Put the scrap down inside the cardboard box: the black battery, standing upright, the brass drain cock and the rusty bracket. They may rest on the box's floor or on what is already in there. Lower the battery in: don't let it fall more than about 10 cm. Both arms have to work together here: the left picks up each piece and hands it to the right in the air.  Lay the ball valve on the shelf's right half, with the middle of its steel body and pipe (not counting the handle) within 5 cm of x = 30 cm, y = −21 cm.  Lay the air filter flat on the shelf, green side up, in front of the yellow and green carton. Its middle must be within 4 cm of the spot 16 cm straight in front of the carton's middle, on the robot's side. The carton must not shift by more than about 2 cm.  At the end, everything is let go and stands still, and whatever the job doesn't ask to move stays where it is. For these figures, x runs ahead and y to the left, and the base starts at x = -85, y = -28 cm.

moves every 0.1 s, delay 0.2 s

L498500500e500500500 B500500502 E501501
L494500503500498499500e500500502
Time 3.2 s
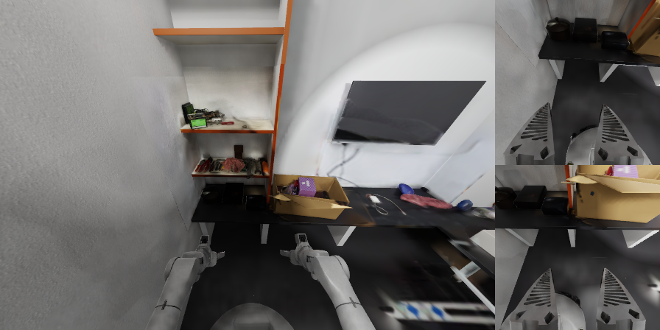C533 R564713349500586551600500500119e553608230 L451714347500587550600499502119e440609228 E500533

L487501506500496498500e499500505
L483501509500495497500e499501508
L479500512500493496500e499501511
L476500514500491494500e498501514
L473500516500490493500e498501516
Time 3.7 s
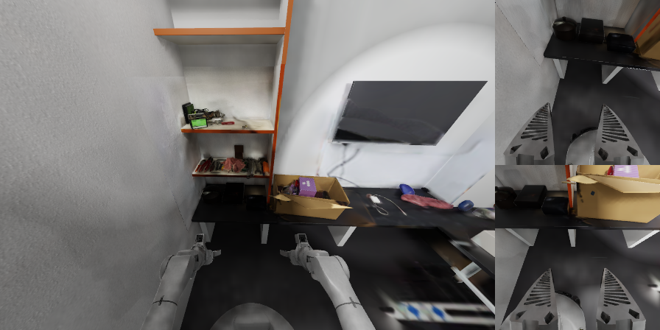C533 R564713349500586551600500500119e553608230 L442714349499587550599496510119e439609231 E500533

L471499518500489491500e498501518
L472497520501487489500e499500520
L474495522502486487500e499500520
L477493523503485485500e500499522
L480490526505484483500e500499523
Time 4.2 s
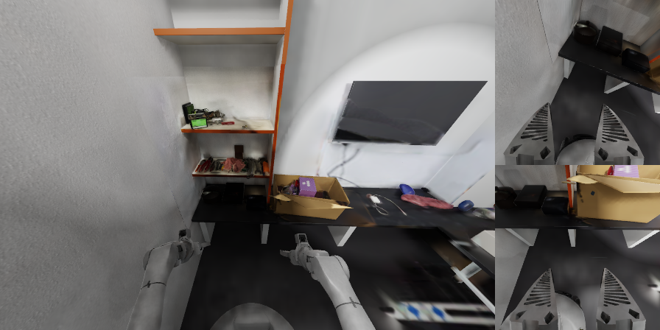C533 R564713349500586551600500500119e553608230 L425714357502586551593480532119e438609239 E500533

L486487529506484481500e501498524
L491483532507483478500e502498525
L498478537510482476500e503497526
L503472541512482474500e505496526
L508466545513482472500e506495527
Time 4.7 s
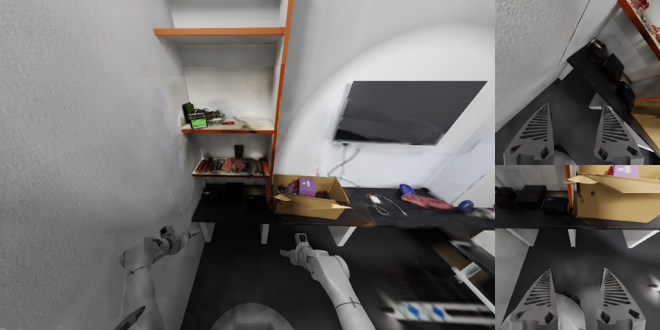C533 R564713349500586551600500500119e553608230 L414709368511579561569450552119e438608249 E500533

L513457551516482471500e507494528
L515449555518482469500e510494528
L517442556520483468500e511492530
L517431559522483467500e513491530
L514423559524482466500e515490529
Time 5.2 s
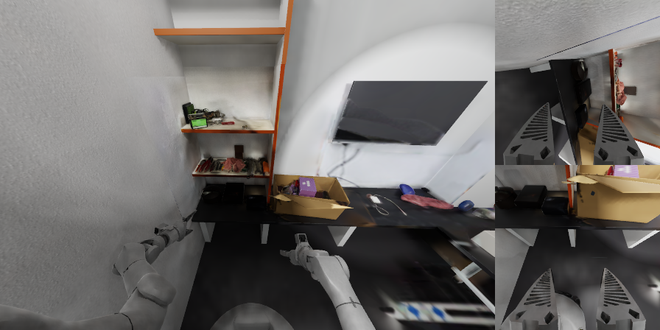C533 R564713349500586551600500500119e553608230 L415690390519550584514414548119e442606261 E500533

L510416556525482466500e516488529
L507411552525483466500e518486530
L502408546526483466500e519484530
L496407539527483465500e519482530
L492410532527483465500e519480529
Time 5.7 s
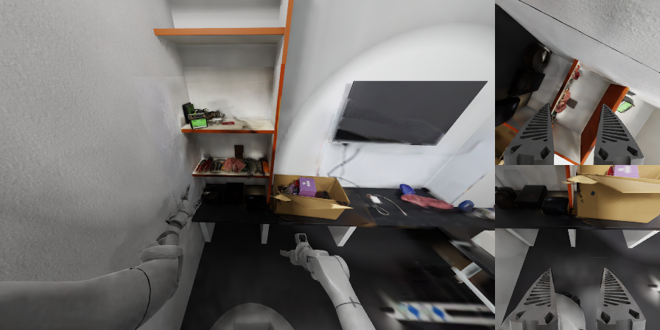C533 R564713349500586551600500500119e553608230 L416653415501502600450414503119e450601275 E500533

L488411525527483466500e520478529
L486417518526483466500e522476527
L484424511525484466500e523475526
L485434505523485466500e523473524
L487443501522485467500e522472522
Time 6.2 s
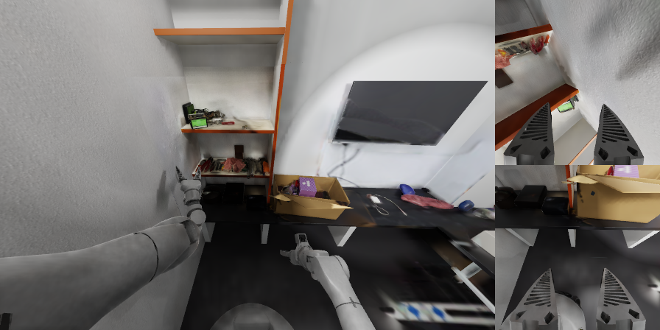C533 R564713349500586551600500500119e553608230 L407613425459470586419468450119e460591289 E500533

L497455500520487469500e518472521
L495459498519488470500e516471519
L496465496518489471500e516471517
L503472497516490472500e515472514
L509478498514491474500e513473512
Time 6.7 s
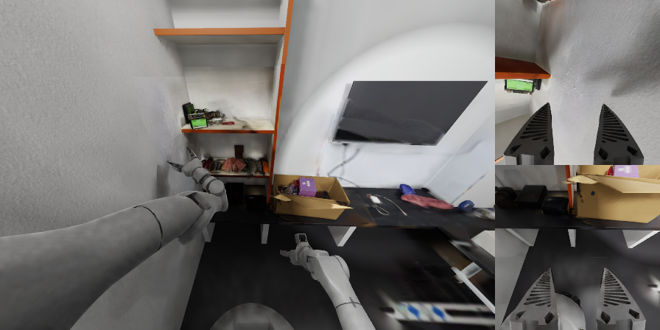C533 R564713349500586551600500500119e553608230 L399592422420482557441539429119e471576299 E500533

L511483497513492475500e512474511
L511486497512493477500e512475509
L509485498510494481500e509477508
L508488498508495483500e507481506
L511492499507496485500e507483504
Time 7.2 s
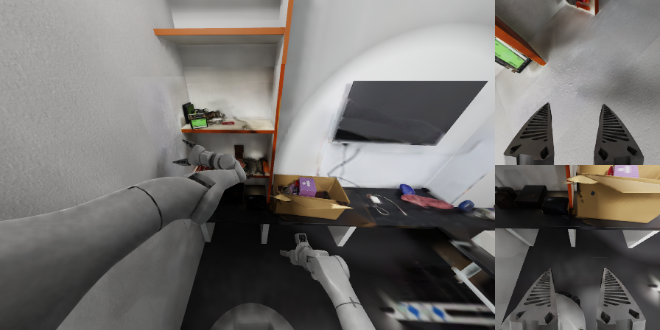C533 R564713349500586551600500500119e553608230 L404587420411509544475571435119e478564304 E500533

L511493500505497488500e507486503
L505492499504497492500e503490503
L504495500503499495500e502494501
L503495501e501498500
L501497500
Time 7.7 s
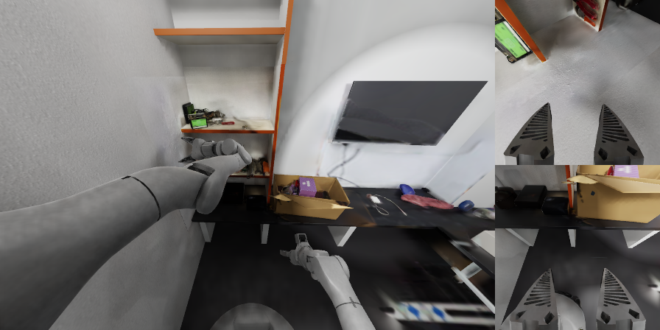C533 R564713349500586551600500500119e553608230 L408586420411522540492579439119e481558306 E500533

L498501498
hold
Le501493502
Le502490503
Le502490503
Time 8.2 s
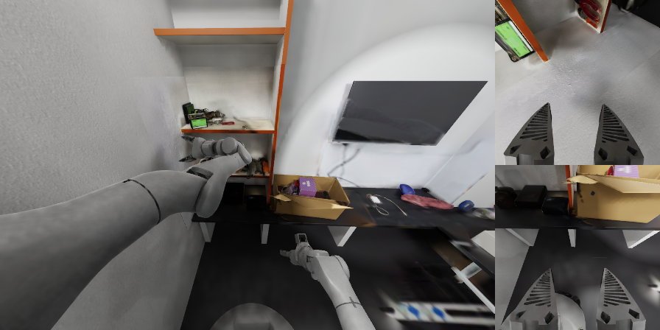C533 R564713349500586551600500500119e553608230 L409585420412523541493580440119e480560306 E500533

Le502490503
Le503489503
Le503488503
Le503488503
L500498501e502491503
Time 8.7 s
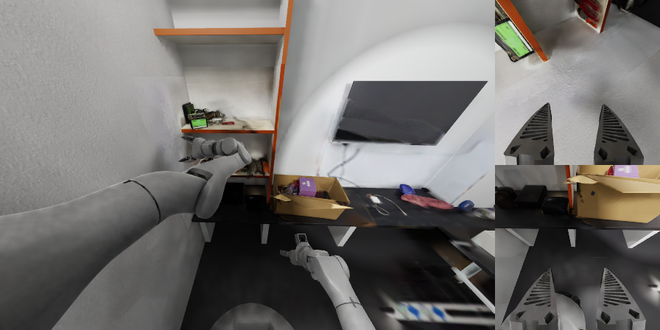C533 R564713349500586551600500500119e553608230 L409585420412523541493580440119e480560305 E500533

L501493505498501501500e503485505
L500488510495501501500e501478509
L500481515494502502500e501467512
L500475516493503502500e502458513
L499469516491503502500e503447514
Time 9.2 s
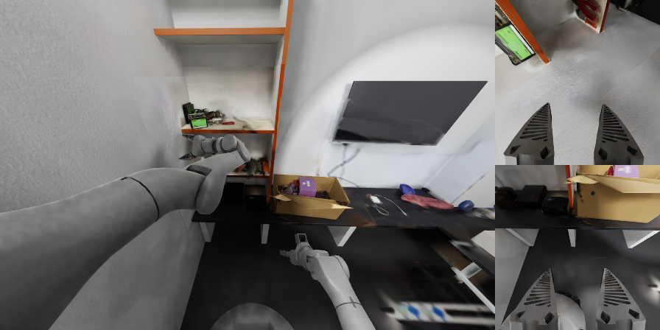C533 R564713349500586551600500500119e553608230 L409581423412524542490576436119e480557307 E500533

L497465514489503502500e506430514
L494460510488502503500e509412513
L490458503487502502500e512392510
L487455495487502501500e516372504
L483457484486501501500e521347497
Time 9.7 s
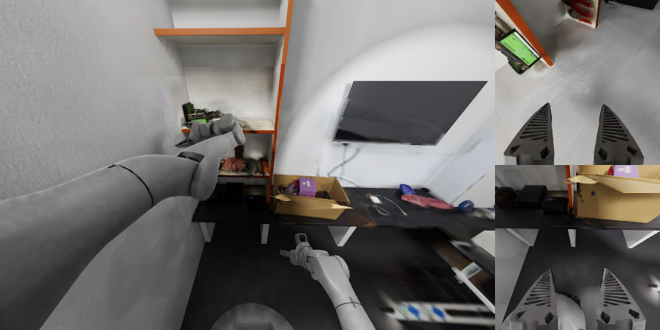C533 R564713349500586551600500500119e553608230 L408566429413528541484562423119e477551310 E500533

L480461472484499500500e527318488
L480464455480497497500e533287478
L480459433476495494500e537260465
L474449409470494491500e539238451
L474449409470494491500e539238451
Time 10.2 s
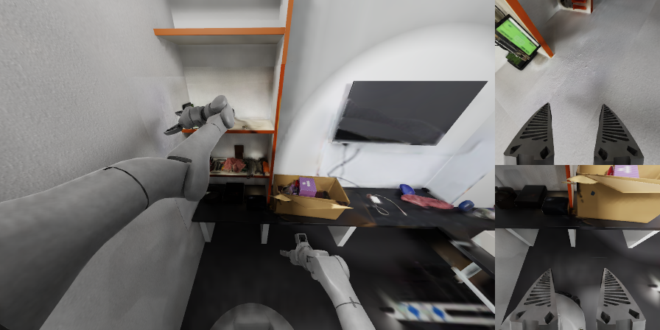C533 R564713349500586551600500500119e553608230 L401552428412527540478553418119e472553312 E500533

L474448409470494491500e539238451
L474449409470494492500e539238451
L474448409470494492500e539238451
L474448409470494492500e539238451
L474448409470494492500e539238450
L474448409470494492500e539238451
L474448409470494492500e539238451
L474448409470494492500e539238450
L474449409470494492500e539238451
L474449409470494492500e539238450
L474449409470494492500e539238451
L474449409470494492500e539238451
L474449409470494492500e539238451
L474449409470494492500e539238451
L474449409470494492500e539238450
L474449409470494492500e539238451
L474449409470494492500e539238450
L474449409470494492500e539238450
L474449409470494492500e539238450
L474449409470494492500e539238451
L474449409470494492500e539238451
L474449409470494492500e539238451
L474449409470494492500e539238450
L474449409470494492500e539238451
L474449409470494492500e539238450
L474449409470494492500e539238450
L474449409470494492500e539238451
L474449409470494492500e539238450
L474449409470494492500e539238450
L474449409470494492500e539238450
L474449409470494492500e539238451
L474449409470494492500e539238451
L474449409470494492500e539238451
L474449409470494492500e539238451
L474449409470494492500e539238450
L474449409470494492500e539238451
L474449409470494492500e539238450
L474449409470494492500e539238450
L466440381464493490500e540217435
L460434352459492487500e540199419
L454430323454490484500e541183402
L450427295450489481500e541170386
L448427268447489478500e542159371
L446427245443488476500e542150357
L446429225441487473500e543144345
L445430211439487472500e543139337
L445431201438487470500e543137331
L446432198438487470500e543136329
L446432198438487470500e543136329
L446432198438487470500e543136329
L446432198438487470500e543136329
L446432198438487470500e543136329
L446432198438487470500e543136329
L446432198438487470500e543136329
L446432198438487470500e543136329
L446432198438487470500e543136329
L446432198438487470500e543136329
L446432198438487470500e543136329
L445432198438487470500e543136329
L446432198438487470500e543136329
L446432198438487470500e543136329
L446432198438487470500e543136329
L501499501499500500500e500497501
L505496506498501500500e501488503
L509494512496503500500e502478505
L513489516494504500500e504467506
L516486516492505500500e505457506
L514480513492505500500e506452504
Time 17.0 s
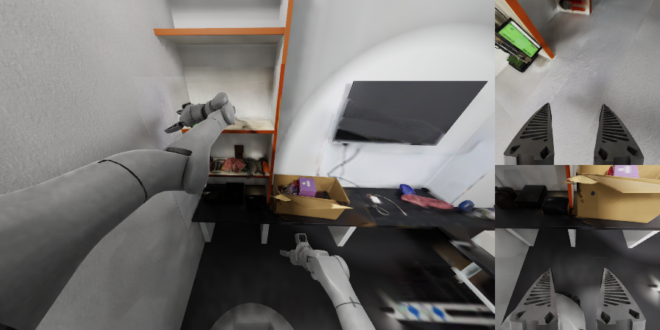C533 R564713349500586551600500500119e553608230 L402551431413529540477549416119e473547313 E500533

L513481509492504500500e505449502
L510481503492503500500e506447499
L506481497493502500500e505452496
L503486493493501499500e505453494
L501492493495501499500e506451492
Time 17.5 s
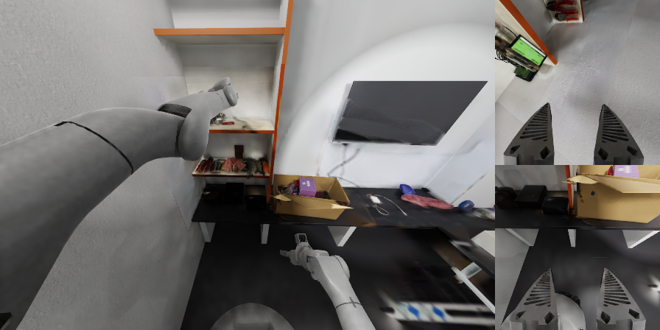C533 R564713349500586551600500500119e553608230 L407543435416534541471536411119e475528315 E500533

L500494495e507451491
L500500497e508451491
L500502498e509451490
L501502498e509451490
L501503498e509452490
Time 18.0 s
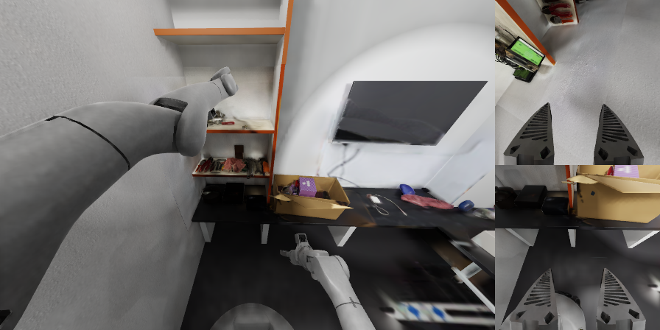C533 R564713349500586551600500500119e553608230 L408539433416537540471531410119e474525315 E500533

Le509452490
Le509452490
Le509452490
L503497499498500500500
L505493498496501500500
L505490500
L503494501
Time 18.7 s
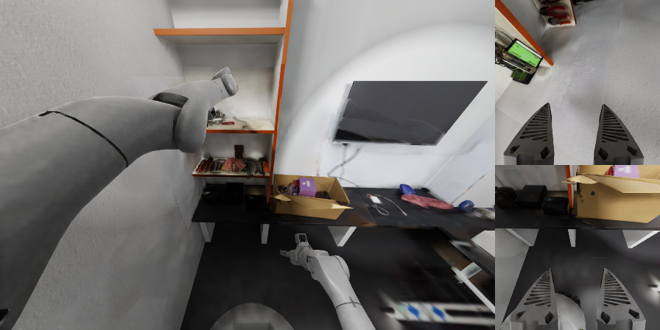C533 R564713349500586551600500500119e553608230 L408539432416539538471528409119e475522315 E500533

L502495496497501499500
L502492492494501499500
L501492493496501500500
L499493493498501500500e503486495
L500494493498501499500e508477490
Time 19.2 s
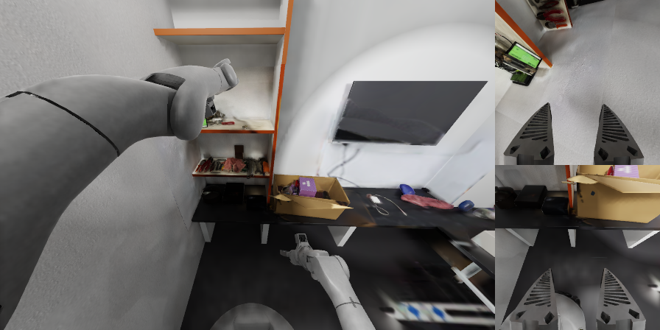C533 R564713349500586551600500500119e553608230 L409536429417542537471523407119e476514313 E500533

L500487491e508481491
L501491494499501500500
L501494494498501500500
L500496497
L501498498
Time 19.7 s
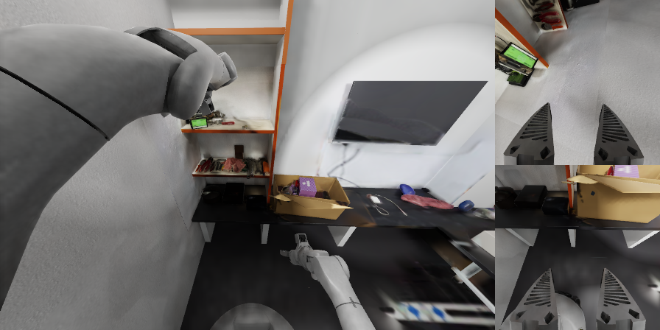C533 R564713349500586551600500500119e553608230 L408534425417544535471520407119e479506310 E500533

L501499497499500500500
L500497496e502498498
L500498496499500500500
L501499497
L500498498
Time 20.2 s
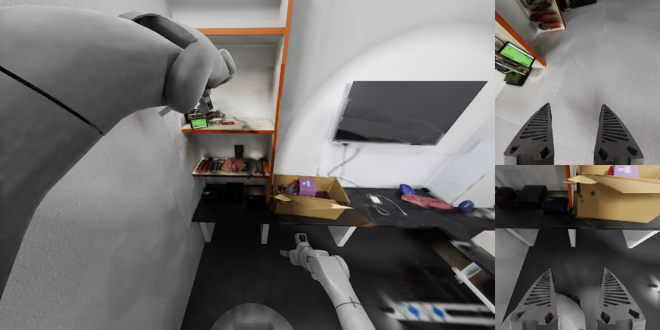C533 R564713349500586551600500500119e553608230 L408534423417544534472519406119e479504309 E500533

L500498498499501499500
L501499498
L500499498
hold
L501498499
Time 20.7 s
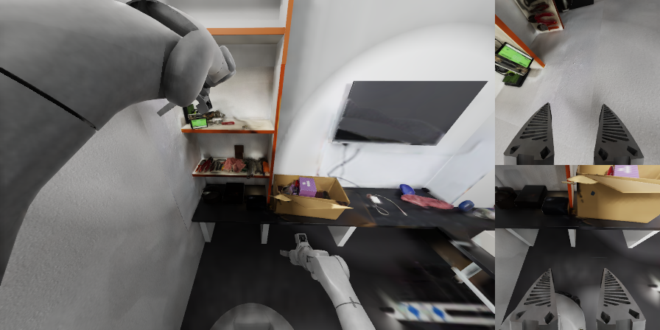C533 R564713349500586551600500500119e553608230 L407533421417545534472518406119e480501307 E500533

L501499499
L501499499499500500500e501501500
L501499499e500502500
L501500499
L501500498
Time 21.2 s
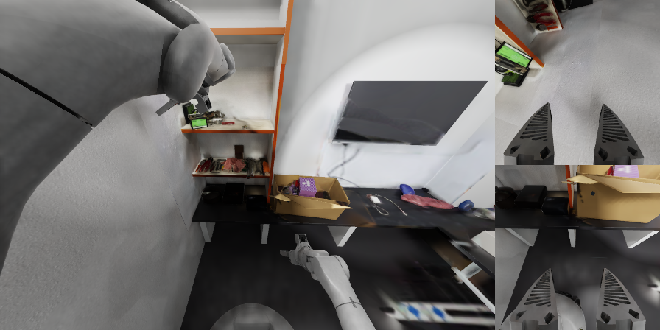C533 R564713349500586551600500500119e553608230 L407532420417546533472517406119e481499306 E500533

L500499498
hold
L501499500
hold
L502499501
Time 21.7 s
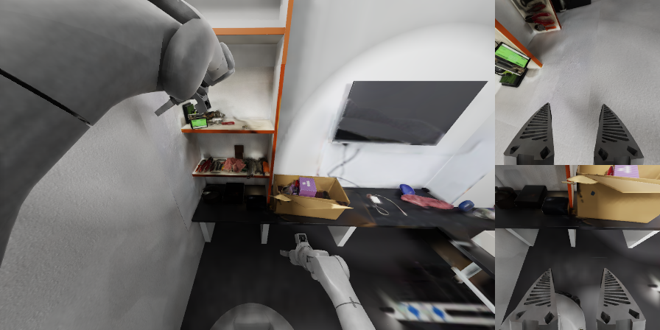C533 R564713349500586551600500500119e553608230 L406533419417546532472516405119e481499306 E500533

L502500501
L502500501
hold
hold
L499499498499500499500e498499500
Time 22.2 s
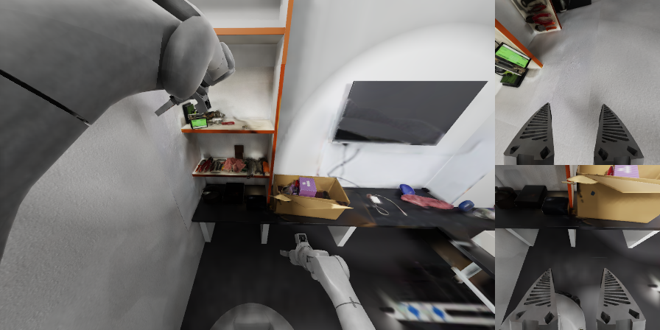C533 R564713349500586551600500500119e553608230 L407533419417546533472517406119e482497305 E500533

L494497492499498499500e498493497
L487494482499497499500e499484493
L479492470498495498500e501476487
L478490462498494497500e501470482
L478491456497494497500e501466478
L476493448497493496500e500464473
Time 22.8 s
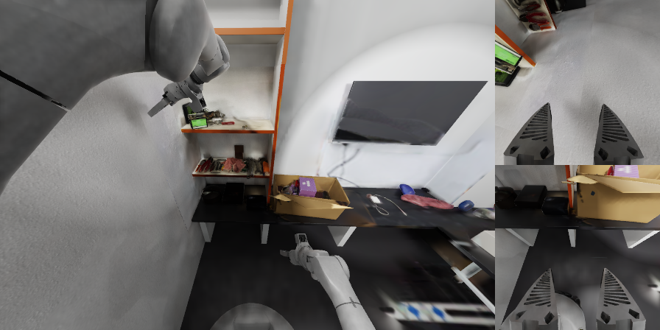C533 R564713349500586551600500500119e553608230 L401532409418550527478514404119e482489300 E500533

L477494442497493496500e501463469
L480497437497493496500e501464465
L483499436497494495500e501466463
L485501436498494495500e501470462
L489503439498495496500e501474463
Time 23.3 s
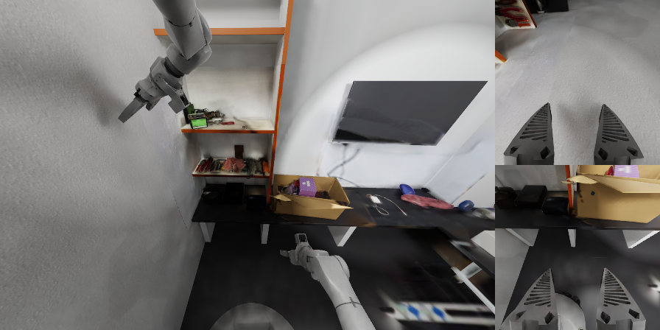C533 R564713349500586551600500500119e553608230 L392532383419556515488510401119e483475288 E500533

L492504445498496497500e501479466
L494504453498496497500e500484472
L495504464498497498500e500489479
L497503479e500493487
L499501491e500497493
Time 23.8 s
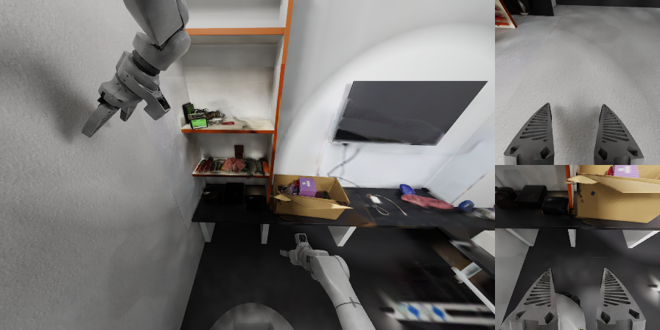C533 R564713349500586551600500500119e553608230 L388535354422562506497505400119e484464272 E500533

L499500497
hold
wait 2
R496497504501498500500e503501501
R485489517502492501500e511502507
R471478533503484501500e522504517
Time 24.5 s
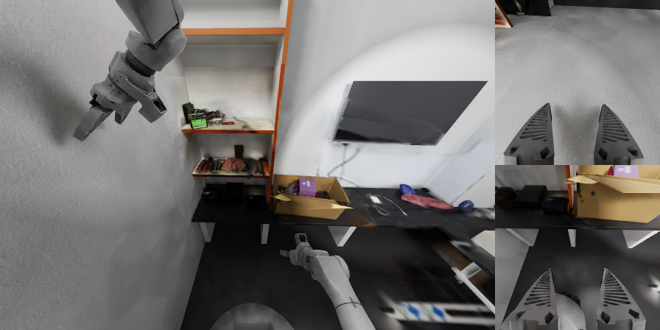C533 R564713349500586551600500500119e554609231 L388535352422562505497505400119e484462269 E500533

R465471540504477500500e533505527
R466469536502473498500e542502533
R476473525499470495500e551498540
R494478513496470492500e557491544
R519486499492472489500e562483544
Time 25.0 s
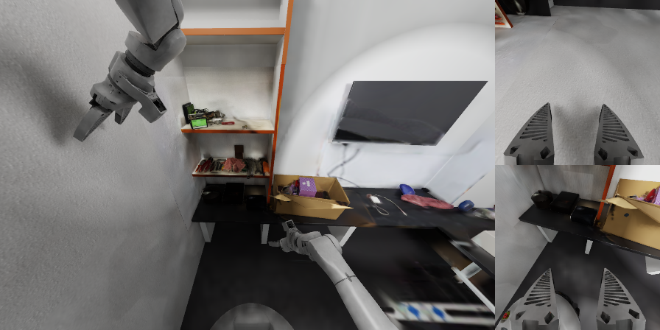C533 R543701362477585548591500543119e571608243 L388535352422562505497505400119e484462269 E500533

R547491487489476486500e563475543
R574492479486482484500e562467538
R592489472484488483500e558462532
R602483471484495483500e552459525
R600478470485500485500e545459518
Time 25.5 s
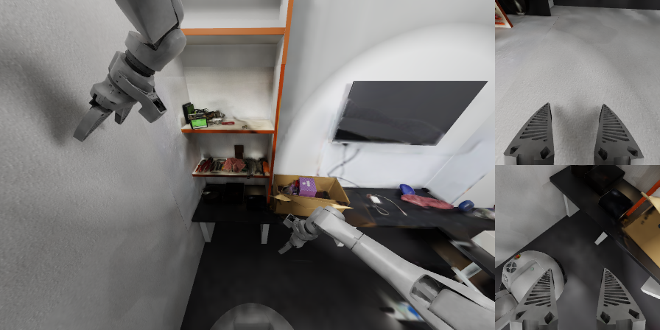C533 R563699350483597516565499576119e598598261 L388535352422562505497505400119e484462269 E500533

R588476473488503488500e536463511
R568478479491504491500e526471505
R541485486494503495500e515482503
R518492497498501498500e506492501
R506497500
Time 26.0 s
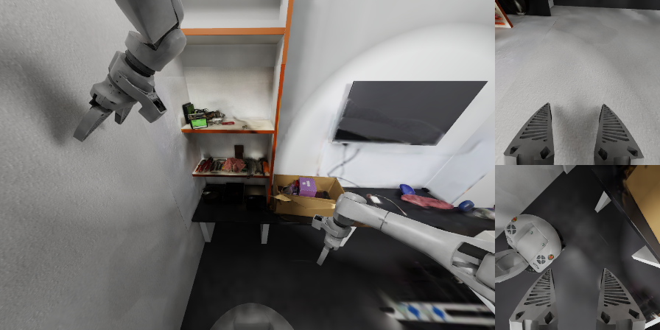C533 R600690336501600495567503574119e615583267 L388535352422562505497505400119e484462269 E500533

hold
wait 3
B505498500
B509496499
B514494499
B517493499
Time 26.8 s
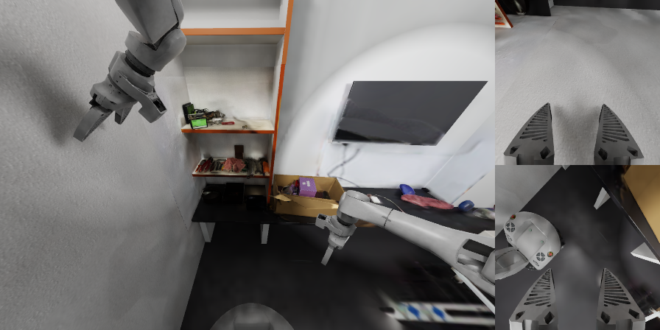C533 R601689336501600495567503574119e616581268 L388535352422562505497505400119e484462270 E500533

B519491500
B520491500
B520491500
B520490499
B520490499
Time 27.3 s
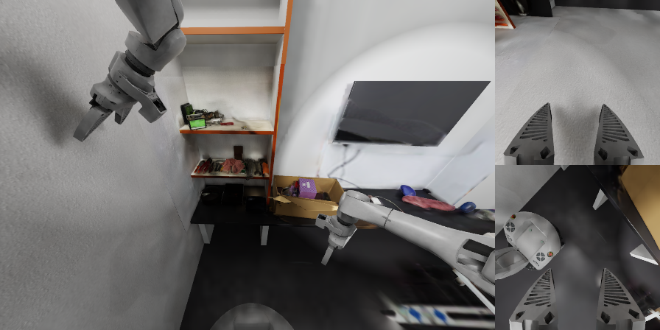C533 R606690341501600495568503573119e620582272 L392536359422562506496505400119e488463275 E500533

B520490500
B520490500
B520491499
B520491499
B520491499
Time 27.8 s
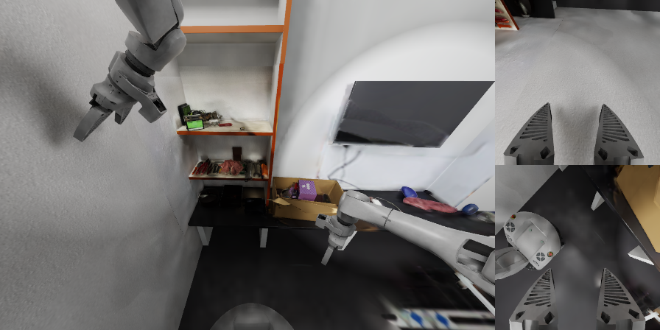C532 R599685338501600495568503573119e613577269 L386531357422562507495505400119e480458273 E500533

B520491499
B520490499
B520490499
B520490500
B520491499
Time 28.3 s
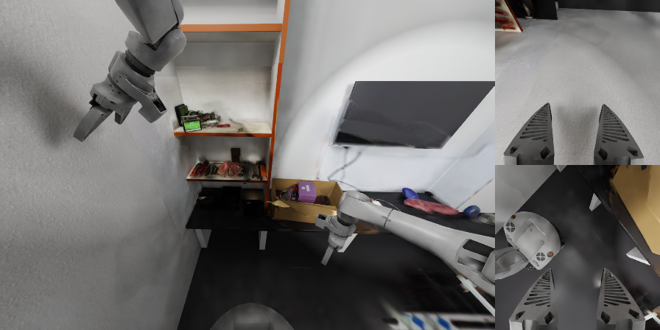C532 R603688338501600495568503573119e617580269 L390533357422562506496505400119e485461273 E500533

B520491499
B520491499
B520491499
B520490500
B520490500
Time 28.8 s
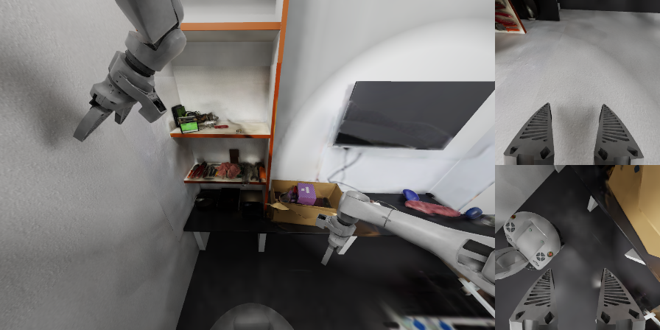C533 R602689337501600495567503574119e616581268 L388534354422562505497505400119e484461271 E500533

B521490499
B521490499
B521491499
B520491499
B520491499
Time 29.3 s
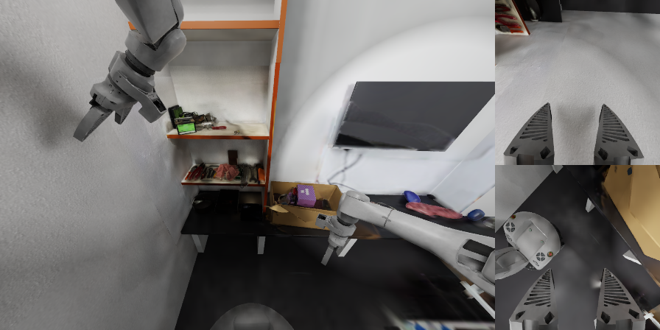C533 R602690336501600495568503573119e616582267 L389535354422562506496505400119e484462270 E500533

B520491499
B520490499
B520490500
B520490500
B520490499
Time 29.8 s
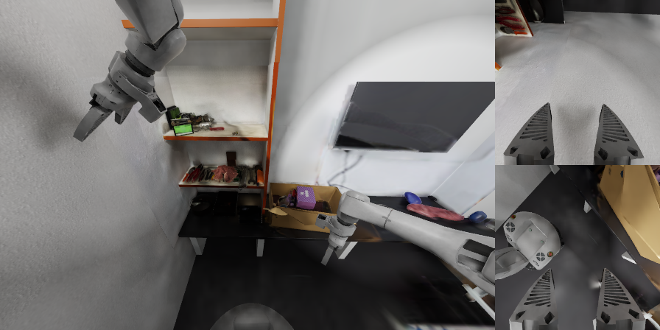C533 R602690337501600495567503574119e616582269 L388536353422562505497505400119e484463270 E500533

B520491499
B520491499
B520491499
B520491499
B521490499
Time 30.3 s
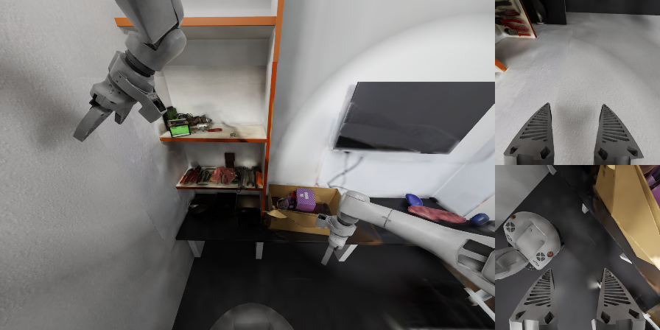C532 R604694337501600495568503574119e618586268 L390540355422562506496505400119e485467271 E500533

B521490500
B521490499
B520490499
B520491499
B520491499
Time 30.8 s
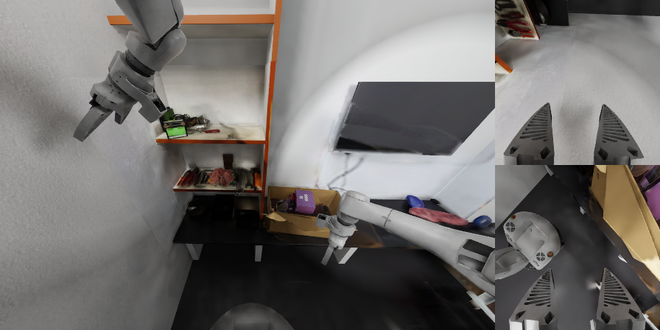C533 R606691337501600495568503574119e620583268 L393537355422562506496505400119e488464271 E500533

B520491499
B520491500
B520490500
B520490499
B520490499
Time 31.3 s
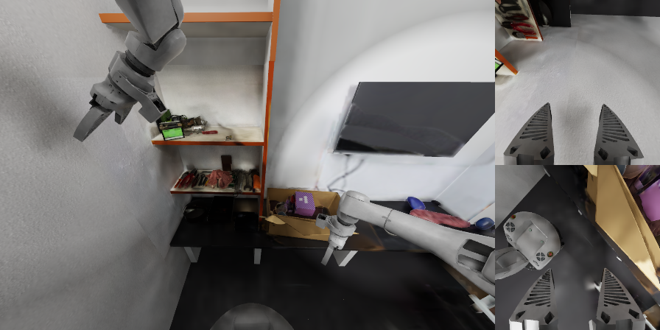C534 R602691336501600495567503574119e616583267 L388536352422562506497505400119e484463269 E500533

B520490499
B520491499
B520491500
B520491500
B520491499
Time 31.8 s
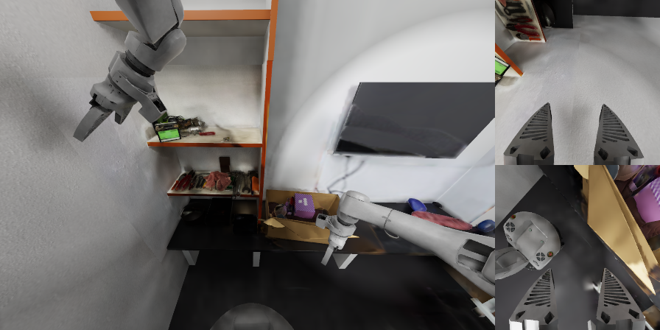C533 R600692339501600495567503574119e615584270 L387538356422562506497505400119e482465272 E500533

B520490499
B521490499
B521490499
B521490499
B520491499
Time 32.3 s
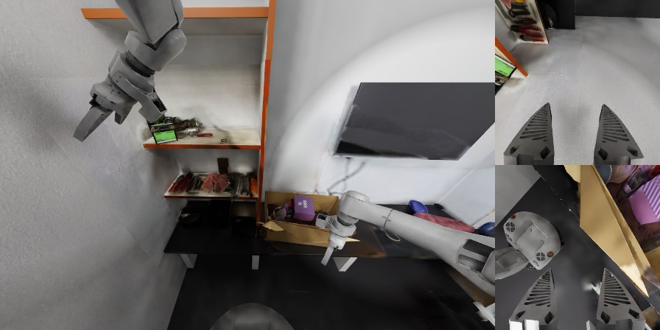C533 R603690338501600495567503574119e617582270 L389536356422562506497505400119e484463272 E500533

B520491499
B520491500
B520491500
B520490499
B520490499
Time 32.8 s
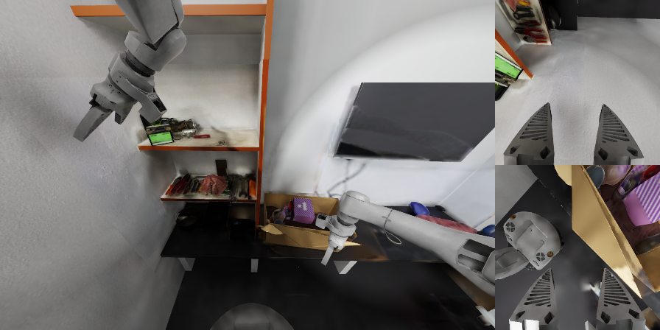C533 R602689339501600495567503574119e616581270 L388534356422562506497505400119e484462273 E500533

B520490499
B520490499
B520491499
B520491500
B520491499
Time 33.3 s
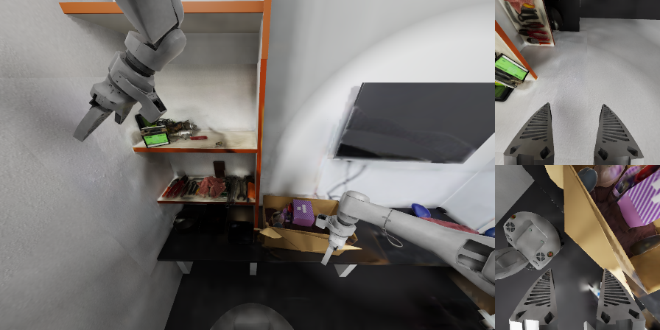C533 R602689337501600495568503574119e616581268 L389535355422562506496505400119e484462271 E500533

B520491499
B520490499
B521490499
B521490500
B521491500
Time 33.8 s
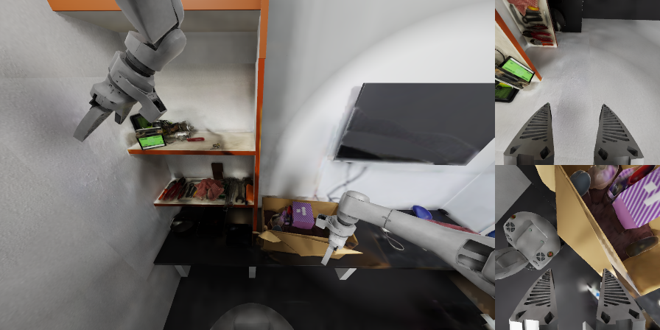C533 R600690338501600495567503574119e614582270 L386535354422562505497505400119e482463271 E500533

B520491499
B520491499
B520491499
B520490500
B520490500
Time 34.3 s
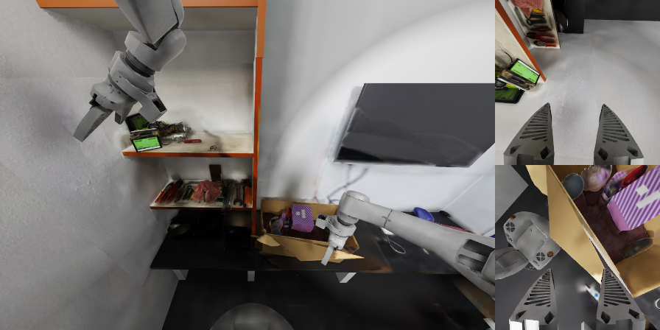C532 R605689341501600495567503574119e619581273 L391534357422562505497505400119e487461274 E500533

B520490499
B520490499
B520491499
B520491499
B520491499
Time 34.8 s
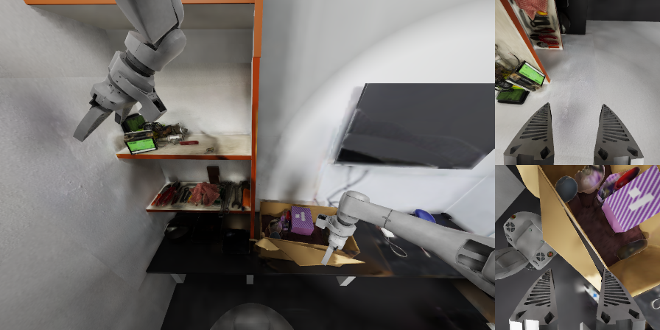C533 R600689332501600495567503574119e615581263 L387535349422562506497505400119e482462265 E500533

B520491499
B520490499
B520490500
B521490500
B521490499
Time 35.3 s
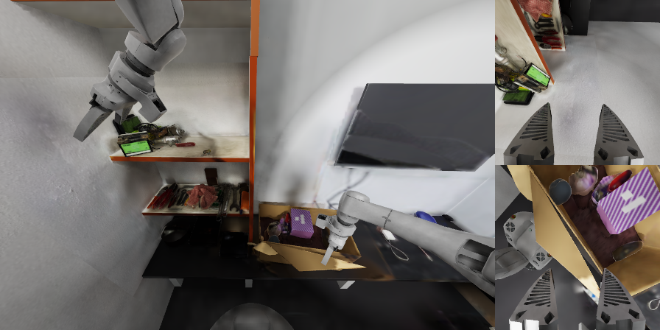C533 R600687332501600495567503574119e615579263 L387533349422562506497505400119e482460266 E500533

B521491499
B520491499
B520491499
B520491499
B520490500
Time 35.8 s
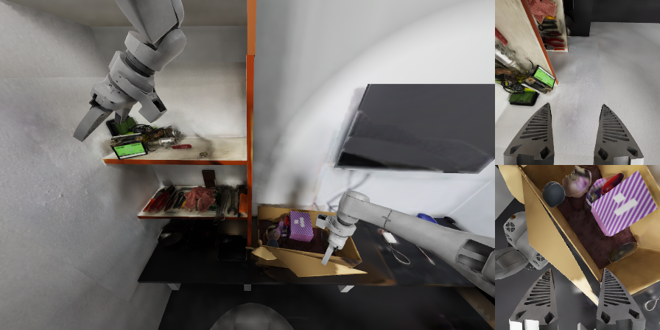C533 R599691334501600495567503574119e614583266 L385537350422562505497505400119e481464267 E500533

B520490500
B520490499
B520490499
B520491499
B520491499
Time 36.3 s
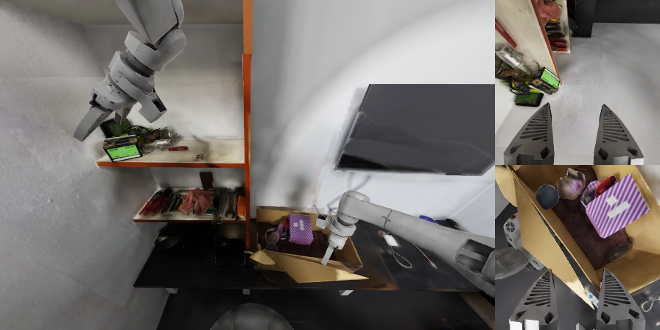C533 R599688338501600495567503575119e614580269 L385534352422562505498505400119e482461270 E500533

B520491499
B520491499
B520491500
B521490500
B521490499
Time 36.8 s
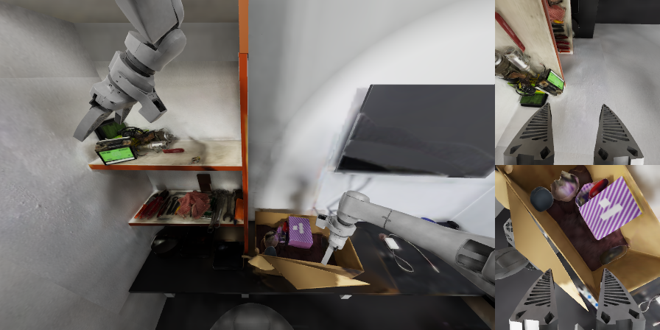C532 R601688339501600495568503573119e615580270 L387533357422562506496505400119e482461273 E500533

B521490499
B520490499
B520491499
B520491499
B520491500
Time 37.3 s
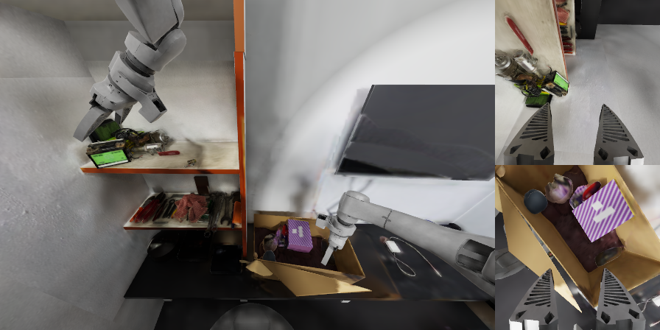C533 R602688337501600495567503574119e616580269 L388534353422562505497505400119e484461270 E500533

B520491500
B520490499
B520490499
B520490499
B520491499
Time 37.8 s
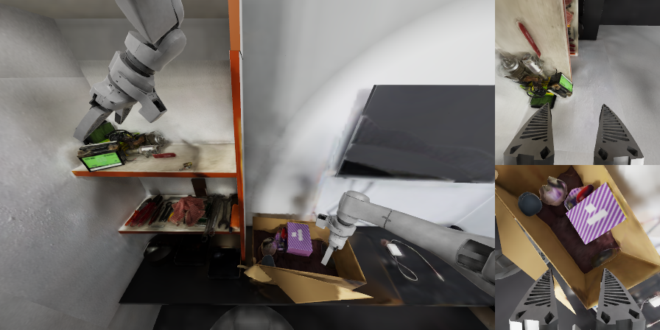C533 R597691337501600495568503574119e612583268 L384536354422562506496505400119e479463270 E500533

B520491500
B520491499
B521491499
B521490499
B521490499
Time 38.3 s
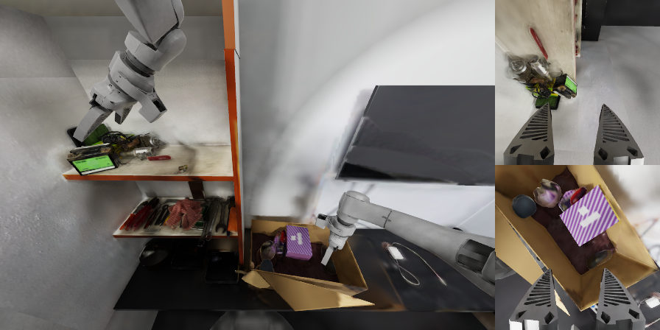C533 R602687332501600495567503574119e616579263 L388532349422562506497505400119e484460265 E500533

B520490499
B520490500
B515493500
B511495500
B507497500
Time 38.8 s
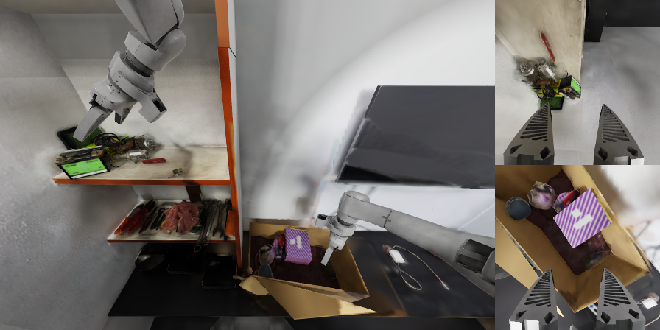C533 R600689340501600495566503575119e615581271 L386535354422562504498505400119e483462271 E500533

hold
hold
hold
hold
hold
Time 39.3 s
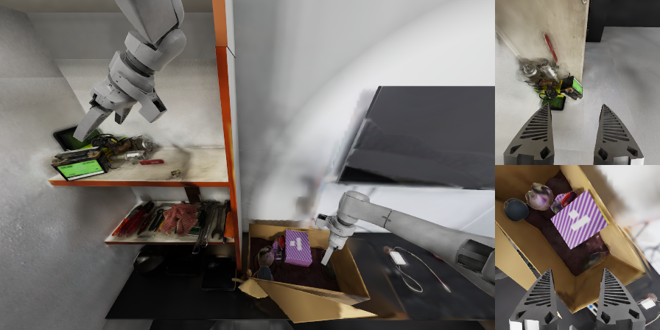C533 R597692338501600495567503574119e612584269 L383538355422562506497505400119e478465273 E500533

L499501504500499499500e496500504
L494505513500498498500e487501516
L484512523500497497500e476504531
L472521528499494496500e466510544
L460529526498490495500e458519553
L449536519498488496500e454527555
L442539509498487498500e454533551
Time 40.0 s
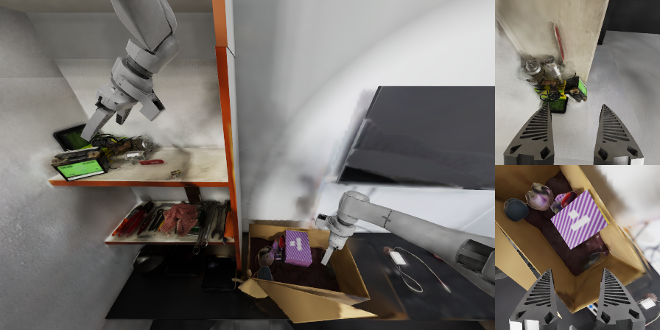C533 R597692338501600495567503574119e612584269 L375542365425566501503505400119e468468285 E500533

L443537499497487500500e458536543
L451531493497488501500e466533533
L468521492498492500500e478523520
L486511495499497500500e491510508
L497504498
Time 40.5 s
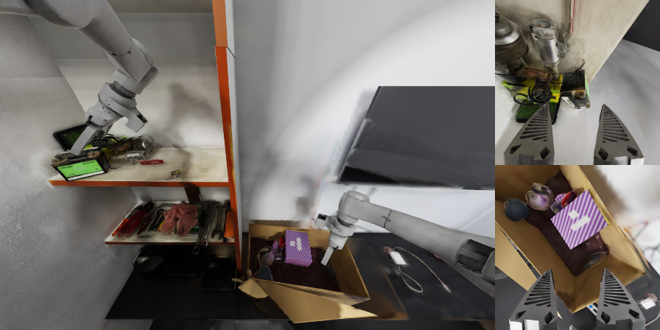C533 R597692338501600495567503574119e612584269 L349557367427567484524502403119e449481305 E500533

hold
hold
hold
L496505499500499500481
L492509497500498500481
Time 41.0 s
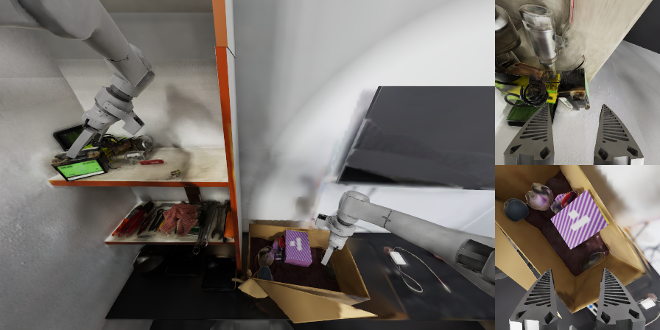C533 R597692338501600495567503574119e612584269 L347558366427566482525502403119e447484307 E500533

L489509497500498500493
L490508498e504514509
L491508498500499500500e507515509
L500504503
L499504502499500499500
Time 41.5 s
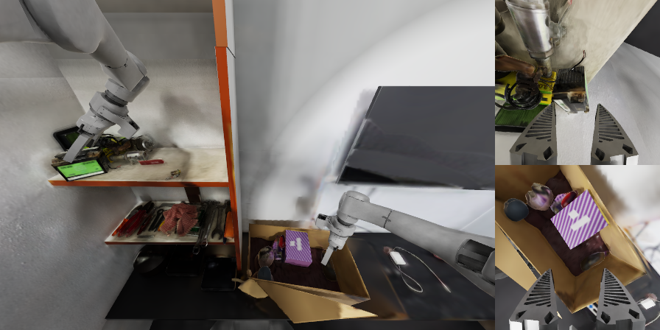C533 R597692338501600495567503574119e612584269 L342562364428567480529501404099e446487309 E500533

L496505500
L495507497500498499500e501510506
L495506498e503510506
L498505502
L498505501
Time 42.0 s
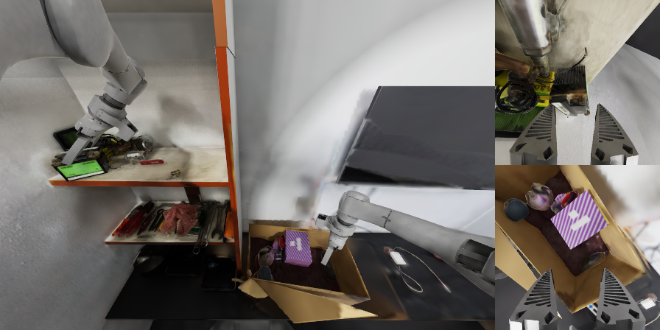C533 R597692338501600495567503574119e612584269 L340565363429567478530501405099e447491312 E500533

L498505500
L498505498499499500500
L498504498
L498504498
L498504497
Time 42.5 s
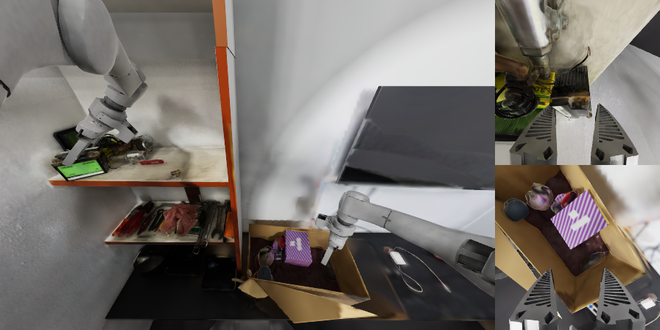C533 R597692338501600495567503574119e612584269 L339567364428566478530501405099e447493313 E500533

L499504497
L500503498500499499460e502506503
L500503498500499499460e503506503
L503503500499500499460
L503503500499500499460
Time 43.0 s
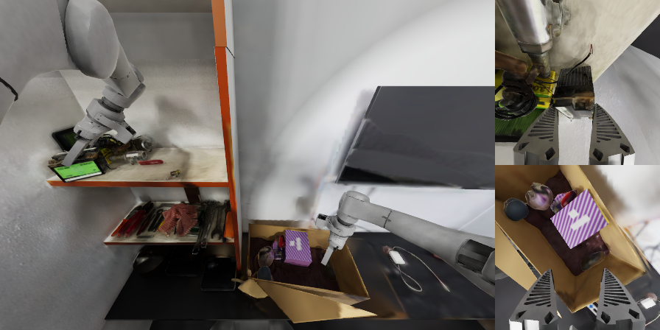C533 R597692338501600495567503574119e612584269 L337567363429566477531501405086e447494313 E500533

L503503500499500499460
L503503498500503499490
L503503497500505499490
L503502496499505499490
L503502496499505499490
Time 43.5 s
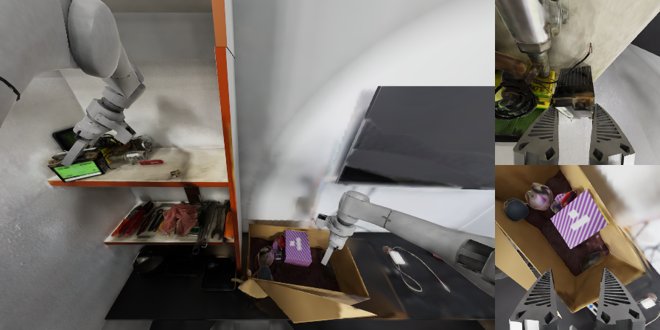C533 R597692338501600495567503574119e612584269 L337567363428566480528501404086e448493313 E500533

L503502496499505499490
L503502497499504499490
L503502497499504499490
L503502496499505499490
L503502496500505499490
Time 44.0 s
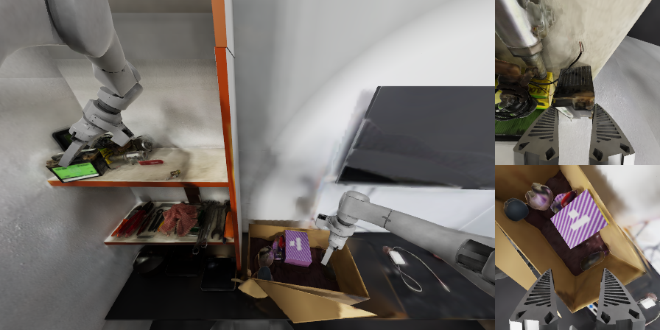C533 R597692338501600495567503574119e612584269 L337567362426566486520501402086e451487309 E500533

L503501496500505499490
L503501496499505499490
L502502496499503499490
L502502497499501499535
L502501497499500499535
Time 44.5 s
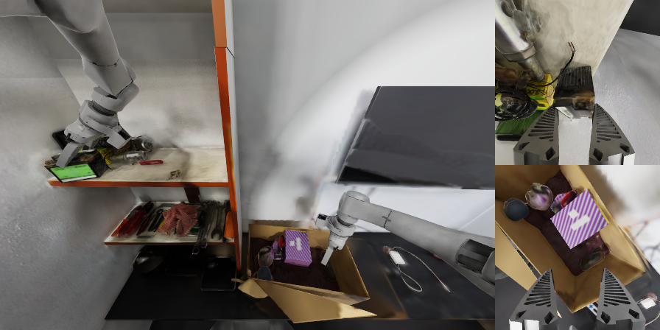C533 R597692338501600495567503574119e612584270 L337567362426566492512501401085e453483306 E500533

L501501497500500499531
L500499499500500500506
hold
hold
hold
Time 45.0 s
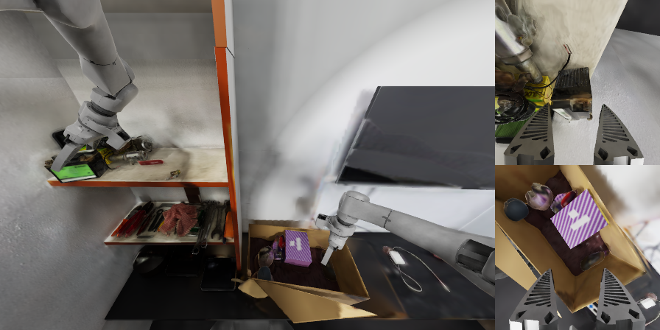C533 R597692338501600495567503574119e612584270 L338567361426567492511500401118e453482306 E500533

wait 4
L498502499500498500500
L497503499500496500500
L496503498500496500500
L496503498500496500500
L496503497500496500500
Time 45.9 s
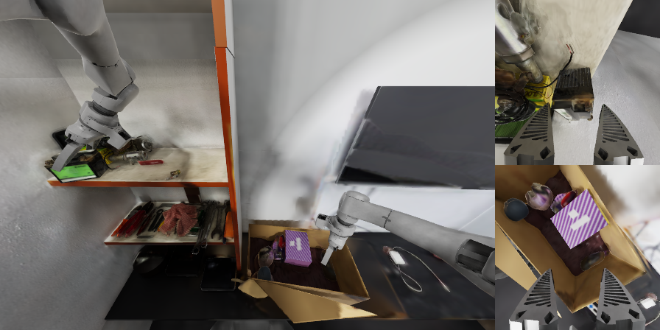C533 R597692338501600495567503574119e612584270 L337568361427567490514500401118e452484307 E500533

L496503498500496500500
L497502498500497501500
L497502498500497501500
L497502497
L497502498500497500500
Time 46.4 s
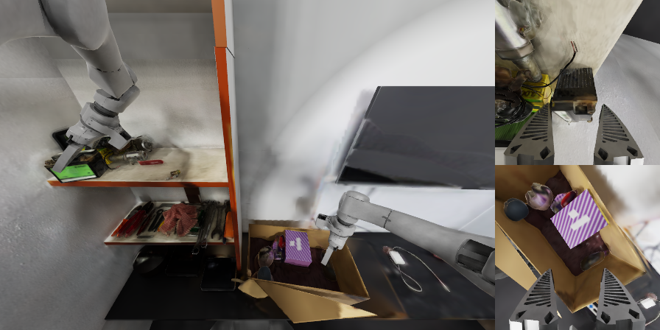C533 R597692338501600495567503574119e612584270 L336569361427567486519500402118e450487309 E500533

L497502498500497500500
L496502498500497500500
L497502497500497500500
L497502498500497500500
L497502498500496500500
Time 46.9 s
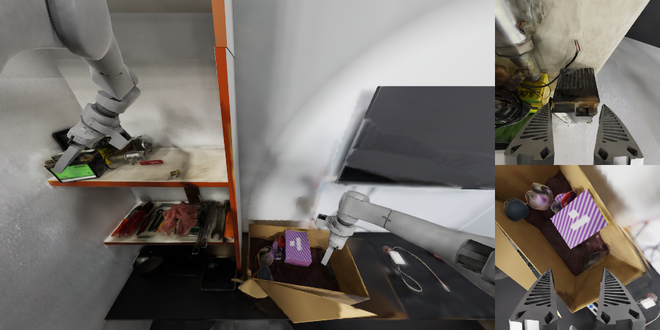C533 R597692338501600495567503574119e612584270 L335570360428567483523500403118e449489310 E500533

L496502497500496500500
L497502497
L498501498500499500460
L499500498500499500460
L499500498500499501460
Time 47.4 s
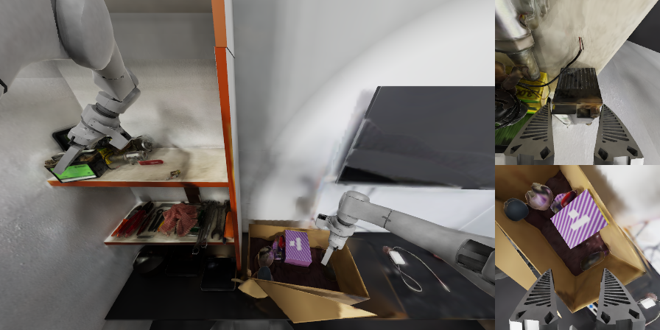C533 R597692338501600495567503574119e612584269 L335571360429567480526500404109e447492312 E500533

L499500499500499501460
L499500499500499500460
L499501499500500500460
hold
hold
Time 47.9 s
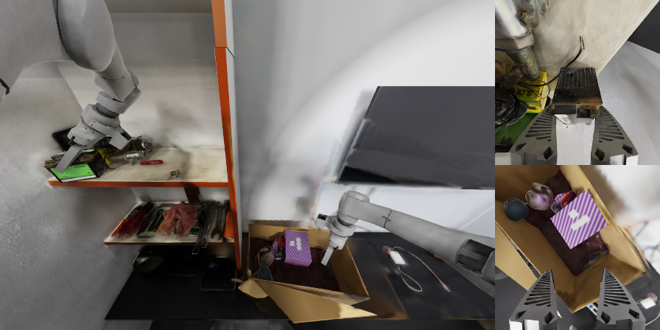C533 R597692338501600495567503574119e612584270 L334571360428567480527500404098e447492312 E500533

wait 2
L500499500
L500497500
L500495499
L500493499
L499488498
L498483498500500501460
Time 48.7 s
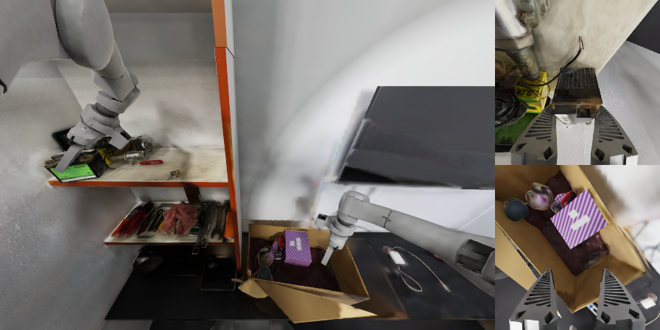C533 R597692338501600495567503574119e612584270 L335570360429567480527500404097e447491312 E500533

L497484498501500501460
L497484496501500502460
L497482493e506493495
L496480493
L498481494
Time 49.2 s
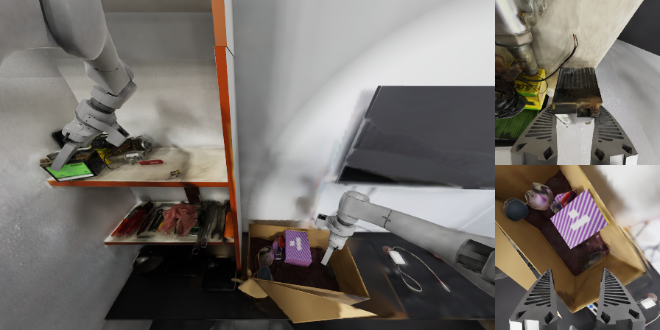C533 R597692338501600495567503574119e612584269 L335566356429568479528499404096e448488310 E500533

L498483495
L496486497
L496490500
L496491501
L496491502
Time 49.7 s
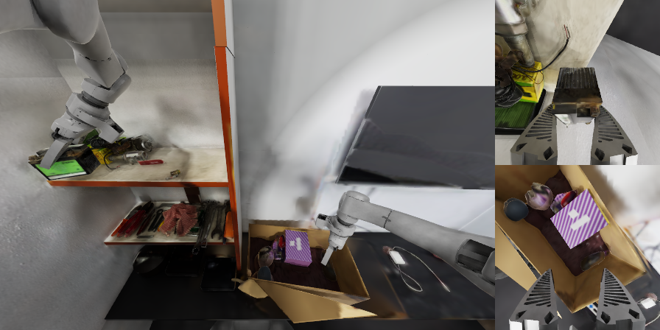C533 R597692338501600495567503574119e612584269 L335563354430568479528500404096e450485308 E500533

L496492502
L497494501
L498495501
L498496500
L499498500
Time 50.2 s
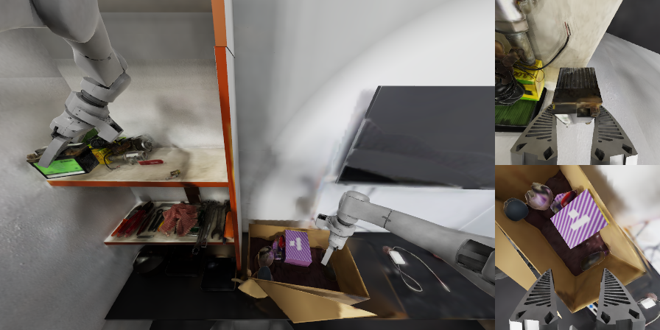C533 R597692338501600495567503574119e612584269 L335561354429567480527500404096e450485308 E500533

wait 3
L499500497499500500490e498499499
L495501491498501500490e496495497
L492505481496502499490e493490493
L489510472494503498490e491484488
L490516466493505496490e488480484
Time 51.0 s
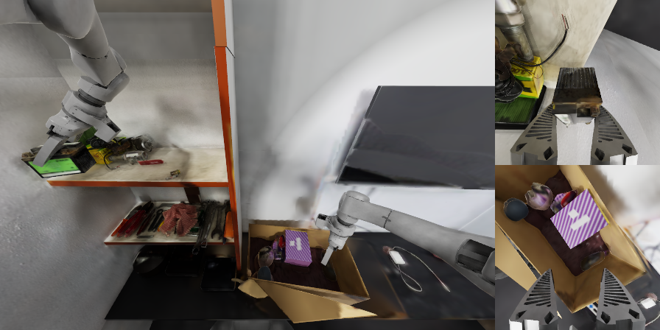C533 R597692338501600495567503574119e612584269 L333560352428566480526498403096e449483306 E500533

L494522464492508495490e486476480
L501527464491511494490e485474475
L509534467491514492490e483473471
L519539472491517490490e481473468
L532544480492521488490e480474464
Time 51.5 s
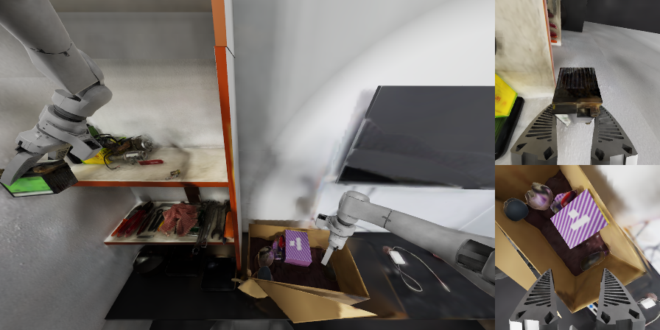C533 R597692338501600495567503574119e612584269 L329569337428566481510483402096e443473297 E500533

L548548487493525487490e480475461
L564549493494528486490e480477459
L577546499496530485490e480480458
L588541502498532484490e481483457
L598535502499533484490e481486458
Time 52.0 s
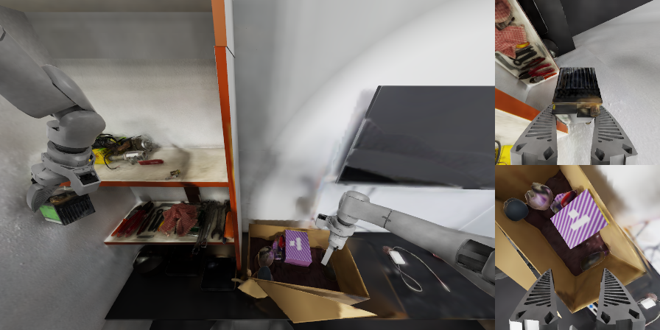C533 R597692338501600495567503574119e612584269 L349590331437578503462473412096e434461280 E500533

L604528499500533485490e482490460
L605521495501531486490e484493463
L600514491502529487490e486495466
L588508488502526489490e487497471
L573504487502521491490e489499476
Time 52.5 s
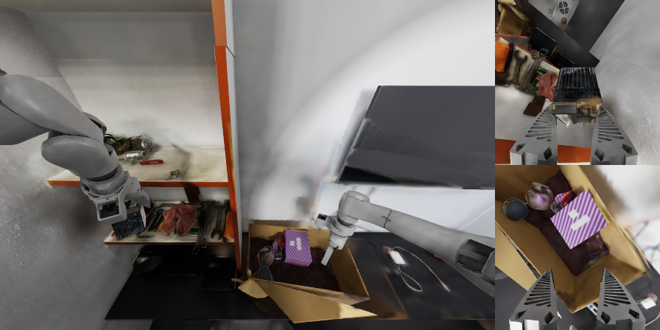C533 R597692338501600495567503574119e612584269 L402605333472590534412489454096e425455260 E500533

L556502487501515493490e492500483
L535501489500509496490e495500489
L517501493500504498490e498500495
L508501495
L505501497
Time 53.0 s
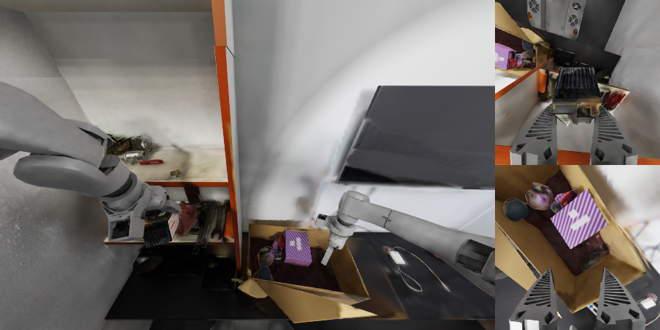C533 R597692338501600495567503574119e612584269 L424606330488591541403498475096e422455252 E500533

L504501497
L504501497
L504501497
L503501498
L503500498
L502500498
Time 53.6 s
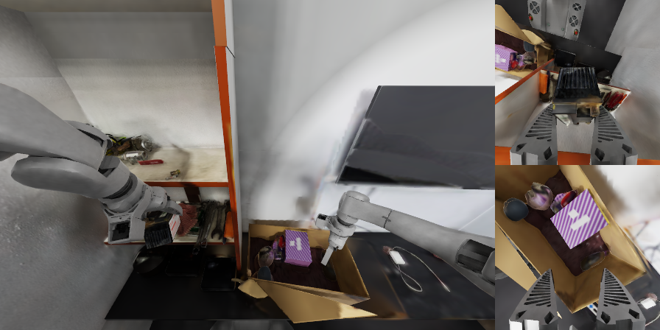C533 R597692338501600495567503574119e612584269 L425606329489591541403499476096e422455251 E500533

L501501498
hold
hold
hold
hold
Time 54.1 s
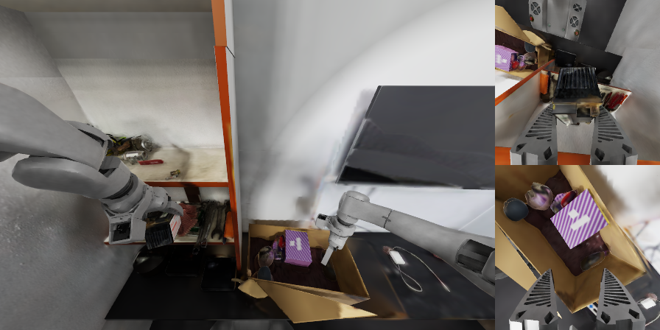C533 R597692338501600495567503574119e612584269 L425606329489591541403499476096e421455252 E500533

Le500500500
L502502500499502500490e498501503
L506506500499504500490e495503507
L508509502499507500490e493505512
L511512503499509500490e491506515
L514515502499511500490e488509519
L517519500499512499490e486511521
L520521501499513499490e485514524
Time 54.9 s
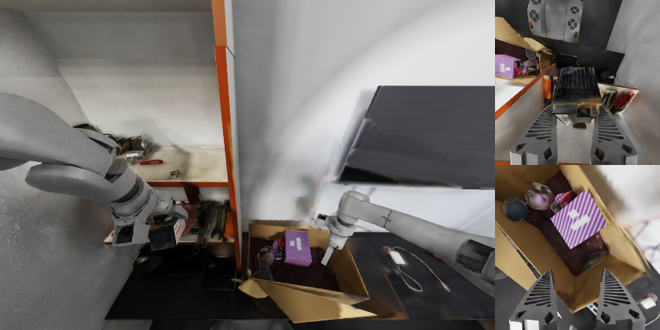C533 R597692338501600495567503574119e612584269 L430611329494592539401499487096e418457257 E500533

L523523500499514498490e483517526
L525525498499515498490e481520526
L527526496499515497490e481523527
L529527493499515496490e480526527
L531528491499516495490e479530526
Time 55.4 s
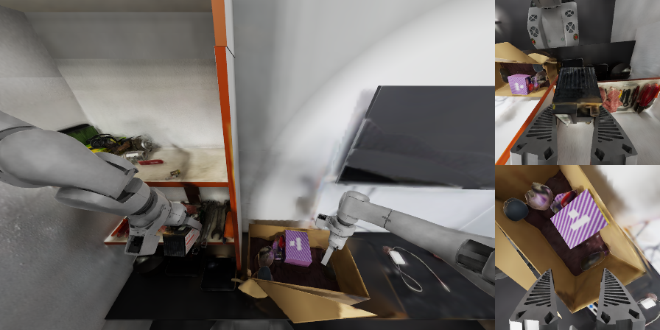C533 R597692338501600495567503574119e612584269 L443623329508592538401502516096e409467271 E500533

L534528488500516494490e479533525
L535529484500516494490e479536523
L536528482501515493490e479539521
L535526480501515493490e479540517
L535524478501514493490e480542513
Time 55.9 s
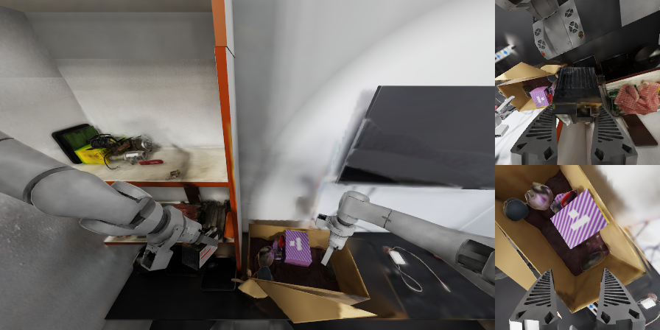C533 R597692338501600495567503574119e612584269 L460637324527590534411510545096e399483282 E500533

L534522476502513492490e481543510
L532521474503512492490e482544506
L530519473503510492490e482543503
L529516473503509492490e483543499
L527514472504509493490e485541495
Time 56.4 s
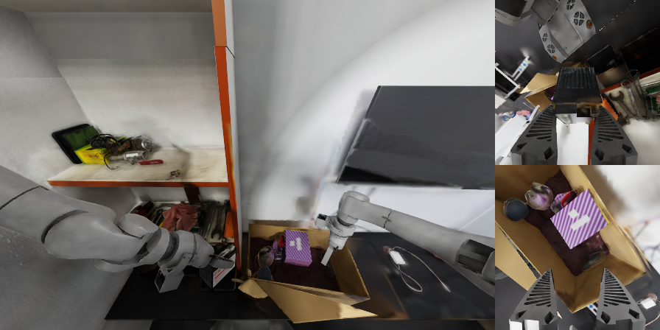C533 R597692338501600495567503574119e612584269 L475646314544584531425516564096e390502287 E500533

L525512472504509493490e486539492
L522511471503507494490e487536489
L519509472504506495490e489534487
L517508472504506495490e490531485
L514508473504505496490e491528484
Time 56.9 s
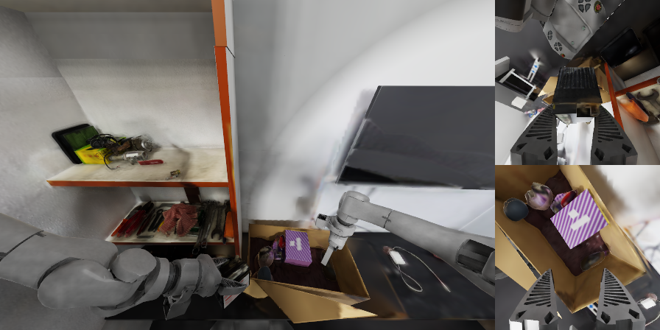C533 R597692338501600495567503574119e612584269 L487653302558576529438517577096e383521284 E500533

L513505474503504496490e492525483
L511504475503504496490e493521483
L509503477503504497490e495518484
L509501480502503497490e496515486
L509500483502502498490e497513487
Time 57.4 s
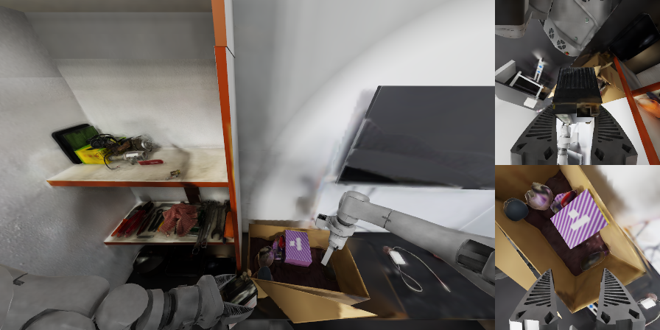C533 R597692338501600495567503574119e612584269 L492656290565570529446515583096e379533277 E500533

L507499486502501498490e497510489
L505499489e498507492
L504498494501501499490e499503495
L503496499e500501497
L503497500
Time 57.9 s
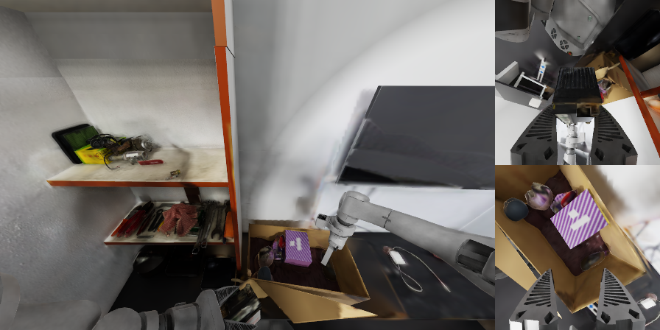C533 R597692338501600495567503574119e612584269 L495658283567568529449514585096e378539272 E500533

L503497500
L503497500
L502497499
L502497499
L502497500
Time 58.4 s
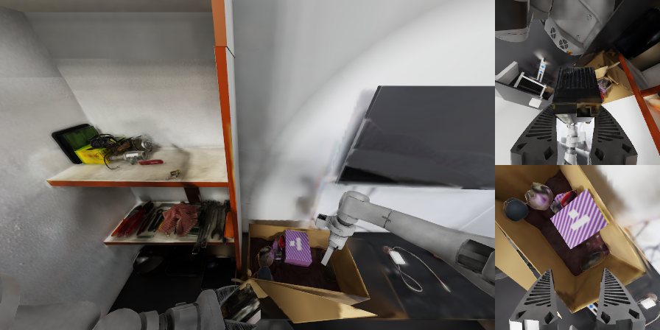C533 R597692338501600495567503574119e612584269 L495658283567568529449513585096e378539271 E500533

L502497501
L502498500
L501498500
hold
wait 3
R489498502500499501500e498501502
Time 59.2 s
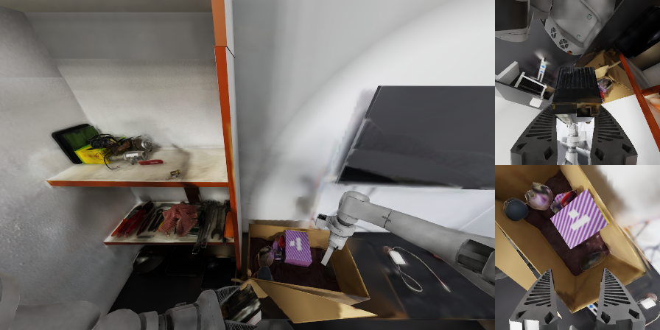C533 R597692338501600495567503574119e611585271 L495657283568568529450513586096e378539272 E500533

R459496508500496506500e493503510
R419488515500491512500e485504521
R382476518501485516500e478503532
R356461514501480519500e471500542
R346445504500475519500e464494550
R406459504501483511500e476493534
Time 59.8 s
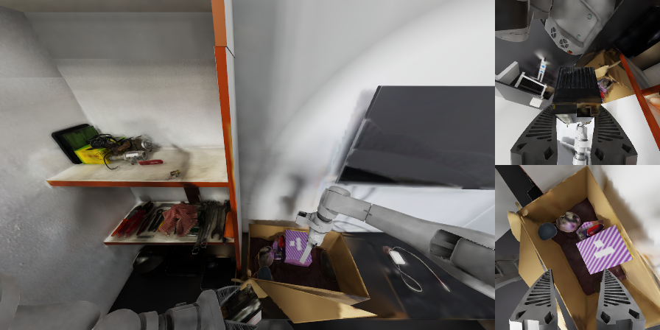C533 R561688339485598491553516583119e605586278 L495657283568568529450513586096e378539272 E500533

R410452493502481510500e474487536
R391441463499471510500e464478546
R390429448500464508500e455467555
R421434440501463503500e454458552
R455447436502464497500e456453545
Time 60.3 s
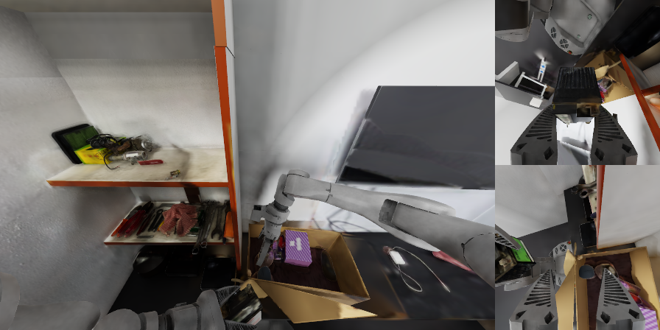C533 R504665326471593477508527596119e589580298 L495657283568568529450513586096e378539272 E500533

R485461441503467492500e459451537
R507472451503472490500e464452528
R520481464503478489500e471458520
R523488478503484490500e478466513
R516492489503490494500e486478507
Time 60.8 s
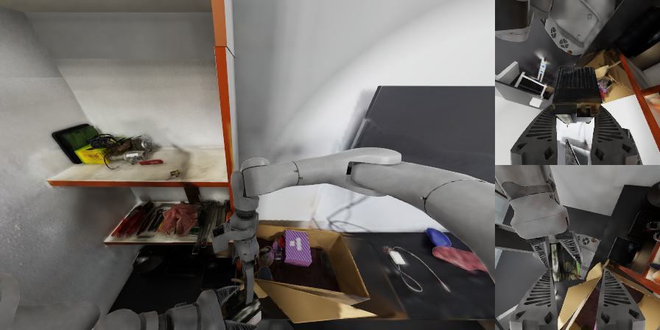C533 R492646294497594466458530586119e570560317 L495657283568568529450513586096e378539272 E500533

R506495498502496497500e494490503
R503498500
R501500502
R501500502
R501499502
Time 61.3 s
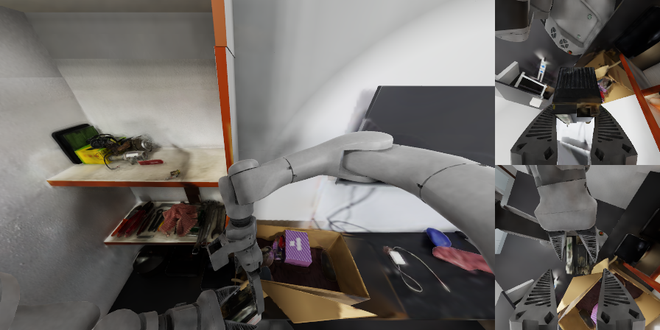C533 R497643289509594468451532581119e564552320 L495657283568568529450513586096e378539272 E500533

R501499502
hold
hold
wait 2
R501506498500499500481
R501511497500499500481
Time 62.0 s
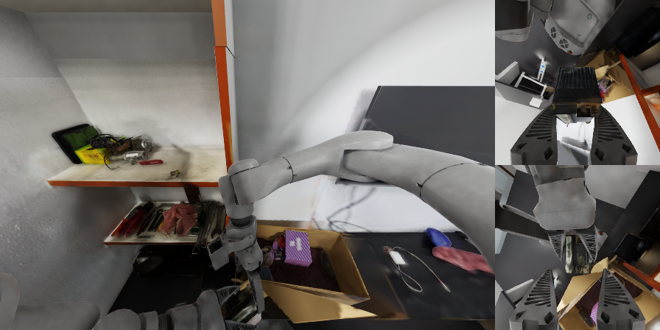C533 R497643290509595469451532581119e564552320 L495657283568568529450513586096e378539272 E500533

R499512495500498501494
R499512494e497495501
R499511494e496492502
R498507500501499500500
R499505498
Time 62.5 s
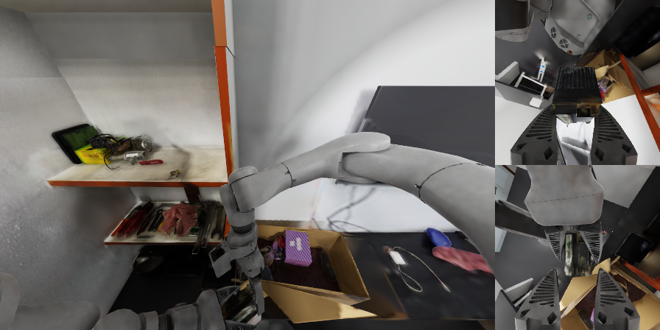C533 R498649288510594469449532580099e564553320 L495657283568568529450513586096e378539272 E500533

R499505496
R499507496499499500500
R500507495e496492501
R499506495e496489502
R497503500501499501500
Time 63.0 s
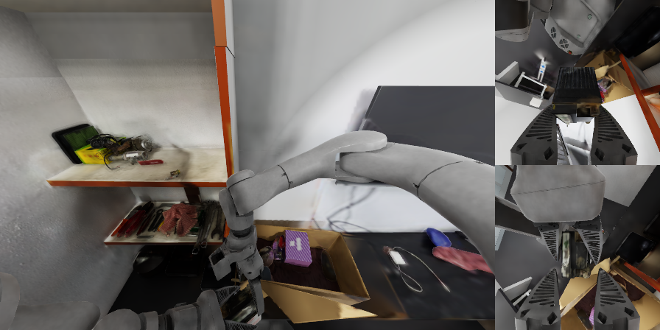C533 R499652288511594469449532580099e563552320 L495657283568568529450513586096e378539272 E500533

R498503499
R499503497
R499503497e496491501
R499504496500499500500e495489502
R497502501
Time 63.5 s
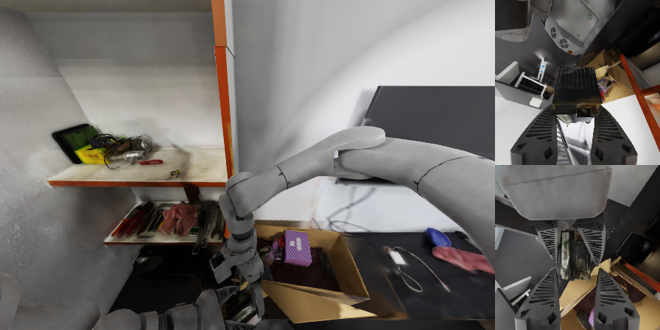C533 R499655286511594469448532579099e562550321 L495657283568568529450513586096e378539272 E500533

R498501498
R498501498
R499502497e497491501
R499503496e496489501
R497501500500499501500
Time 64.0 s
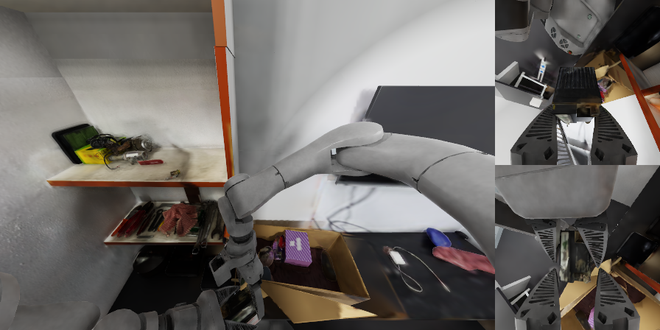C533 R499656287512595470448532579099e560547321 L495657283568568529450513586096e378539272 E500533

R498501499
R499501498
R499502498
R498503498e496492500
R498503498e495491501
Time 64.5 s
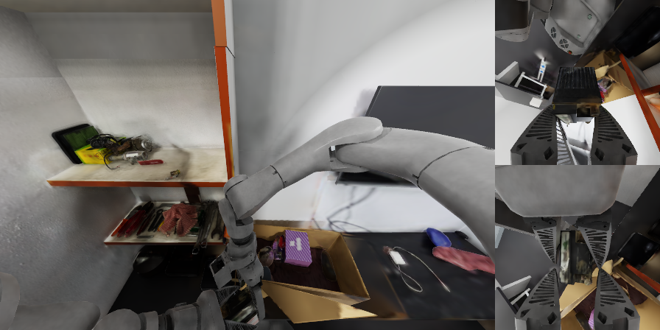C533 R499657286512595470447532579099e559545322 L495657283568568529450513586096e378539272 E500533

R497499500
R498499499500499500460
R498499498500499500460
R497500500500500501460
R497500500500500501460
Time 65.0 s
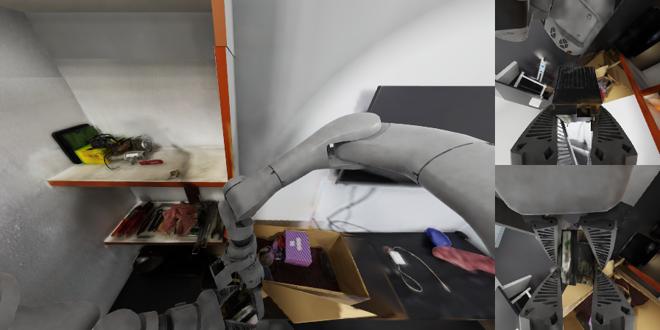C533 R500658286513594470447532578081e558543322 L495657283567568530449513585096e378539272 E500533

R497499500500500501460
R497499500
R497500500
R497500500
R497499500
R497499500
R497500500
R497499500
R497499500
R497500500
R497500500
R497499500
R497499500
R497499500
R497499500 L501499499500500500507
R497500500
R497500500
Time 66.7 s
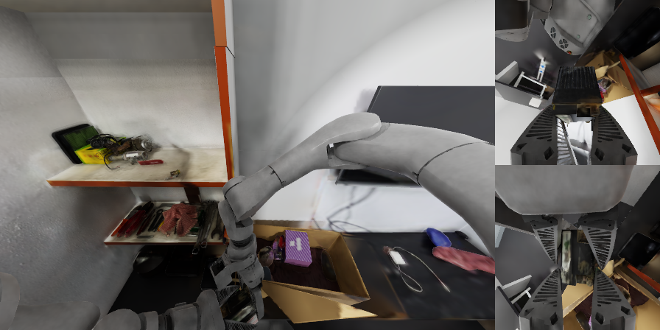C533 R499658286513594470447532578082e558543322 L495657283567568530449513585096e378539272 E500533

R497499500
R498499500
R498499500
R497499500
R497500501
R497500501
R498499500
R498499500
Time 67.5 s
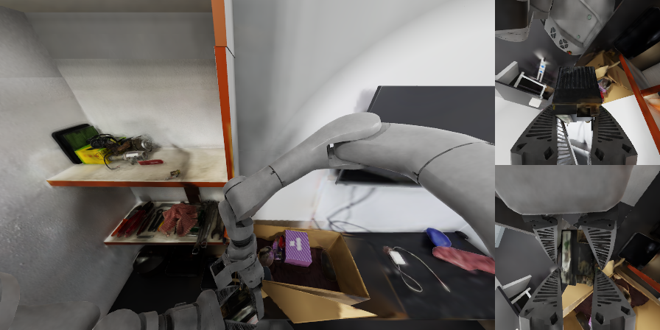C533 R499658286512594469447532578082e558543322 L495657283567568530449513585096e378539272 E500533

R498499501
R498499501
R498499500
R498499500
R498499500
R498499500
R498499500
R498497501501499499490
R498494501501499498490
R498491502501498496490 L501499499
R497489502501498495490 L501500498
R495487501501498495490 L499502498
R493486500500497495490e472479497 L499503497
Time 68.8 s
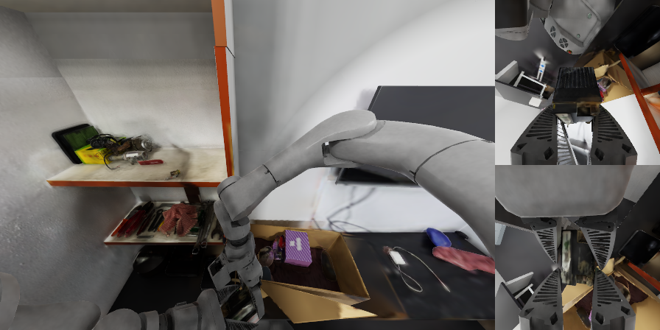C533 R500656287518594471447534578082e553541322 L496656284567567530449513585095e378539271 E500533

R491485499500497494490e468478495 L498503496
R490485498501497494490 L497504495
R491487497501497494490 L497503496
R491487497500498494490 L498503496500501500507
R493491498500499497490 L498503497
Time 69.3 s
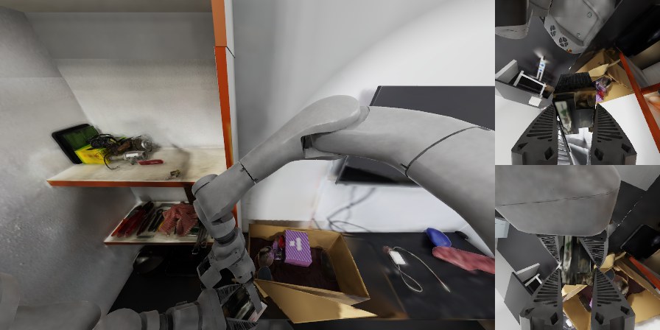C533 R499651288529592473448539576080e541534320 L496656284568567530449513585093e378539271 E500533

R496496498 L497503497
R497497498 L498503497
R497497498 L498503497
R497497498 L498503497
R497497497 L498503497
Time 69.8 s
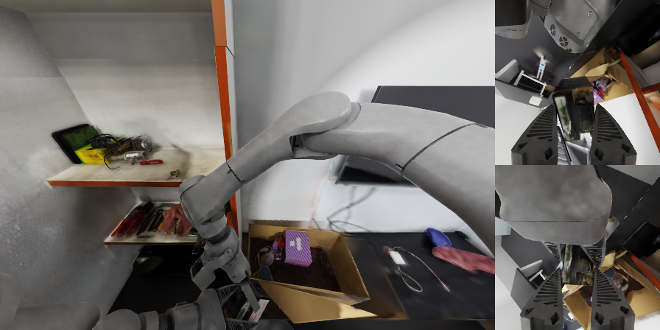C533 R497649287534591474449541576079e535533318 L496656284568566530449513585093e378539271 E500533

R497497497 L497503497
R497497497 L497504496
R497497497 L498504497
R497497497 L498503497
R497497497 L497503496
R497497497 L497503496
R497498497 L497504497
R497498497 L497504497
R497498497 L497503496499501501527
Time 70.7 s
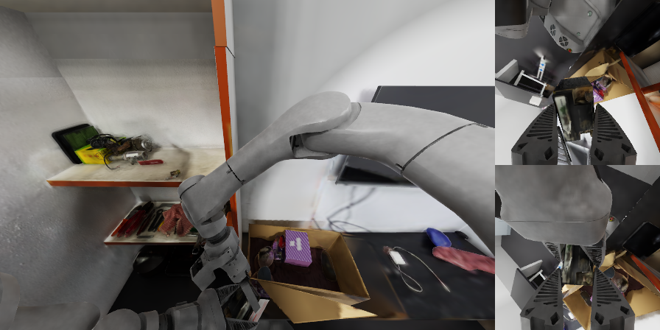C533 R497649287534591474449540576079e535533318 L496656284568566530449513585093e378539271 E500533

R498497497 L498503496499501501527
R499497497 L497504499500500501515
R501498498 L497503499
R501498498 L497503498
L498502499
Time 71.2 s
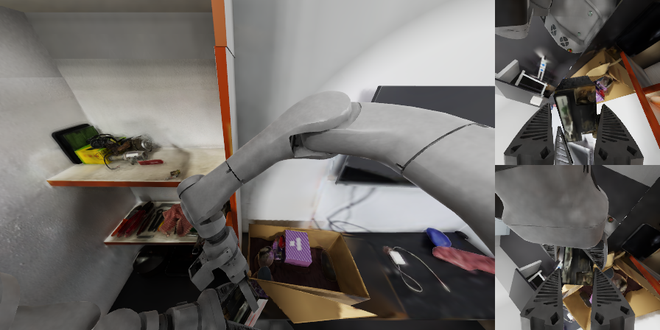C533 R496648287533591474449540576079e535532318 L496656284569566530450514586118e378539271 E500533

L498502501
L495497499
L491492496
L490487501
L491487503
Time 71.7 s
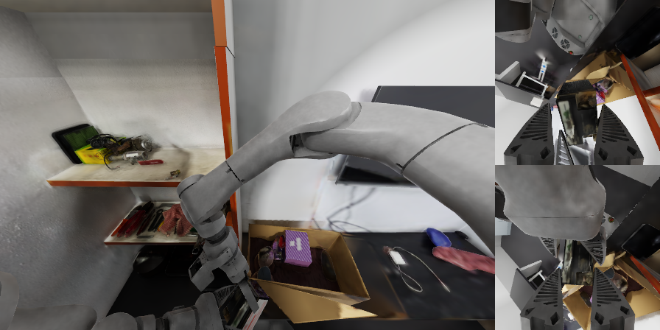C533 R496648287533591474449540576079e535532318 L494656281568567529450514586118e378538273 E500533

L492487502e509484521
L492486500e509485520
L493489497
L498493501
L501495502
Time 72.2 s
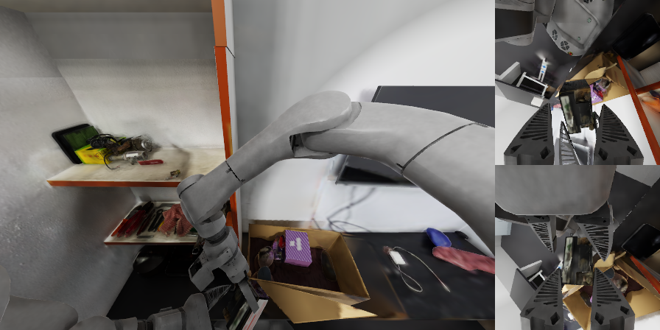C533 R496648287533591474449540576079e535532318 L489652280568568529450513586118e381530282 E500533

L502496501
L502497501
L502497501
L502497501
L502497501
hold
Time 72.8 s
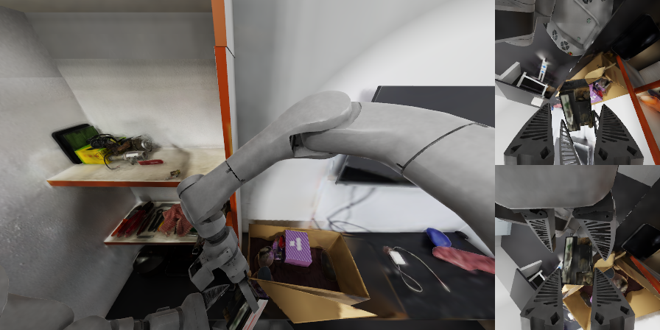C533 R496648287533591474449540576079e535532318 L489650280568567529450513586118e382529283 E500533

hold
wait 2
R506505509502501499490e504500501
R522517533506506499490e519503505
R547533563511512498490e540506511
R573542578514516496490e556510511
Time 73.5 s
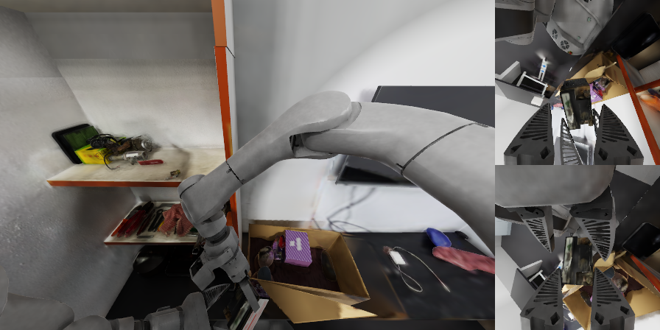C533 R500651292533591476451538579079e540533319 L489650280568567529450513586119e382529283 E500533

R596546575514518495490e566512507
R611543561513518493490e569512501
R612537542511516492490e564512495
R594528522508512493490e552510492
R562517509504507496490e534506493
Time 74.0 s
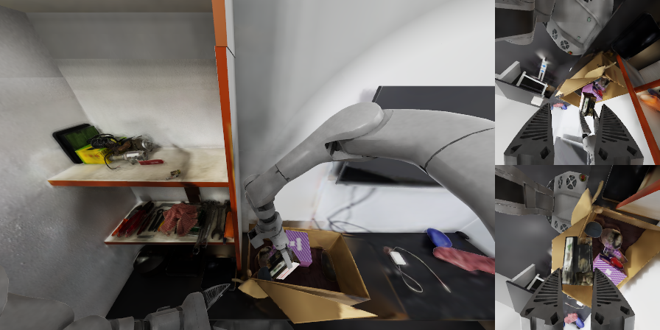C533 R542670325537592487477522595079e563537323 L489650280568567529450513586119e382529283 E500533

R527507502501502498490e515502496
R506503502
R502502501
R502502501
R502502502
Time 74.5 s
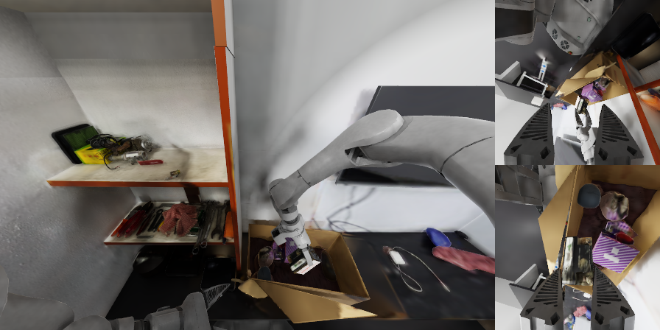C533 R563676329540591488487519597079e576539321 L489650280568567529450513586119e382529283 E500533

R502501502
R502500502
R502500501
R502500500
hold
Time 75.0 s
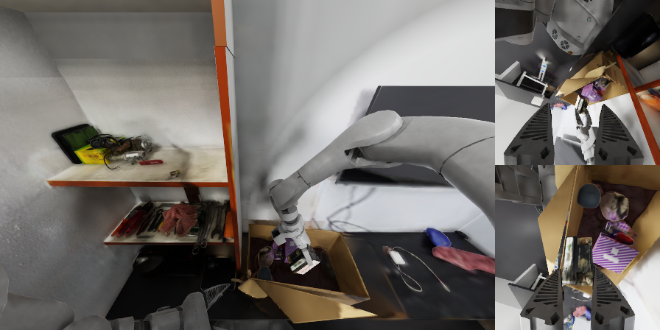C533 R563676329540591489487518597079e577541320 L489650280568567529450513586119e382529283 E500533

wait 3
R499511500500503503490e507507497
R496540498499510510490e520525490
R501572496499518516490e534545479
R520590491500523516490e542557468
R547591484501524513490e543557459
R560576478501521508490e537546458
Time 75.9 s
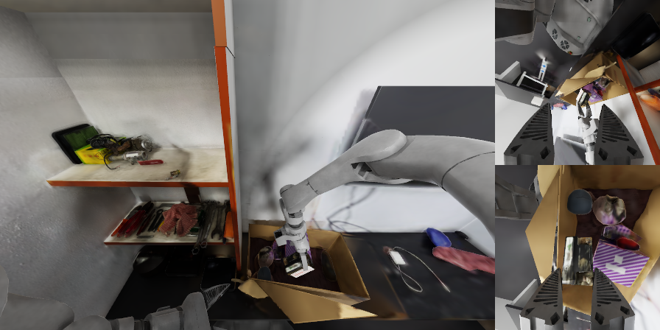C533 R565700330521596483504516599079e586552314 L489650280568567530450513586119e382529283 E500533

R549548480501514504490e524529469
R521520488500506502490e510512485
R501505497
R496500502
R496499502
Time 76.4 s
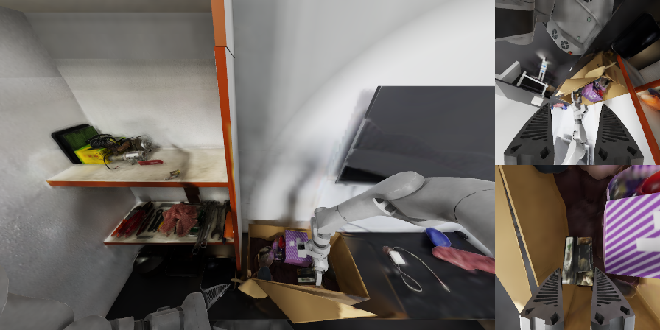C533 R583722323511598481523516596079e598567302 L489650280568567529450513586119e382529283 E500533

R495499502
R495499502
R497499501
hold
hold
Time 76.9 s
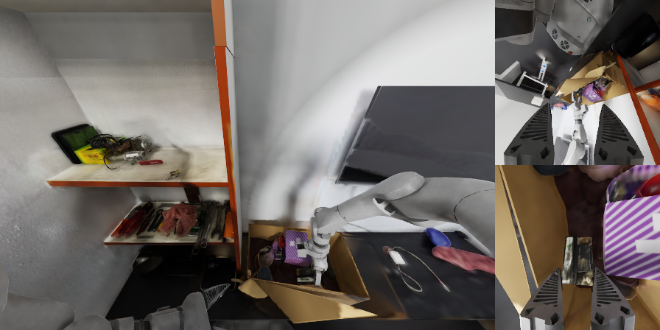C533 R583722324510598481522516596079e598568302 L489650280568567529450513586119e382529283 E500533

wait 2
R501505501
R503510500500500501490
R508510498501499504490
R511508495501499506490
R514505495501500504490
R515505495501501504490
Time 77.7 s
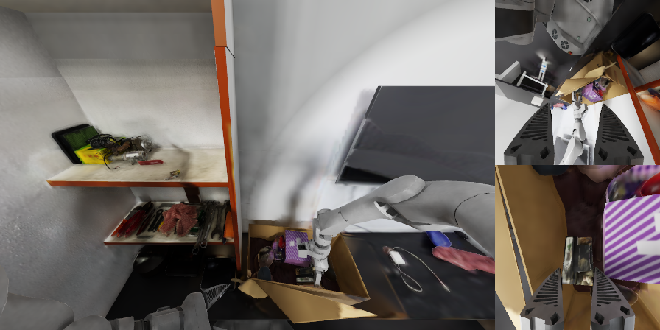C533 R584725324504598482521516596079e600569300 L489650280568567529450513586119e382529283 E500533

R514506496501500506490
R513506496501500505490
R514507496501500504490
R515508495502500504490
R513508495502500504490
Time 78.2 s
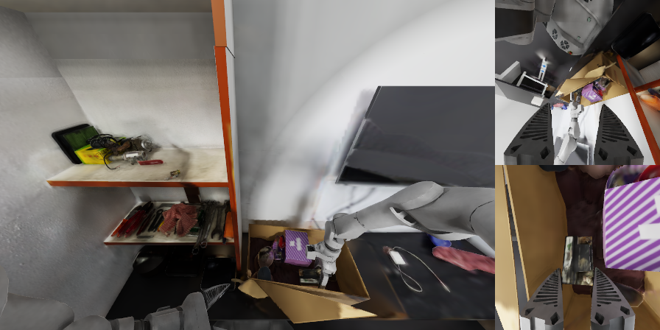C533 R589727323496599484520517597079e605569295 L489650280568567529450513586119e382529283 E500533

R513508496501500504490
R513509496501500504490
R513509496501500503490
R510507496501500502490
R506504497500500501514
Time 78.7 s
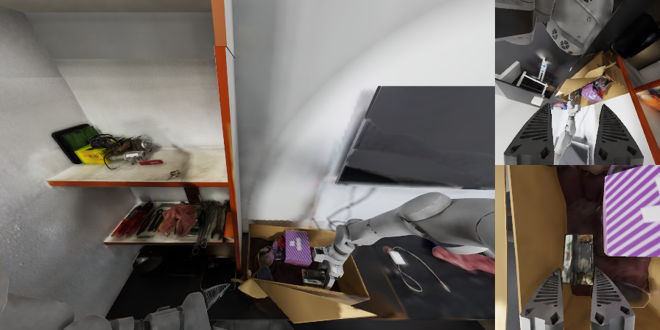C533 R594730322488598486518516597079e607573290 L489650280568567529450513586119e382529283 E500533

R504502498500500500513
R502501498500500500512
R500501498
R501501498
R501501498
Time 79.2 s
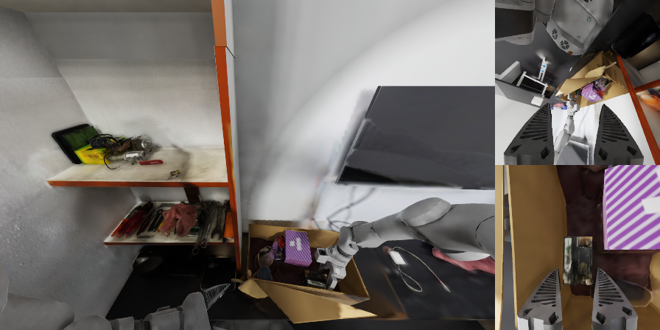C533 R596731322486598486518516597089e607574288 L489650280568567529450513586119e382529283 E500533

hold
R501494500
R501488500
R502484503
R502483505
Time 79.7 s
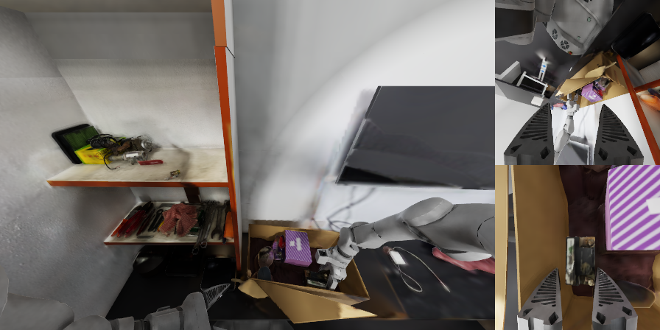C533 R595730320486598485518517597089e608573288 L489650280568567529450513586119e382529283 E500533

R502483505
R503483505
R503485505
R503490505
R502495504
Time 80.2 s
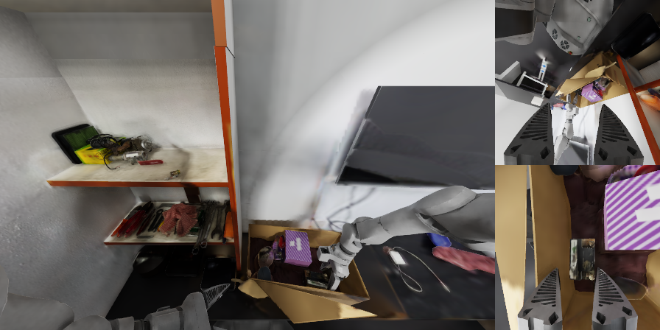C533 R595723320486598485518517597089e612566288 L489650280568567529450513586119e382529283 E500533

R502498503
R503499502
R503499502
R502499502
R501499501
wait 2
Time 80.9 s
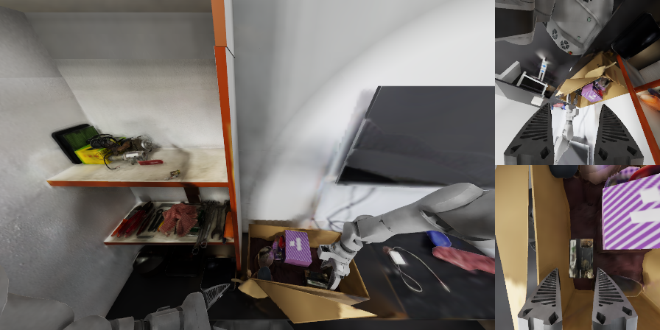C533 R596722321486598486518516597089e613564289 L489650280568567529450513586119e382529283 E500533

hold
R485478534505503505500e502489503
R456431596513509517500e507471508
R462441581511508514500e505476507
R473445569511505511500e504480504
R483468535505503507500e503489501
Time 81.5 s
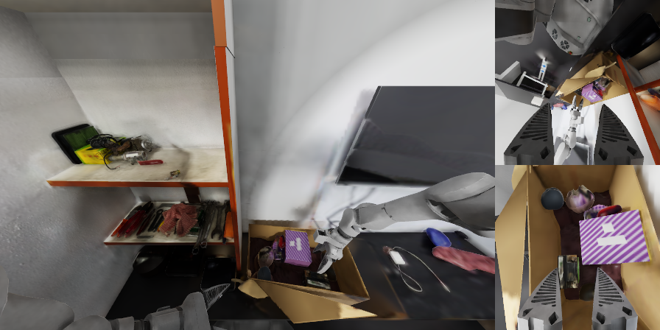C533 R586708340474596496523510597089e614559290 L489650280568567530450513586119e382529283 E500533

R492484518503501503500
R498497502
R499499501
hold
hold
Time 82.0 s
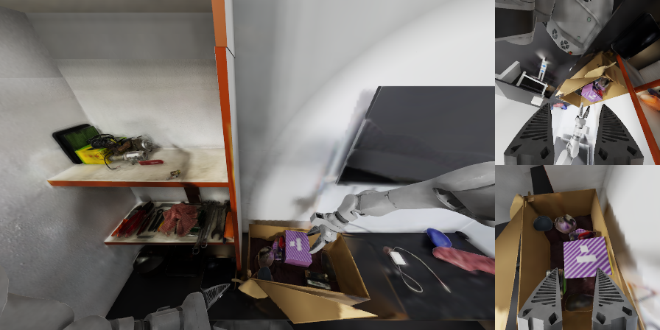C533 R581697353467594503525505597089e615555291 L489650280568567529450513586119e382529284 E500533

R498499500
R498499500
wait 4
L498501498499501501500e501498501
L494504492498504502500e504494507
L487509482496508503500e508488513
L477513475494512505500e513482519
L465514474493515507500e519474524
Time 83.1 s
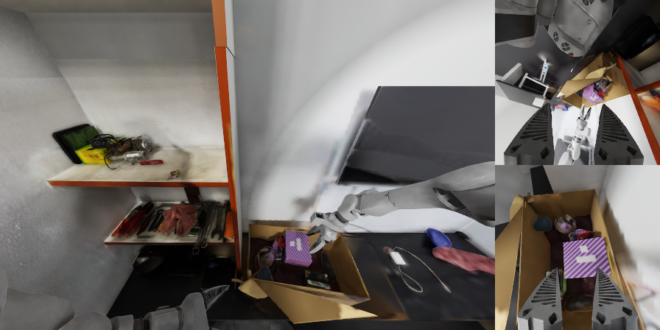C533 R581697354467594504526505597089e615555291 L487651277568569524454515588119e385525287 E500533

L452513475493516510500e525468527
L438511478492517512500e531463528
L426507484491518514500e537458526
L414500494492517517500e543454523
L405489504493516519500e548452518
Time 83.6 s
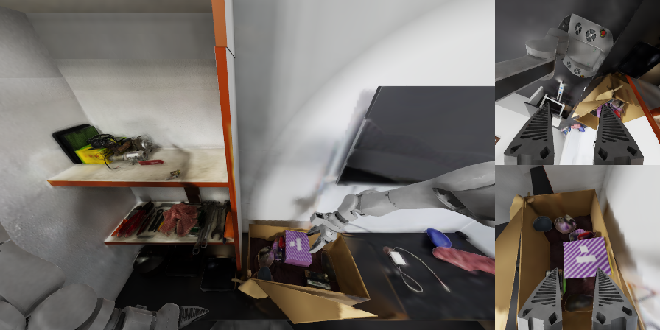C533 R581697354467594504526505597089e615555291 L465657264560580497474523594119e395512297 E500533

L400477515493514520500e553452513
L399466527495512521500e557454506
L403454535497511521500e559457500
L410442540498509521500e560460494
L420434543499506521500e560465489
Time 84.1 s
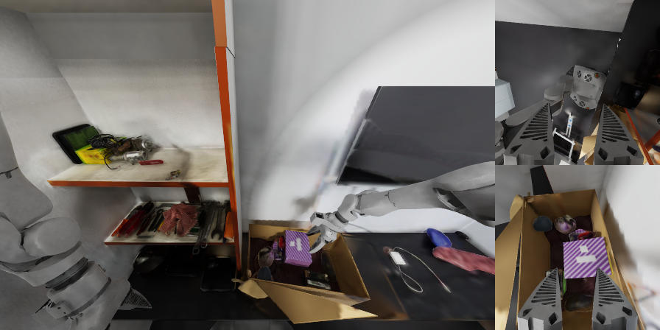C533 R581697354467594504526505597089e615555291 L417647267527593473487531594119e420490305 E500533

L432429543501505520500e558471485
L444427540502504519500e554476483
L456429535502503516500e548482482
L467435530502502514500e540487482
L477445524503502511500e533491484
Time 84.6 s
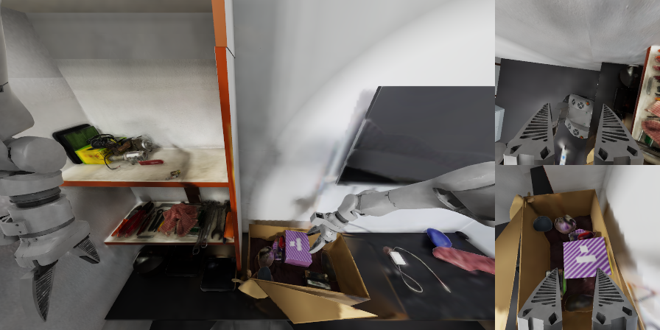C533 R581697354467594504526505597089e615555291 L383613285492595471484528595119e447475300 E500533

L484458517503501508500e525494488
L492475510501501505500e515497492
L496489504e507499496
L498496501
hold
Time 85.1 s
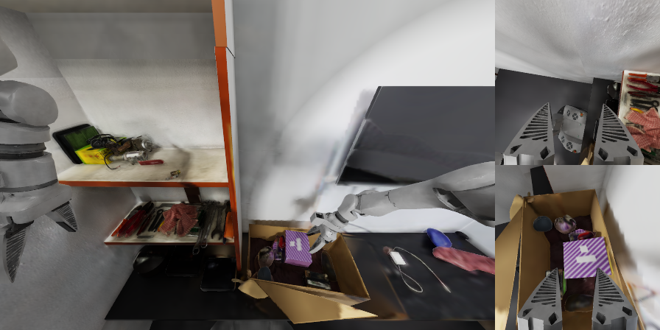C533 R581697354467594504526505597089e615555291 L374593294478594474483523596119e460472294 E500533

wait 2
L496497506501499501500e501501501
L485491522504498504500e500506506
L472482542507498507500e500512513
L463473562509498509500e499519519
L460466579510499511500e499524523
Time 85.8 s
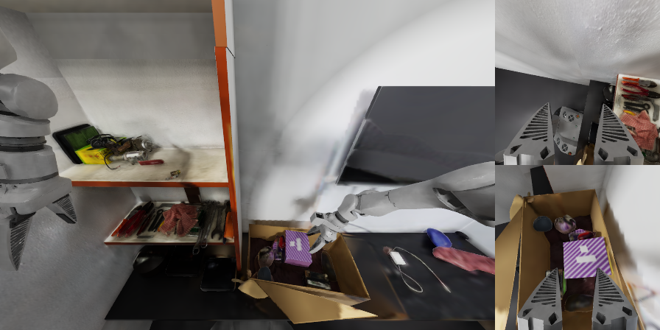C533 R581697354467594504526505597089e615555291 L369589301475594478480517596119e460473296 E500533

L463461591511501512500e499528524
L471458599512505512500e500531524
L484459603511508511500e500533523
L500464601509510510500e500533521
L512471592507512508500e500531518
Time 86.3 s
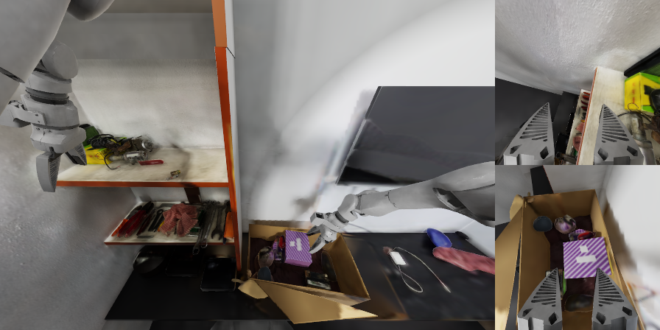C533 R581697354466594504526505597089e615555291 L352569346457590499480491598119e459485306 E500533

L520480578505512506500e500527514
L522490558503510504500e500522511
L516497534501507502500e500514506
L507501512499503501500e500506503
L501502502
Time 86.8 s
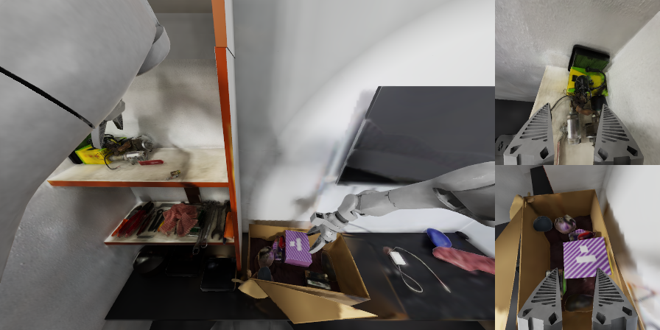C533 R581697354466594504526505597089e615555291 L358556386449584519499478597119e459497314 E500533

hold
L499502499
hold
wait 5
L497505500500500499460
L493509500500500499460
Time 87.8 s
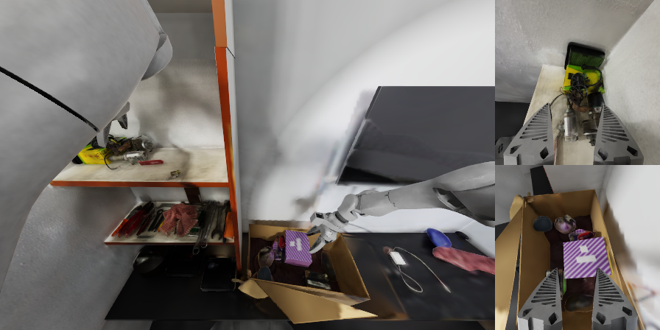C533 R581697354466594504526505597089e615555291 L359556388449584519500479598119e459499314 E500533

L491512501500501499460
L492512502500501499479
L494507500499501499488e493492497
L494507501e494491497
L490503503
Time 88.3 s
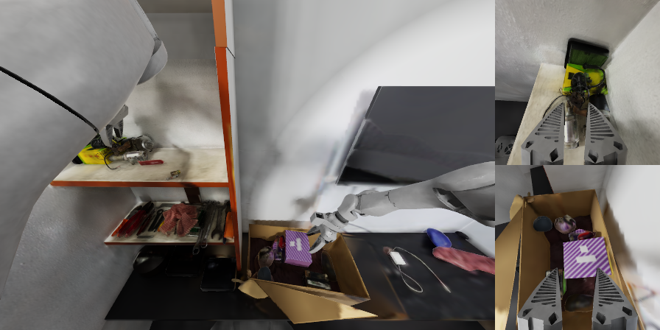C533 R581697354466594504526505597089e615555291 L356563387451585517501481598053e456500315 E500533

L490508502
L491511502
L491512502
L491512502e495499500
L491512502e494498499
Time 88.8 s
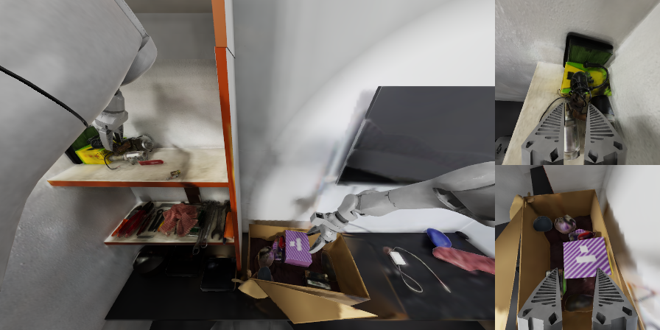C533 R581697354466594504526505597089e615555291 L352567389451585519500479598053e453500316 E500533

L491505503
L495501501501500501460
L498500500500500501460
L499500499500500501460
L499499499500500501460
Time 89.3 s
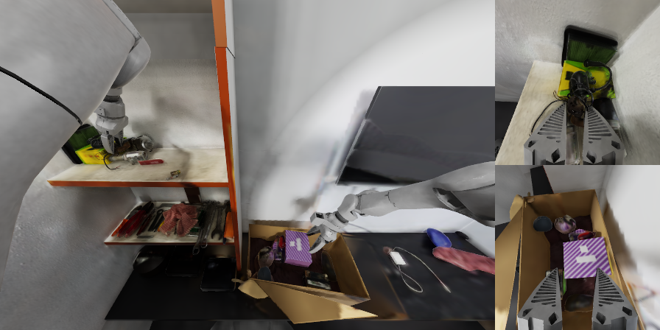C533 R581697354466594504526505597089e615555291 L350571390451585519500479598042e451500316 E500533

L499499499499500500460
L502495496
L505491494
L507488492
L507486492e509482490
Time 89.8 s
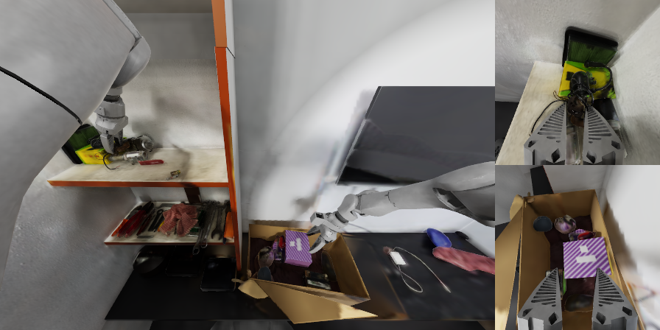C533 R581697354466594504526505597089e615555291 L350570389451585518500479598042e451500316 E500533

L507486492e508480489
L505482494
L505483493
L506486494
L504492496
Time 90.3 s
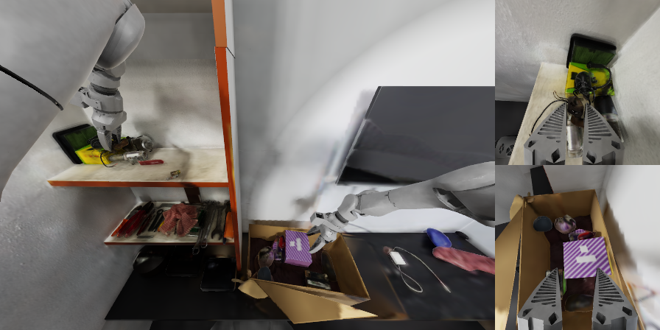C533 R581697354466594504526505597089e615555291 L354564385451585518500479598042e455493312 E500533

L502496498e502492495
L501498498e501494496
L498495499
L498496499
L498497499
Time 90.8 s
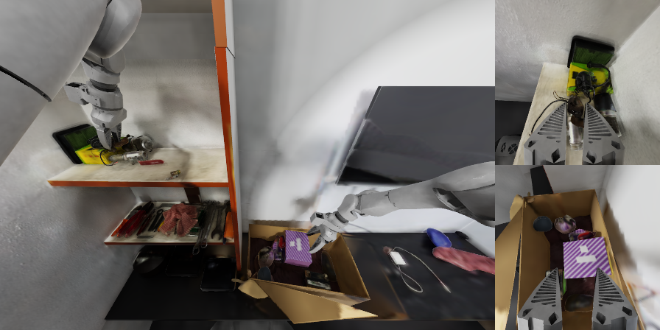C533 R581697354466594504526505597089e615555291 L356563385451585518501480598042e456491311 E500533

hold
hold
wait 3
L497501495e502498498
L490505482500497500490e502495496
L483510465500494500490e503491494
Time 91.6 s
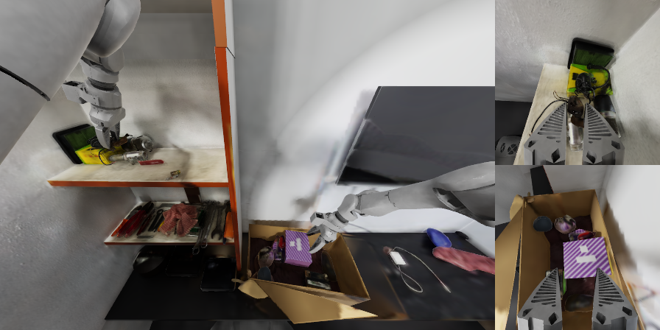C533 R581697354466594504526505597089e615555291 L355562384451585518500479598042e456490310 E500533

L479515449500491499490e503487491
L479520436499490498490e502484489
L482523427498490498490e502482487
L488526423497490497490e502482486
L496528423497491497490e502482485
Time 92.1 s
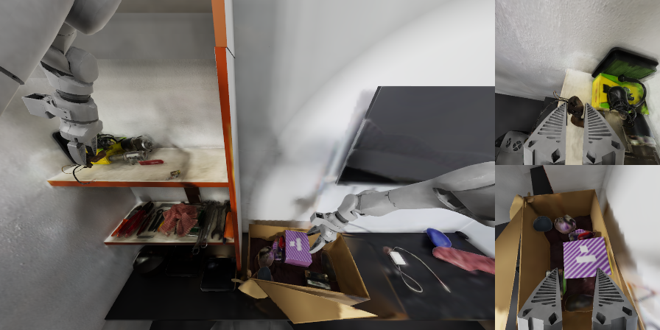C533 R581697354466594504526505597089e615555291 L345571356450586509485482597042e457484306 E500533

L503529428498493496490e503483485
L508525438498495496490e502486487
L509518453498496497490e502490490
L506510472e502494493
L502503490e502497497
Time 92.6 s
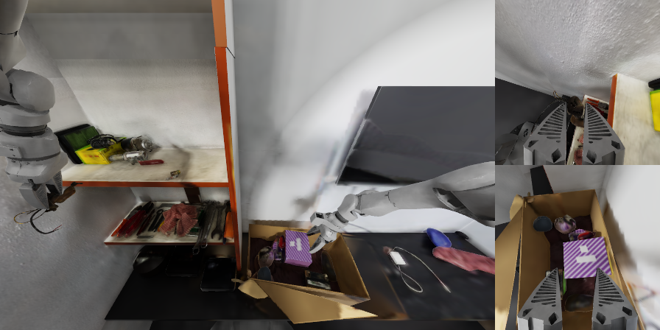C533 R581697354466594504526505597089e615555291 L346584324455589499473488596042e458477300 E500533

hold
hold
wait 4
L509512504500501498490e502503503
L535542515501504493490e504512509
L571581523502506485490e507524518
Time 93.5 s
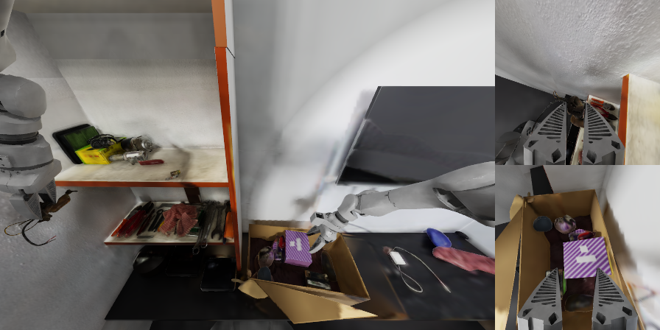C533 R581697354466594504526505597089e615555291 L347586320456590498473488595042e459477300 E500533

L606611518502506478490e509535524
L631624502501503474490e511543527
L582575491500500483490e506529517
L585570476499498483490e506532516
L623587465501494478490e511543517
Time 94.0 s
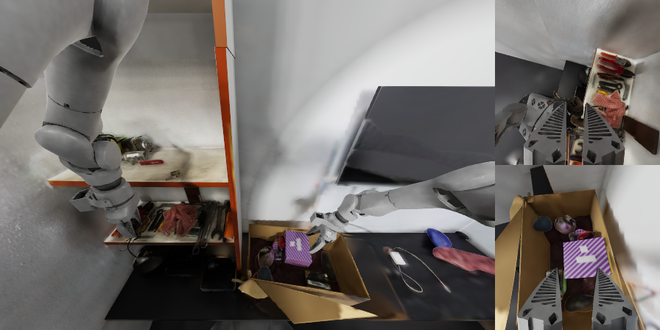C533 R581697354466594504526505597089e615555291 L391630329485599505478491597042e463490308 E500533

L586559464498494484490e508531512
L573546456497492487490e507531510
L594550450498487485490e510538509
L592543434494486486490e511539508
L562527445495488491490e507531505
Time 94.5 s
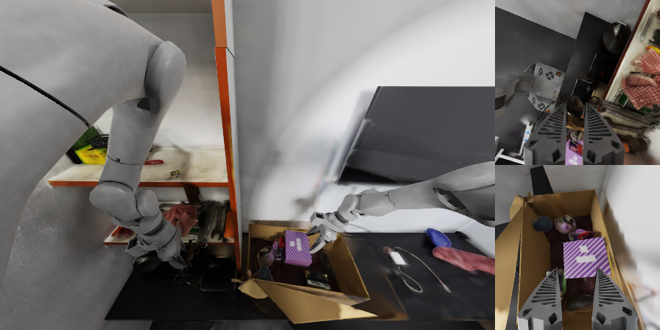C533 R581697354466594504526505597089e615555291 L445665311517598506464500593042e468506314 E500533

L534515465497492495490e504520503
L512506484498496498490e501509502
L503502497
hold
hold
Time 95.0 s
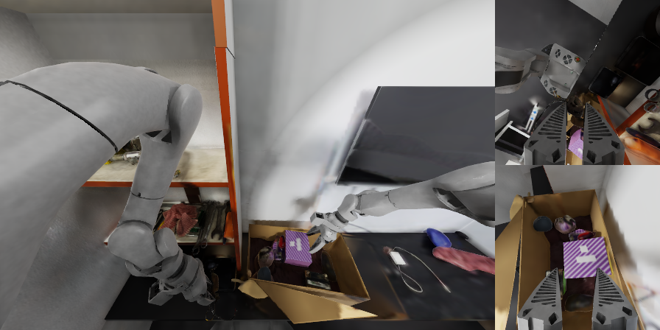C533 R581697354466594504526505597089e615555291 L462672296524597504455507589042e471517316 E500533

hold
R494501500500502501500e500502500
R476503499499506504500e498506499
R453506496497511509500e496513499
R434509489494515512500e494519497
R420508480490518514500e493524496
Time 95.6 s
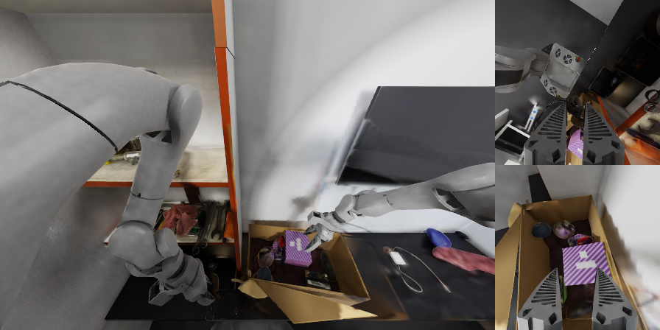C533 R573697355462592506531507595089e615557291 L462672296524597504454508589042e471517316 E500533

R410505469485520516500e493527493
R406500458481521516500e492528491
R405494446478520516500e493528488
R406484437475517516500e493528486
R412473432473513516500e493527485
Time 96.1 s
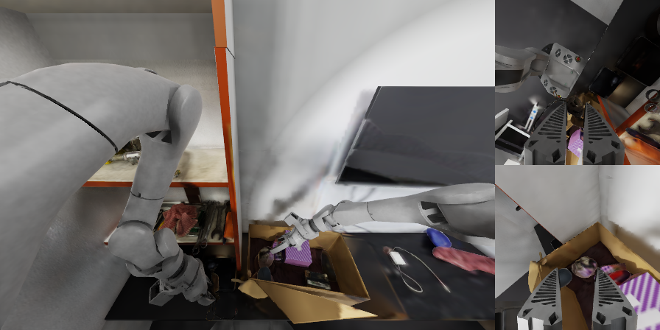C533 R528694347440579506556537574089e611568289 L462672296524597504454508588042e471517316 E500533

R420464429473509515500e494525484
R431458430475506514500e495522483
R443455435478503513500e496518484
R458457445481500510500e497515486
R471465458486499507500e497511490
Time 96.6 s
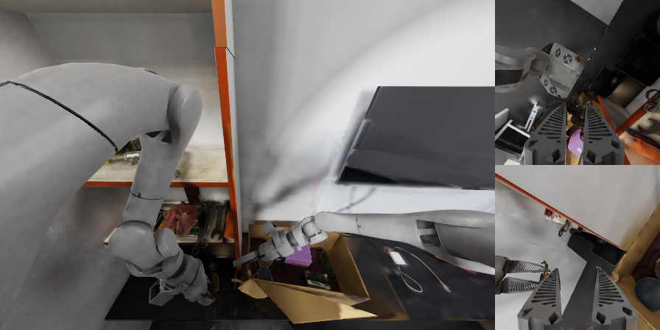C533 R483671316418556489550580533089e608580282 L462672296524597504454508588042e471517316 E500533

R483480471491499505500e499507493
R494493486496499502500e500503496
R498498495
R499500497
R499500497
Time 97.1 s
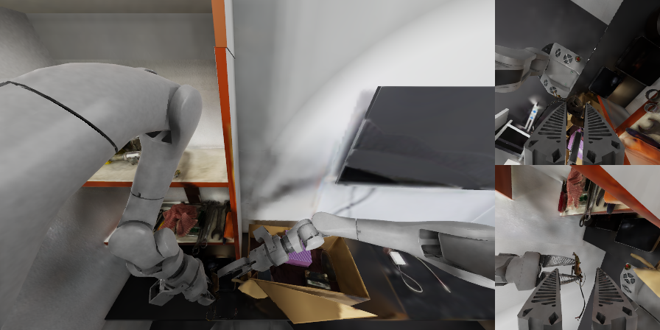C533 R475661306415548481544587523089e607583279 L462672296524597504454508588042e471517316 E500533

R499500497
R499500497
hold
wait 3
R496502499500500500460
R492504499500500500460
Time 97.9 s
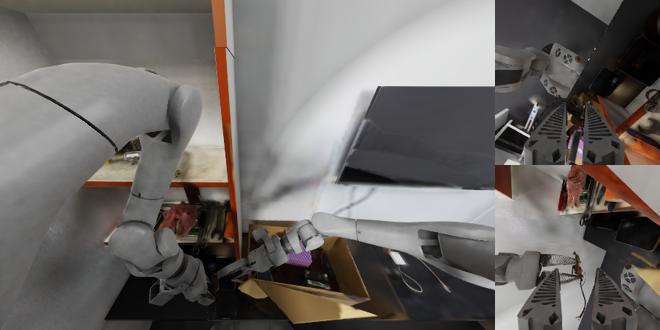C533 R475662305415548481544587523089e607584279 L462672296524597504454508588042e471517316 E500533

R491506499500501500472
R491506499
R492506498
R493505499
R495504499
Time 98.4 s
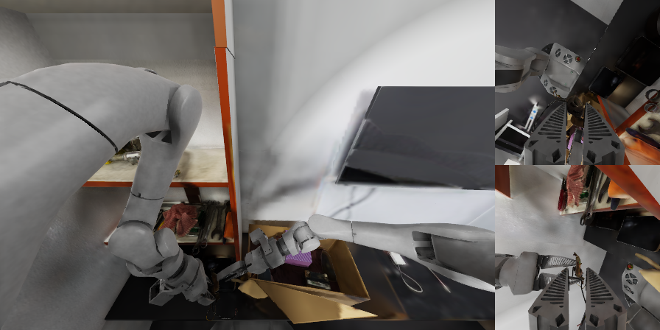C533 R471663304415548481544587522042e605586279 L462672296524597504454508588042e471517316 E500533

R496504499
R496505499
R496505499
R496505499
R497505500
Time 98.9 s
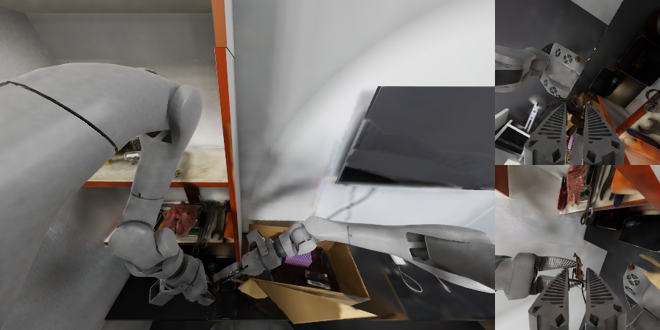C533 R468664303414548481544587522042e603587279 L462672296524597504454508588041e471517316 E500533

R497504500
R498504500
R498504499
R498505500
R499505500
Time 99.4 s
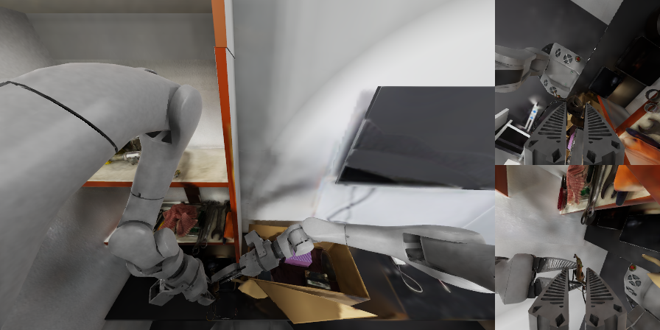C533 R466665303414548481544587522042e601588280 L462672296524597504454508588041e471517316 E500533

R499504500
R499504500
R499504500
R499504500
R499505500
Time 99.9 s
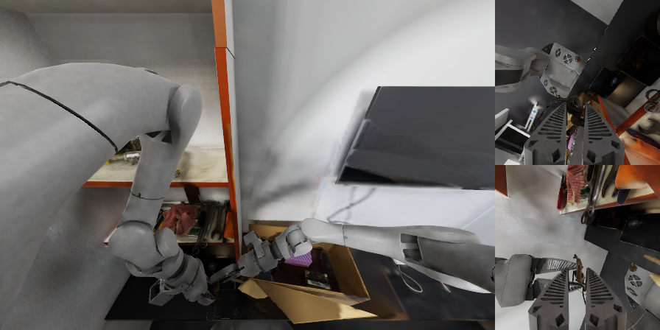C533 R465666303414548481544587522042e601589280 L462672296524597504454508588041e471517316 E500533

R499505500
R499504499
R499504499
R499504500
R500504500501500500460
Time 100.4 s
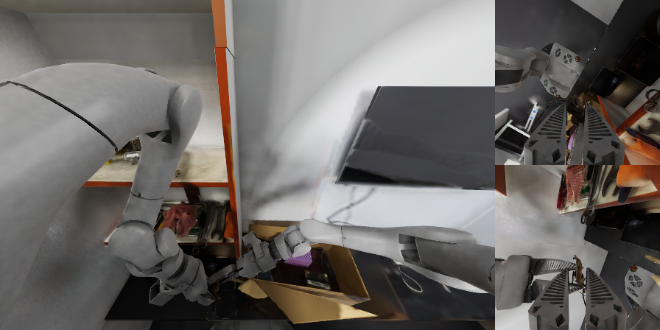C533 R464666303414548481544587522042e600589280 L462672296524597504454508588041e471517316 E500533

R501503500501500500460
R500501500500500500480
R499498499500500501485
R499498499500500501485
R499499499500500501485
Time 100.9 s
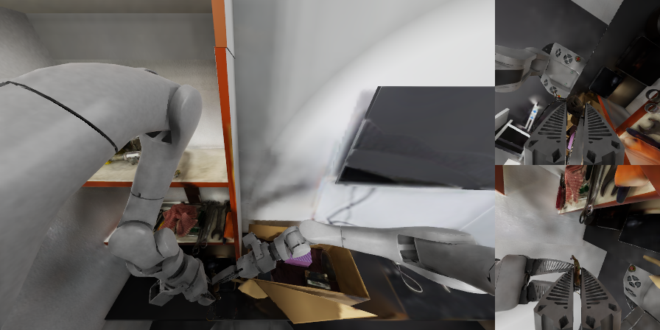C533 R464668303415549481545587523016e600590280 L462672296524597504454508588041e471517316 E500533

hold
hold
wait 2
L500500500500500500521
L500500500500500500521
L500500500500500500520
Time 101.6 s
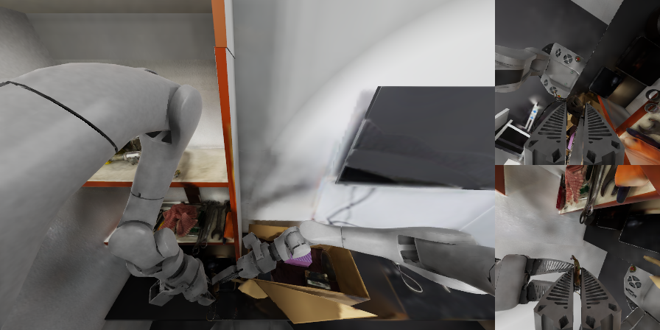C533 R464668303414548481544587523016e600590279 L462672296524597504454508588042e471517316 E500533

R500499503 L502499499500501500506
R500499504 L502499498
R500499503 L502499498
R500499503 L502499498
R500499503 L501494497
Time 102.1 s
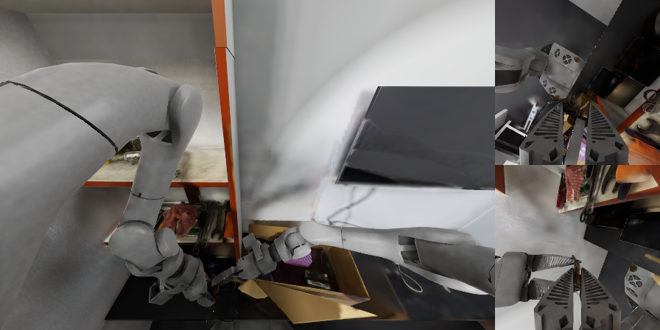C533 R464668302414548481544587522015e600590279 L462672296524597505454507588060e470516316 E500533

R499499503 L499488497
R500501503 L499484497e484478501
R502503502 L497484498e480476501
R502503502 L494484501
R502502501 L495485500
R501502501 L497492498
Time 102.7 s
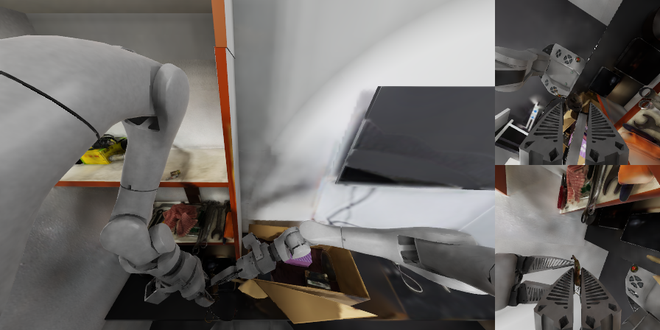C533 R464667302414547481543587522015e600590279 L461666296524597504454508589061e466510316 E500533

R501502501 L498497497e494495500
L498499496e494497501
hold
hold
hold
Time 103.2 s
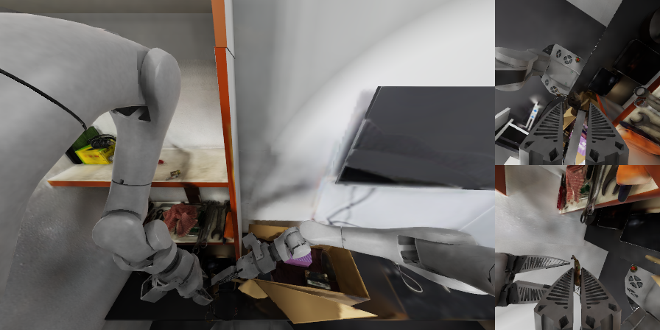C533 R464668302414548481543587522015e600589279 L460664296524597504454507588061e464506315 E500533

R539525527504502491490e509493500
R638571583513507472490e528477496
R619557569510506477490e524480495
R663549571509509471490e528475492
R616530544506505480490e519482494
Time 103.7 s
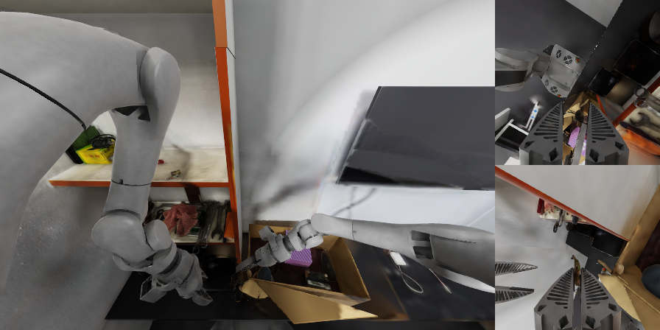C533 R498686324428569493565571528015e606584278 L460664296524597504455507589061e464506315 E500533

R613521538504507481490e517483493
R559508515501503491490e509491496
R527503507500502496490
R501500498
R500500498
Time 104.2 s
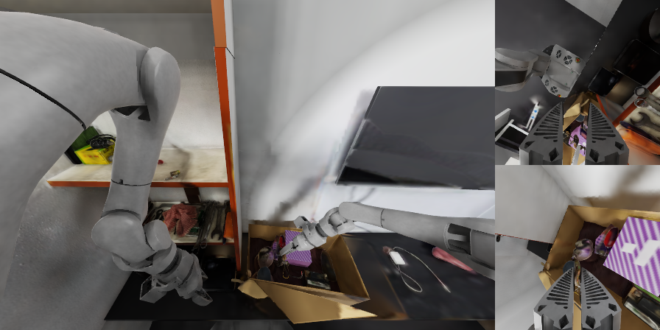C533 R541695340447585503582550528015e613578276 L460663295524597504454507589061e464506315 E500533

R499500498
R499500498
R499500498
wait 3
R509529495502500495490e495510496
R529589480505498483490e480531489
R538628458506496475490e467547481
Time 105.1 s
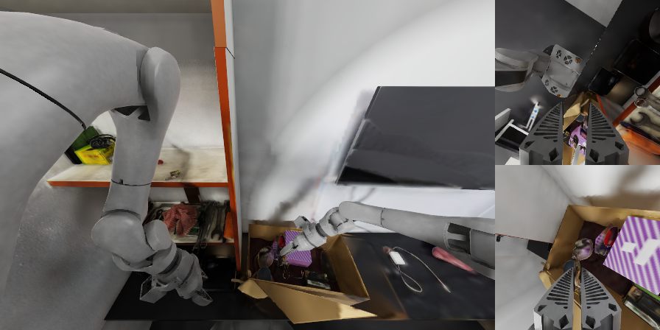C533 R542697340449586504583548528015e612579276 L460663295524597504454507589061e464506315 E500533

R522601454504495481490e469541480
R502545473501497493490e484520488
R497512490
R500502498
R500502497
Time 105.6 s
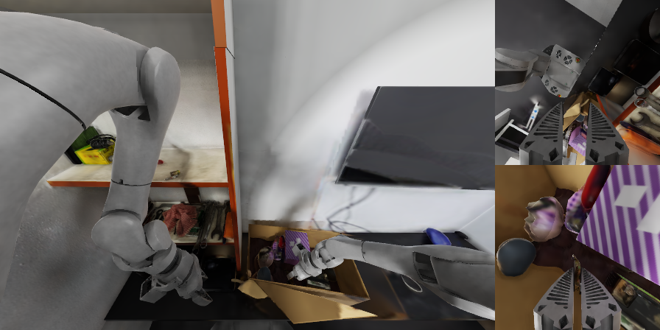C533 R554735329473596508591522535015e602593271 L460663295524597504454507589061e464506315 E500533

R500502497
R500502498
hold
hold
hold
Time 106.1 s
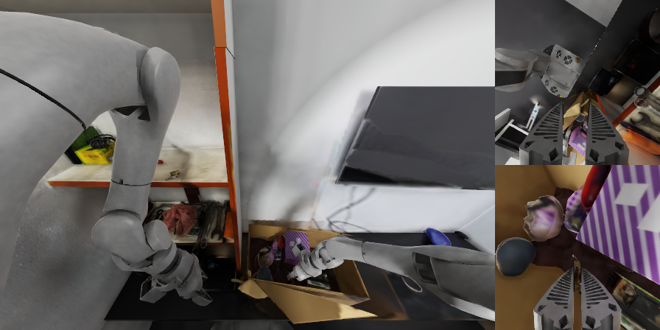C533 R554736328473596508591522535015e602593270 L460663295524597504454507589061e464506315 E500533

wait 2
R500501500
R500502500
R500502499
R500503499
R500503500
R500503500
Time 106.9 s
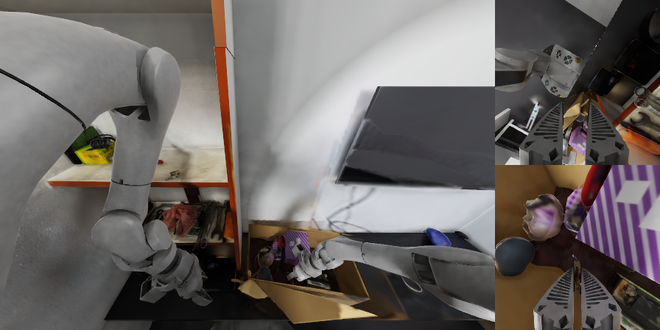C533 R554737328473596508591522535015e602593270 L460663295524597504454507589061e464506315 E500533

R499502500
R500501500500500500526
R500500500500500500526
R500500500500500500521
hold
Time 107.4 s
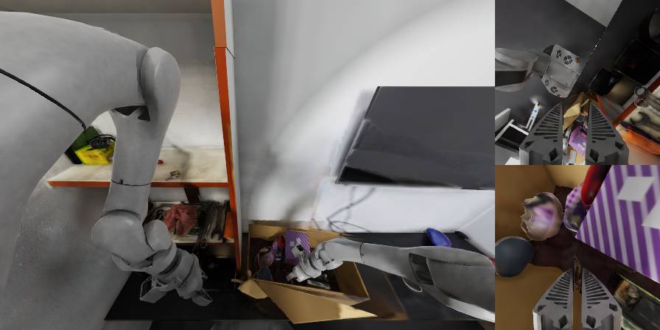C533 R554738328473596508591522535028e601594270 L460663295524597504454507589061e464506315 E500533

hold
hold
hold
hold
hold
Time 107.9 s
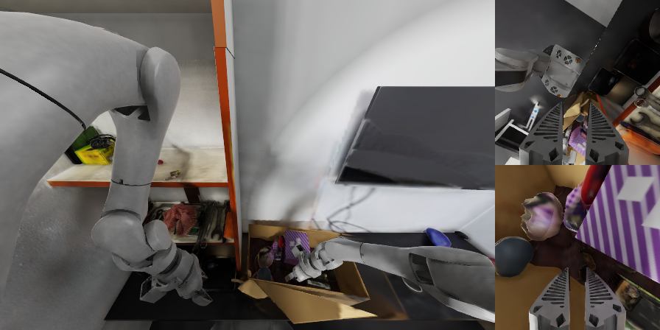C533 R554738328473596508591522535039e602592272 L460663295524597504454507589061e464506315 E500533

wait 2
R485478513500500505500e506493505
R452425539500499517500e517478516
R431375557501496526500e524464524
R461414540502496516500e516475516
R481443522501497508500e510483510
R488468508500498505500e506491505
R495483509
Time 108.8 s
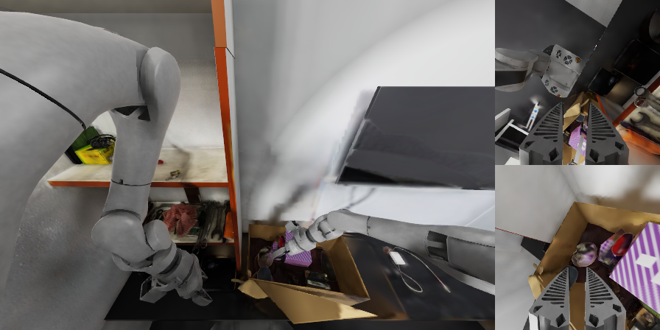C533 R533703342449586506580545539039e608584277 L460663295524597504454507589061e464506315 E500533

R501497503
R501498503
R501498503
R501498503
R501498502
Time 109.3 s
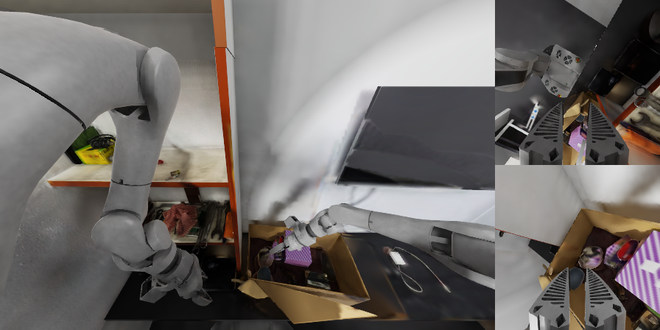C533 R530697343446584506578548540039e609583278 L460663295524597504454507589061e464506315 E500533

hold
hold
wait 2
L499499503e499497500
L493495511e497491498
L485490522501500501500e494482495
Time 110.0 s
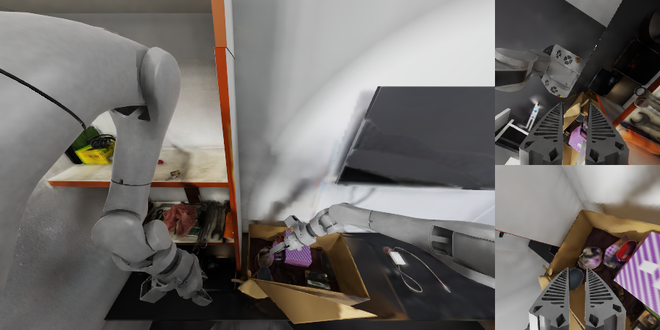C533 R531697344446584506578548540039e609582278 L460663295524597504454507589061e464504315 E500533

L477483535502500503500e492472491
L470475542502500504500e490464486
L463466549502499504500e488459482
L459457551502497503500e486457477
L458448550503495503500e485455472
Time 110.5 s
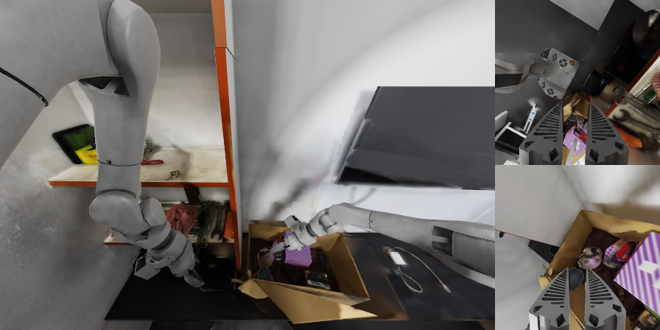C533 R531697344446584506578548540039e609582278 L450655307520598504455506589061e460493311 E500533

L459439545503494502500e485454466
L460432539502492501500e484455462
L464429533502491499500e484458459
L470428525502490497500e484463457
L477429517502490496500e486467457
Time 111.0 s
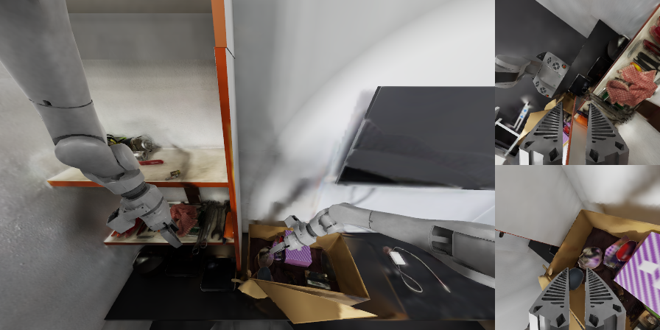C533 R531697344446584506578548540039e609582278 L429627326517598506446504584061e453472296 E500533

L483433511503490495500e487473458
L488440507503491494500e488478462
L492450504502493494500e490484469
L495462503502495495500e492489476
L498477502502496496500e496494485
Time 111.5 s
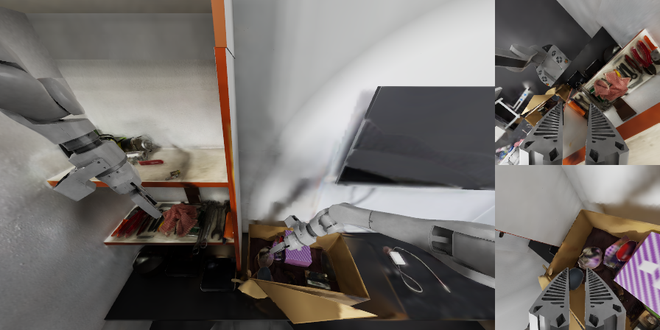C533 R531697344446584506578548540039e609582278 L419596330523597510434508575061e447458277 E500533

L500489502501498498500e499497494
L500496502
L500498502
L501499501
hold
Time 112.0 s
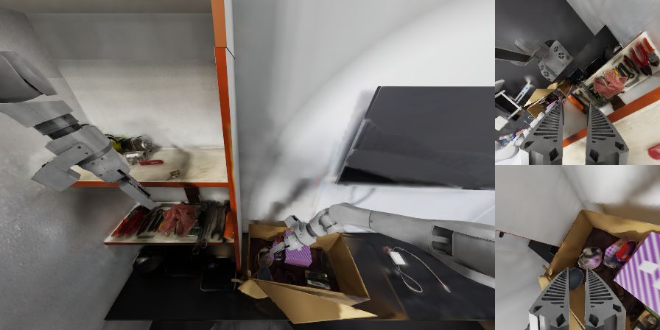C533 R531697344446584506578548540039e609582278 L418588330527596512431510572061e444456271 E500533

L501499501
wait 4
L504483524507500498500e496498494
L511448566518500493500e489495485
L513436573521500492500e486494483
L506463538512500496500e492497489
L502489509503500499500
L501498501
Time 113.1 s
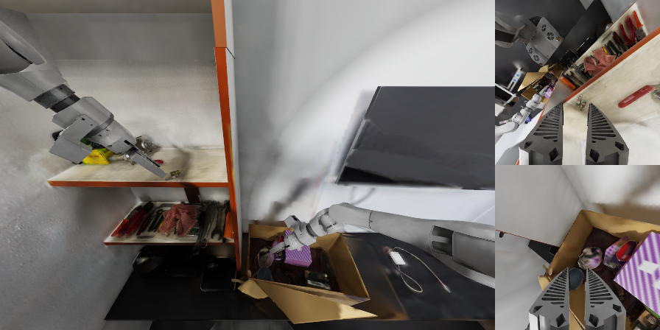C533 R531697344446584506578548540039e609582278 L421571351533589531431501572061e441454267 E500533

hold
hold
hold
L500505504500505500489
L501509508500510500489
L501508505500507500495
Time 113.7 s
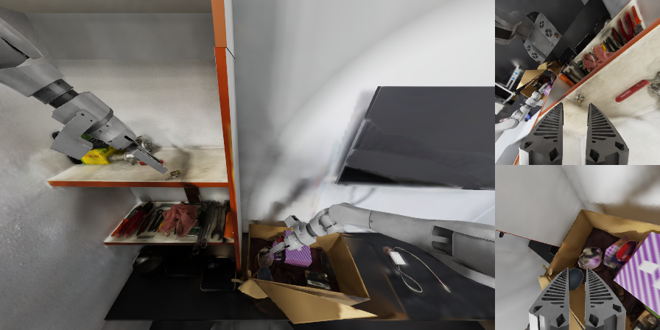C533 R531697344446584506578548540039e609582278 L422569352534588532432500573058e440454267 E500533

L501509504500507500500e481505506
L501512506500511500500e476508509
L500508506500506499500
L503509503
L505513502
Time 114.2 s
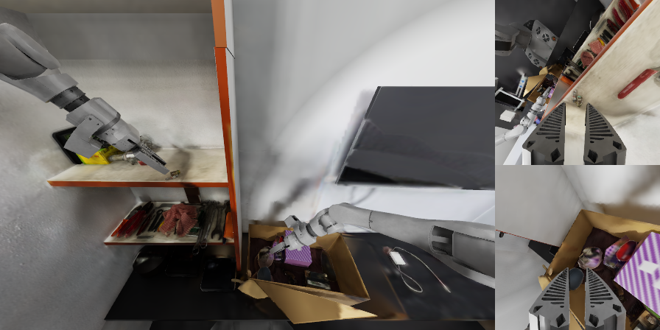C533 R531697344446584506578548540039e609582278 L422573356539588527443499582049e433457271 E500533

L506515504e492503502
L507515503e490503501
L504515501
L504514500
L504513500
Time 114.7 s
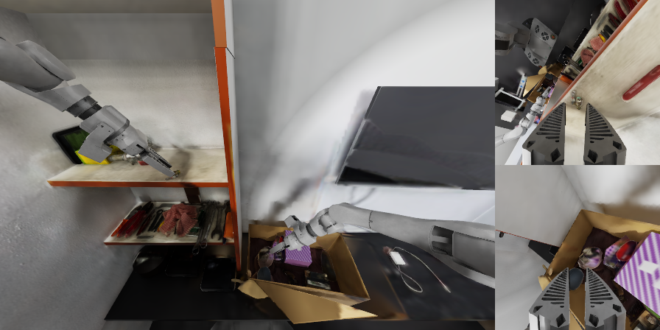C533 R531697344446584506578548540039e609582278 L425579358539588527444500583049e430458274 E500533

L503510500
L501506499500501500460
L501503499500501500460
L500503499500500501471
L499503498499500501486
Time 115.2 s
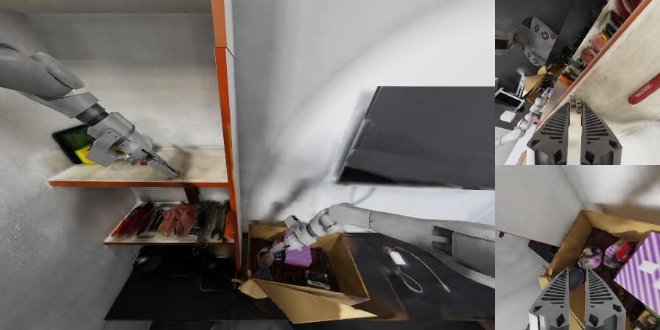C533 R531697344446584506578548540039e609582278 L426582359540588527444500583022e429459275 E500533

L499503498499500500486
L499503498499500500486e496501499
L500498497
L499492495
L500487495
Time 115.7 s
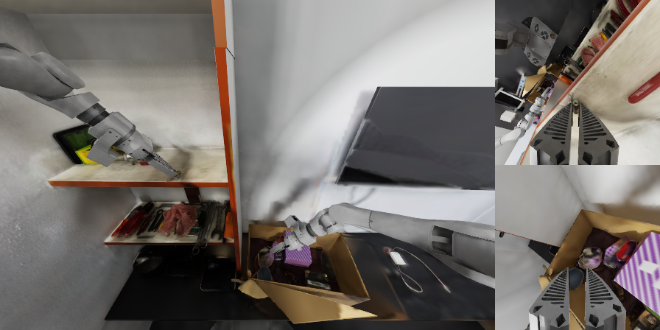C533 R531697344446584506578548540039e609582278 L426581359539588527444500583014e429459275 E500533

L499485496
L499485497
L499484498
L499490500e497497491
L498496501e495499494
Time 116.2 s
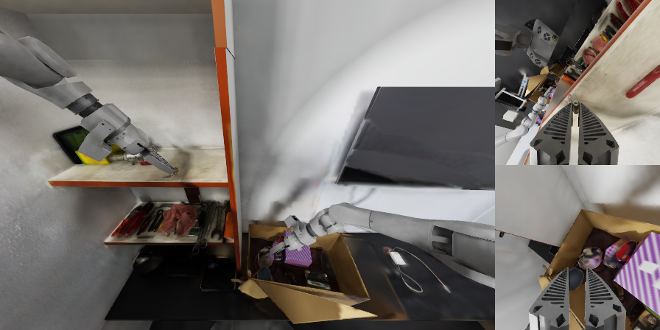C533 R531697344446584506578548540039e609582278 L427576356539588526445501583014e430457271 E500533

L499499501
L499499502
L498499502
L498499501
hold
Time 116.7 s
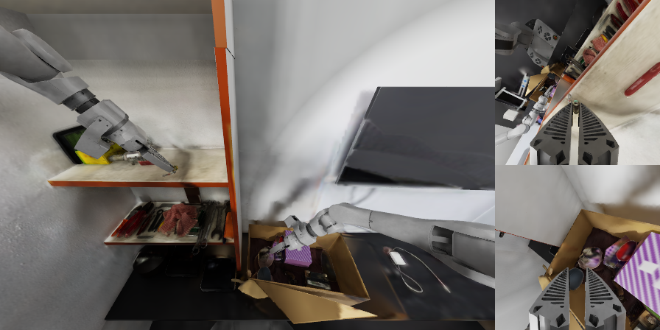C533 R531697344446584506578548540039e609582278 L427574356540588526444501583014e430457269 E500533

hold
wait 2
L509503497501505501490e503499501
L533508488501518504490e512498502
L562514471501534505490e523497505
L576521451499544505490e530498507
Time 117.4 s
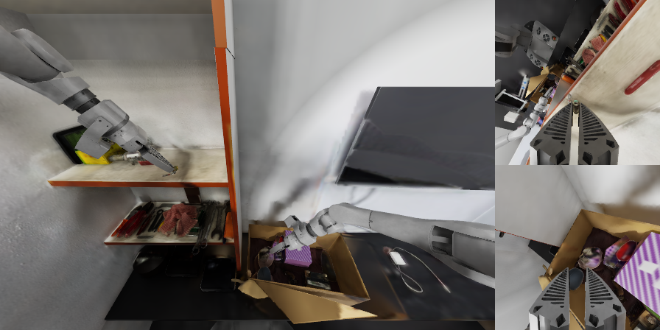C533 R531697344446584506578548540039e609582278 L429574355539589524450499587014e431457269 E500533

L576524434497546503490e532499506
L561521430495540501490e528500505
L537514448495526500490e519501504
L515506477497510500490e508501502
L504502493
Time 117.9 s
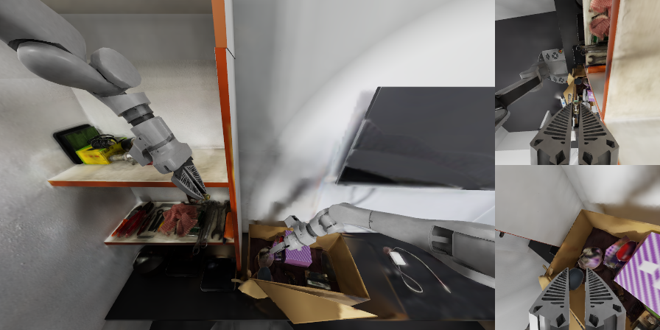C533 R531697344446584506578548540039e609582278 L463584327540591491521501598014e443456271 E500533

L501501497
L500501498
L500501498
L500501498
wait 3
R490492499499500503500e499499503
R464467495495499511500e498496509
R434431490490496521500e496491518
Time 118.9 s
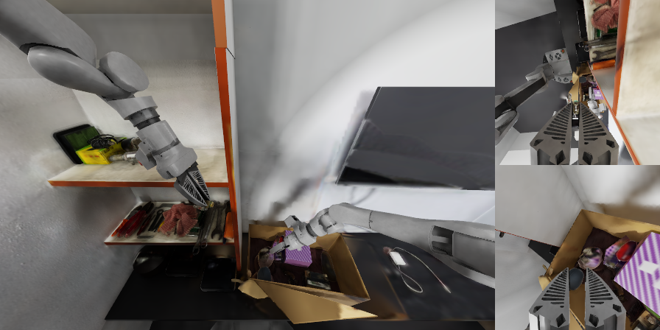C533 R529695344445583506578549540039e609581280 L464584325540591489523502597014e445456271 E500533

R413394486488494530500e495485526
R409362483486492535500e495480529
R420341481486490537500e494477531
R458403490492494521500e496485519
R471404488493493519500e496485517
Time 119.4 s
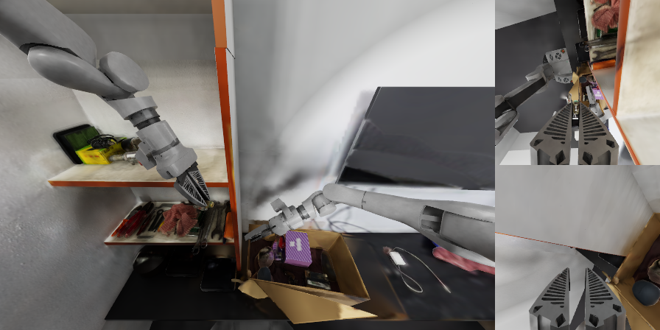C533 R489637334410540482535590528039e607575289 L464584325540591489523502597014e445456271 E500533

R469374479488491526500e496482519
R477375482490491525500e496481519
R490424488494494515500e497487512
R497470495498497506500e499494505
R499495498
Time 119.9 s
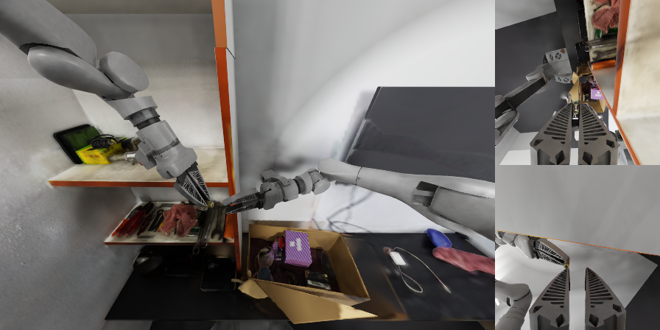C533 R477586327405502468497599515039e605568297 L464584325540591489523502597014e445456271 E500533

hold
R500502499
R500502499
R500502499
hold
hold
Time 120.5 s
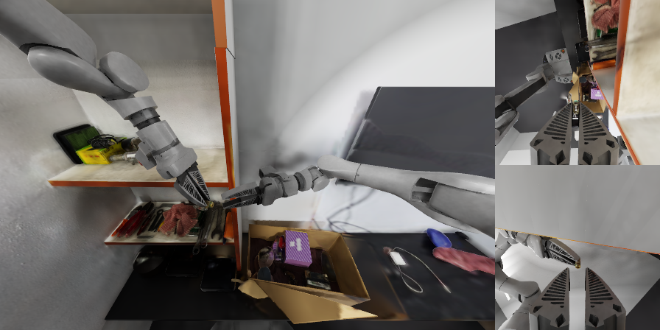C533 R477584327406501467496599515039e605566298 L464584325540591489523502597014e445456271 E500533

hold
R496500499
R492500498
R490499498
R490499498
R491499498
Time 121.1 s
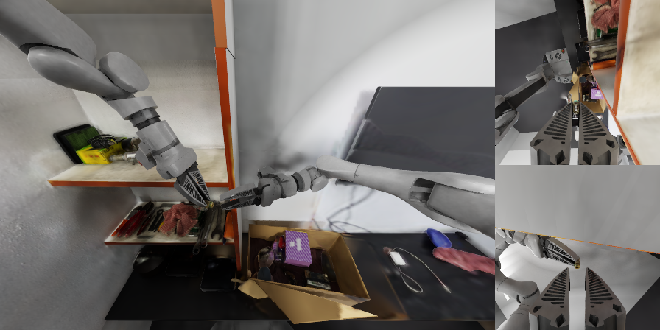C533 R475585326406502466496599515039e604567298 L464584325540591489523502597014e445456271 E500533

R492499498
R493499498
R494500499
R494500499
R495500499e501497501
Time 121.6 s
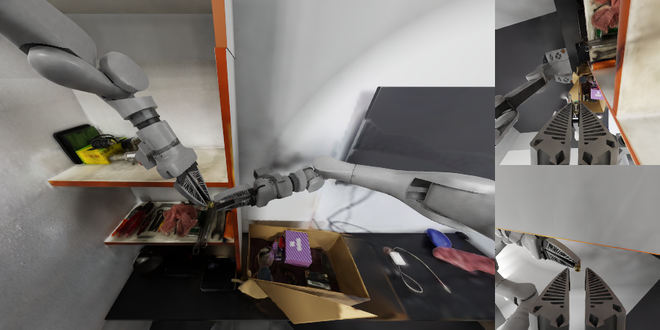C533 R472585325406502466496599515039e603567299 L464584325540591489523502597014e445456271 E500533

R495500499e501497501
R495496501
R496497500
R496498500
R496499501
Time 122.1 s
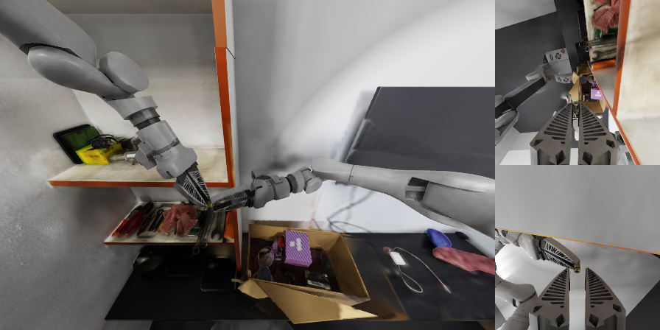C533 R470585324406502466496599515039e603566299 L464584325540591489523502597014e445456271 E500533

R497499500
R497499500
R497499501
R497499501
R496499501
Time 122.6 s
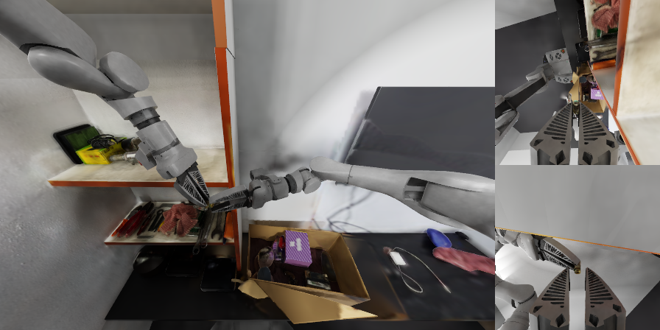C533 R468585324406502466496599515039e602567299 L464584325540591489523502597014e445456271 E500533

R496499500
R497499500
R497499500
R497499500
R498499500500500500461
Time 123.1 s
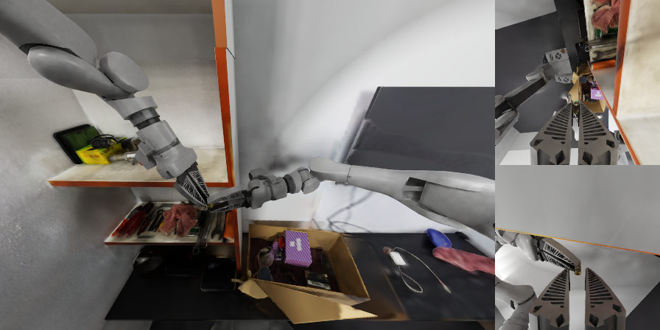C533 R467585323406502466496599515039e602567300 L464584325540591489523502597014e445456271 E500533

R499500501500500500461
R499500501499501500482
R499499501499501500485
R499499501500500500485
R500499502500500501485
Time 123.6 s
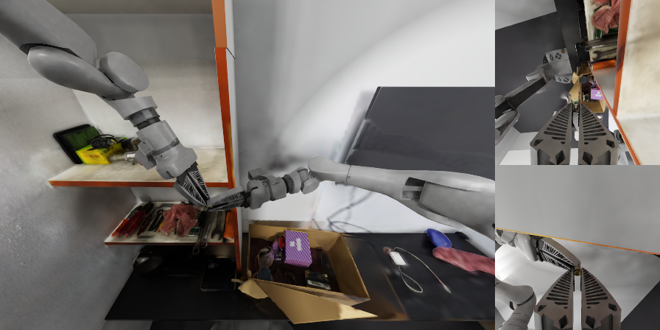C533 R466585323406502466497599515016e602567300 L464584325540591489523502597014e445456271 E500533

R500499501
hold
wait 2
L500500501500500499540
L500500501500500499540
L500500500500500500538
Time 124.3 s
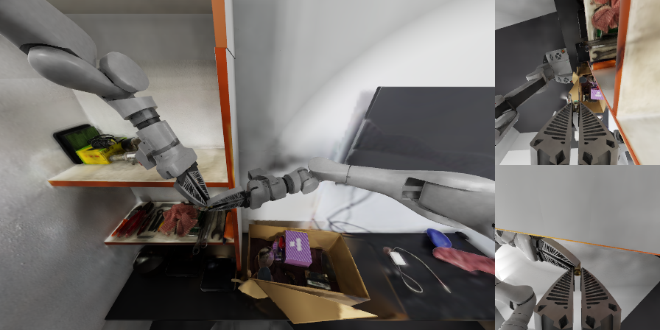C533 R466585323406502466496599515016e602567300 L464584325540591489523502597018e445456271 E500533

L499500501501500500513
L499500501501500500505
hold
hold
hold
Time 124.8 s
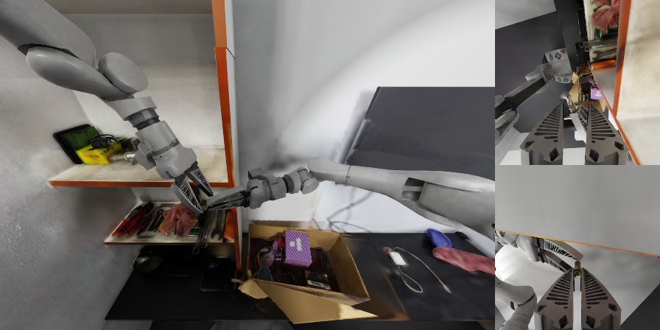C533 R466584323406501467496599515016e603566299 L464584325540591489523501597059e444456271 E500533

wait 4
R512526510501502492490e505496498
R553588533503507474490e516486493
R620650556505513453490e529475486
R593596543504510468490e521481489
R633589539502512464490e523479485
R601566523500509473490e516485489
R649568518498513466490e520481482
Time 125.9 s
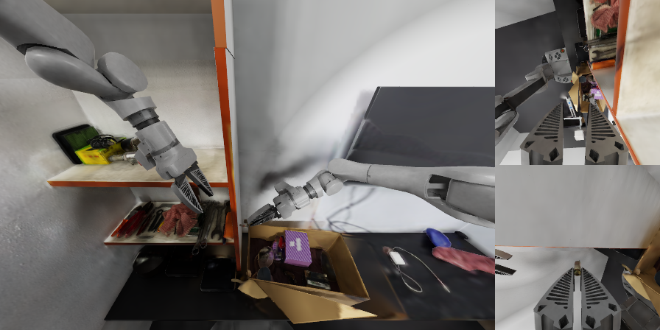C533 R511638340419556481554583515016e611560294 L464584325540591490523501597059e444456271 E500533

R606545509498508476490e513487488
R627537501498510474490e514486485
R613529493497508477490e513488485
R567512497499506487490e507493491
R513498503501502497490
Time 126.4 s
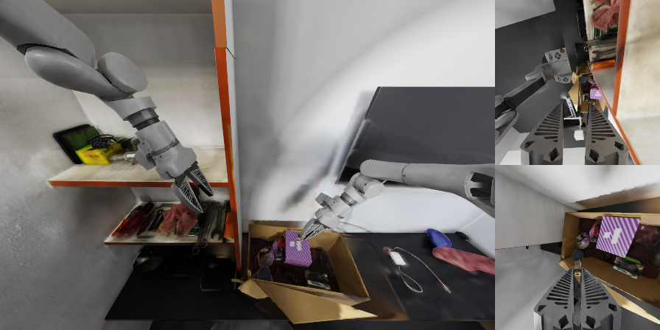C533 R567663341448585488585552501016e618554288 L464584325540591489523501597059e444456271 E500533

R500498502
R499498503
R499498503
R499498503
R500499502
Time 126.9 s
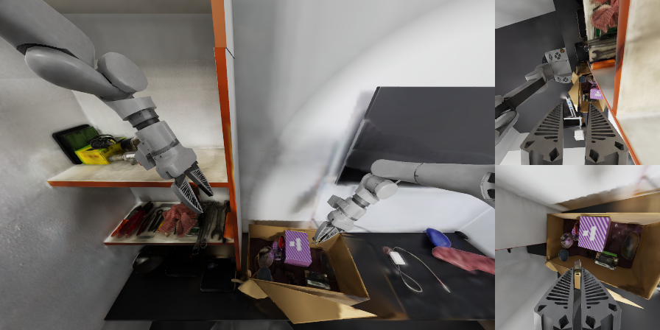C533 R578664341454588489589546498016e620552286 L464584325540591489523501597059e444456271 E500533

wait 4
R504510502500499498490e497504504
R515537507502499493490e493513506
R528571509505497487490e488527506
R537596506507495482490e482539504
R537609498507493480490e478548500
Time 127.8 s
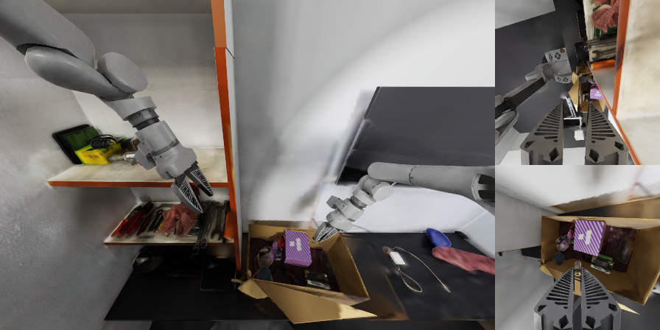C533 R582673345461592492592539501015e618556287 L464584325540591489523501597059e444456271 E500533

R531610491508492481490e474554495
R520603483508491484490e473554487
R510588476507492487490e474549483
R502568474505493491490e479539482
R497542479502496495490e486525487
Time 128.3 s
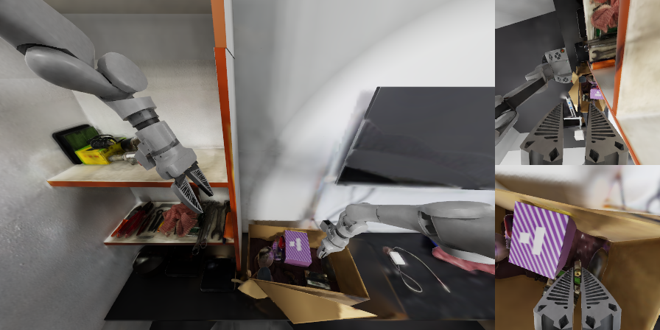C533 R600722347493600506598506516015e608577285 L464584325540591489523501597059e444456271 E500533

R497519488e493511494
R498507495
R500503497
R500502496
R500502495
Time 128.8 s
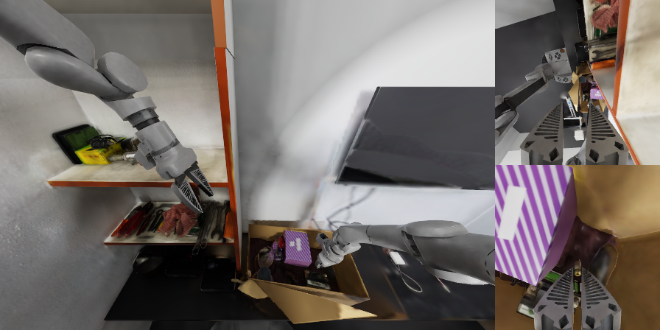C533 R600736342499599510598499521015e602586281 L464584325540591489523501597059e444456271 E500533

R500502495
R501502497
R501501498
hold
hold
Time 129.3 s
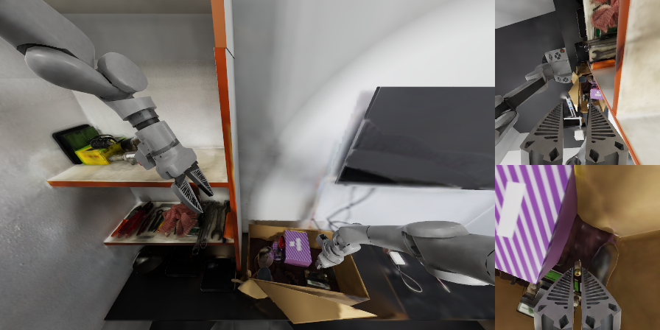C533 R600737341499600510598499521015e602586281 L464584325540591489523501597059e444456271 E500533

hold
hold
R500502500
R500503500
R499503500
R498503500
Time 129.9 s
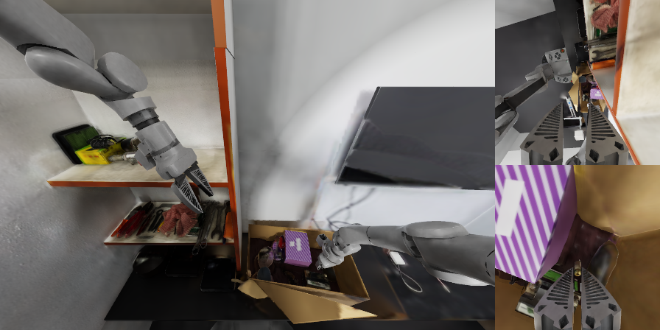C533 R600737341499600510598499521015e602587281 L464584325540591489523501597059e444456271 E500533

R498503500
R499503500
R499503500
R498501501500500500521
R498500501500500500521
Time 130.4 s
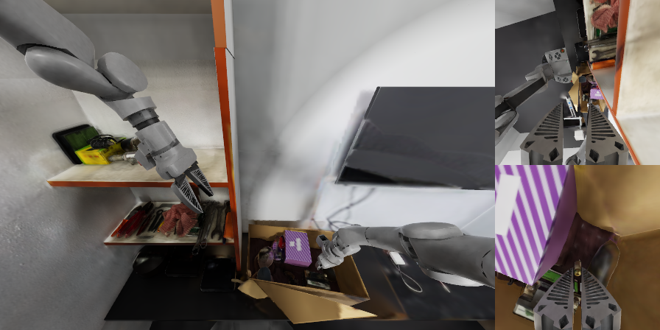C533 R600738341499600510598499521015e601588281 L464584325540591489523501597059e444456271 E500533

R499500500500500500518
hold
hold
hold
hold
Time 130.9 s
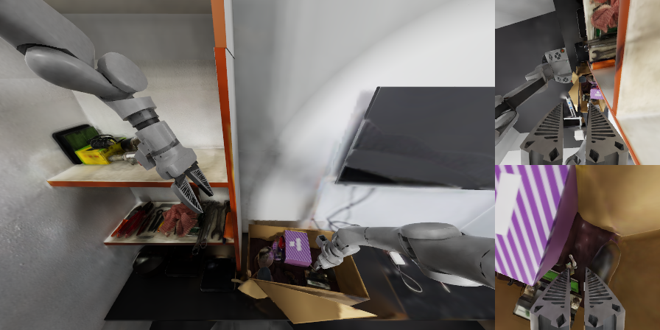C533 R600739341499600510598499521034e601587281 L464584325540591489523501597059e444456271 E500533

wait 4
R498478525503503504500e508489505
R493425576509510513500e524465515
R489373616515514520500e535445519
R498409580511509512500e523462511
R500436548507505508500e514475505
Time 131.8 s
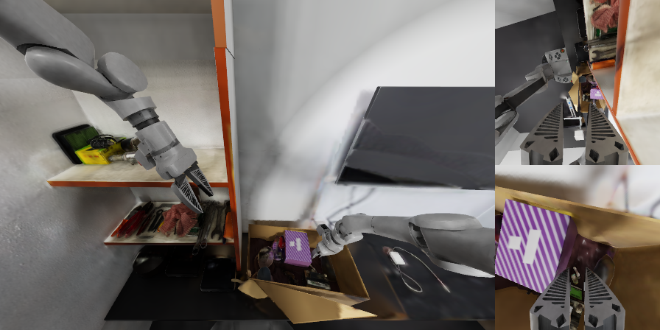C533 R596720358488598517599510513034e605581284 L464584325540591489523501597059e444456271 E500533

R496467521503502505500e507487503
R500483514502501502500
R499497502
R499498502
R499499501
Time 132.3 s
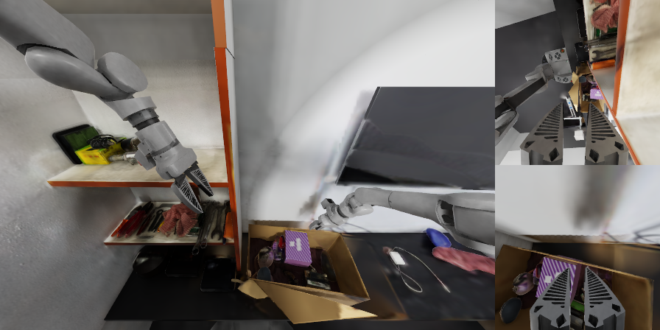C533 R595697376479594527598520507034e612570286 L464584325540591489523501597059e445455271 E500533

R499499501
hold
L464494527505494509500e508499498
L393469572516483525500e522497491
L413471558514487521500e518498492
L432465542512490517500e516498492
L459478524507494510500e509499496
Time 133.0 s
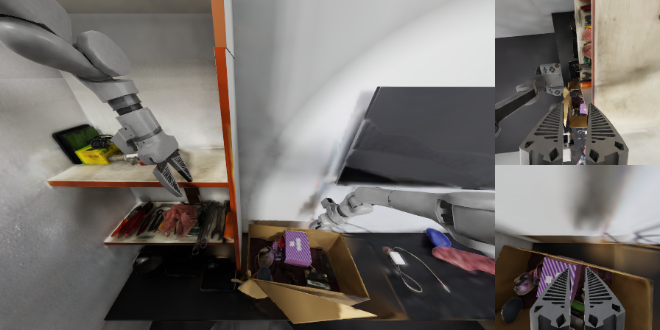C533 R595697377479594527598520507034e612570287 L441579340524597504510493599059e448455270 E500533

L483489511503498504500
L497498502
L498499501
hold
hold
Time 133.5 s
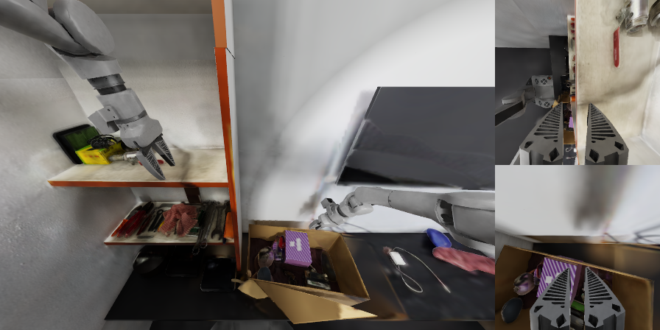C533 R595697377479594527598520507034e612570287 L428572348512598514505486599059e452455269 E500533

L484502509500497503500e503503509
L446506530502489510500e508513530
L404508553505482520500e514527553
L381502566507482528500e519541566
L385492567507486531500e520550566
L412485560506492528500e517549554
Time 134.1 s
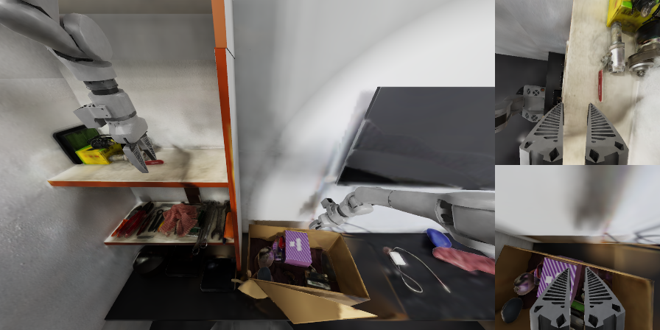C533 R595697377479594527598520507034e612570287 L399572363490598519491480597059e454461281 E500533

L450489541503497519500e512536534
L483498519501500508500e506517515
L498502506
L501500503
L501501502
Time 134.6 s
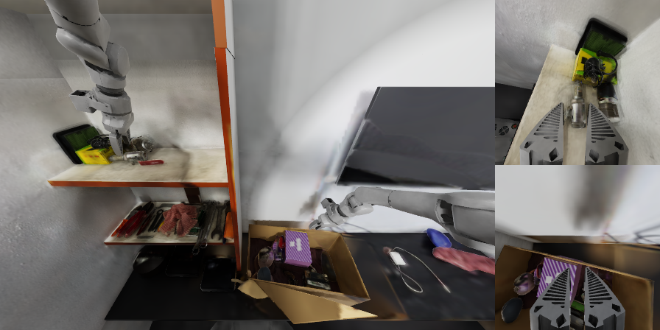C533 R595697377479594527598520507034e612570287 L367567382456587523489470595059e460478300 E500533

L501501502
L501501502
hold
hold
hold
hold
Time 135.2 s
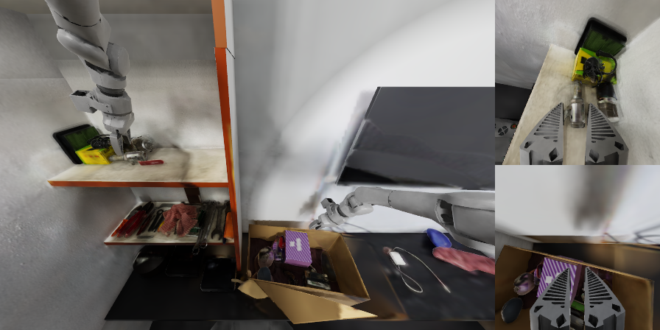C533 R595697377479594527598520507034e612570287 L367567383456587523489469594059e460478301 E500533

L498505502500499500500
L495510505500498500500
L493512506500497500500
L494511504e488500503
L493512502e487498501
L490510502
L491511503
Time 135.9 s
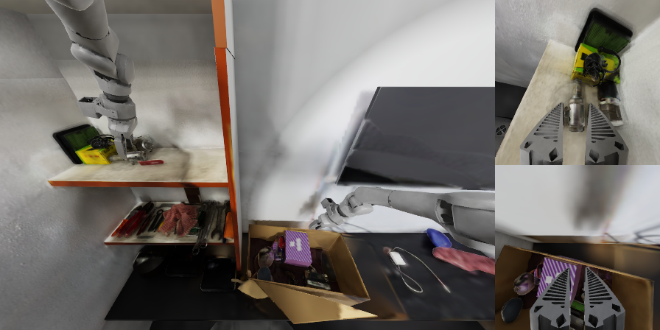C533 R595697377479594527598520507034e612570287 L366572385456587522487469594059e458480303 E500533

L492513503
L492513503
L492513502e489502504
L492512501e489501502
L494505501500499500460
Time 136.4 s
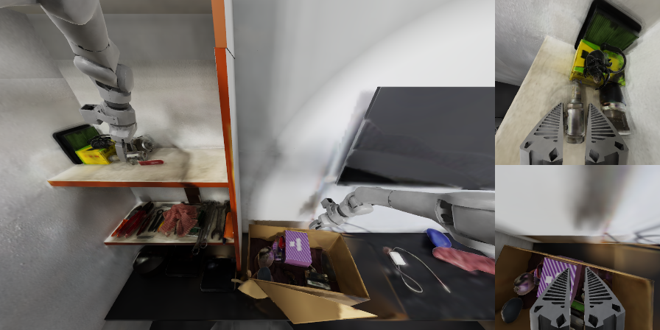C533 R595697377479594527598520507034e612570287 L362579387456587522487469594059e454482305 E500533

L497501501500499500460
L499501499500500500460
L499501499500500500460
L500501499500500500460
L501496495
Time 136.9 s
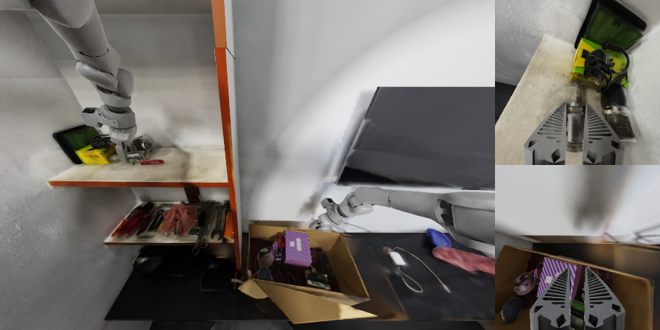C533 R595697377479594527598520507035e612570287 L361580388456587523486468594042e452482305 E500533

L503491492
L504487492
L504484494
L503484493
L503485493
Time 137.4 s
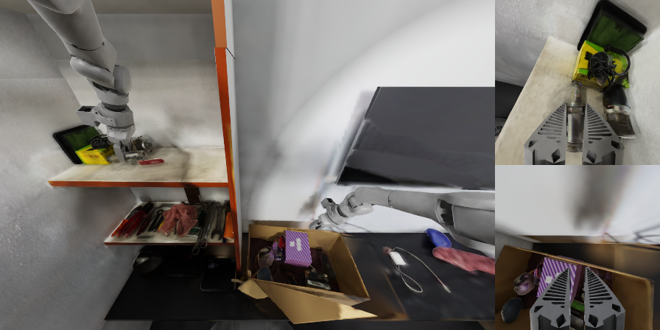C533 R595697377479594527598520507035e612570287 L363577384456587522485469594041e453479303 E500533

L503484493
L502486494e498487489
L500491497e496491492
L497494499
L497496499
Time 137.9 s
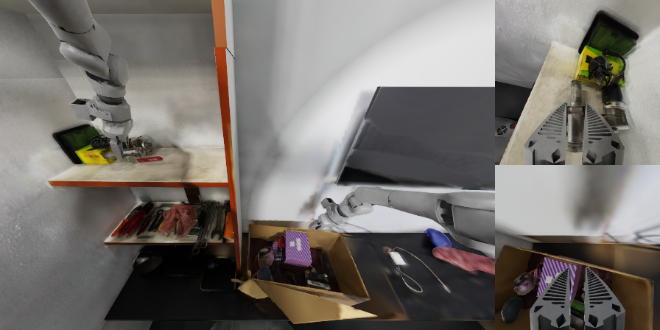C533 R595697377479594527598520507035e612570287 L365572382456587522486469594041e454475299 E500533

L497497500
L497497500
L497496500
L498497500
L499498500
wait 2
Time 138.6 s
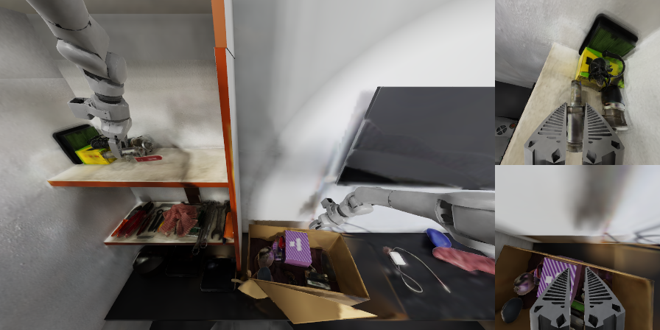C533 R595697377479594527598520507035e612570287 L364571381456587522486469594041e455474297 E500533

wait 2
L522502505499507500490e508495493
L571507511498523500490e525483475
L613512508498535499490e538476459
L597509497498529499490e533481462
L543502494499512500490e516491480
L508498498
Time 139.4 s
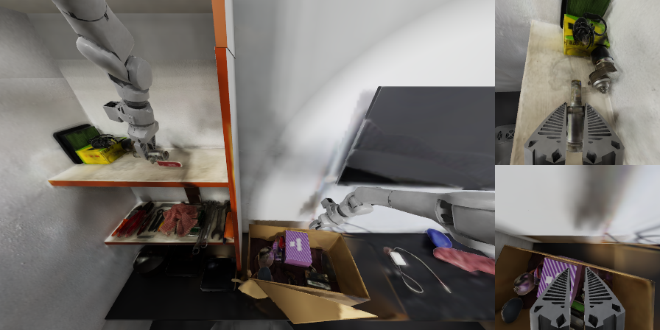C533 R595697376479594527598520507035e612570287 L399576383467588534521472594041e463468289 E500533

hold
hold
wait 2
L526501508501508500490e507499494
L574502518503522499490e521498484
L586503516503524498490e524499481
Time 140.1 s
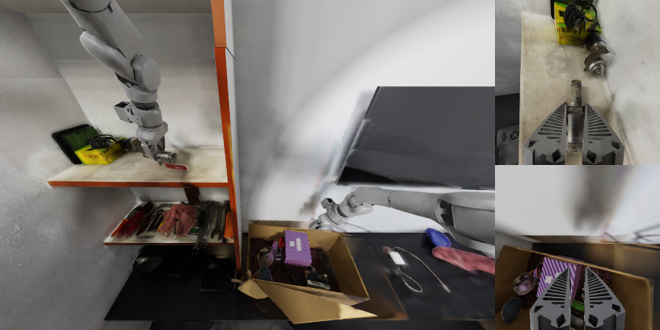C533 R595697377479594527598520507035e612570287 L402575383468588535525472593041e467466284 E500533

L546502505501512499490e513500489
L507499500
hold
hold
hold
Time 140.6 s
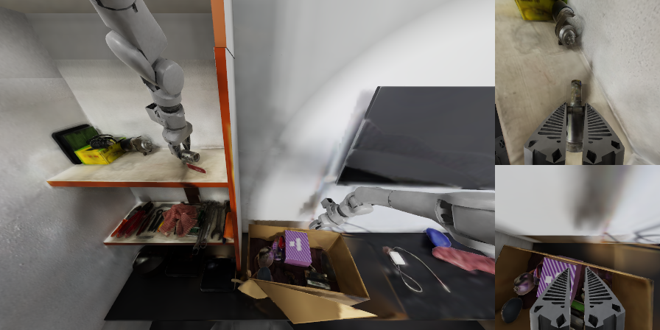C533 R595697377479594527598520507035e612570287 L425576388478587544545469584041e473466280 E500533

L500506500
L500512500
L500512499
L501507499500500500516
L501503500500500500516e496498500
L501502500500500500515e495498500
L501502498
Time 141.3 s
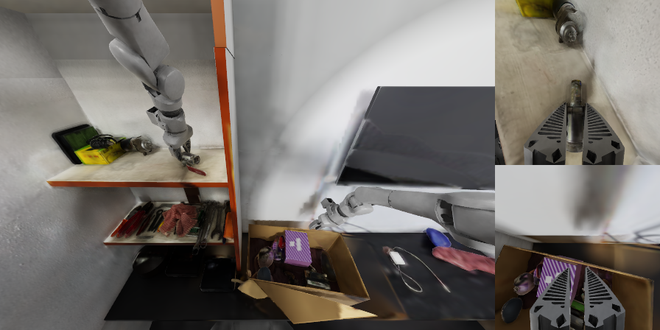C533 R595697377479594527598520507035e612570287 L425579388478587544545469584046e473467281 E500533

L501502497
L501503497
L501502498
L502497496
L504491494
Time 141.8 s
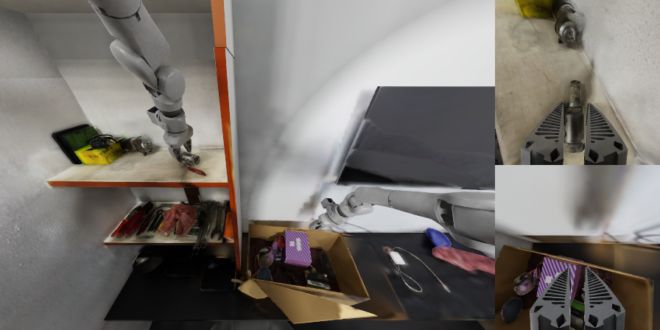C533 R595697377479594527598520507035e612570287 L425579389477587545545469584055e472466280 E500533

L505487493
L505486493
L504491496
L504491496
L505489494e496493490
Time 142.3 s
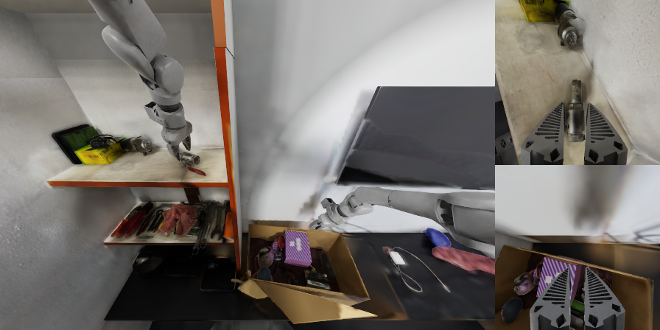C533 R595697377479594527598520507035e612570287 L426575386477587544545469584055e473464276 E500533

L505486494e496492488
L502485494
L501490496
L501496498
hold
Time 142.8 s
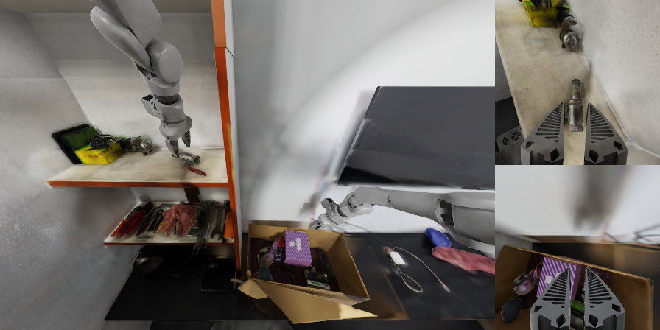C533 R595697377479594527598520507035e612570287 L427569383477587544545469584055e472462272 E500533

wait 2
L497499502e498500501
L486496509502500501500e496500505
L470492519506499503500e493501509
L456488527509498505500e491502513
L441482532511498507500e488503517
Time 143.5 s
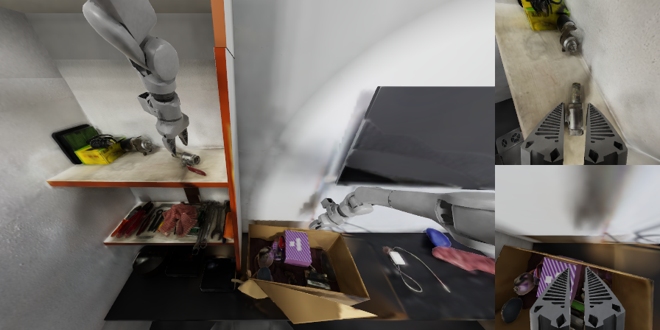C533 R595697377479594527598520507035e612570287 L423567385476586546545468583055e471461273 E500533

L429478534512499509500e485505520
L420475532513499511500e482507523
L414472529513500513500e480508525
L410469524512502515500e478510526
L410467518511504517500e476513527
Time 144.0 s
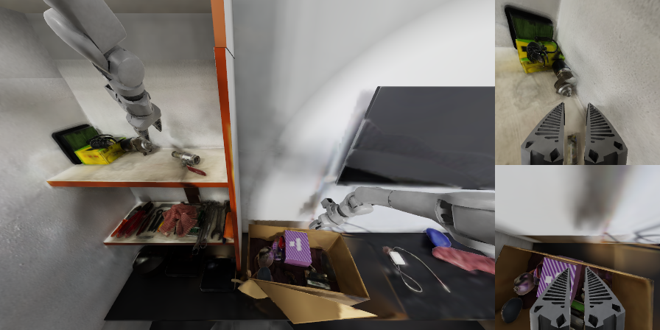C533 R595697377479594527598520507035e612570287 L388556400463569562550459576055e464464282 E500533

L414467512508506518500e475515527
L421469505505508519500e474516526
L431473500503510520500e474518524
L442479494500512520500e474519523
L453486490496513519500e475519521
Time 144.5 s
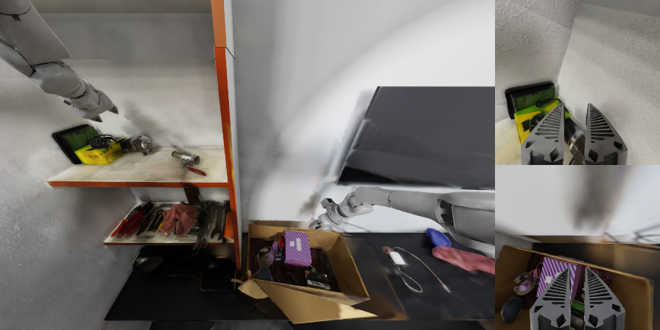C533 R595697377479594527598520507035e612570287 L340536405451543576572470563055e450471295 E500533

L464494486492514517500e476520518
L473501483490515516500e477520516
L481508480489515513500e478519514
L488514477487514511500e480518512
L492517476487512509500e484516509
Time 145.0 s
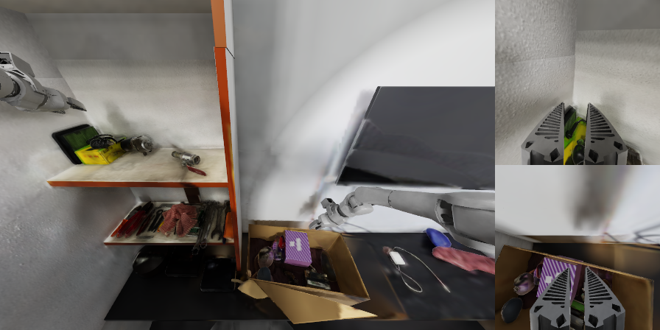C533 R595697377479594527598520507035e612570287 L323532397459539582589499546055e439479303 E500533

L496517478488511507500e486514507
L498516480489509505500e488511506
L500512485492506503500e492508504
L500507492495504502500e495505503
L501503498498502501500e497503501
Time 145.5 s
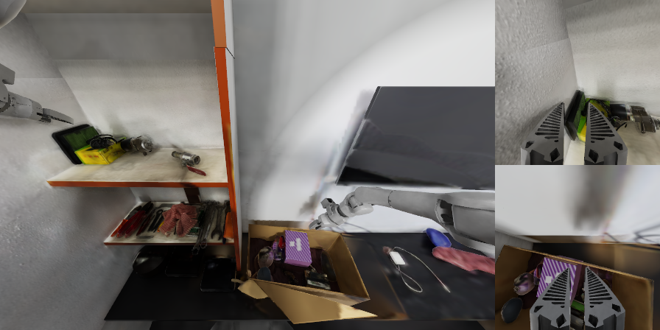C533 R595697377479594527598520507035e612570287 L319540384468552579595518526055e432485307 E500533

hold
hold
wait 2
L499505503500500500495
L497510505500499500495
L495512507e501521514
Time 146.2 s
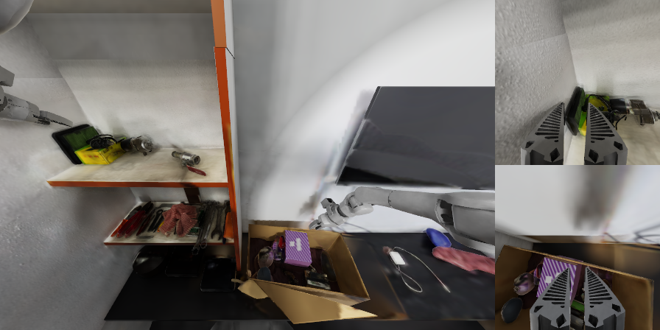C533 R595697377479594527598520507035e612570287 L320541383469554578595519524054e431487307 E500533

L494512507500498500500e502526516
L499513505
L501508503
L500503502
L500503502e502512507
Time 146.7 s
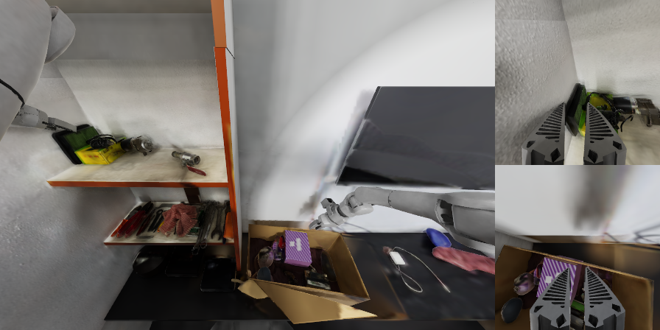C533 R595697377479594527598520507035e612570287 L318546385468554577595519526050e431494312 E500533

L500504501e502513507
L501509500
L500506500
L500504500
L500504499
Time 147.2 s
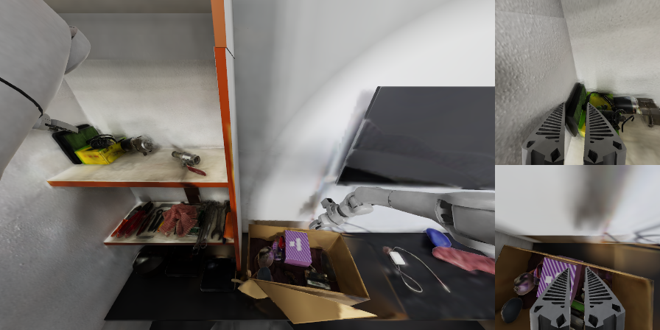C533 R595697377479594527598520507035e612570287 L318548386468554578595520526050e431497313 E500533

L504504499
L507504499
L509504499
L510504499
L511504499
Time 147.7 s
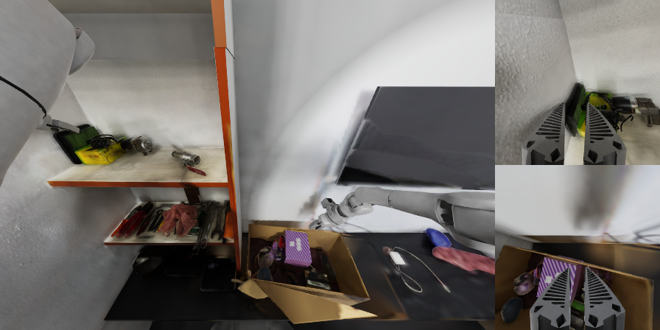C533 R595697377479594527598520507035e612570287 L319548386467553578594520526050e433497314 E500533

L511504499
L510504500
L510504500
L506499497
L502493493
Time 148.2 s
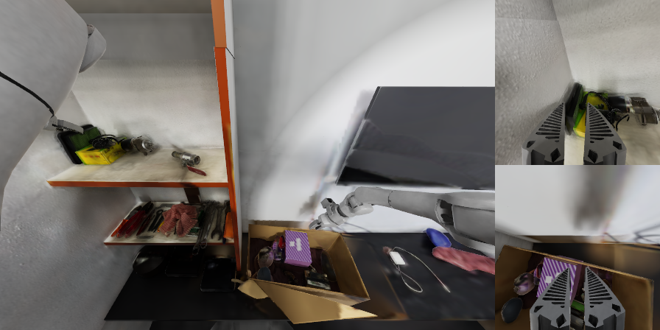C533 R595697377479594527598520507035e612570287 L323548386467553578594520526050e437496314 E500533

L498494492
L495497494
L494500494
L494499495
L495498496
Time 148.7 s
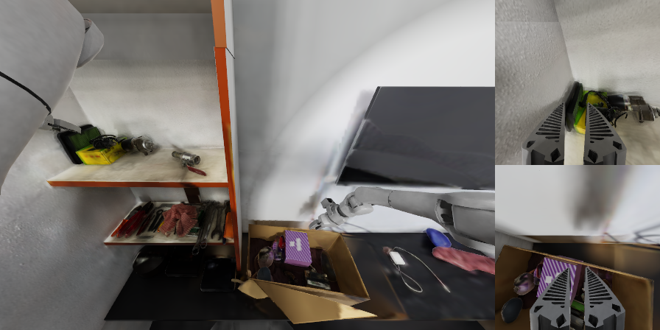C533 R595697377479594527598520507035e612570287 L323547383468554578595519526050e437495314 E500533

L495498497
L496498497
L496498497
L496498498
L497498498
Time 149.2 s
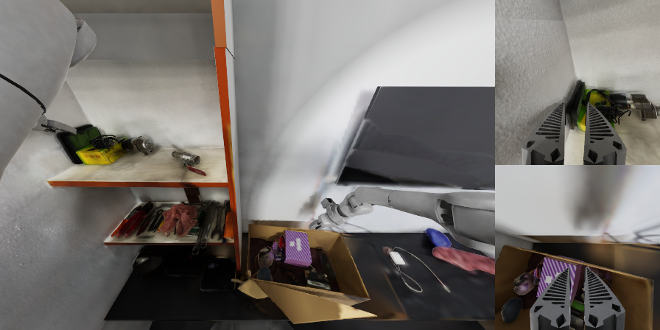C533 R595697377479594527598520507035e612570287 L321547381468554578595519526050e434495313 E500533

L497498498
L497498498
L498498499
L498498499
L498498499
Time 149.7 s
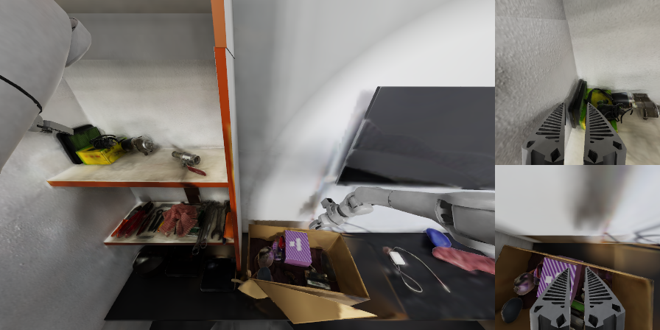C533 R595697377479594527598520507035e612570287 L320547380467554577595519526050e433495313 E500533

L498498499
L498497499
L497497499
L497498499
L498499498
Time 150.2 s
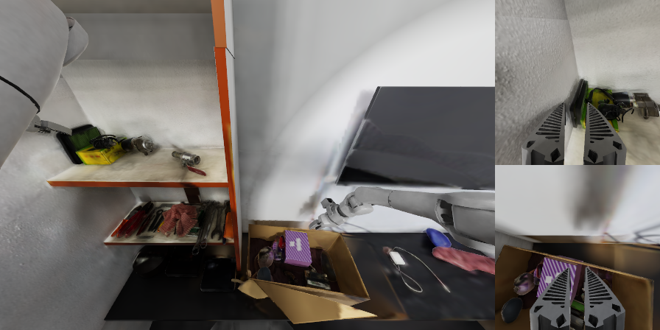C533 R595697377479594527598520507035e612570287 L319547379468554578595519526050e432495313 E500533

L498498498
L498498498
L499498499
L499498500
hold
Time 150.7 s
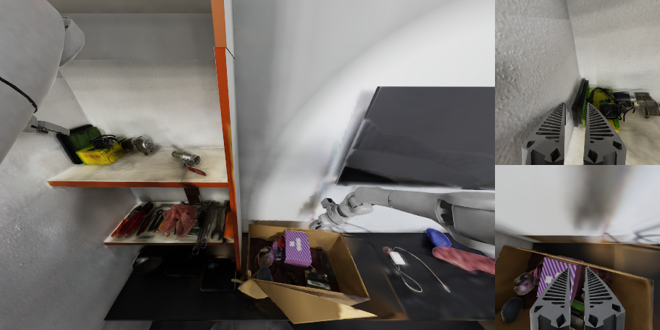C533 R595697377479594527598520507035e612570287 L318547378468554578595519526050e431495312 E500533

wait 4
L500504503
L500508505
L500509505
L498507505
L498507506
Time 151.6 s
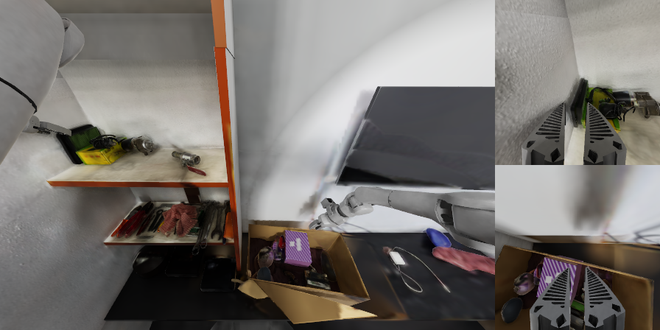C533 R595697377479594527598520507035e612570287 L318548379468554578595519526050e431496313 E500533

L498507506
L499505505
L499505504
L499505504
L498505505
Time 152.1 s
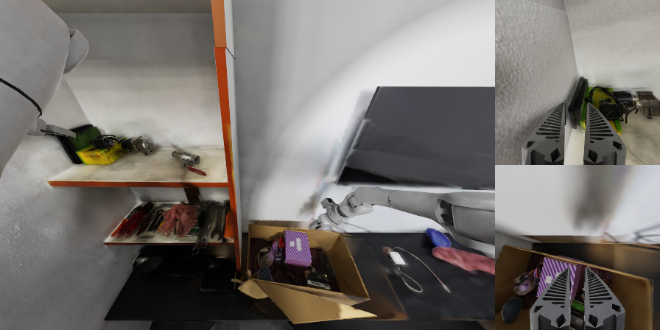C533 R595697377479594527598520507035e612570287 L318551382468554578595519526050e431497313 E500533

L498504504
L499504504
L499504503
L499504503
L499504503
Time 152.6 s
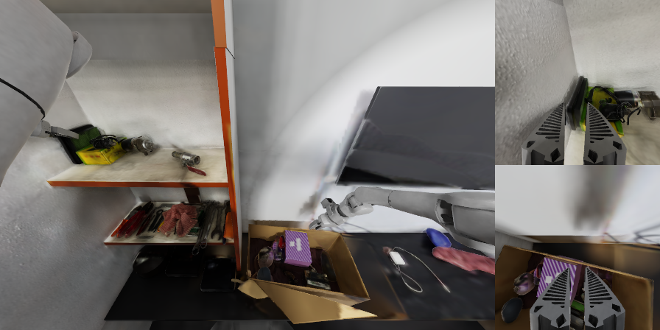C533 R595697377479594527598520507035e612570287 L318553383468554578595519526050e431499314 E500533

L499503503
L499503503
L499503503
L500503503
L500504503
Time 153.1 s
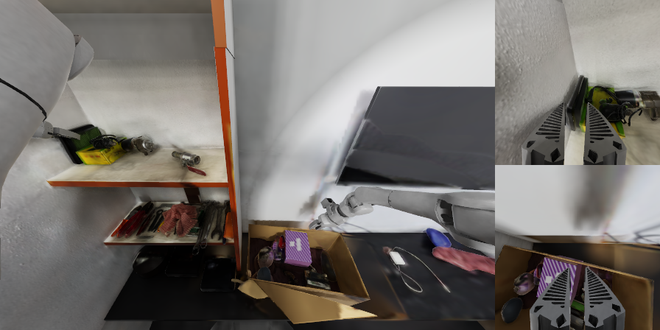C533 R595697377479594527598520507035e612570287 L318554384468554578595519526050e431499314 E500533

L500504503
L500503503
L500503503
L500503503
L499503502500499500460
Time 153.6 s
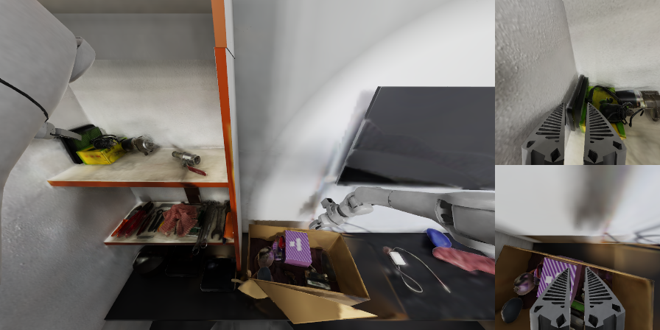C533 R595697377479594527598520507035e612570287 L318555385468554578595519526050e431500314 E500533

L497502501500499500460
L499503501500500500463
L499503500500500500463
L499503500500499500463
L499503500
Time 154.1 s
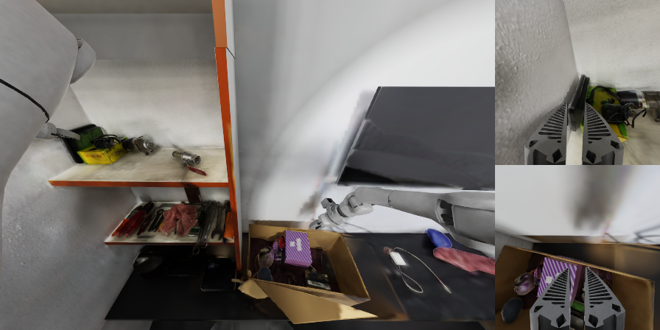C533 R595697377479594527598520507035e612570287 L318555386468554578595520526038e431500315 E500533

L499503500
L499503499
L499502499
L498502499
L498502499
L499502499
L499502499
L498502499
L498502499
L499502499
L499502499
L499497496
L499492493
L499487491
L499484492
L500483493
L499487495
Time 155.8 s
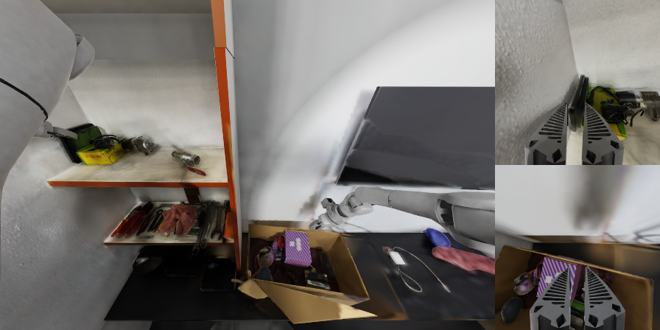C533 R595697377479594527598520507035e612570287 L318553384467554577595520526037e431499314 E500533

L498487494
L498485492
L498483492
L498483492
L498483492
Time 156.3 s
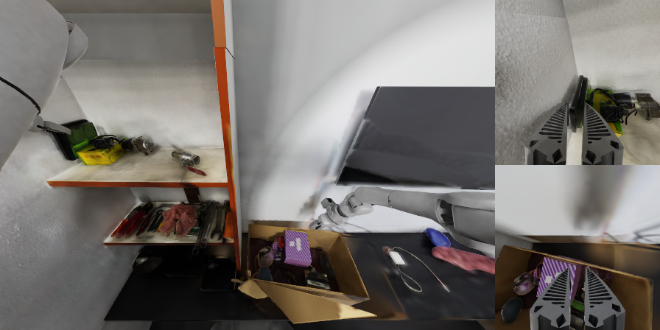C533 R595697377479594527598520507035e612570287 L318547381468555577595519526036e432496313 E500533

L498486494
L498486494
L498485492
L498483491
L498483491
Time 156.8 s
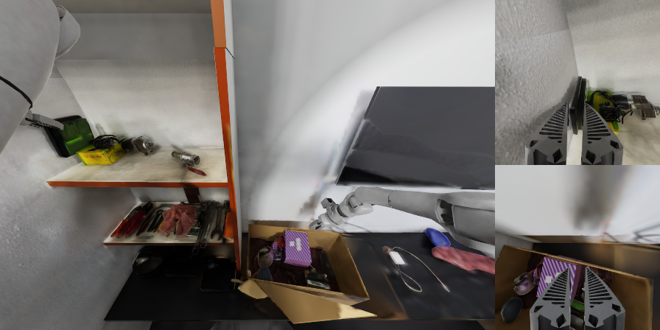C533 R595697377479594527598520507035e612570287 L319541377468554577595519526035e432492311 E500533

L498483492
L497486494
L501488494
L505487493
L508487492
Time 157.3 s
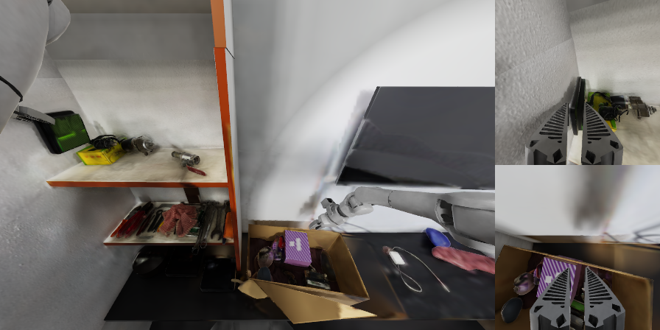C533 R595697377479594527598520507035e612570287 L319535374468554577595519526034e433489310 E500533

L510488493
L510489495
L510489495
L511489494
L511489494
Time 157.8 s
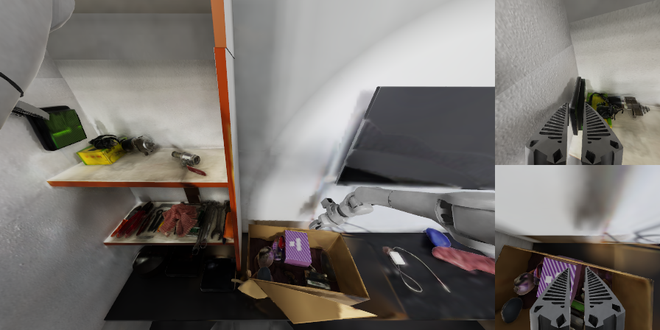C533 R595697377479594527598520507035e612570287 L323530371467554577594520527034e437487309 E500533

L511489494
L511490494
L507493497
L503497499
L501498499
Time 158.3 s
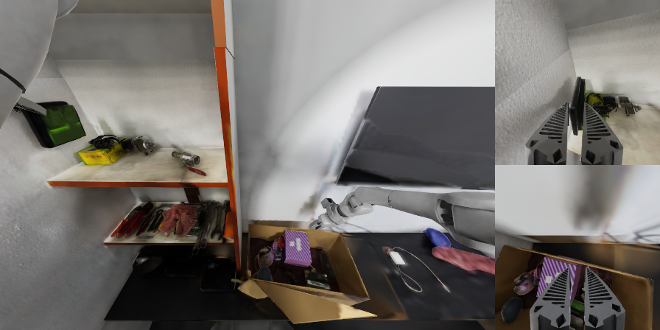C533 R595697377479594527598520507035e612570287 L327526368467554577594520527034e441484308 E500533

L501498499
L501498499
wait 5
L501500501501500499490e499499500
L503501503505499497490e500498499
L505501506509497493490e501497498
L506499508513496490490e502495496
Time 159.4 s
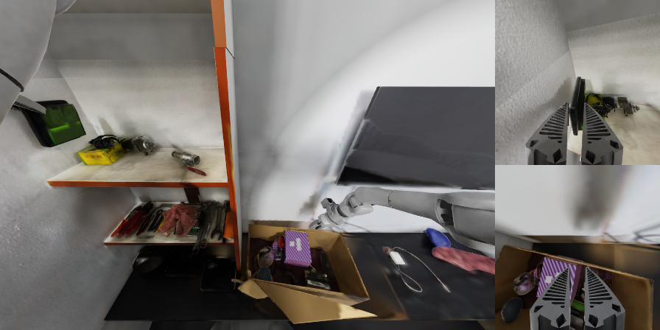C533 R595697377479594527598520507035e612570287 L328526368468553579595517528034e441483307 E500533

L507498508517494487490e502493494
L507500506520492485490e504491493
L507500503521491483490e504490492
L506501499522489481490e505489491
L505503494523487479490e506488490
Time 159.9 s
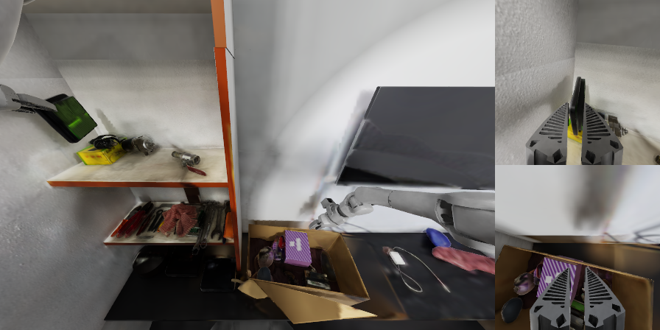C533 R595697377479594527598520507035e612570287 L332526373469534589591485538034e443480304 E500533

L505507489522486478490e506487489
L504510485521486478490e506487488
L505513480520485478490e506487487
L506517475518484479490e507487487
L507520471516484480490e507487486
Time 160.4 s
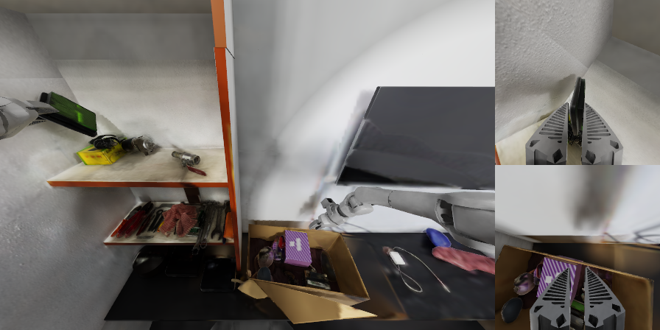C533 R595697377479594527598520507035e612570287 L336530368455513589566437542034e447474299 E500533

L508522469514485481490e506488486
L509524468512486482490e505489487
L510524467510487484490e505490488
L510523468508488486490e505491489
L509520472506490489490e504492490
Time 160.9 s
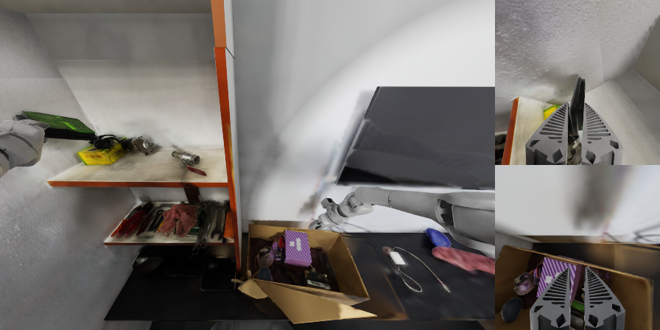C533 R595697377479594527598520507035e612570287 L340540354438509578533413537034e450469293 E500533

L508516476505492491490e503494491
L506512482504493493490e503495493
L504507489502496496490e502497495
L502503495e500499498
hold
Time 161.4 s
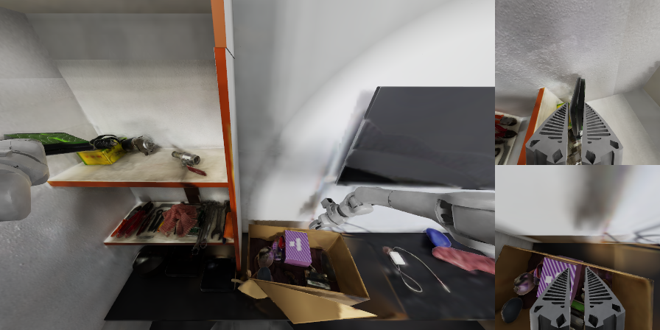C533 R595697377479594527598520507035e612570287 L344548342429513569513406532034e452466289 E500533

hold
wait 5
L499503501501499499490e501503504
L498509502502497498490e503510512
L497518504503495496490e507519522
L496524506504494495490e511528530
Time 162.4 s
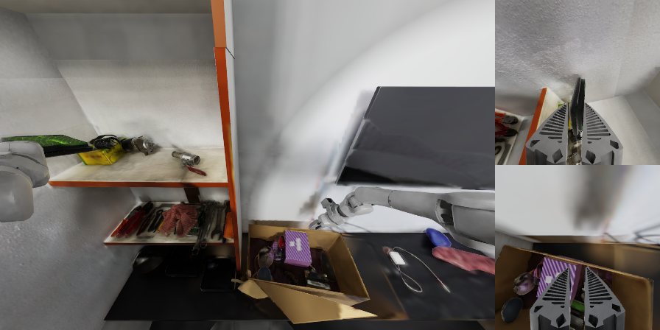C533 R595697377479594527598520507035e612570287 L344550341428514567510405531034e453467290 E500533

L497531508506493494490e513537535
L499536509507493494490e514544537
L501539509508494494490e515549535
L502538508509494494490e515551531
L504536507509495495490e514549525
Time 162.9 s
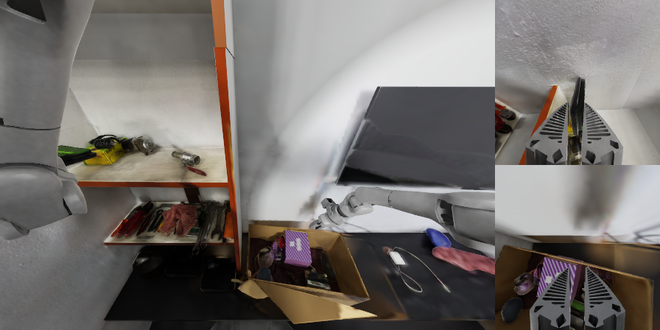C533 R595697377479594527598520507035e612570287 L342563343420514559497402519034e459482304 E500533

L505531506507497497490e512544519
L505525503505498498490e508535513
L504517502503499499490e505522508
L501508502e501511504
L500502502
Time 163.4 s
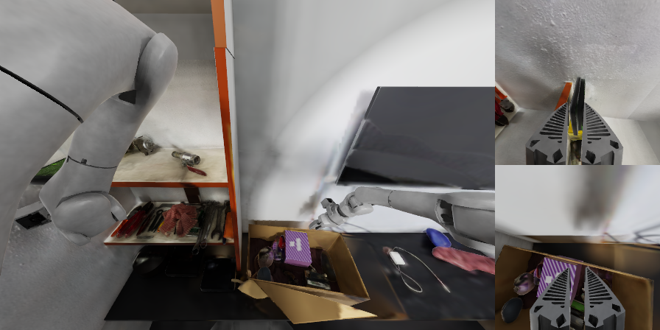C533 R595697377479594527598520507035e612570287 L343578345417511554489401504034e465502314 E500533

hold
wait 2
L500505501
L500510500
L500508500500500500521
L499503499500500500521
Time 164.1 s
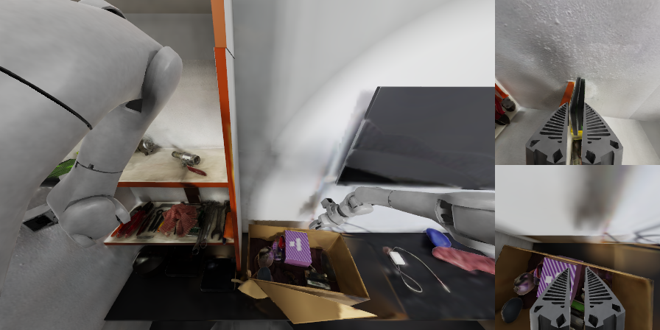C533 R595697377479594527598520507035e612570287 L344580345417511554489401504034e465505315 E500533

L499500500501500500519
hold
hold
hold
hold
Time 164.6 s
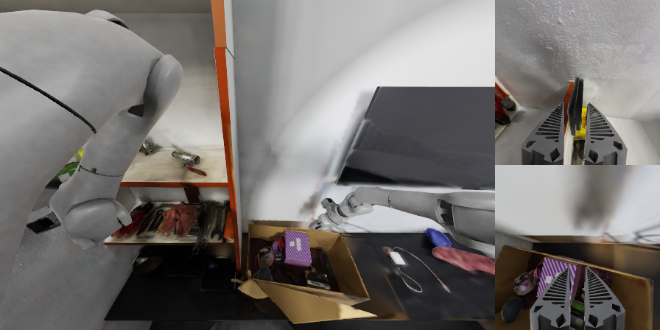C533 R595697377479594527598520507035e612570287 L343580345417511554489401503053e465507316 E500533

L505500497
L510499494
L512498492
L510496493
L508496494
L508497494
L506497495
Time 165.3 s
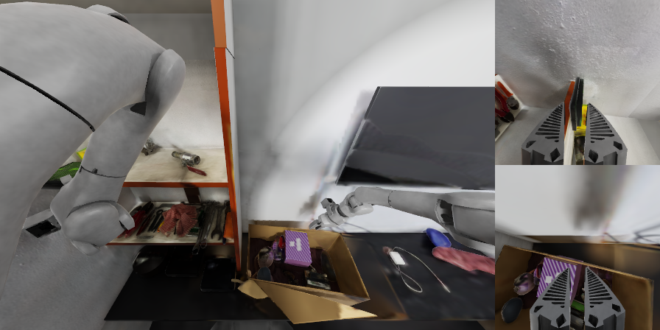C533 R595697377479594527598520507035e612570287 L348580342417511555489401504053e466505315 E500533

L505497495
L505497495
L505497496
L505497496
L505497496
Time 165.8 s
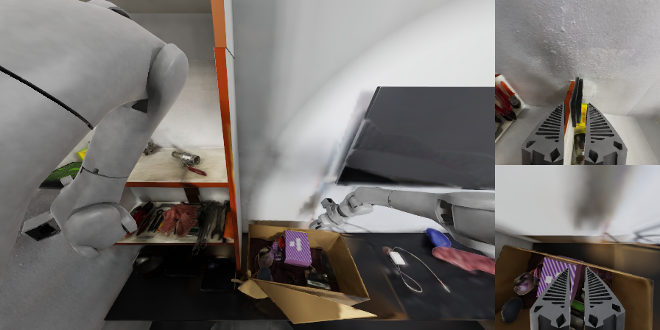C533 R595697377479594527598520507035e612570287 L351580340417511555489401503053e468504314 E500533

L504497496
L503498496
L503498497
L503498497
L503498497
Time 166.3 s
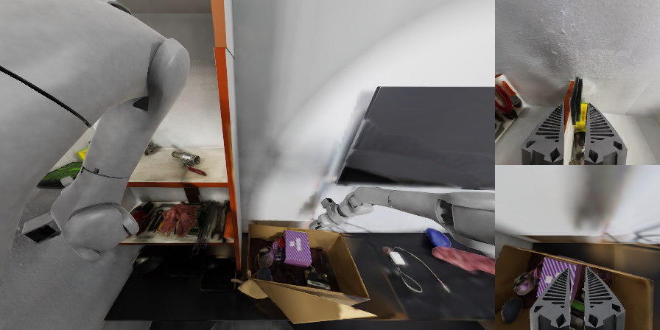C533 R595697377479594527598520507035e612570287 L353579339417511555489401503053e469503313 E500533

L502498497
L502498497
L502498497e507500497
L502498498e507500497
L503500498
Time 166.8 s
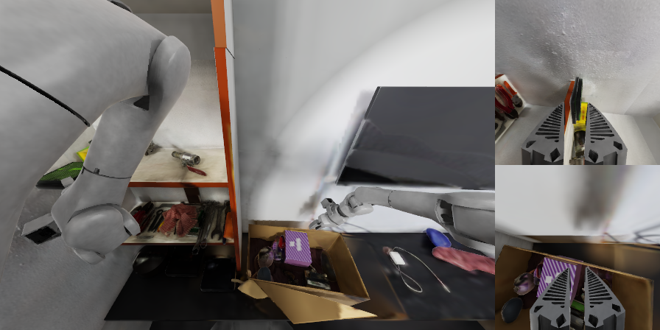C533 R595697377479594527598520507035e612570287 L354579338417511554489401503053e470503313 E500533

L503501497
L503500497
L502499497
L502498498
L502498498
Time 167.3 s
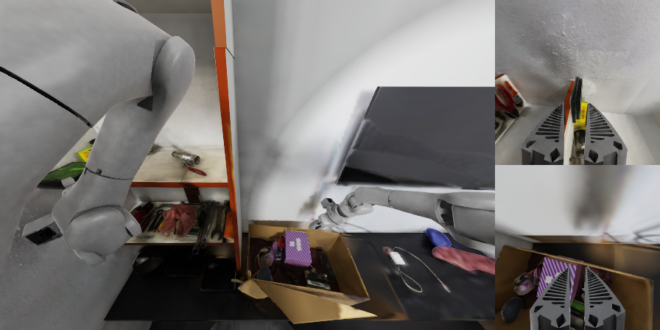C533 R595697377479594527598520507035e612570287 L355579338417511555489401503053e471503312 E500533

L501498498
L500498498
L500498498
L500498498
hold
hold
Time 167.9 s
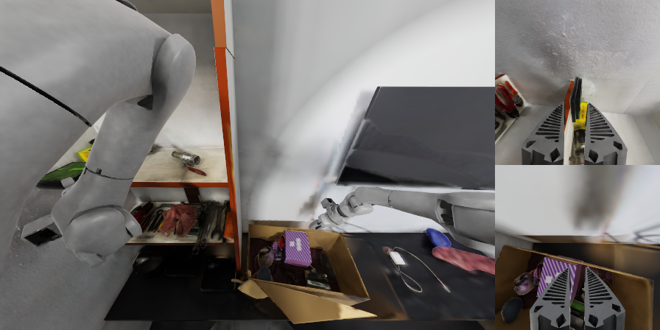C533 R595697377479594527598520507035e612570287 L356578337417511554489401503053e472503312 E500533

hold
hold
hold
hold
hold
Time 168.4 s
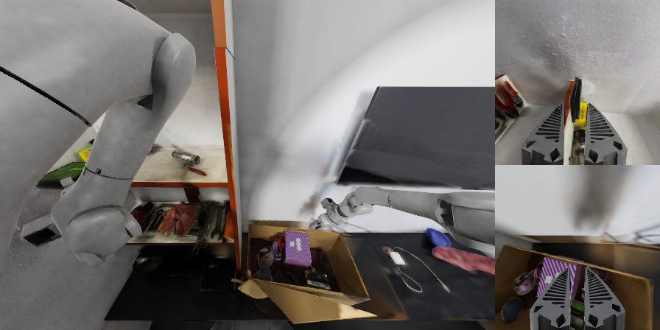C533 R595697377479594527598520507035e612570287 L356578337417511554489401503053e472502312 E500533

hold
hold
hold
hold
hold
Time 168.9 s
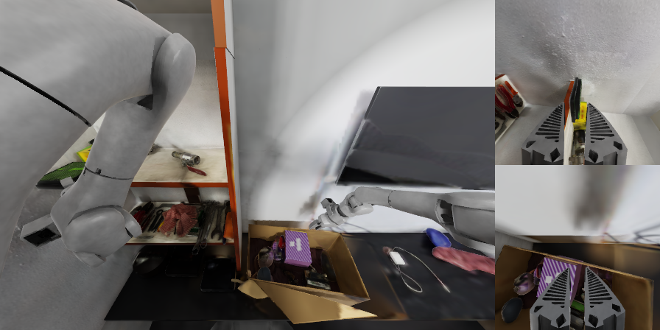C533 R595697377479594527598520507035e612570287 L356578337417511554489401503053e472502312 E500533

hold
hold
hold
hold
hold
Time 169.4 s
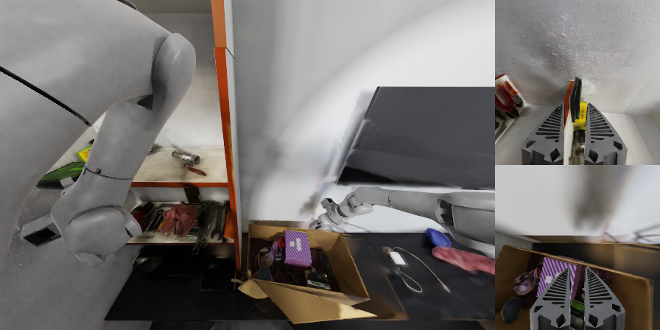C533 R595697377479594527598520507035e612570287 L356578337417511554489401503053e472502312 E500533

done
